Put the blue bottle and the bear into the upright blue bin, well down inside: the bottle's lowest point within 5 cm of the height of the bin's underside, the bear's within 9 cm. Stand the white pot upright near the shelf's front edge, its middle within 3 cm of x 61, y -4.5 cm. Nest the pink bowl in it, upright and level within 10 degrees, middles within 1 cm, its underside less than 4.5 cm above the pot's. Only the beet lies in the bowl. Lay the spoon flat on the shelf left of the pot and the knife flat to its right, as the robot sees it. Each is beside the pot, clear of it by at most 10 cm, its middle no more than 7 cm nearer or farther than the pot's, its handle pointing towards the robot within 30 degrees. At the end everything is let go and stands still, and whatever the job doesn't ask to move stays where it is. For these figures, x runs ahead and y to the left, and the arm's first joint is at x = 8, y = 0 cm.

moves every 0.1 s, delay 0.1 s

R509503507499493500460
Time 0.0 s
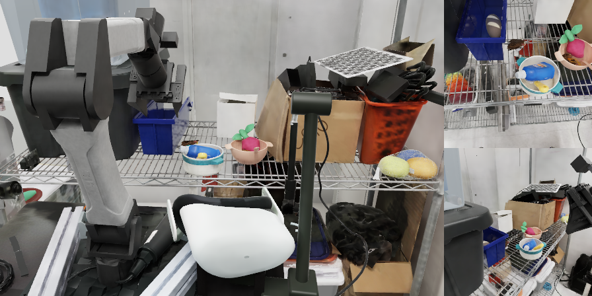C522 R462568471509567573599500488067

R517505515499487500460
R530513523497474500463
R535524527495462500484
R536532528495453500505
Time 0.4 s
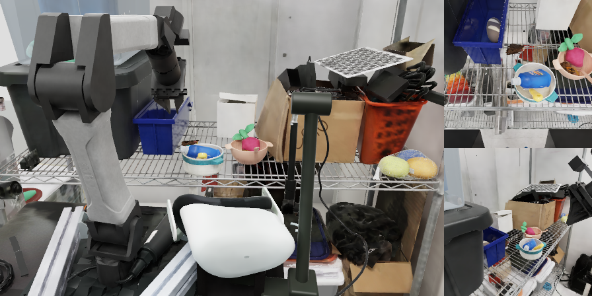C522 R473570476499569572600500501023

R533535529497448500500
R527535529501450500500
R525536529505454500500
R517542524507463500500
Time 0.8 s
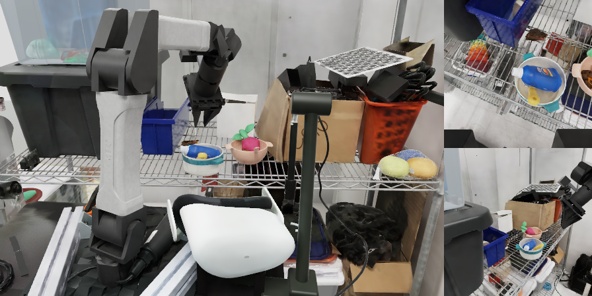C522 R487583484464574557587505548022

R513549522507470500500
R496550515503479502500
R484548512500486503500
R482532513500492502500
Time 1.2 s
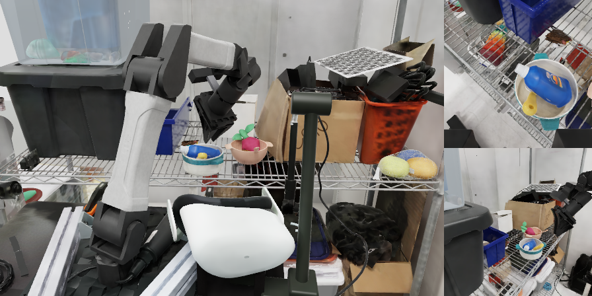C522 R490594490456572553577500564022

R478524511499495503500
R481522505497497504500
R486522498494499505500
R489524492492500506500
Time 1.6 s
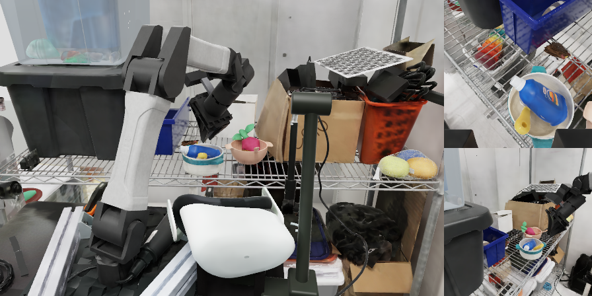C522 R487594494455570555574494568022

R491523492493500506500
R491523492493500505500
R491523492493500505500
R492520493493500505500
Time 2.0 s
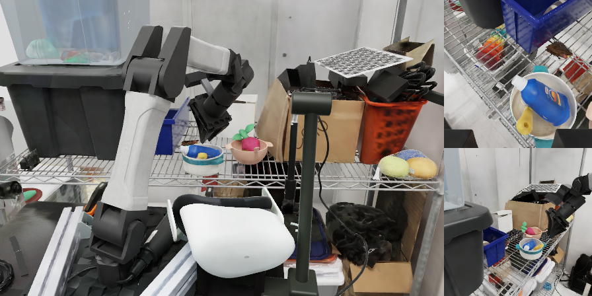C522 R486597493454571553574498568022

R494513496496500503500
R496504498
R498499500
R500497501
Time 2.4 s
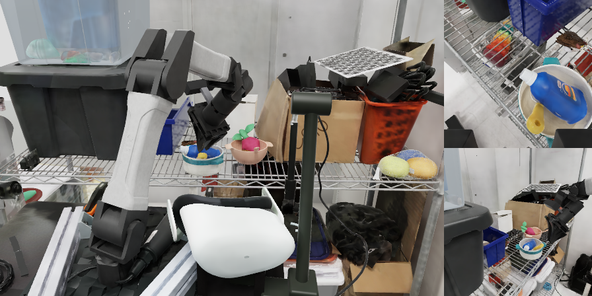C522 R484601492451572550574503567022

R500497501
R500498501
R501498501
R501498501
R500498500
R500498500
R500498500
R500497500
R500497500
R500497500
R500498500
R500498500
R501498500
R501498500
R493504508499501499500
R486510516497502497500
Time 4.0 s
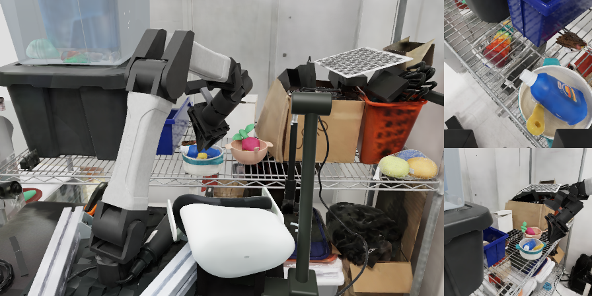C522 R483601494452571551574501568022

R479516523495502496500
R478523525493504496500
R485529522493505497500
R492532519493506497500
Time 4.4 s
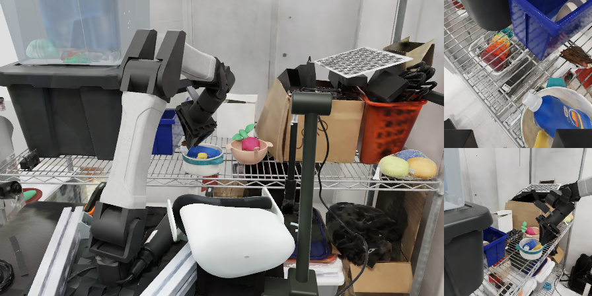C522 R474604502454574549573500568022

R497530516494506498500
R497528516495505498500
R497527514496504499500
R498525513496503499500
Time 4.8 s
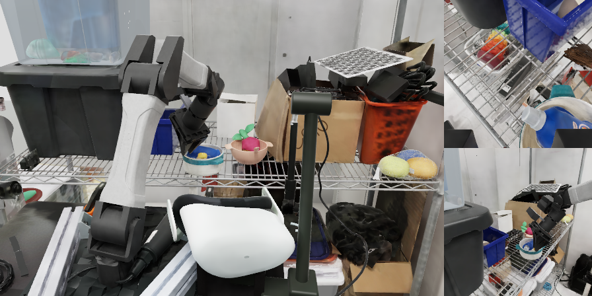C522 R471610506456575549575500566022

R500520508496502499500
R503517505496502499500
R505512505
R505510505
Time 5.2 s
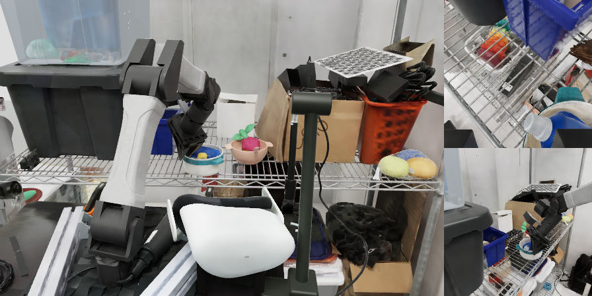C522 R470613506456577547575502566022

R505510505499501499495
R505510505499501499495
R505510505498501499491
R504510504498501499494
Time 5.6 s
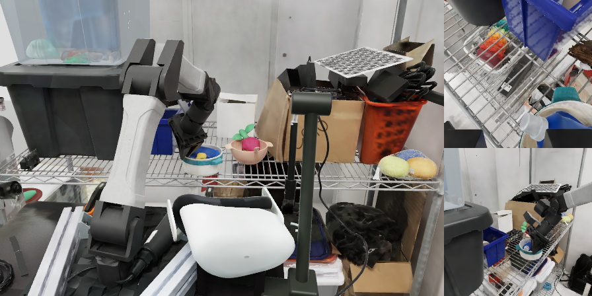C522 R470613507457576548575502566013

R504509504
R503506501
R502504502499501500495
R502502502500501500495
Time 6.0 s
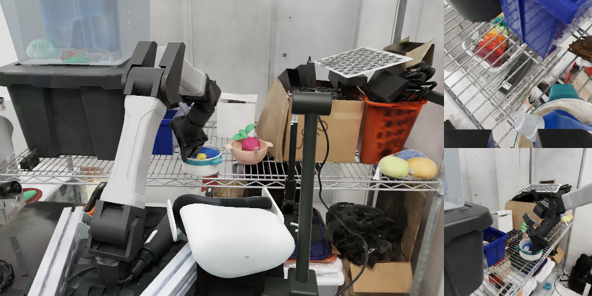C522 R471615507457577547576502565003

R502500501
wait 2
R501501500500500500505
R501490501
R501479501501500499500
R501476501
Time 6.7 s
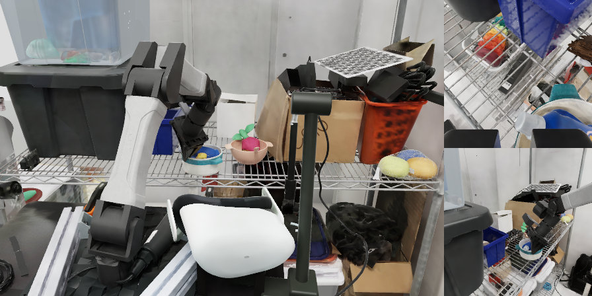C522 R471614507457578546576503565003

R501475501501500500500
R500478501
R501482504504499499500
R500487502503499499500
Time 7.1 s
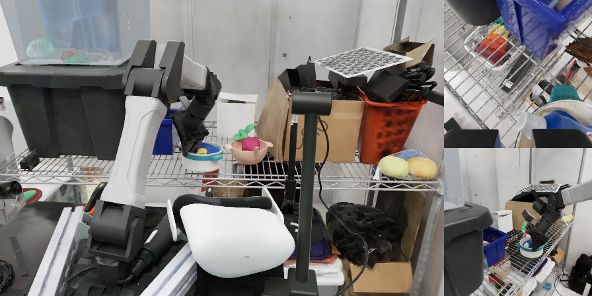C522 R472611507458579545576504564003

R500489501
R500489501503499500500
R500488501503499500500
R500489501503499500500
R499489501503499500500
R499489501503499500500
R499489501
R499490501
R499491501
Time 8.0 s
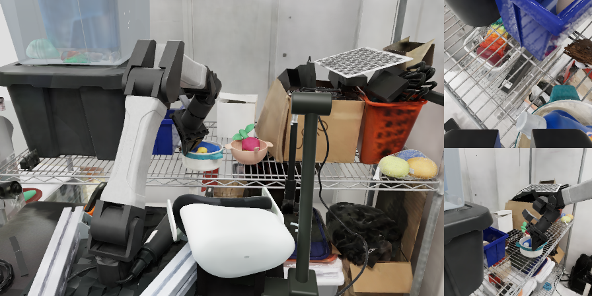C522 R471609507458578546576503564003

R499495500
hold
R500502500
R500503499
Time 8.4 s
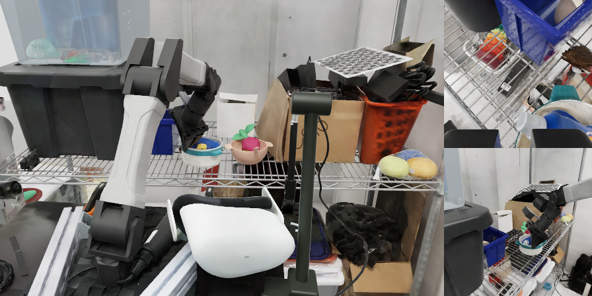C522 R471607508458577548576502565003

R500502499
R500502500
R500502499
R500502499
R500502499
R500502499
R500502500
R500502500
R500502500
R498495503501508500500
R496488506502516499500
R493489507501525500500
R488493507498532501500
R488501508496536503500
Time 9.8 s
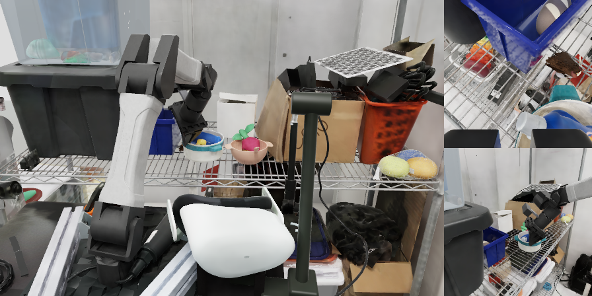C522 R470603513468574559586496551003

R490508506494540504500
R494514510494542504500
R497515515494543503500
R498514517496543503500
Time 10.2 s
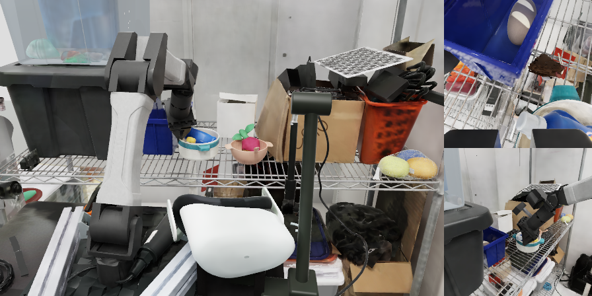C522 R466603517488575565598499519003

R499514519497543502500
R500517518498540501500
R502519516498537501500
R503531505495528500500
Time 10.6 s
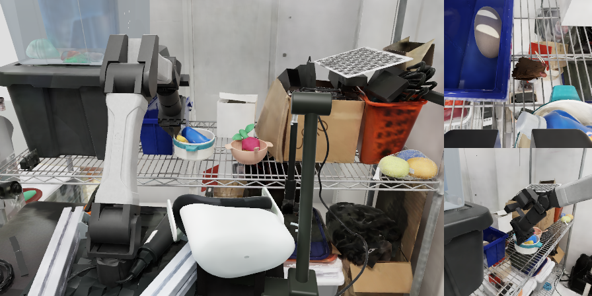C522 R463604523511576564598502482003

R505541496494521500500
R506540497495514499500
R504536499496509499500
R502533497496506499500
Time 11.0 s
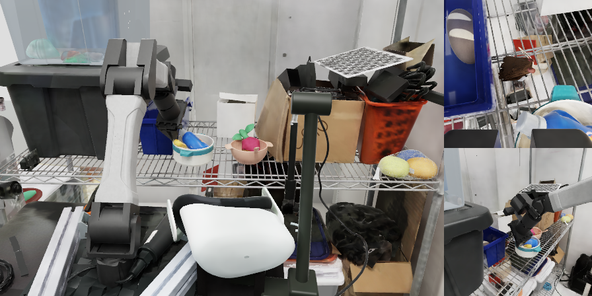C522 R464608524518576563595502470003

R501531495495504499500
R500529494495503499500
R500529493495503499500
R499529493494503500500
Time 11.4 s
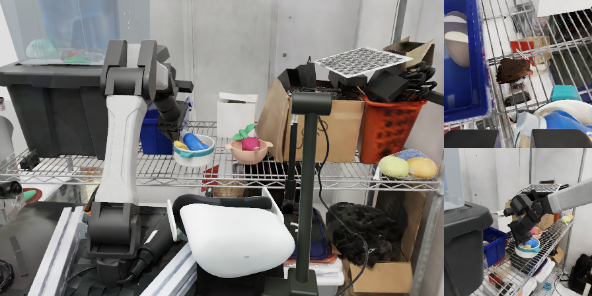C522 R465608525519575563595502469003

R500528493494503500500
R499524494495502500500
R499516495496501500500
R499506498
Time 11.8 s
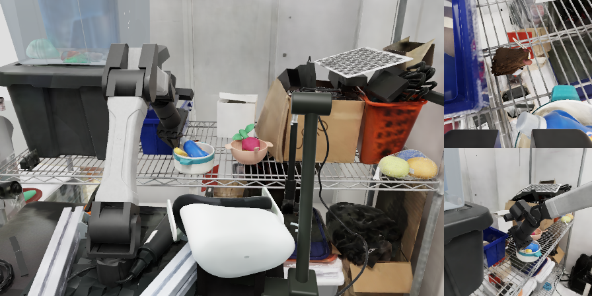C522 R464615523520578559595500467003

hold
hold
hold
R500500500500500500519
R500500500500500500519
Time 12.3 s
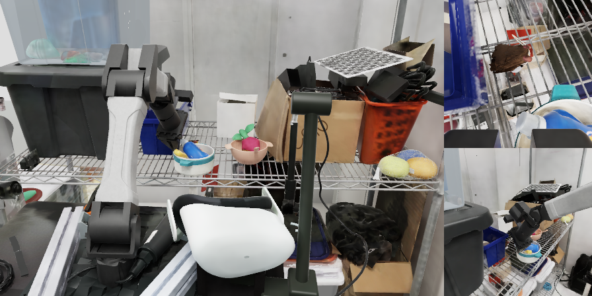C522 R464615523521578559594500467009

R500500500500500500513
hold
R500472506505500500500
R500445512509500499500
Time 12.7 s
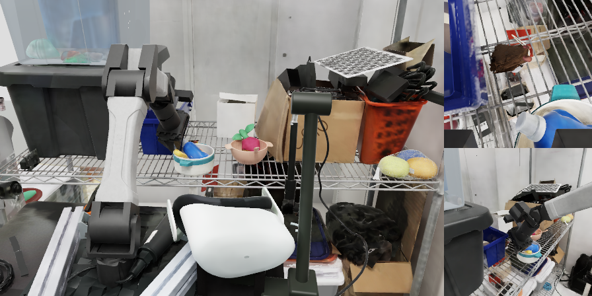C522 R464615522520579558594500467022

R501435511510500499500
R503428514512499499500
R505424503511496499523
R507422496511494499523
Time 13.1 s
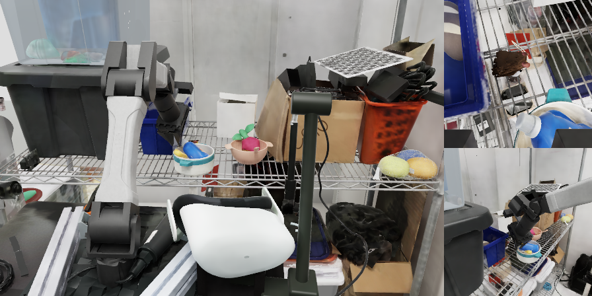C522 R464606522521579558594500467034

R508413489511489499512
R509406485512486500500
R515419483512480500500
R518436482511475500500
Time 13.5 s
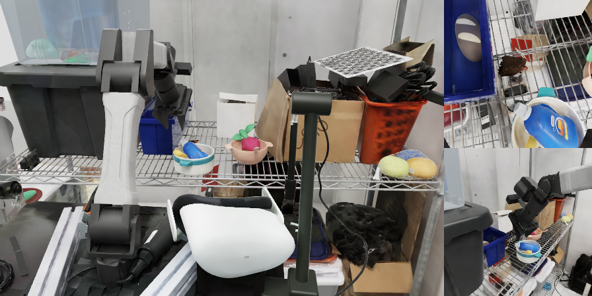C522 R466588517514577563597501477046

R522471485507466501500
R523503486503458501500
R525512492505452500500
R524508499510449499500
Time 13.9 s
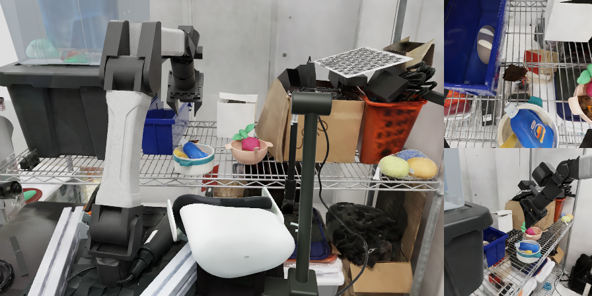C522 R476584512492574567600504507046

R521511504512449500500
R520509508515450500500
R517505510517455500500
R516503511519460499500
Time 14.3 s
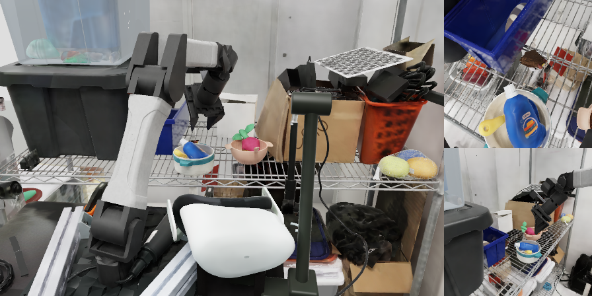C522 R484594509460572556586510549046

R511503509517469499500
R507504507514476500500
R505498507512485499500
R505493508511491499500
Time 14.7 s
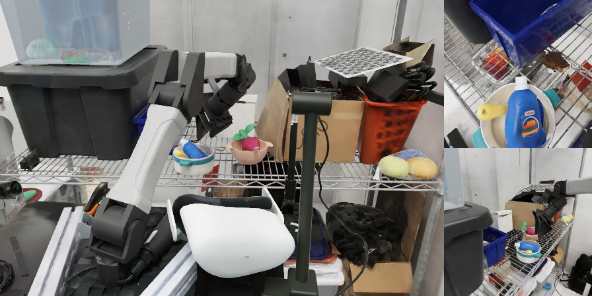C522 R486600509444567548571509570046

R506488507509495499500
R506487506507497499500
R507489505506498499500
R507492504505499499500
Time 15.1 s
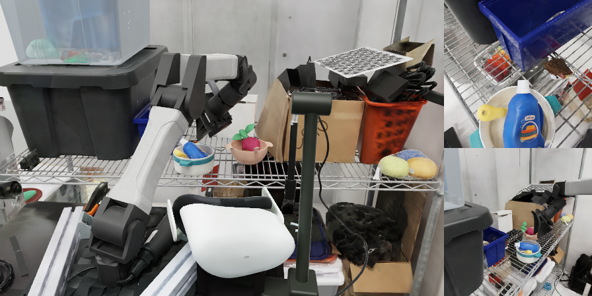C522 R486598510443565549568505573046

R506494502504500500500
R503496501
R501497501
R499498501
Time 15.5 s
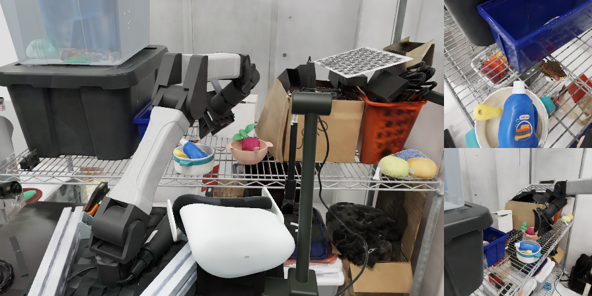C522 R487597511443564551568503573046

R499498500
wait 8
R487507507499500500500
R475515516498500500500
R464519522496501501500
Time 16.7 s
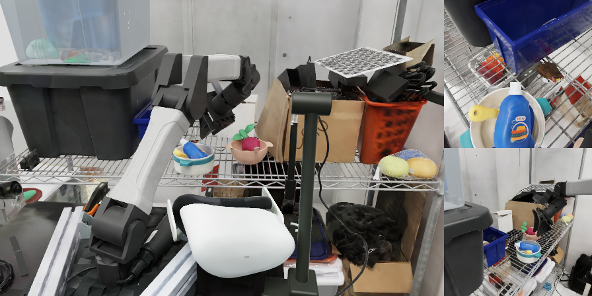C522 R486599515444563553568500573046

R455521528495501501500
R460520527495502501500
R471523523495504502500
R483526520495505501500
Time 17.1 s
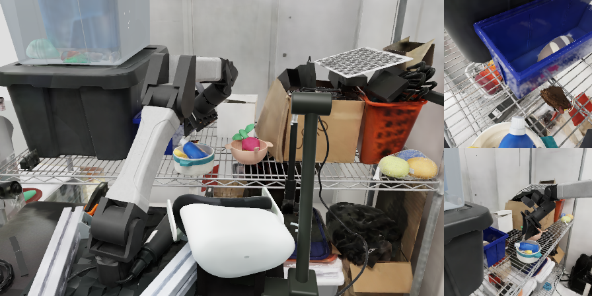C522 R472601525442562553567498575046

R487526519495505501500
R489525516495504500500
R488524515496503500500
R489520509496502500500
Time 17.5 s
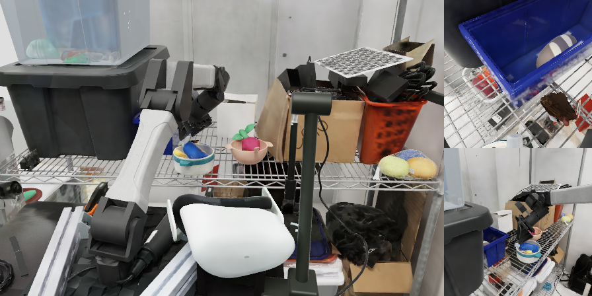C522 R469606528443563553569500573046

R492518504496502500500
R497514502496502500500
R499515501496502500500
R498515500496501500495
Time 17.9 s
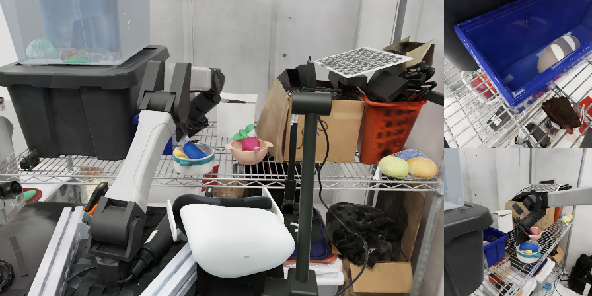C522 R469606530444563554569500572044

R498515500496501500495
R498515500496501500491
R498515500496501500491
R498513500496501500491
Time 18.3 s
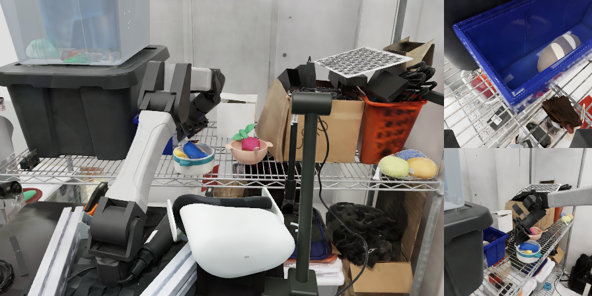C522 R469609529444564553569502572028

R498508500
R498500502500500500491
R499498502500500500495
R499498501500500500491
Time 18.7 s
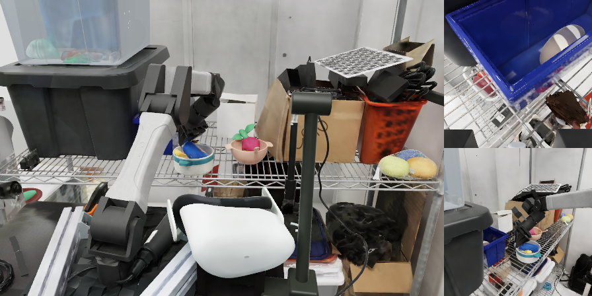C522 R468611529444565552570503572022

R500498501501500500495
R500499500501500500495
R500499500501500500491
R499477502504500499495
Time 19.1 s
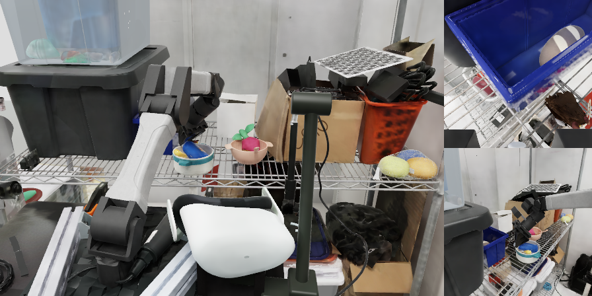C522 R468610530444565552570502572020

R497455503508500499495
R494448505509500499495
R493440507510500499505
R493438508511500499500
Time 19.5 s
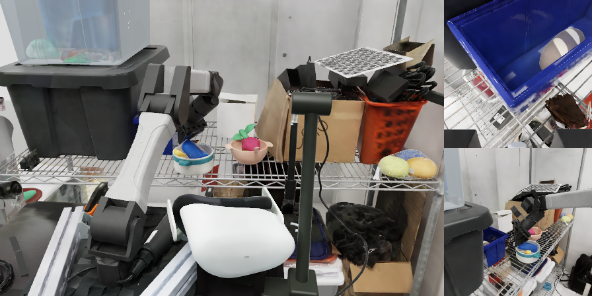C522 R467607530444564553570502572020

R495441507511500498500
R498452504509500499500
R500460502507500499500
R500466501506500499500
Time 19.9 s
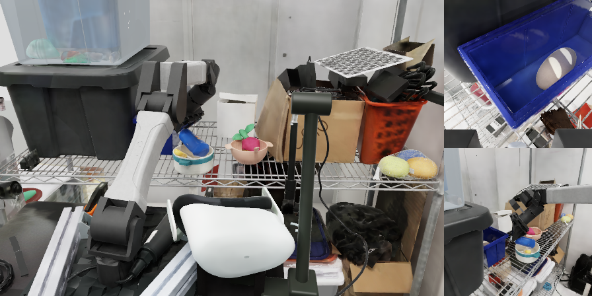C522 R465600532444562555570499572020

R500469501506500499500
R501471501506500499500
R500472501506500499500
R500473501505500499500
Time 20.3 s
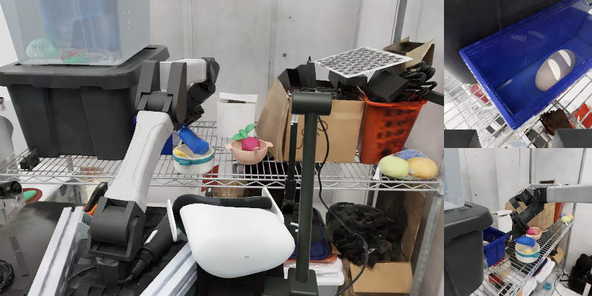C522 R465597532445561557570497572020

R500478501504500499500
R500488500
hold
R500505499
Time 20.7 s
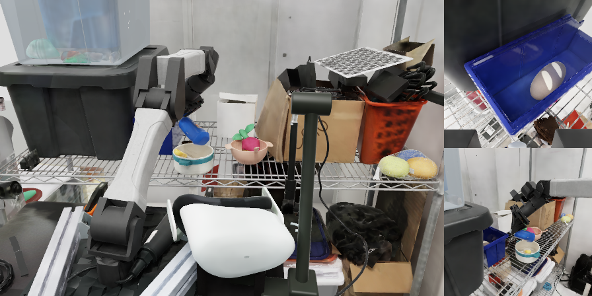C522 R466591533446559559570493571020

R500507499
R500507499
R500507499
R500506499
R500506499
R500506499
R500506500
R500506500
R500506500
R500505500
R500505500
R500505500
R500505500
R500505500
R498484502504503502500
R495463503507507504500
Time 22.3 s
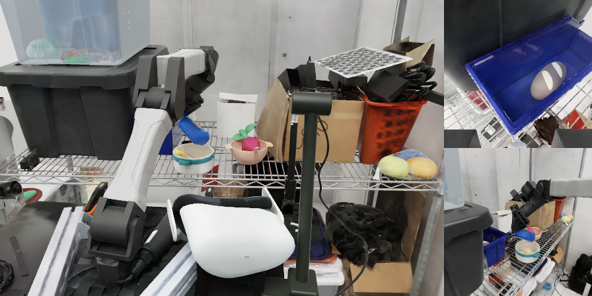C522 R466591533446559560570492571020

R489439505510513509500
R485411508515519512500
R481393510517524516500
R479393508515526519500
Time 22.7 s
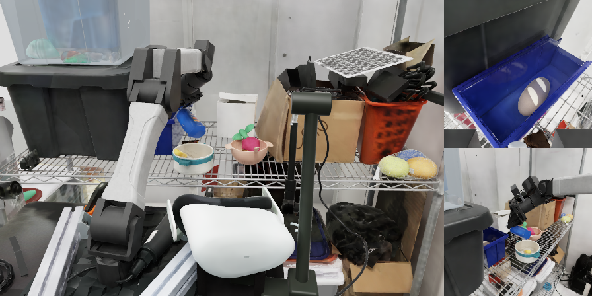C522 R462571540453540578582488556020

R481397510514528522500
R484402513515529524500
R489433521510530523500
R494455527507530522500
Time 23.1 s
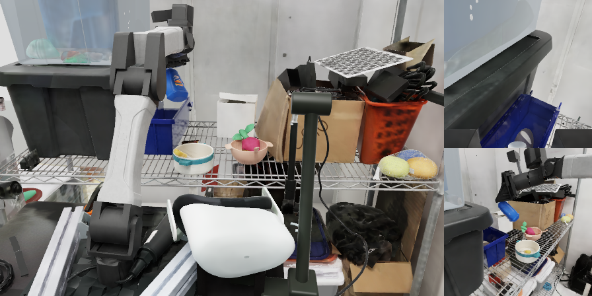C522 R455547547469520593595499532020

R498469529507527519500
R502487531506524517500
R505516533501521514500
R507533534499518512500
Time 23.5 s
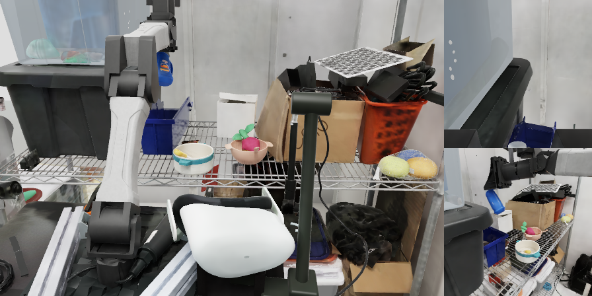C522 R452543556485511598598510514020

R505539532499515509500
R504538528499513507500
R502542520498510504500
R500546513497507502500
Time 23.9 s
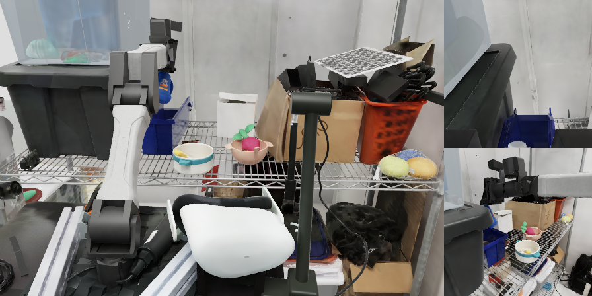C522 R453562565496515599599517501020

R499546507496504500500
R498553504494503499500
R497558504493502498500
R496560504493501497500
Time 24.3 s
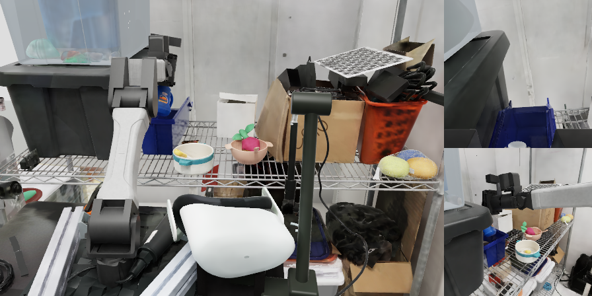C522 R452576567498519598599517498020

R496556504494501497500
R496552503495501496500
R498540502496501496500
R499531502497501497500
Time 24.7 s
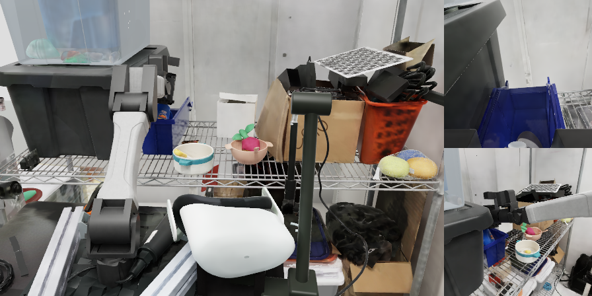C522 R450589568499523597599515498020

R500518501499501497500
R501511501
R501508500
R500508500
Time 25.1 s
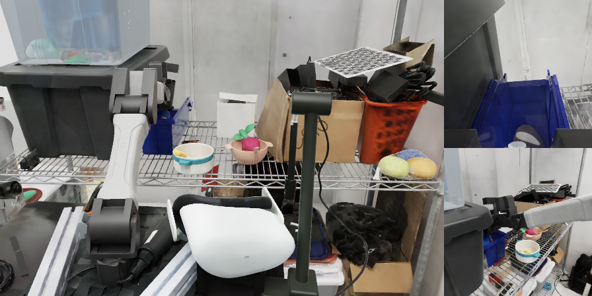C522 R450591568499524597599514497020

R500508500
R500508500
R500509499
R500509499
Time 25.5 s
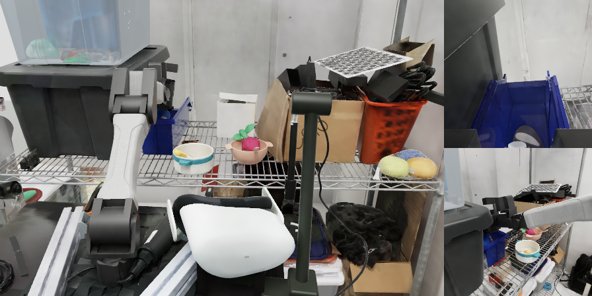C522 R450592568500524597599513497020

R501506500
R501502500
hold
R500496500
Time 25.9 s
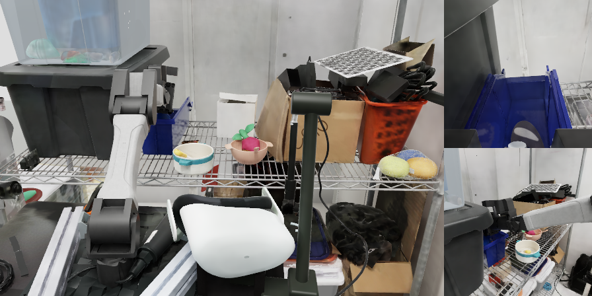C522 R450594568500525597599513497020

R500497500
R500497500
R500497500
R500497500
R500497500
R500497500
R500497500
R500497500
R500497500
R500497500
R500497500
R500497500
R500497500
R500497500500500500514
R500497500500500500509
R500497500
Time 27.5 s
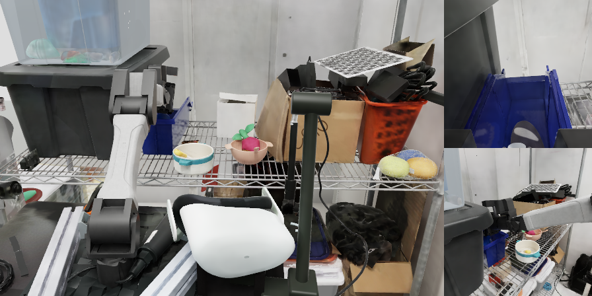C522 R450594568500525597599512497029

R501497500500500500495
R501497500
R501498500
R505462500505500501500
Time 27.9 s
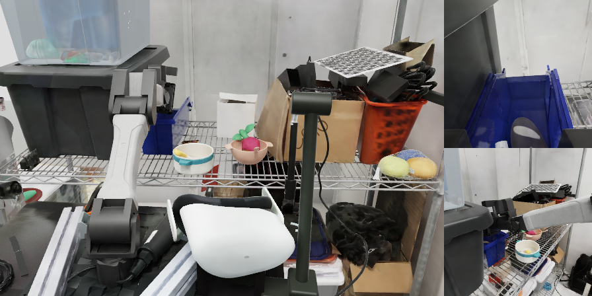C522 R450595568500526597599512497028

R509427499510500501500
R510419496510501501500
R510414494511501502500
R514434477502503508505
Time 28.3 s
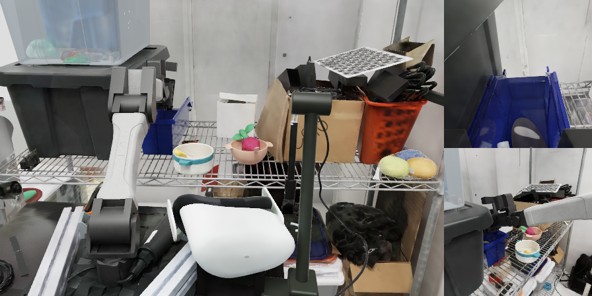C522 R450586567500525597599512497028

R518462462492505513505
R522478443484507520500
R522486433479508525500
R522488431478510529500
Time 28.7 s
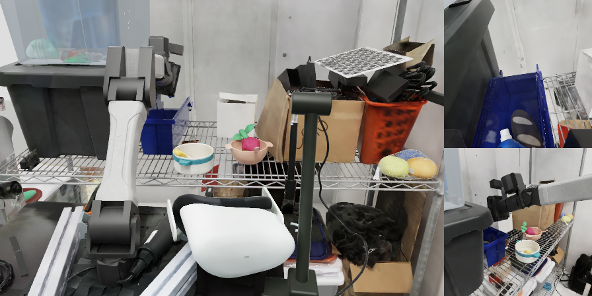C522 R456579549502544590596525486032

R520484434479511531500
R519482442482511532500
R518482449483511532500
R518505456479511532500
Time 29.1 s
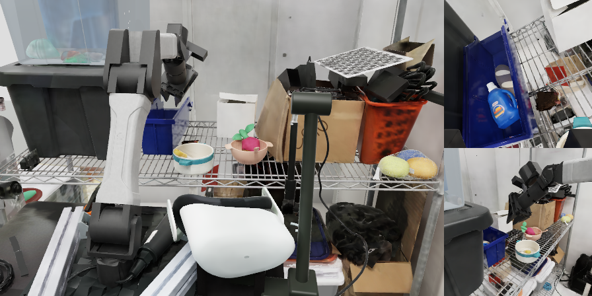C522 R464578526497568573582544463032

R518523461477511533500
R517525470479510531500
R516531473479510529500
R511533477481508526500
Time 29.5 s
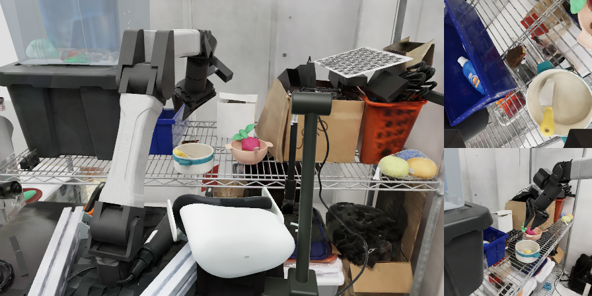C522 R471588509479584549558551437032

R508530480483507523500
R505520488488505517500
R504515493492504513500
R502507500497503508500
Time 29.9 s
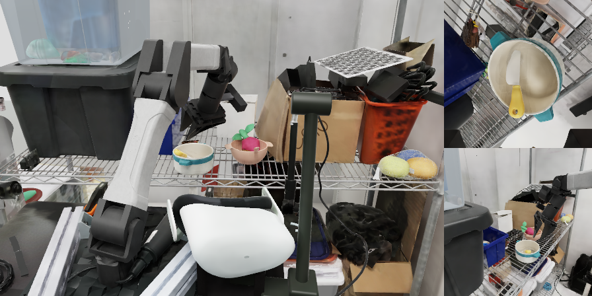C522 R472595502468587537547549426032

R502502503500502506500
R502501504500502504500
R503502504500502503500
R504502504500502503500
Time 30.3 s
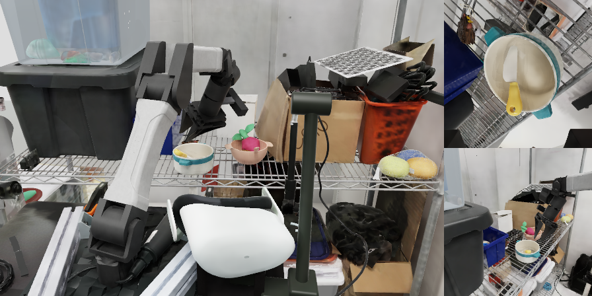C522 R472595502466586537546550426032

R504503504500503503500
R503503503500502502500
R502502502
R500502502
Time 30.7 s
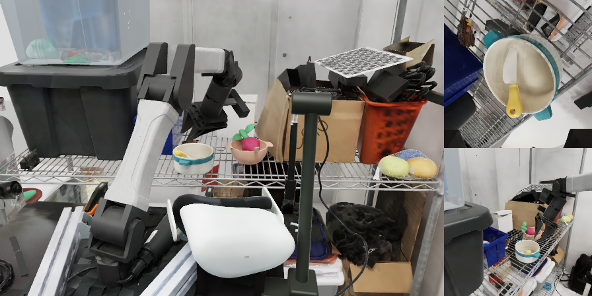C522 R473596502465586537543550425032

R500500502
hold
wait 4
R498509509500498500500
R497518517500495500500
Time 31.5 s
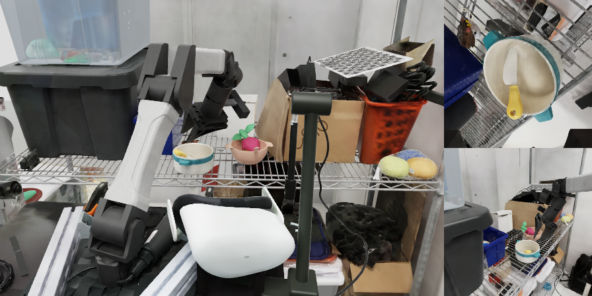C522 R473596504465585539543551426032

R494529521499493500500
R492535520498492500500
R488532516499492500500
R486526514500492500500
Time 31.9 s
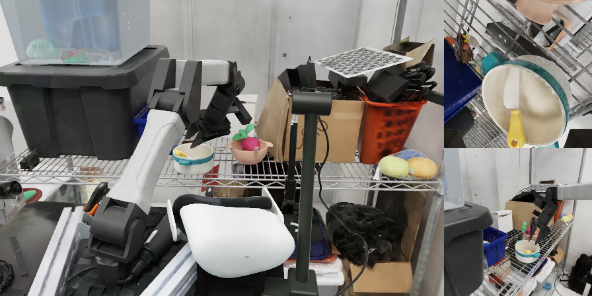C522 R474606511463586537545551427032

R484525508499494501500
R483528503497495501500
R482527501497496501500
R482526500496497501500
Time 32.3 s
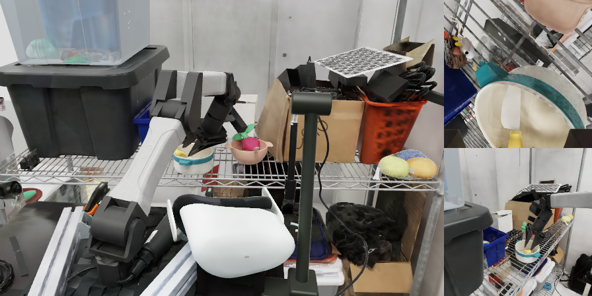C522 R472613516462585537548552429032

R486516499497498501500
R491508500498498500500
R493505499
R494505499
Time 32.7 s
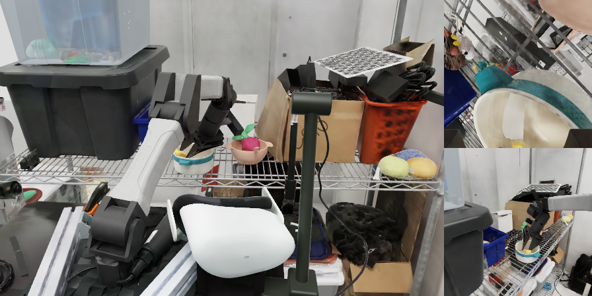C522 R471615517462585537549552430032

R494504497
R493503497
R493503497498499500495
R494503497498499500495
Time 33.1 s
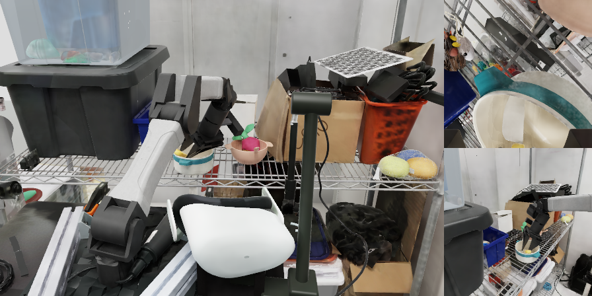C522 R470615517462585536549552430030

R495503497499499500491
R498503497499500500491
R500503497499500500495
R501502497499500500491
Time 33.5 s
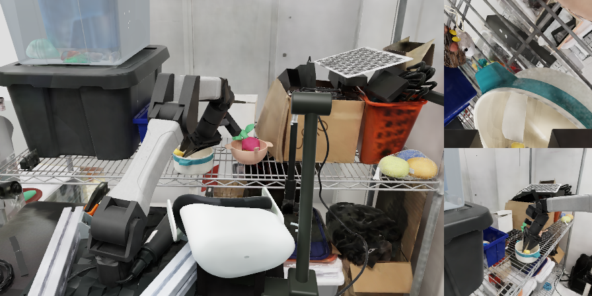C522 R469615517461585536549552430018

R499484495501500499495
R498466493503500498492
R496455489504500497495
R495444488505500497495
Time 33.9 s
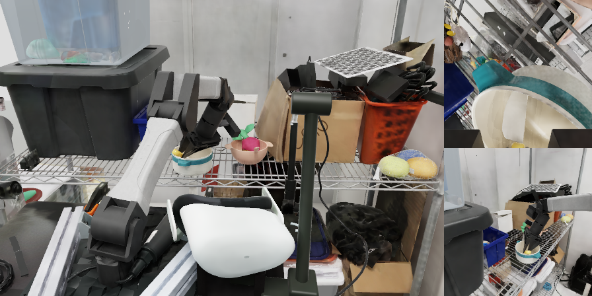C522 R468614514461586533549550429017

R493443488506500498505
R492449489505500499500
R493465491502500500500
R494478493
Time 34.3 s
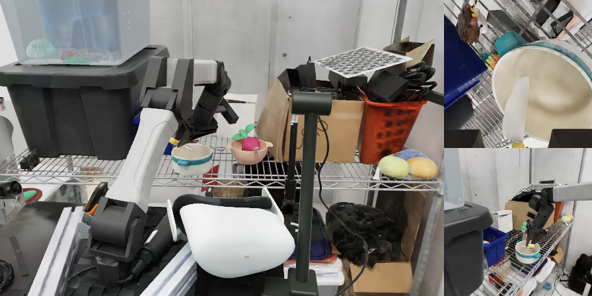C522 R465602509461586534550550429017

R497485497
R498484499
R500480503504501499500
R500478504505501499500
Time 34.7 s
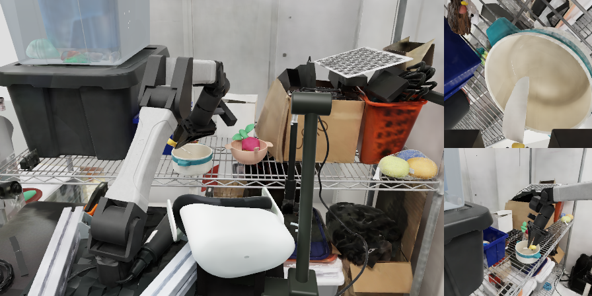C522 R465604507460586531549548428017

R500477504505501499500
R500478504505500499500
R500479504505500498500
R501481505505500498500
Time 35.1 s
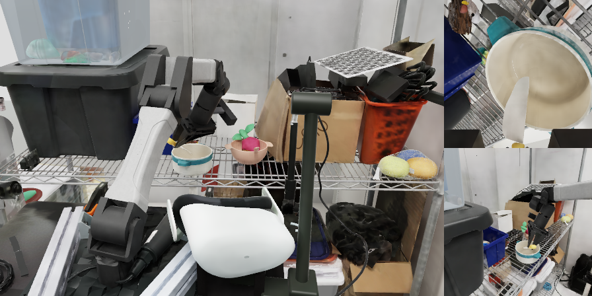C522 R464601508461586532549549428017

R500487504504500499500
R500494502
hold
R500504501
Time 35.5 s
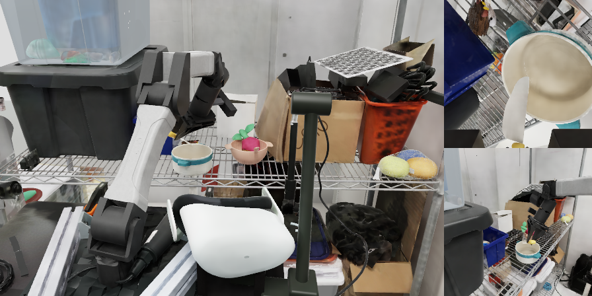C522 R465597508462585535550551430017

R500504501
R500504500
R500505500
R500505500
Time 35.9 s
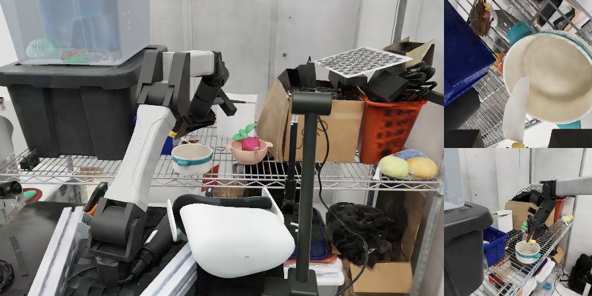C522 R465597509462585536550551430017

R500505500
R500505500
R500505500
R500504500
R500504500
R500504500
R500505499
R500505499
R500504499
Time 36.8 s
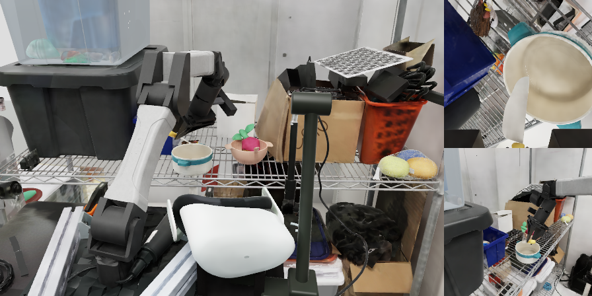C522 R465597509462585535550551430017

R500502499
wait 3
R509489493504497495500
R519477486507494489500
R535471476511487479500
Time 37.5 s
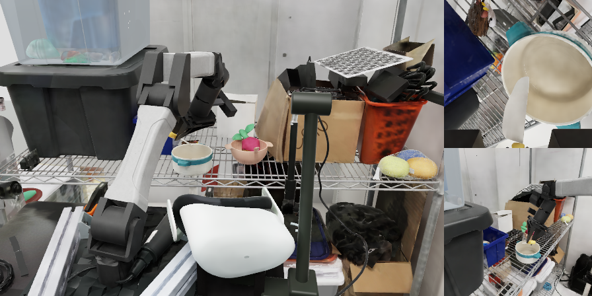C522 R465598508462586534552551431017

R550463467514482470500
R563463465517478463500
R568469465518476460500
R562486472515476462500
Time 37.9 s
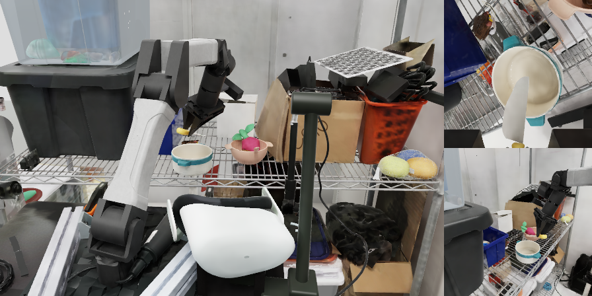C522 R479590500480588543576541450017

R555500475510478465500
R544527487504482473500
R536548494499486480500
R528551501498490485500
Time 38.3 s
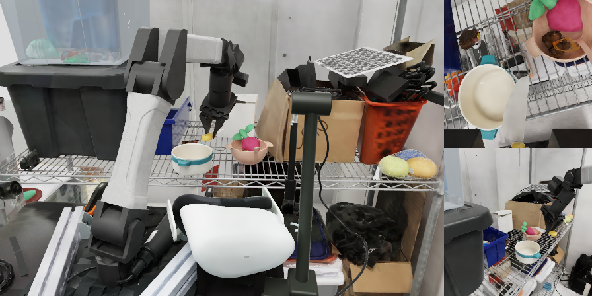C522 R493596498496587550593521470017

R523553505498492488500
R519546511499495491500
R515536518500497492500
R511533519500498494500
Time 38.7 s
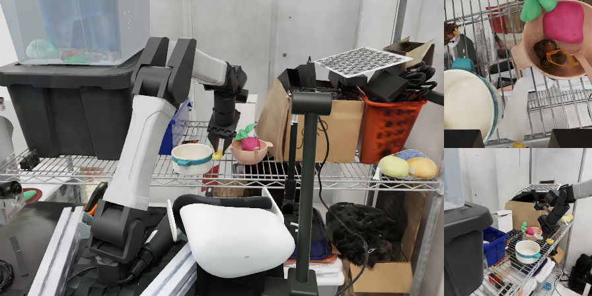C522 R499613504500586550596513477017

R510532520500499495500
R507528516499500496500
R503525511499499497500
R502512507
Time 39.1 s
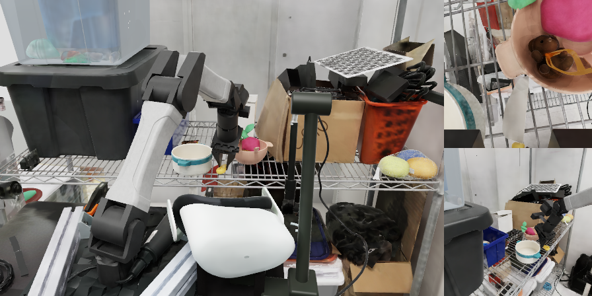C522 R500624506500588548596513477017

R503502506501500497500
R504495505501500497500
R504496505501500497500
R504496505501500497500
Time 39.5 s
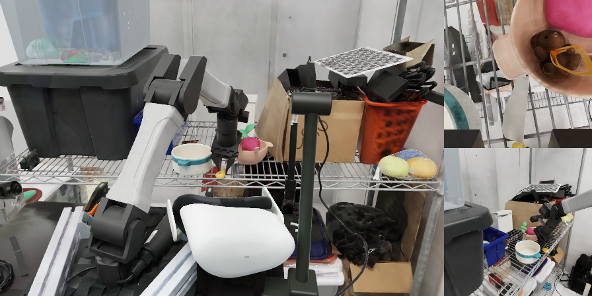C522 R500625507500588548596513477017

R503497503501500497500
R503497503
R502498502
R502498502
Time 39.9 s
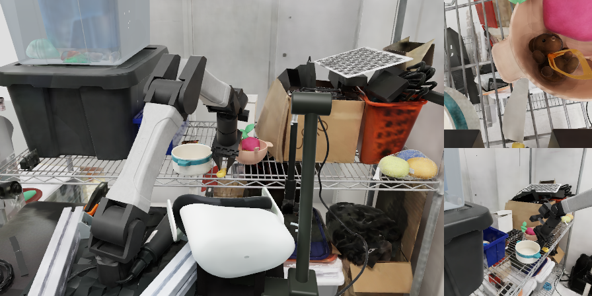C522 R500625507501588548597511476017

R501498502
R501498502
R500498501
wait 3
R500499500500500500516
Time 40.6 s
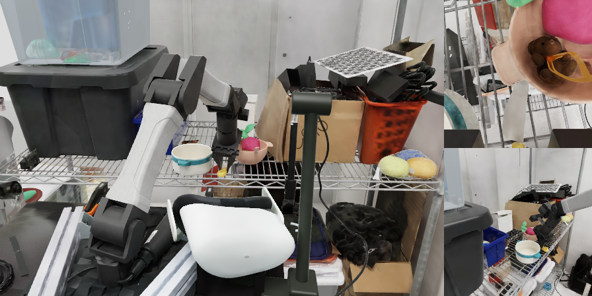C522 R501625508502588548597510477017

R500499500500500500516
R500499500500500500510
hold
R502473504504500499500
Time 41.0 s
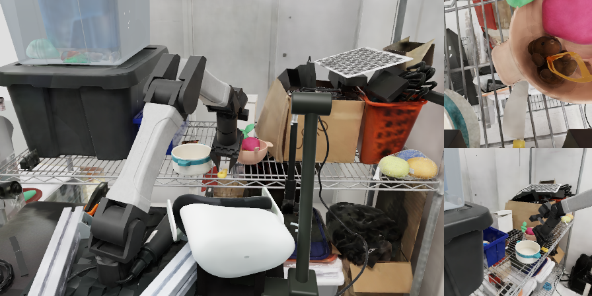C522 R501625508502588548597510477031

R503446508507500497500
R507443499506503497500
R510446489506506498500
R520447480509513497500
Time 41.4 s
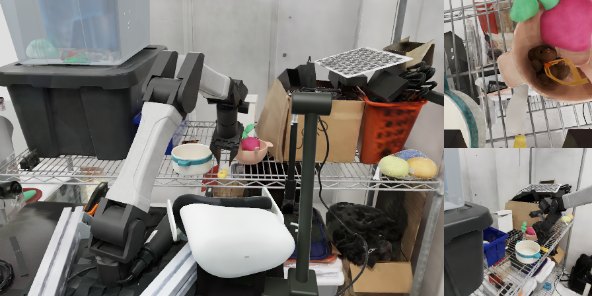C522 R501613508505585552597509476031

R527452473511518497500
R539465476512525498500
R545475485512529499500
R543492500510528500500
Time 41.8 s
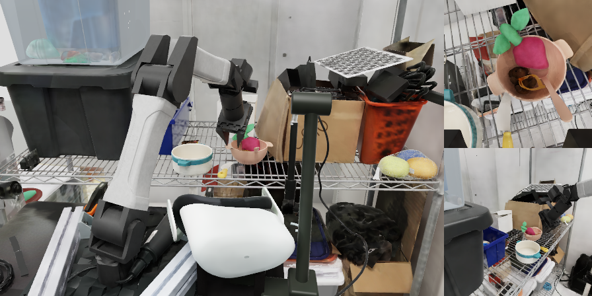C522 R512601507519576562592509461031

R537505509507525502500
R527514508504520503500
R521522504501516504500
R514520496499511504500
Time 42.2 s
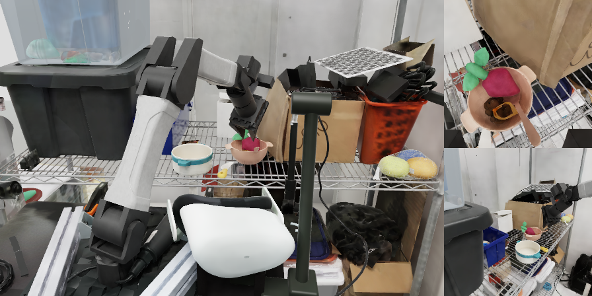C522 R520601510532571563583511445031

R512511496500508502500
R510504496500506501500
R509504495500505502500
R508504495500504502500
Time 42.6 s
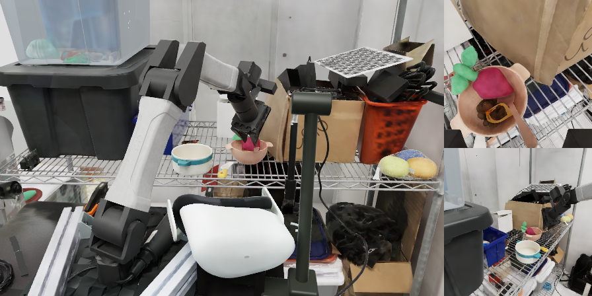C522 R521603511534571562581512442031

R507504495500504502500
R506504495499503502500
R504504497
R501504499
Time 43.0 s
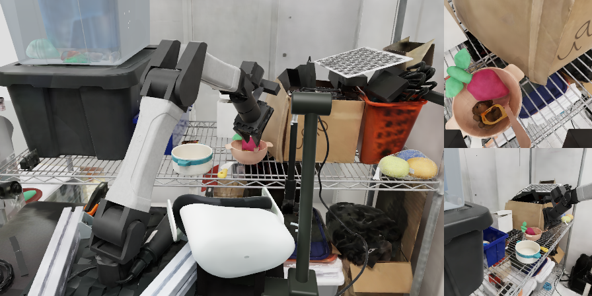C522 R523604510535572560579513440031

R499503500
hold
hold
hold
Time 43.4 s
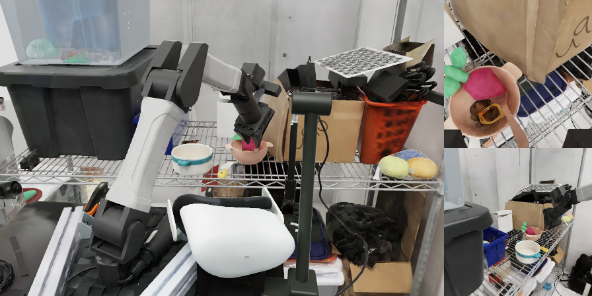C522 R523604509534572560579513439031

R506504509501500499500
R512510518502501498500
R517517524
R518521525502501498500
R516519522
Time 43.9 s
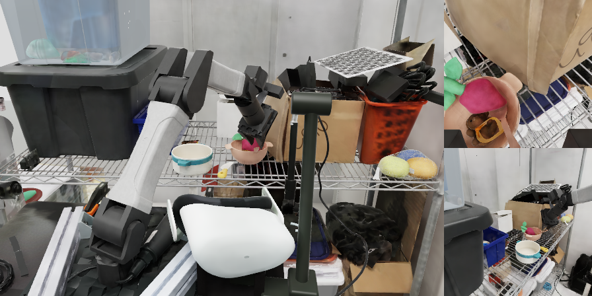C522 R527609516536571561578513439031

R514515519
R513512518
R512513517
R510514513
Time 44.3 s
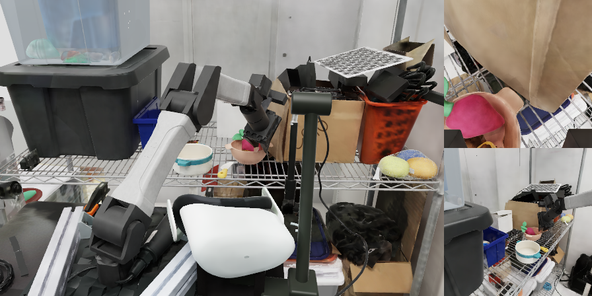C522 R532614523537569562578513439031

R509515510
R505511505499501500495
R503505502500501500495
R502501500500501500491
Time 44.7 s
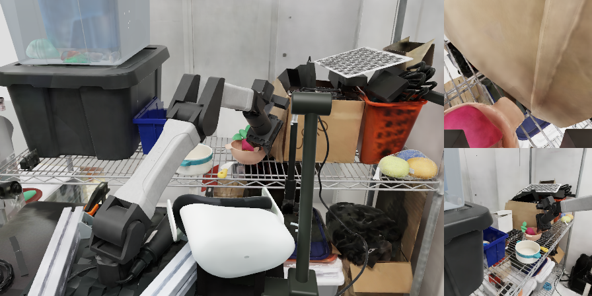C522 R533618526537570561578512439024

R502499500501500500491
R502499500500500500495
R501500500500500500496
R501500500500500500492
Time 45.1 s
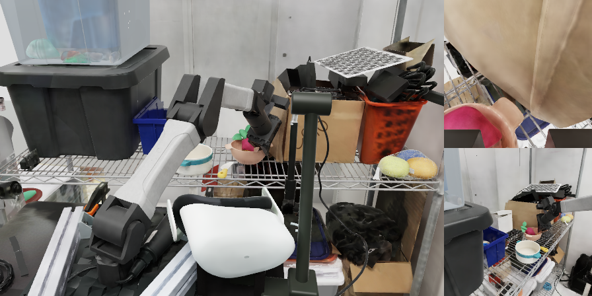C522 R534618526537570561578513439008

R501502499500500500495
R501501500500500500495
R500501500500500500495
hold
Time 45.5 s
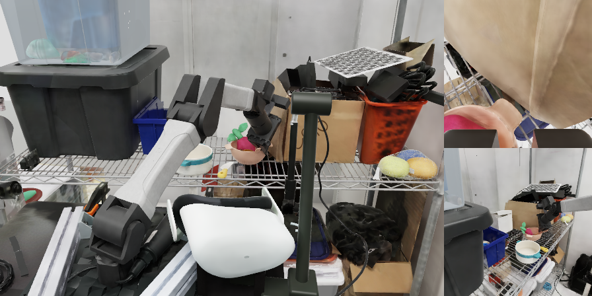C522 R534618526537570561578513438004

hold
R496487493
R492473486500500500505
R491473485
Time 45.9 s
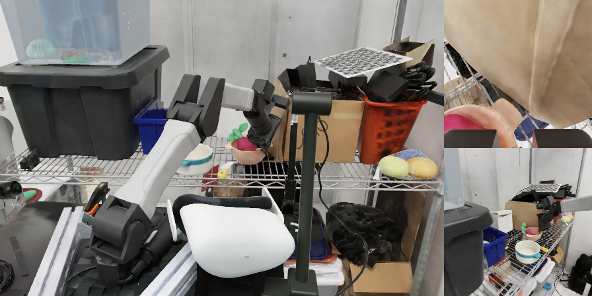C522 R533618525537570561578512438004

R492471488
R495471494
R497471497503500498500
R497471498503500498500
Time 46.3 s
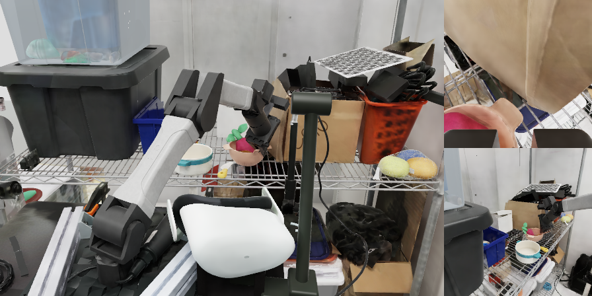C522 R532618522536572559577512438004

R498471498503500498500
R498471498503500498500
R497471498503500498500
R498472499503500498500
R499478500503500498500
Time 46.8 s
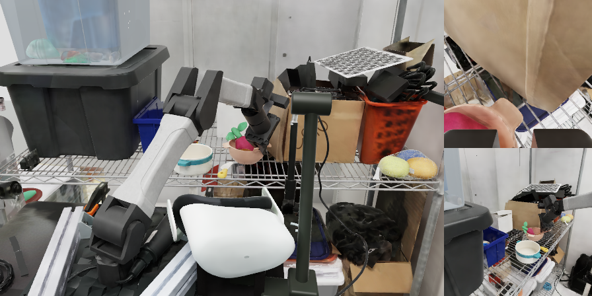C522 R532612522537570561578512438004

R499488501
hold
R498507500
R499508500
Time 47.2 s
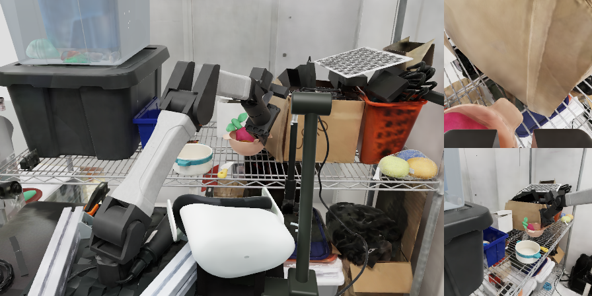C522 R532609522538569562578512438004

R499507500
R499506500
R499505501
R500504501
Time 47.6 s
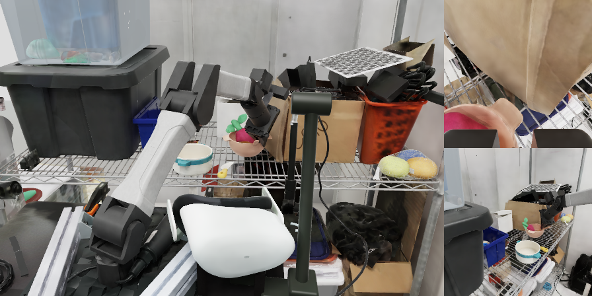C522 R532610521538569561578512438004

R500503501
R500503501
R501504501
R501504500
R500503501
R500504500
R500504500
R500503500
R500503500
R487487496
R475471491501501500500
R462459485501503500500
R452440487504504498500
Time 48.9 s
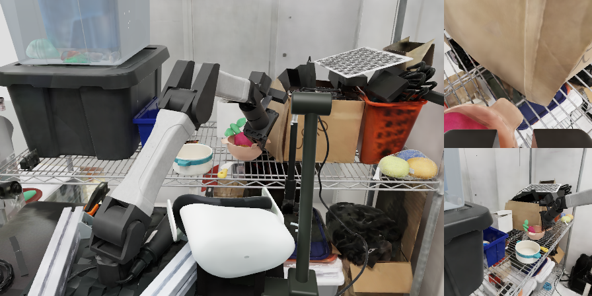C522 R527612517537573557576511436004

R447428489507505497500
R446431486507507497500
R446448481505508498500
R446466477503510499500
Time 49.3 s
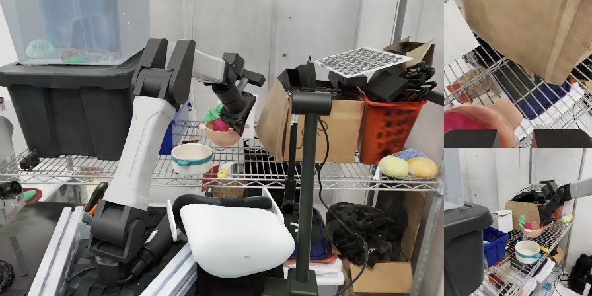C522 R509595515541570559574512434004

R448485476502510499500
R450495476502510499500
R462500481503509499500
R472499485504508499500
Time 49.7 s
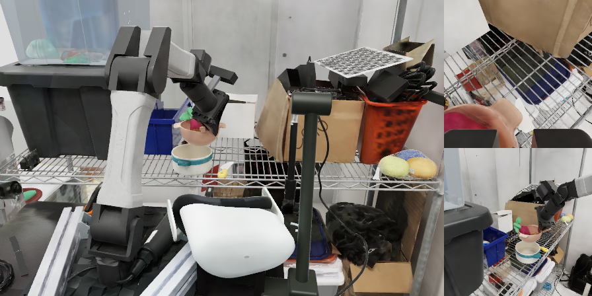C522 R491598509544571554570510430004

R486511490502507499500
R493524491500505500500
R497526494500503500500
R497529494
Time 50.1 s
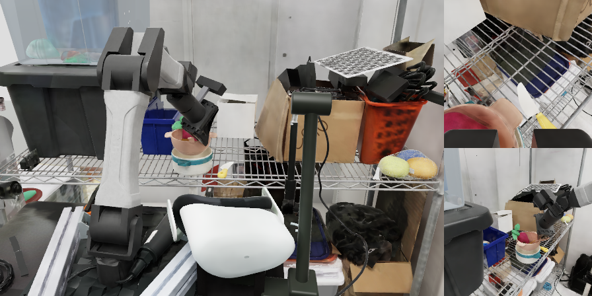C522 R488604507547570553567511426004

R497528495
R497527494
R497513498499500500500
R498501503501500499500
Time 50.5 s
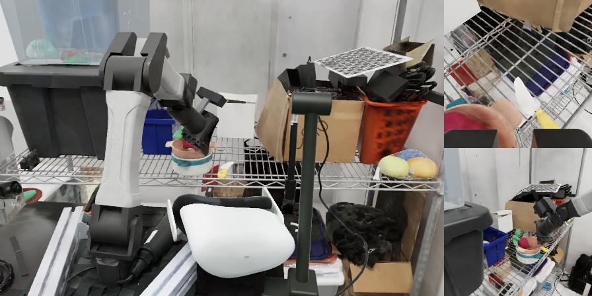C522 R488610507548569554566511426004

R497500502
R497500501
R497500501
R497501501
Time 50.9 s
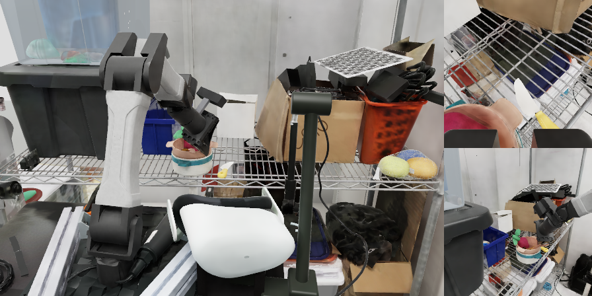C522 R488610507548569554566511426004

R496500501
R497500500
R498500500
hold
hold
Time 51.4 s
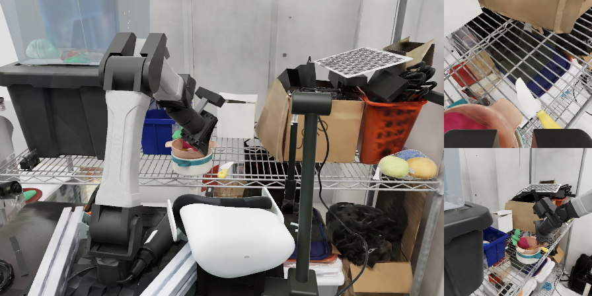C522 R487610508548569554566511426004

hold
R500501500500500501518
R500500500500500501518
R500501500500500500512
hold
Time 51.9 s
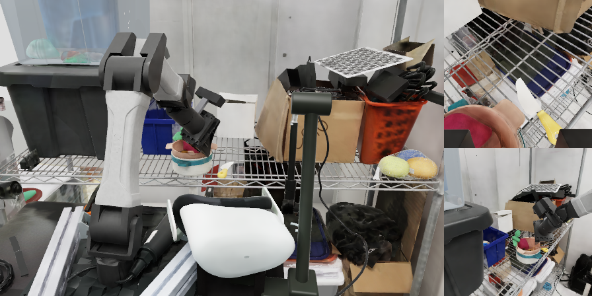C522 R487610508548569554566512426022

R501473505504500499500
R502446510508500499500
R501438508509499499500
R501432508511499498500
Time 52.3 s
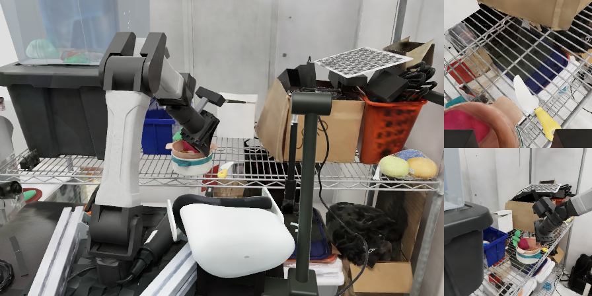C522 R487607507548570553566511426022

R497444486506496498514
R494459467501493499514
R487464450496484499507
R481466440492477498500
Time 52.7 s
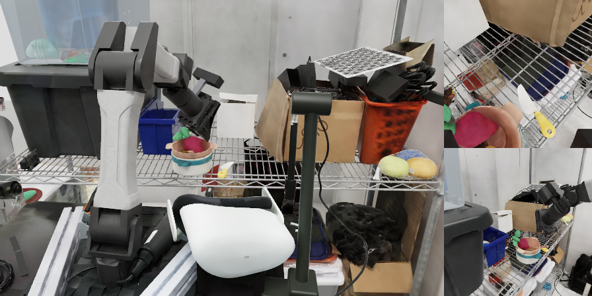C522 R483593497544570556572510431036

R476468447491469498500
R476470455491464497500
R479476468493465497500
R481482475493467497500
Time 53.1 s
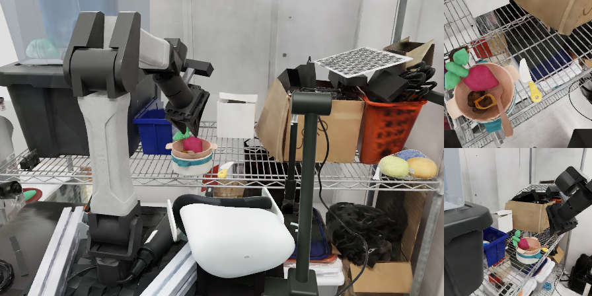C522 R476586484529575559588504452036

R487498484492473499500
R492510491492479500500
R498511502496486500500
R502515507497492500500
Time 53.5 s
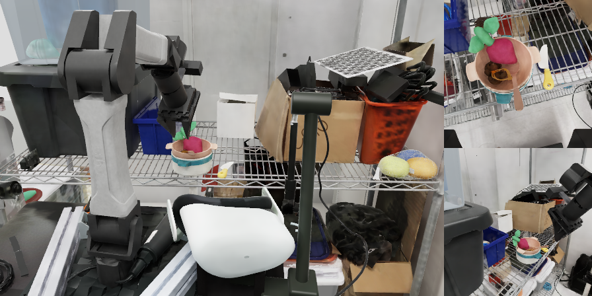C522 R472588481516581557596501472036

R504509506498495500500
R504502503
R504497501
R505495501
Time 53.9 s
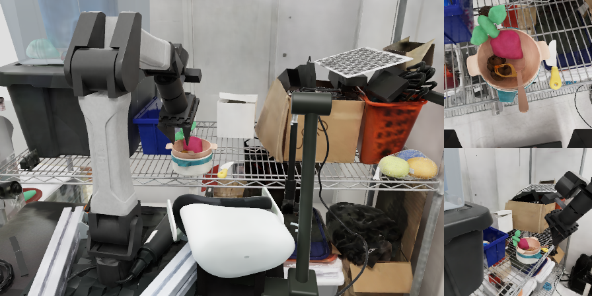C522 R472592482513583555597501475036

R505495501
R505495501
R504495501
R502495502
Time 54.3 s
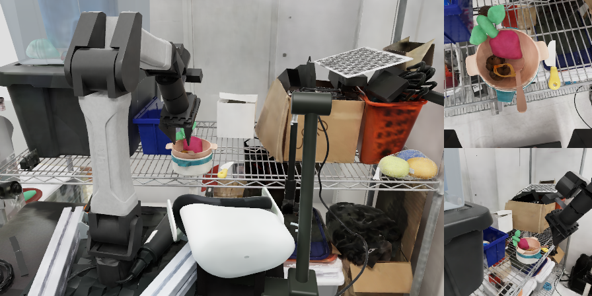C522 R473592482513583555597501476036

R501495502
R500495502
R500496501
R500497501
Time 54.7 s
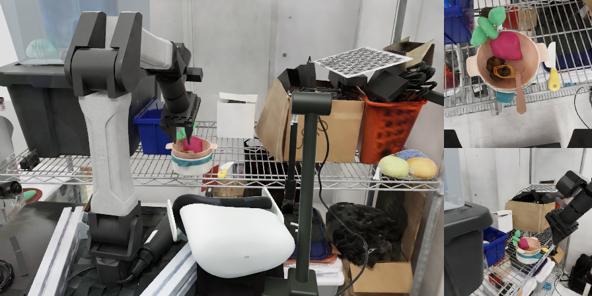C522 R473591482513582556597501477036

R500498500
hold
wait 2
R504500511499498500500
R508502522498496500500
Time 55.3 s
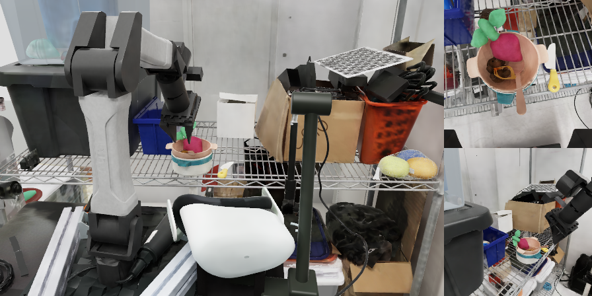C522 R473589484513582556597501477036

R510511530496495500500
R510524528493494501500
R507529522492494501500
R505527519494495501500
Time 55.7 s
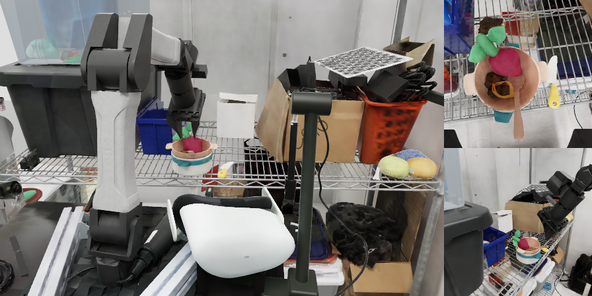C522 R477594493510585552598500482036

R503525516496496501500
R502525515498497501500
R501525513
R501524511
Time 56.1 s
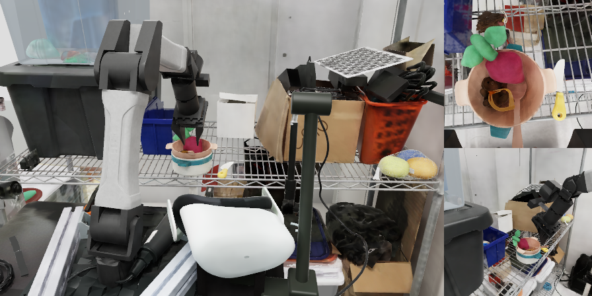C522 R478600498508585551599500485036

R500521503497500500500
R499520497496500501500
R498516497497500501500
R498515497497500500500
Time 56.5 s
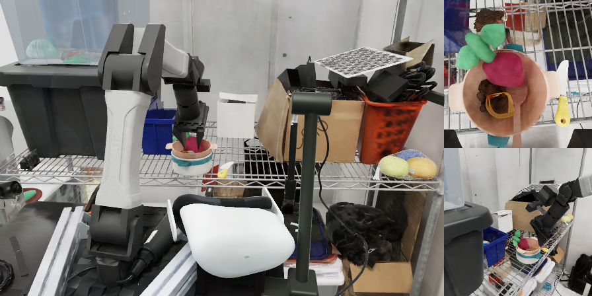C522 R478602498508586551599500485036

R498515496496500500495
R498515496496499500495
R498515496496499500491
R498515496496500501493
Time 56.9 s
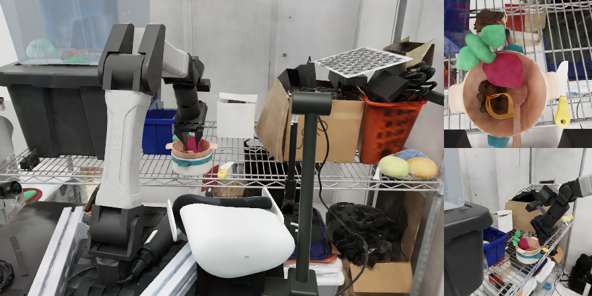C522 R478603498507586551599500485023

R498514496497500501495
R498510496
R498507497498500500491
R499504498499500500495
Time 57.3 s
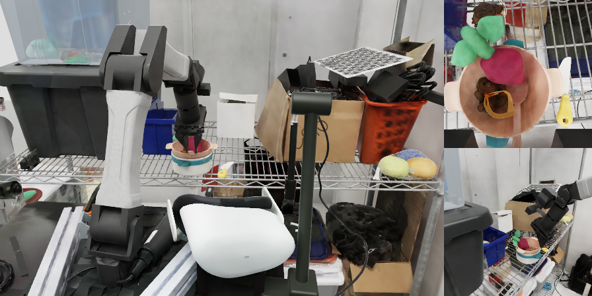C522 R478605498507587549599501485015

R500503498499500500492
R501503498499500500494
R500502499500500500494
R500501499500500500495
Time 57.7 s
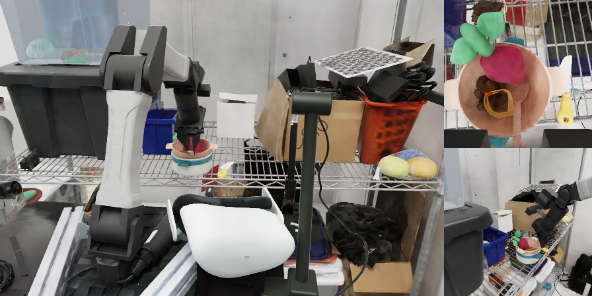C522 R478605498507587549599501485011

R502487498503500499495
R504472497506500499495
R500472485504500499505
R498473473503500500500
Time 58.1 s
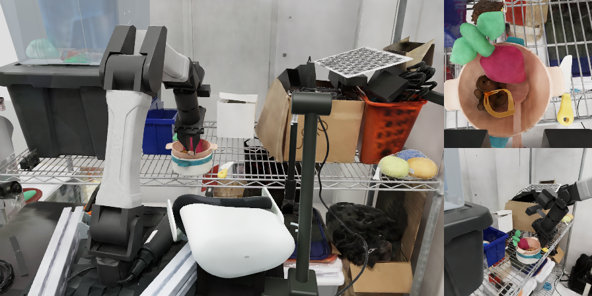C522 R477605496507587549599500485011

R498467469504500499500
R499463471505500499500
R500456478508500499500
R500453480509500499500
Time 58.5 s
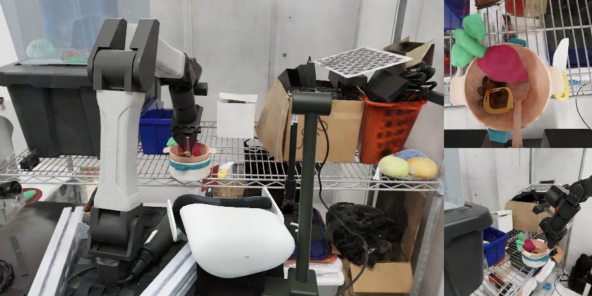C522 R476599486507587548599500485011

R501463486507500499500
R501474490505500500500
R500485494503500501500
R500488495
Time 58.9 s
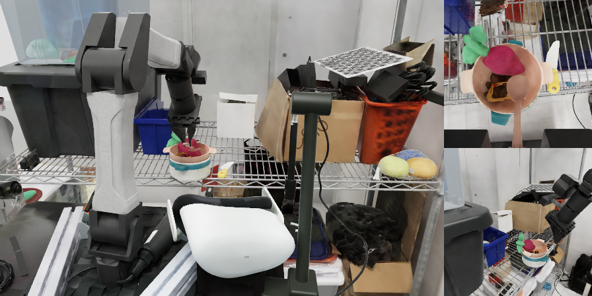C522 R476594482508586550599500485011

R500486497503500500500
R500485498504500500500
R501485498504500500500
R501485498504500500500
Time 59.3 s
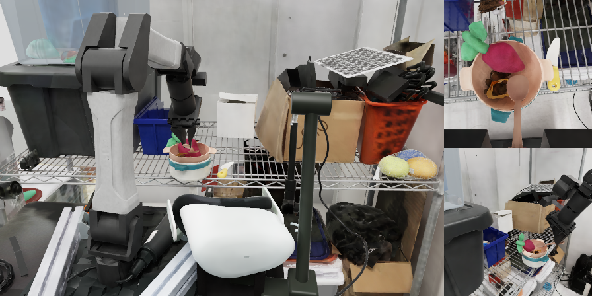C522 R476594482508586550599500485011

R501486499504500500500
R500490500
R499496500
hold
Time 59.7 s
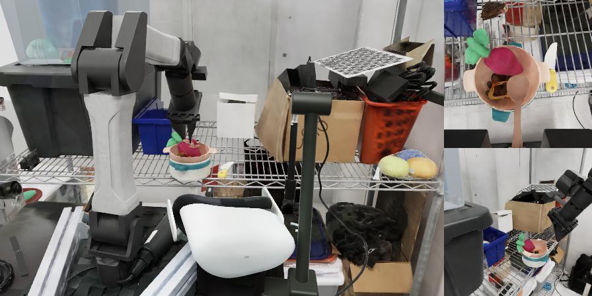C522 R476590482508584553599500485011

hold
hold
R489494504504499500500
R478488508508498500500
R459479516515496499500
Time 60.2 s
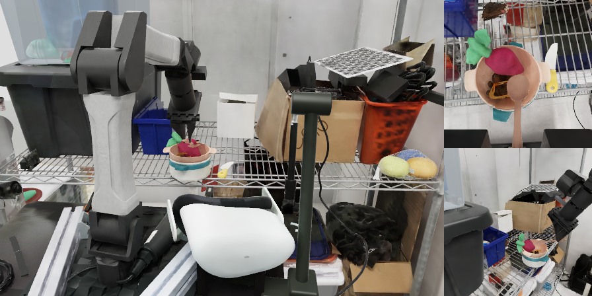C522 R475589482508583555599500485011

R442472523521495499500
R437481525521496499500
R442493525519498500500
R457527524511501500500
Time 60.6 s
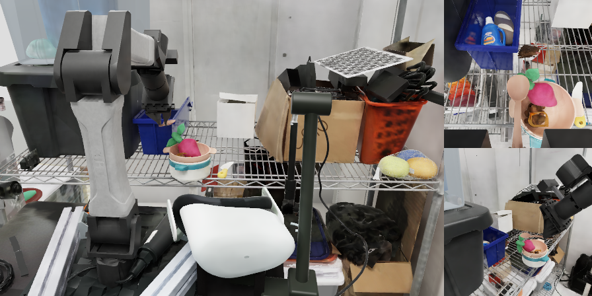C522 R454580493502563577600501497011

R468553523505503500500
R480572522500504499500
R486585520497503499500
R491580515496503499500
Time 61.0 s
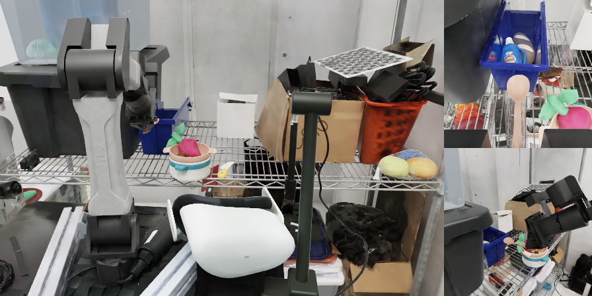C522 R446595503501554584600501498011

R494569512497502499500
R498557509498502500500
R502552506498502500500
R506551502496502500500
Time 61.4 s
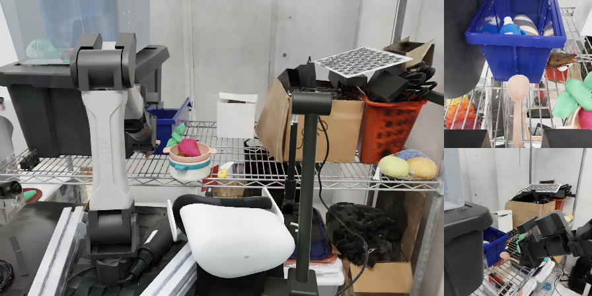C522 R445612508502552585600500497011

R509552500495502500500
R509536501498501500500
R509520503501501500500
R504510503
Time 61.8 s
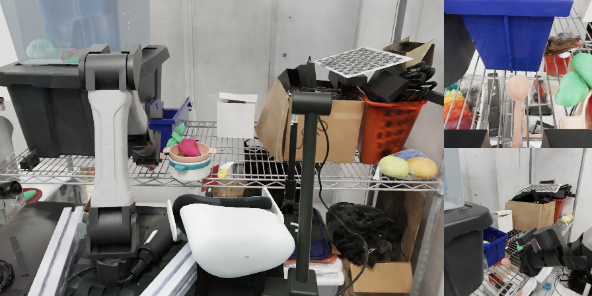C522 R448620509504552585600500495011

R501510501
R500513499
R500513499
R500513499
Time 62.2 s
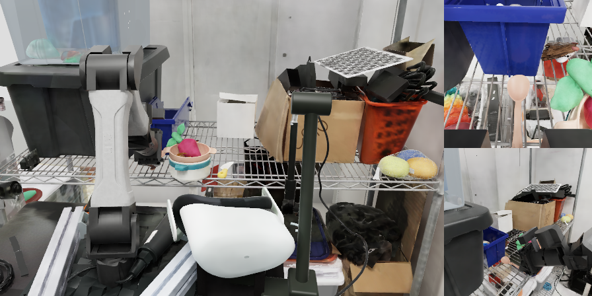C522 R448620509503550586600501496011

R500513499
R500512499
R500507499
R500503500
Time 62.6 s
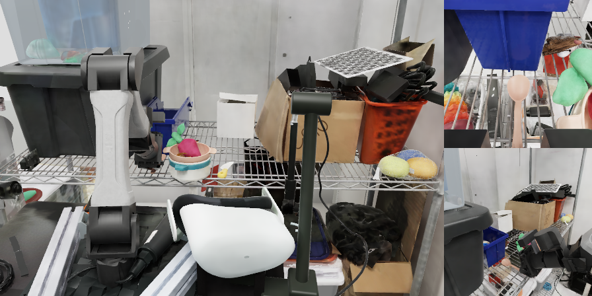C522 R448623509503552585600500496011

hold
hold
hold
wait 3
R500500500500500500514
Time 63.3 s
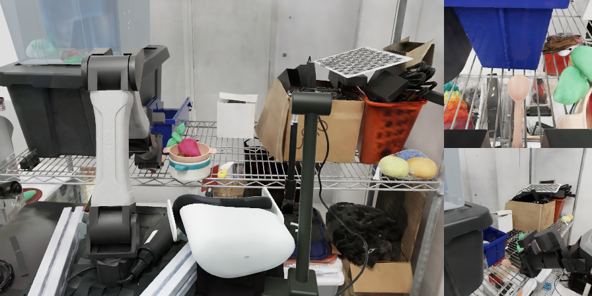C522 R448623509503552585600500496011

R500500500500500500512
R500500500500500500508
hold
R500481496502500500500
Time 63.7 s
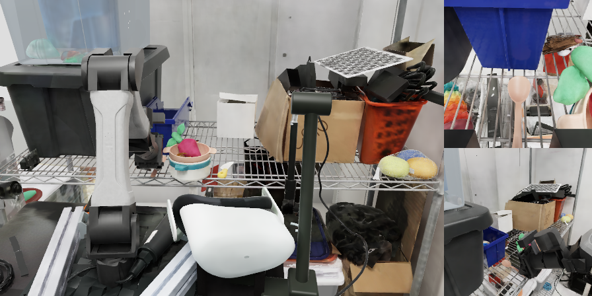C522 R448623509503552585600500496022

R499463491504500500500
R500454484505502500500
R501446484508504501500
R507451472508510502508
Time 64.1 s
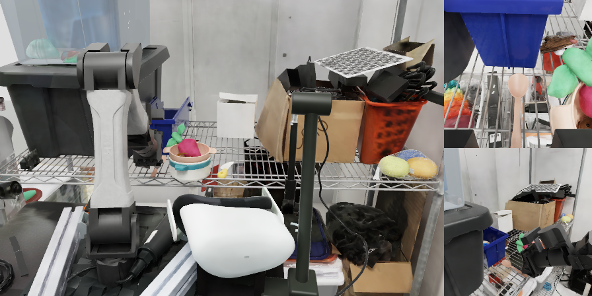C522 R449615504504551586600500495022

R513460459506516503508
R522464449506524504500
R528462446508530505500
R533466455509534506500
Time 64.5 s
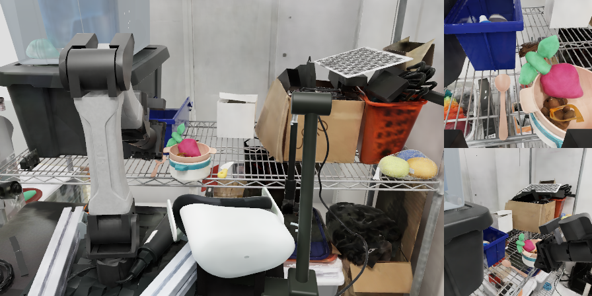C522 R454605488519549585597502477031

R537473465511537507500
R537488480508535506500
R536500488505533505500
R530500498505525504500
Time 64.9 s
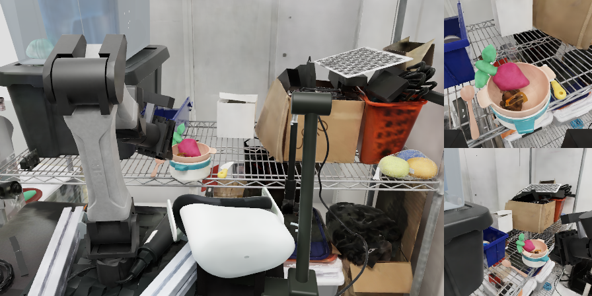C522 R465602480546545577583508446030

R527498505505520503500
R522496508505513502500
R518496511505508501500
R511492511504504501500
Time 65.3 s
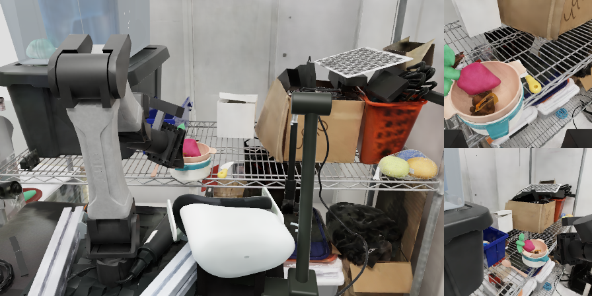C522 R471606479554546571576509436030

R506490509504503501500
R501486510504501501500
R500485510505501501500
R500485509505501501500
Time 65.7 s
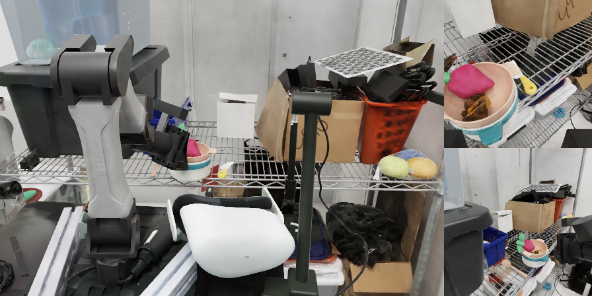C522 R473606480555546570575509435030

R500487508504501501500
R500489507504501501500
R500492504
R501496501
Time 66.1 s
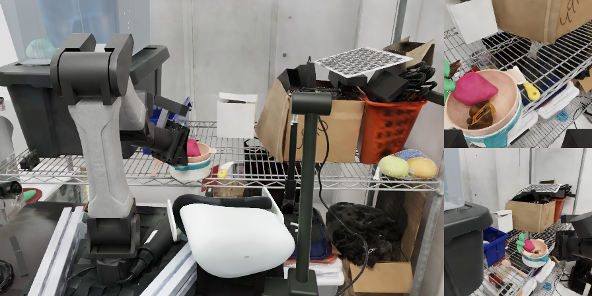C522 R473604481555544571575511435030

R501497501
R501497501
R500497500
R500497500
R500498500
R500498500
R500498500
R501498500
R500498500
hold
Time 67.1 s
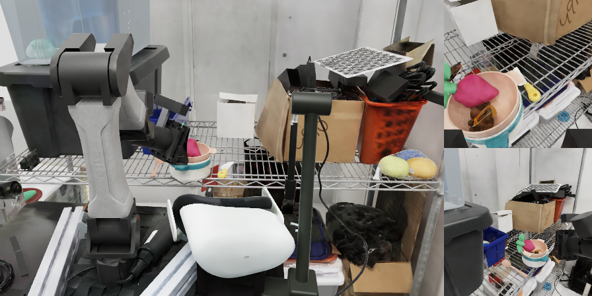C522 R473603482555544571575512435030

hold
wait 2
R508498512
R516495523501501499500
R523500531
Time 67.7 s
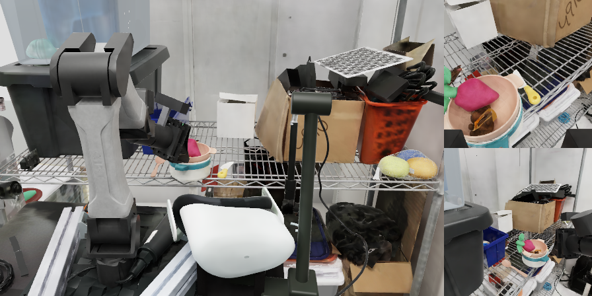C522 R476600485557541571573514433030

R522512531
R518520526496497500500
R514520523496497500500
R511520521496496500500
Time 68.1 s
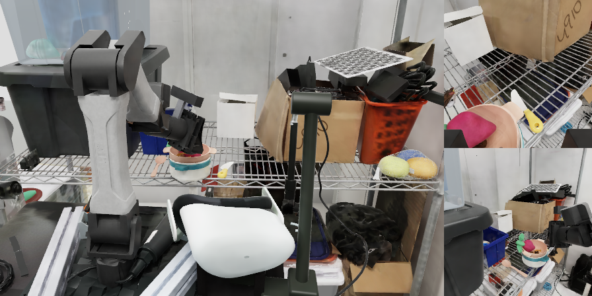C522 R484601495559540570571514431030

R511520521496496500500
R509524515496496500500
R507527510495496500500
R503525505494496501500
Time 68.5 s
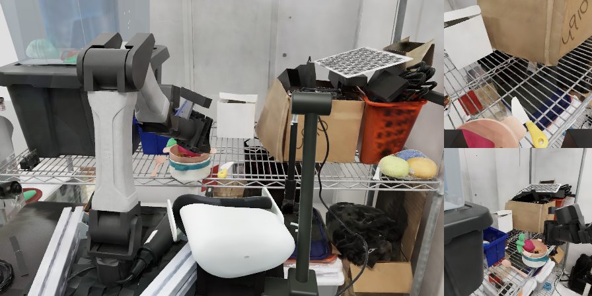C522 R488604499559541570572514432030

R500519503495497501500
R498513502497497500500
R497513501497497500500
R497515500496497500495
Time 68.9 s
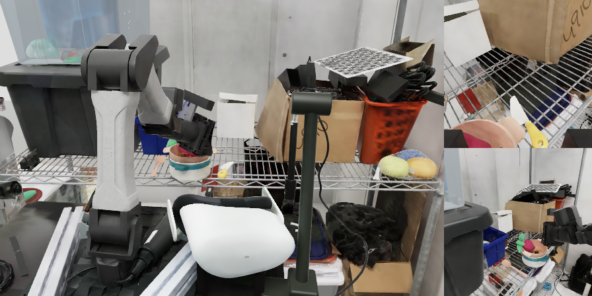C522 R489605500558542570572513432028

R497515500496497500495
R498513500497498500491
R498508500498498500491
R499504500499499500491
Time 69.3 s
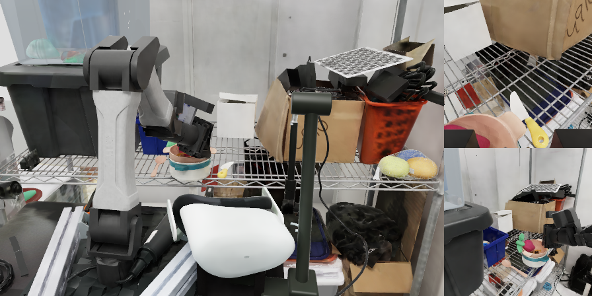C522 R488608500557543570573512433011

R500502499
R500502499500500500493
R500502499500500500495
R500502498499500500495
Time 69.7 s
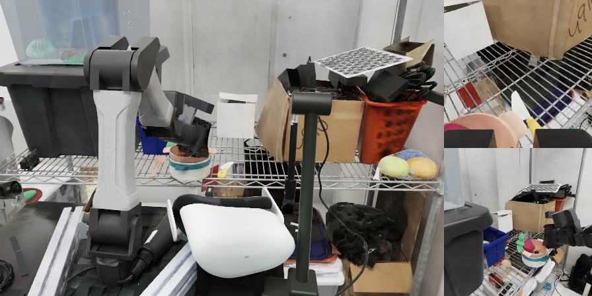C522 R488608500557543570574512434004

R500503498
R500503498
R500502498
R500502498499501500505
R500502498
R500502498
R500502498
R500502498
R500502498
R500502498
R500502499
R500502499
R501501499
R501501499
hold
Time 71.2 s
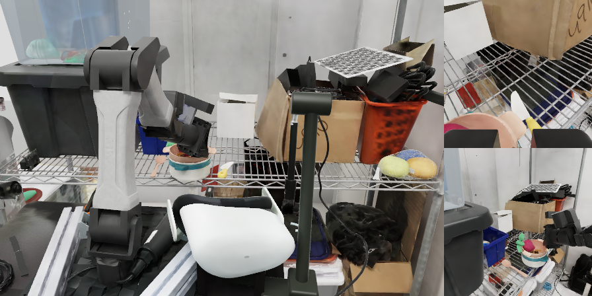C522 R488608500557543570573511433004

hold
hold
hold
hold
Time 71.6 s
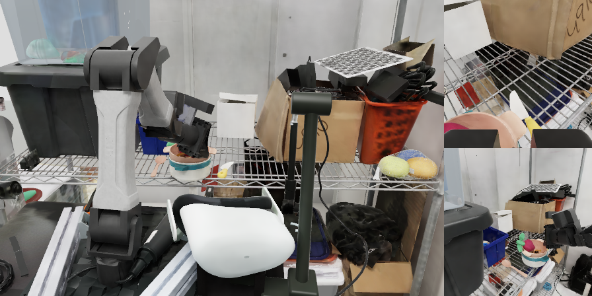C522 R489608500557544569573511433004

R501500507
R502500514
R503499520
R502499523
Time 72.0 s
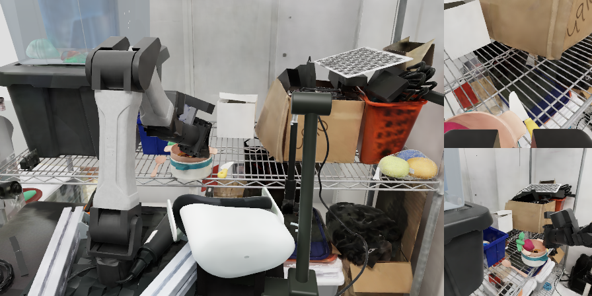C522 R490609503558544568572510432004

R501498522
R500497520502498501500
R499497515502498501500
R498497510502497501500
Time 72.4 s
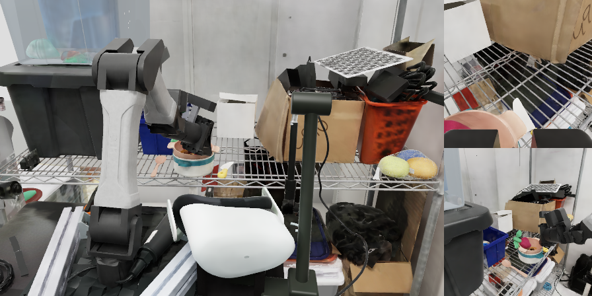C522 R491610507559544568572509431004

R497496508502497501500
R497496507502497501500
R497496508502497501500
R497496508502497501500
R497496507502497501500
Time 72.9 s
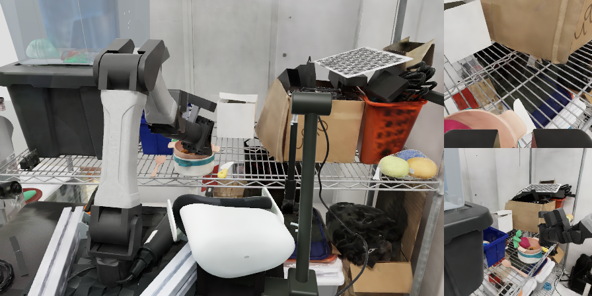C522 R491610507559544568572509431004

R497495505502498501500
R498495504
R499495504
R500495503
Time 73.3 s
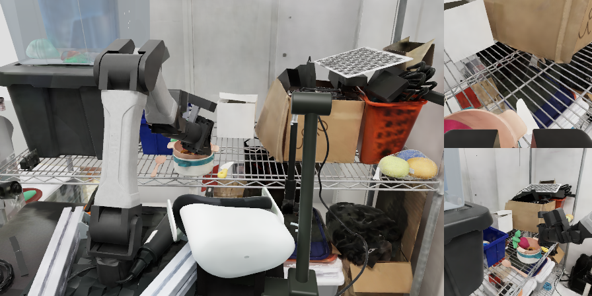C522 R490610508557545569573510433004

R500495502
R501496501
R501496501
R501496500
R501497500
R501497500
R500497500
R500497500
R500497500
R500497500
R500498500
R500498500
R500498500
R500498500
R500498500501500500519
R500498500501500500519
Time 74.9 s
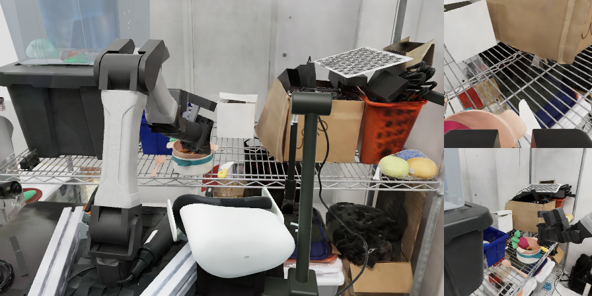C522 R490609509556544570574511433009

R500498500501500500512
hold
R501475503504500500500
R501452505507500499500
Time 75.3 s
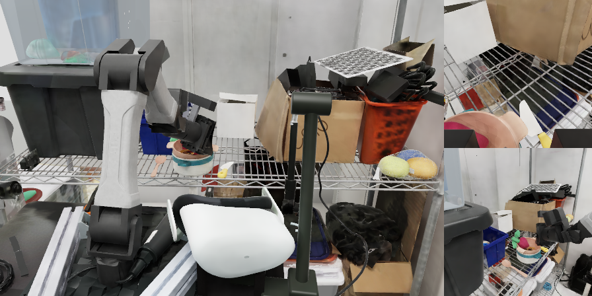C522 R490608509556544570574511433021

R500445506506500499500
R500448506505499500500
R492462500496495505531
R484474495488490510531
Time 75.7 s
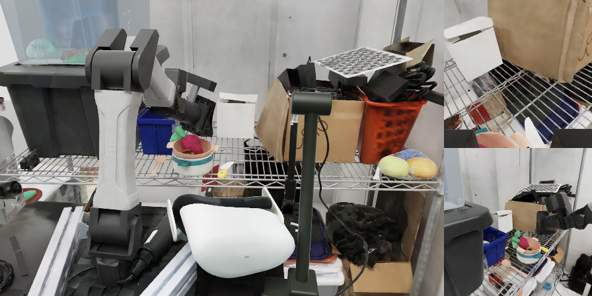C522 R490593509556544570574512434034

R475481496481485516518
R470481499478482520500
R467484502479480521500
R466496504480480522500
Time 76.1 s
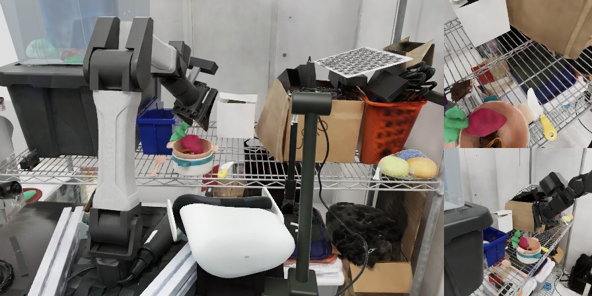C522 R481584505535571561581510442053

R470526499479481520500
R474544497480484517500
R482545496484488512500
R488538497489491508500
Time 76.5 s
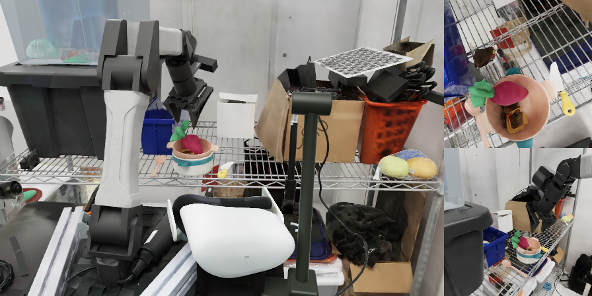C522 R472591503511587548587516452053

R494523500494494505500
R498515500496496503500
R500514500496497502500
R501515499496497501500
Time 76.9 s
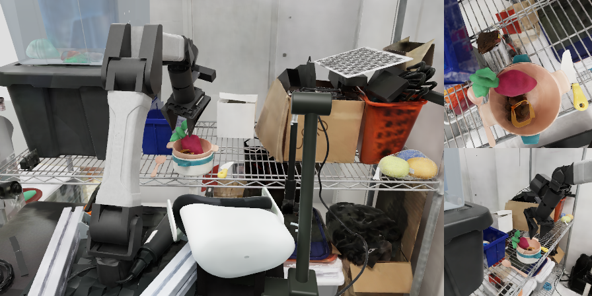C522 R470592504507587548587518455053

R502516499496498501500
R502514498496499500500
R502509498497499500500
R501504499
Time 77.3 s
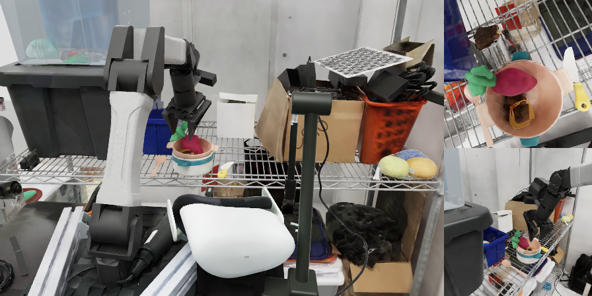C522 R471596503506589545588517456053

hold
hold
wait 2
R500512501500494502495
R501524500499488503495
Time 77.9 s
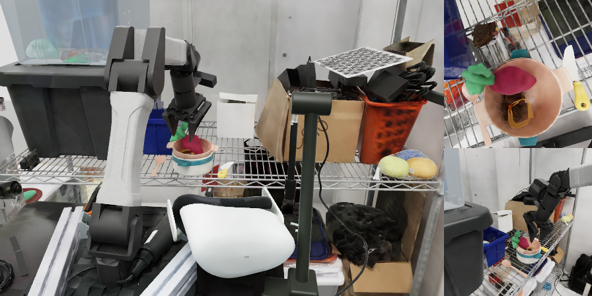C522 R471596504505589545589517457049

R503533506501481504500
R502540507501476505500
R499537510502477504500
R497530513503479503500
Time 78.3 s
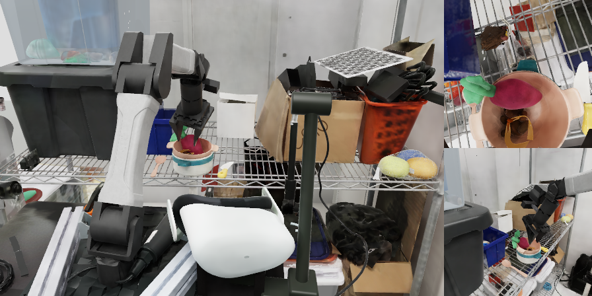C522 R474605509493587549594522475047

R492524514503485502500
R490521516503489502500
R491517515503494501500
R491515513502496500500
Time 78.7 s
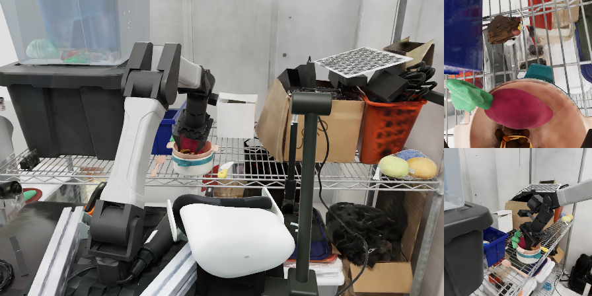C522 R473613513485586550596524486047

R493509508
R494504505
R493500504
R493499504
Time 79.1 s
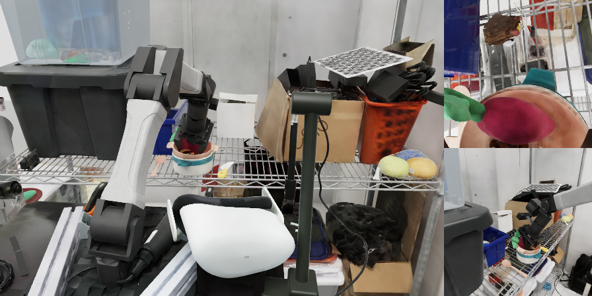C522 R474616514485586549596524487047

R493499504
R493499503
R494500502
R495500501
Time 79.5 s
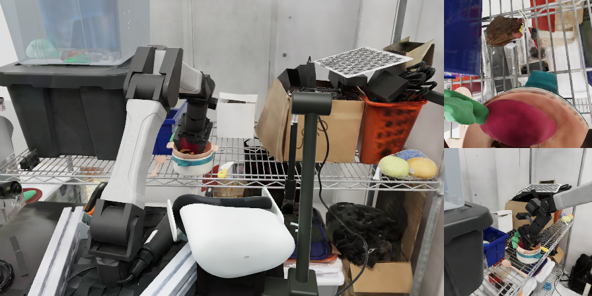C522 R472616515485585550596524488047

R498500500
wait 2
R500502500
R500504501
R499506502
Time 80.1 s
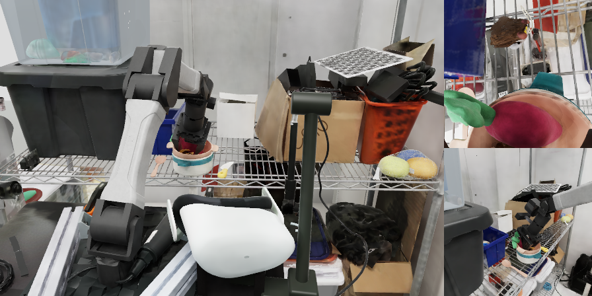C522 R472615515485585551596524489047

R499507502
R499507501
R499505500
R499504500499500501495
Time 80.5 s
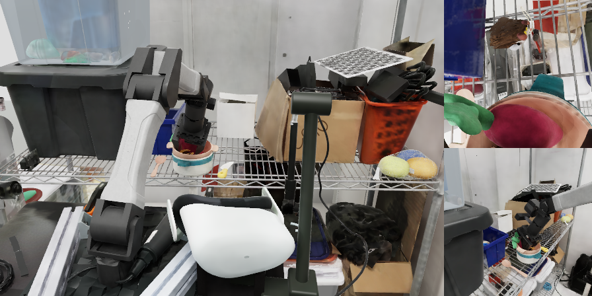C522 R472616515485585551596524489047

R499504500499500501495
R499504500499500500495
R500502500499500500495
R500502500499501500495
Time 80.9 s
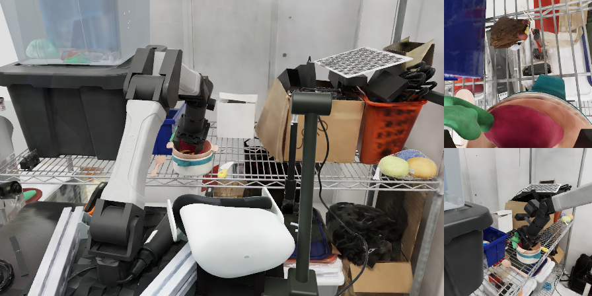C522 R472617516484585551596524489038

R500502499499501500495
R505480493501501499495
R509458488503501499495
R512449484504501499495
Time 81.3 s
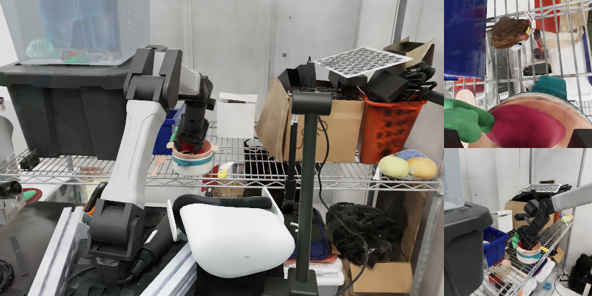C522 R471616513483586547596525488030

R513442486507501498495
R516445487507501498495
R516455484505501499495
R500500500500500500495
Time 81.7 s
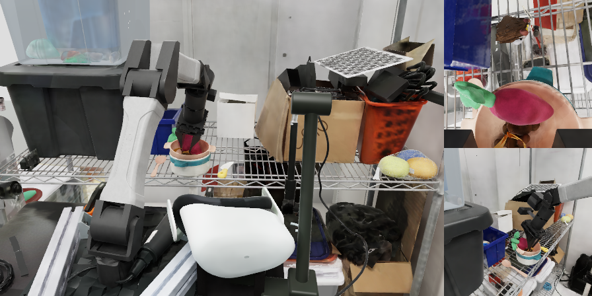C522 R473606509484586548596524488021

R500500500500500500495
R501500499500500500495
R502496498500501500495
R502494499501501500495
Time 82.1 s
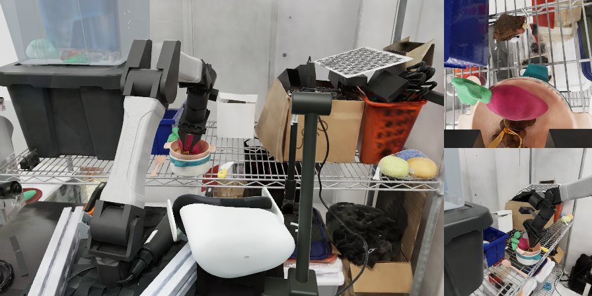C522 R473608509484586548596524488010

R502494499501501500495
R502494499501501500495
R502494499501501500496
R502495499
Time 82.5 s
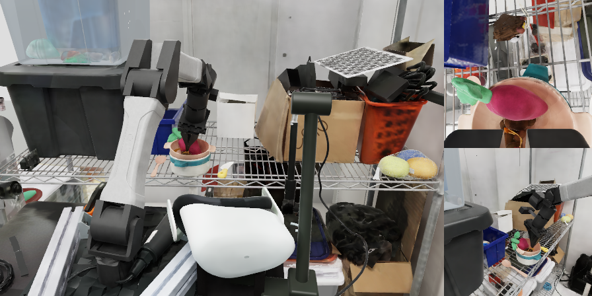C522 R473608509484586548596525488000

R502495499
R497482493500505497540
R491470487499509493540
R488460481498513490540
R485455480498515488524
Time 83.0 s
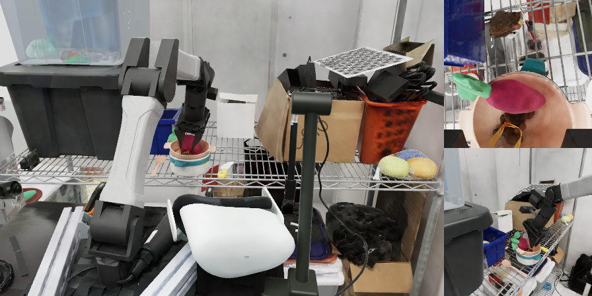C522 R471603506490589545596520482048

R490470482497514490506
R497488485496513492500
R503499490496510494500
R504501492497507496500
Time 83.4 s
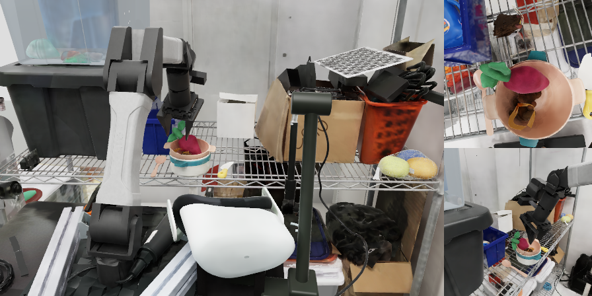C522 R468596503502590543595512471054

R502500495499504497500
R500499496
R499499496
R498499496
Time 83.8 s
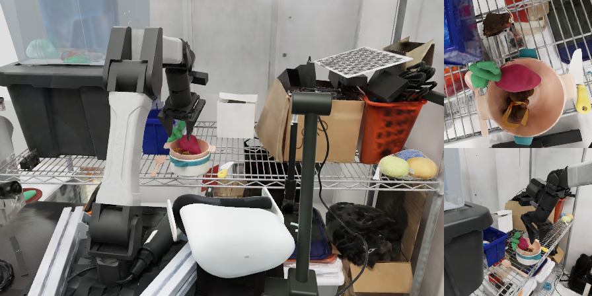C522 R469596502505591542594510468054

R498498497
R499497498
R500495499
R500496500
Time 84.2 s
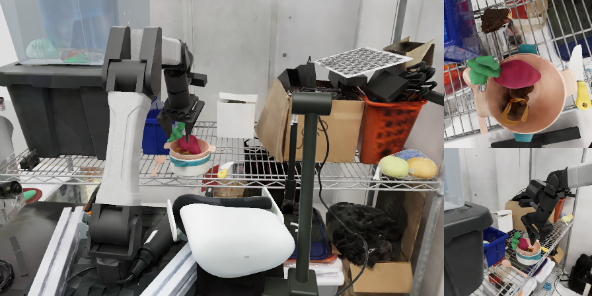C522 R468596501505591541594509468054

R500498501
hold
hold
hold
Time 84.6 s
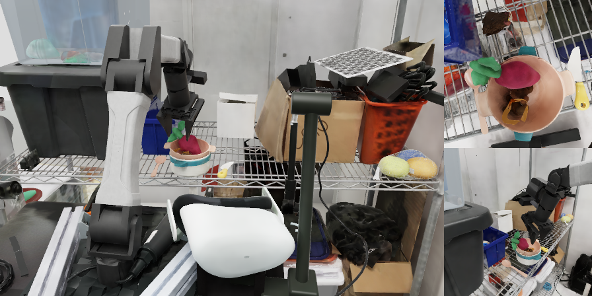C522 R468595501506590542594509468054

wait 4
R504505507499503505487
R509508513499506510487
R511515521497509516500
R513524524496511520500
R512529522496510519500
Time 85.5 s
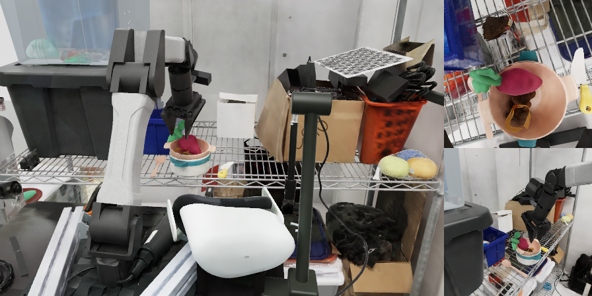C522 R470597506499591541590518461041

R506528518496508517500
R500525516498505512500
R498523516499503509500
R498523515500502506500
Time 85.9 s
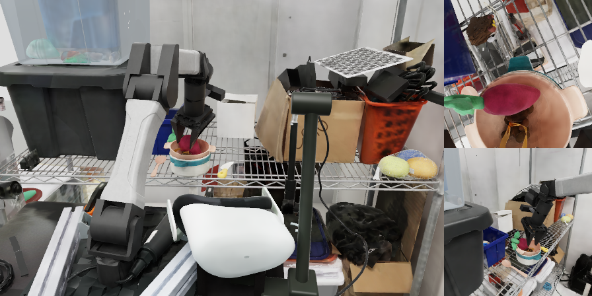C522 R471605509491592538585527454041

R498524515500501504500
R498523513500501503500
R498524511499500503500
R499521506498500503500
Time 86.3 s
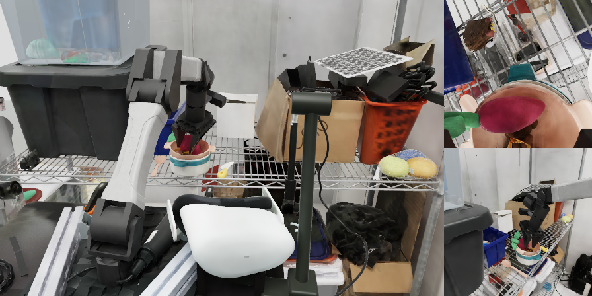C522 R472610513490592539584529454041

R498520502497500503500
R498515502498500503500
R498513502498500503500
R498513501498500503500
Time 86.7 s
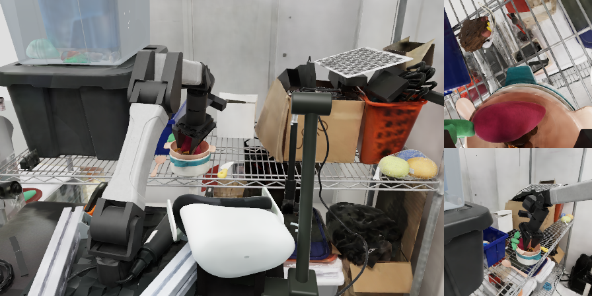C522 R471611513490592539583529453041

R499513501498500503500
R499513501498500502500
R499513501498500502500
R499512501
R500508501
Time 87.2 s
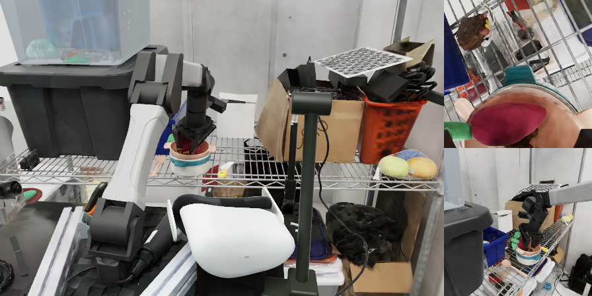C522 R471614513488592537583530453041

R500502502
R501497502
R501497502
R501497502
R501497502
R501497502
R501497501
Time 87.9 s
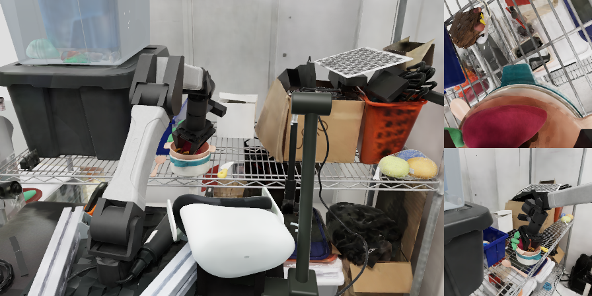C522 R471615513488592537583530453041

R501498501
hold
hold
hold
hold
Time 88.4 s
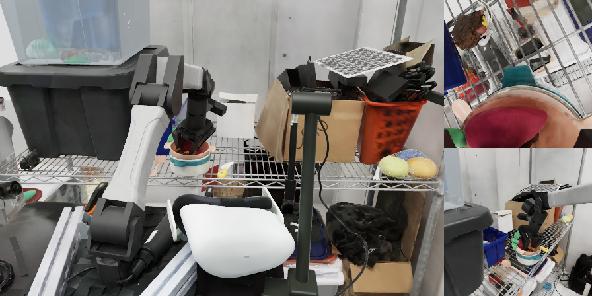C522 R471615513488592537583530453041

hold
R500500500500500500495
R500501500500500500495
R500501501500500500495
R500502501
R500502501500500500495
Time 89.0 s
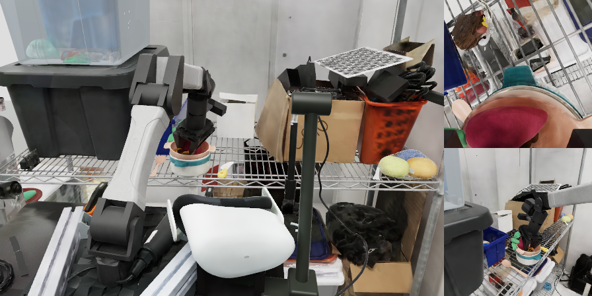C522 R471615514488592538583530453032

R500503500499500500495
R500503500499500500495
R500503499499500500495
R500505498498500501495
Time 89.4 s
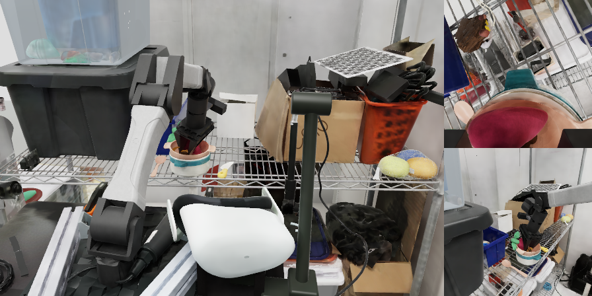C522 R471614514488592538583530453022

R499505497498500501495
R499504498499500500495
R499501498499500500495
R500501498499500500495
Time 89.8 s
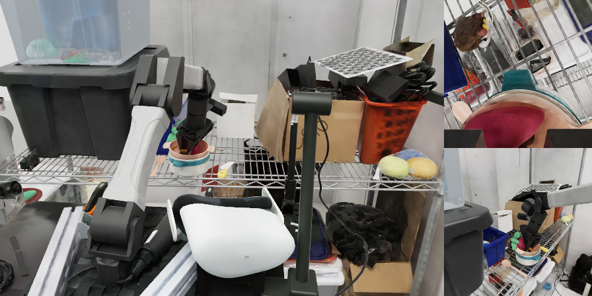C522 R471615514488592538583530453014

R500501498499500500495
R500501498499500500495
R500501499500500500495
R500501499500500500495
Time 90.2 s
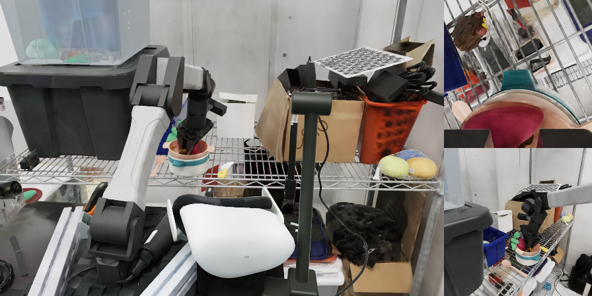C522 R471615514488592537583530453004

hold
hold
R504482499503500499500
R508463500506500498508
R508462497506500499500
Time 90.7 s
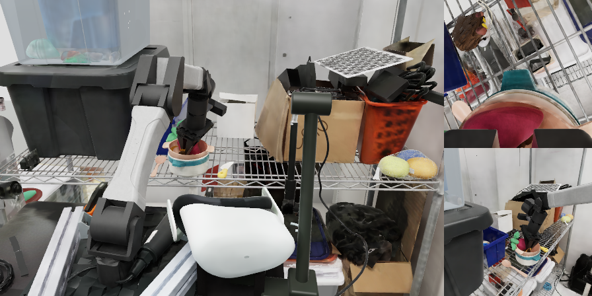C522 R471615513487593536583530452004

R508460497506500498500
R509458498506499498500
R509459497505499499500
R510456499507499498500
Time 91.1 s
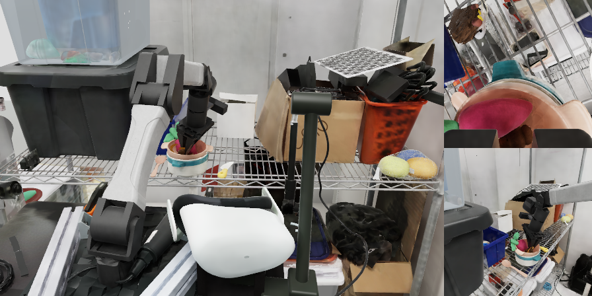C522 R471612509487594533582529451004

R510452500508499498500
R508454498507499498500
R507455499507499498500
R505461501507498498500
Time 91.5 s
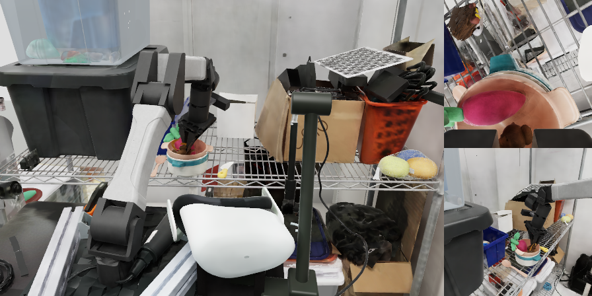C522 R473607507486594531582528450004

R505466504508498498500
R505470505508498498500
R504472504508499498500
R505472504508499498500
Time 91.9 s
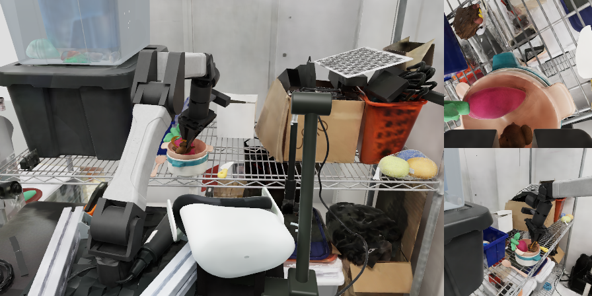C522 R473605507486594531582528450004

R505472504507499498500
R504475504507499499500
R503483503505499499500
R501492501
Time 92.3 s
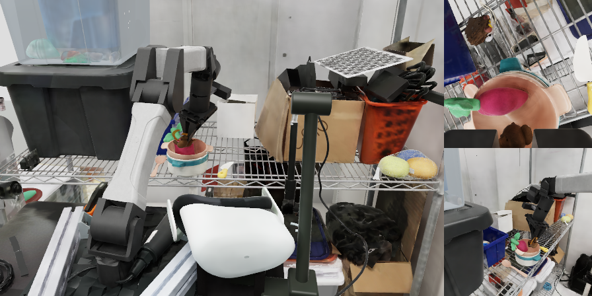C522 R474599508487592537583530452004

hold
R499503501
R499503501
R499503501
R500503501
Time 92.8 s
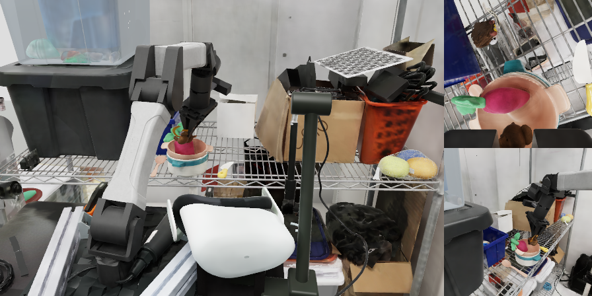C522 R474597508488592538583531453004

R499504500
R499505500
R499506499
R499506499
R499506499
R499506499
R499505499
R499505499
R500505499
R500505499
R500505499
R496485497503500499500
R492465495507500499500
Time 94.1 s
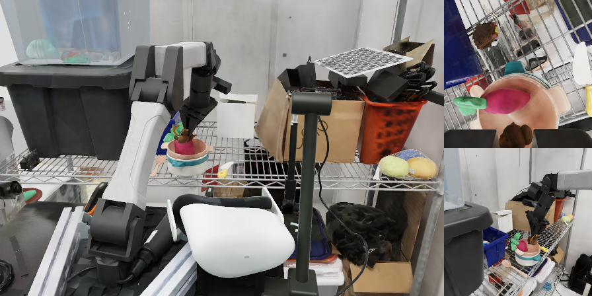C522 R474598508488592538583530453004

R488439498514500497500
R485411503523500495500
R479401516530500494500
R475406525531500494500
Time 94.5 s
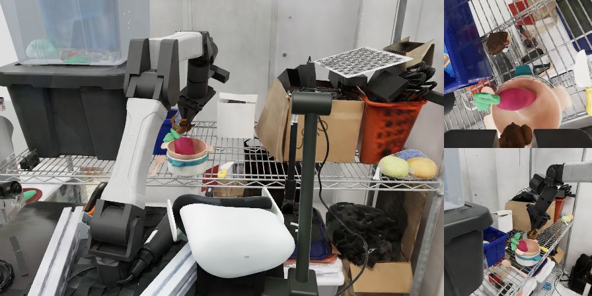C522 R472581511491584553585534460004

R472454537523501495500
R473497549517502496500
R474514557515503496500
R475526561513504496500
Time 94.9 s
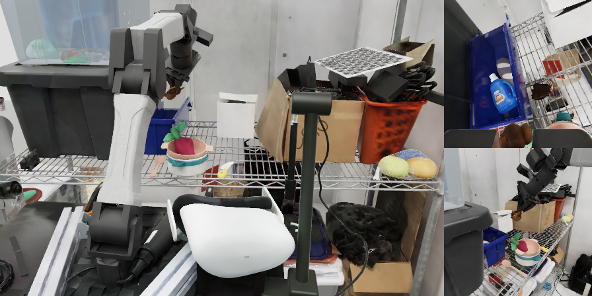C522 R463567529494564577589539475004

R479528559512504496500
R482521555512505496500
R487510544512504496500
R490500537512504496500
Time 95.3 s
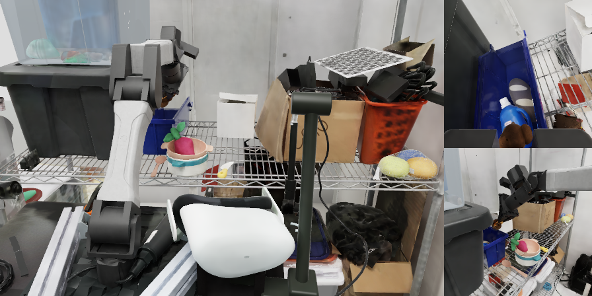C522 R455581550497553585591537480004

R492499526508503496500
R492502520505502496500
R492509514502501496500
R492513511500500495500
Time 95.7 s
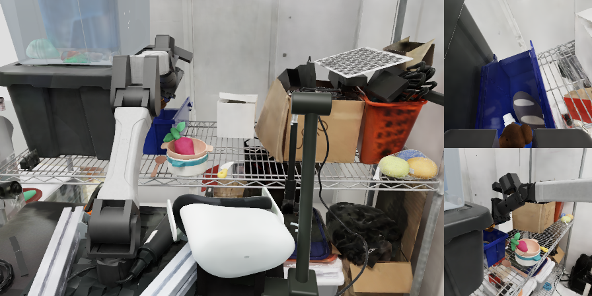C522 R453584555499550586592535480004

R492515509499499494500
R492515507499498494500
R492516506499498494500
R491517506499498494500
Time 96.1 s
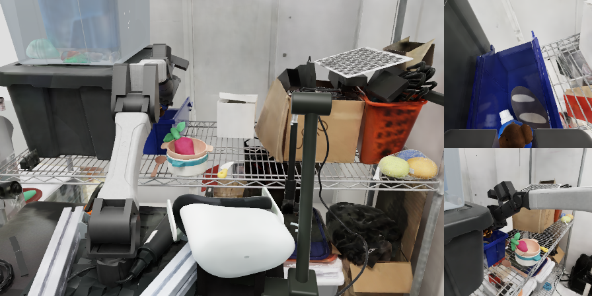C522 R451592557499553585594530482004

R492517505498498494500
R492518504497499494500
R495509503499499496500
R497500503501500497500
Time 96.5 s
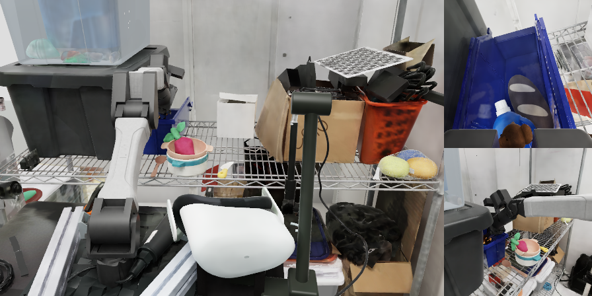C522 R448601557499558582595525483004

R499493503502501498500
R499492503
R499492503
R499492503
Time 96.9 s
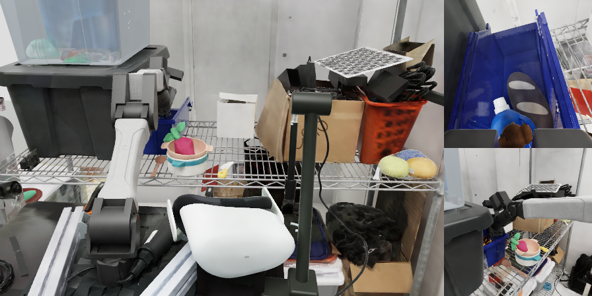C522 R449600558500557582595524483004

R498494502
R498496501
hold
hold
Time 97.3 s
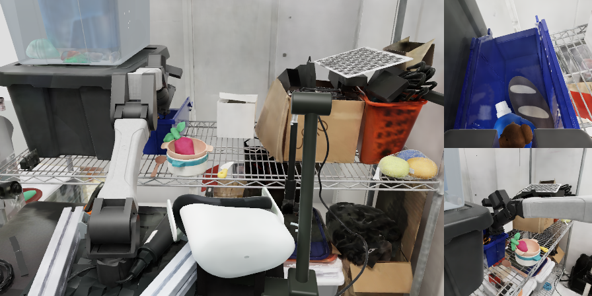C522 R448599558501556583596524483004

hold
hold
R501500500500500500529
R501500500500500500529
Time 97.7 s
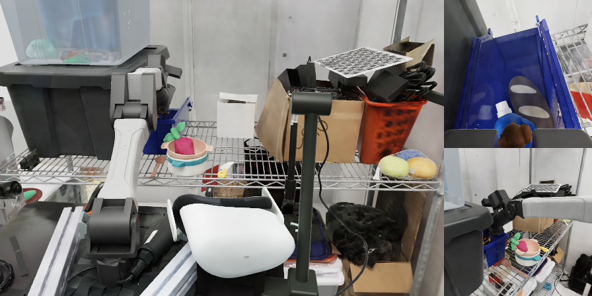C522 R448599558501556583596524482016

R501500500500500500517
hold
hold
hold
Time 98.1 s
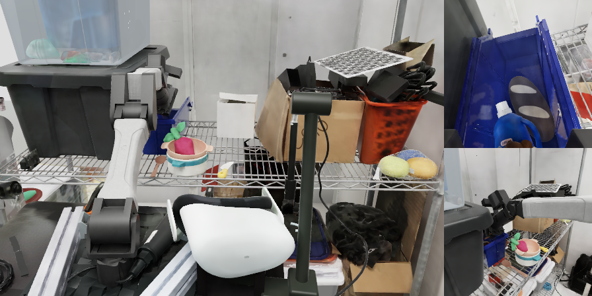C522 R448599558501556583596524482034

hold
hold
hold
hold
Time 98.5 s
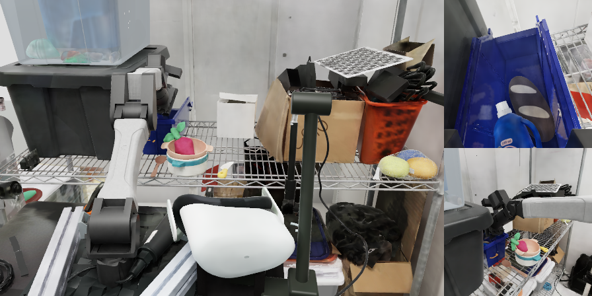C522 R448599558501556583596524483034

hold
R506475498504500500500
R512451496508500500500
R513441493509500500500
R515432490510500500500
R517431487509500500500
R516439483506500500500
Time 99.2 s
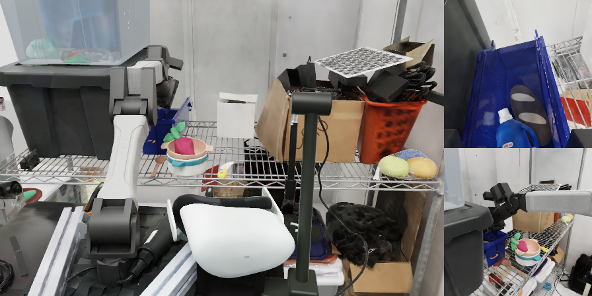C522 R451587557502551586596524484034

R515453464498499498500
R514462448491498496500
R515465430485497494500
R518462422483496493500
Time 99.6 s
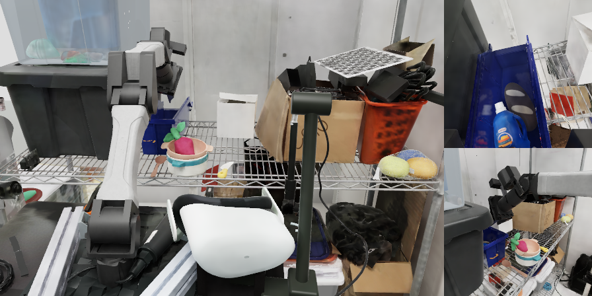C522 R455579543504561579597518481034

R519473424481496492500
R520485432481496492500
R517501443480497493500
R515511450480497494500
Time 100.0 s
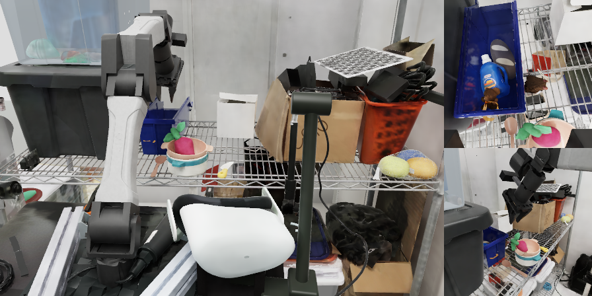C522 R459576518505580559598507482034

R513505464486498495500
R511499476492499496500
R509495486497500497500
R507493492
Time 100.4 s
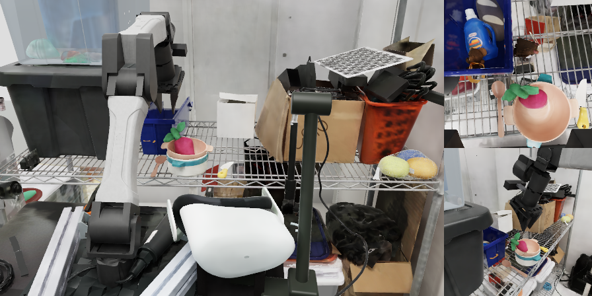C522 R460579510506588547599502484034

R506492494
R506492494
R505492494
R505492494
R505492494
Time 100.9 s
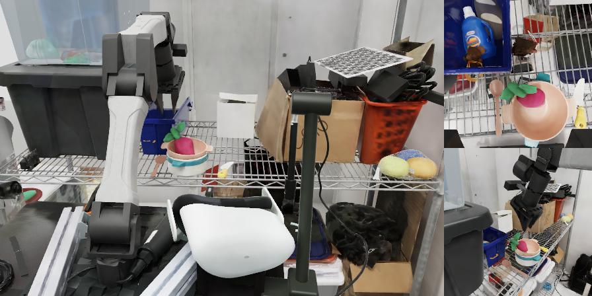C522 R461579509507588547599501484034

R503493494
R501494496
R500496498
hold
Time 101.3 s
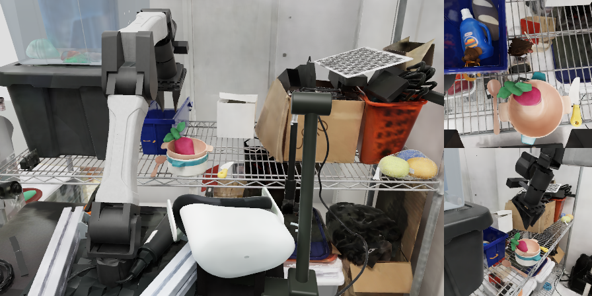C522 R462577508507588548599501484034

R499502500
R499502500
R499502500
R499502500
hold
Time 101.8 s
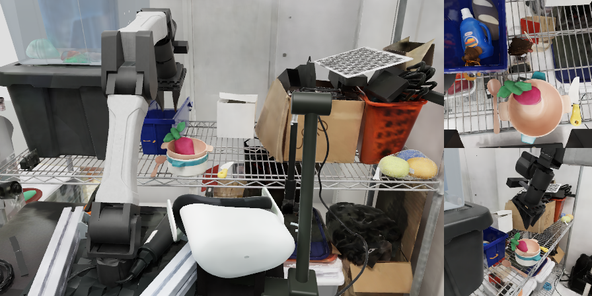C522 R462577508507588547599501484034

hold
hold
hold
hold
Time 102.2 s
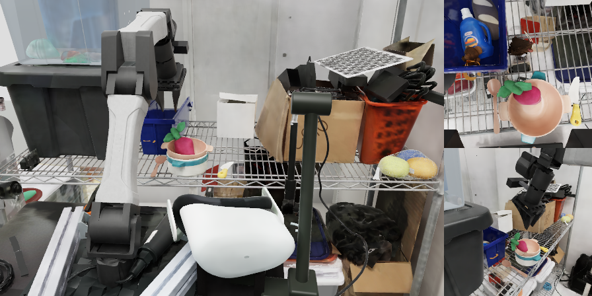C522 R462577508507588547599500484034

hold
hold
hold
hold
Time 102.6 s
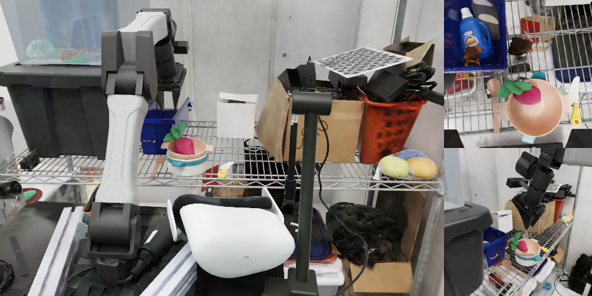C522 R462577508507588547599500484034

hold
hold
hold
hold
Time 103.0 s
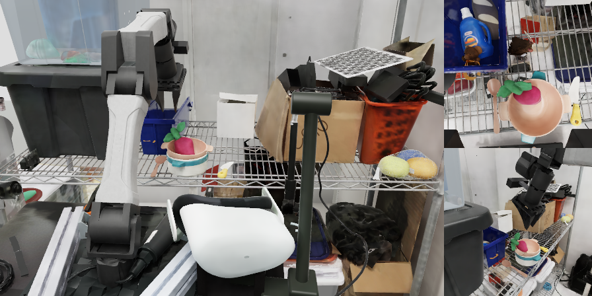C522 R462577508507588547599500484034

done
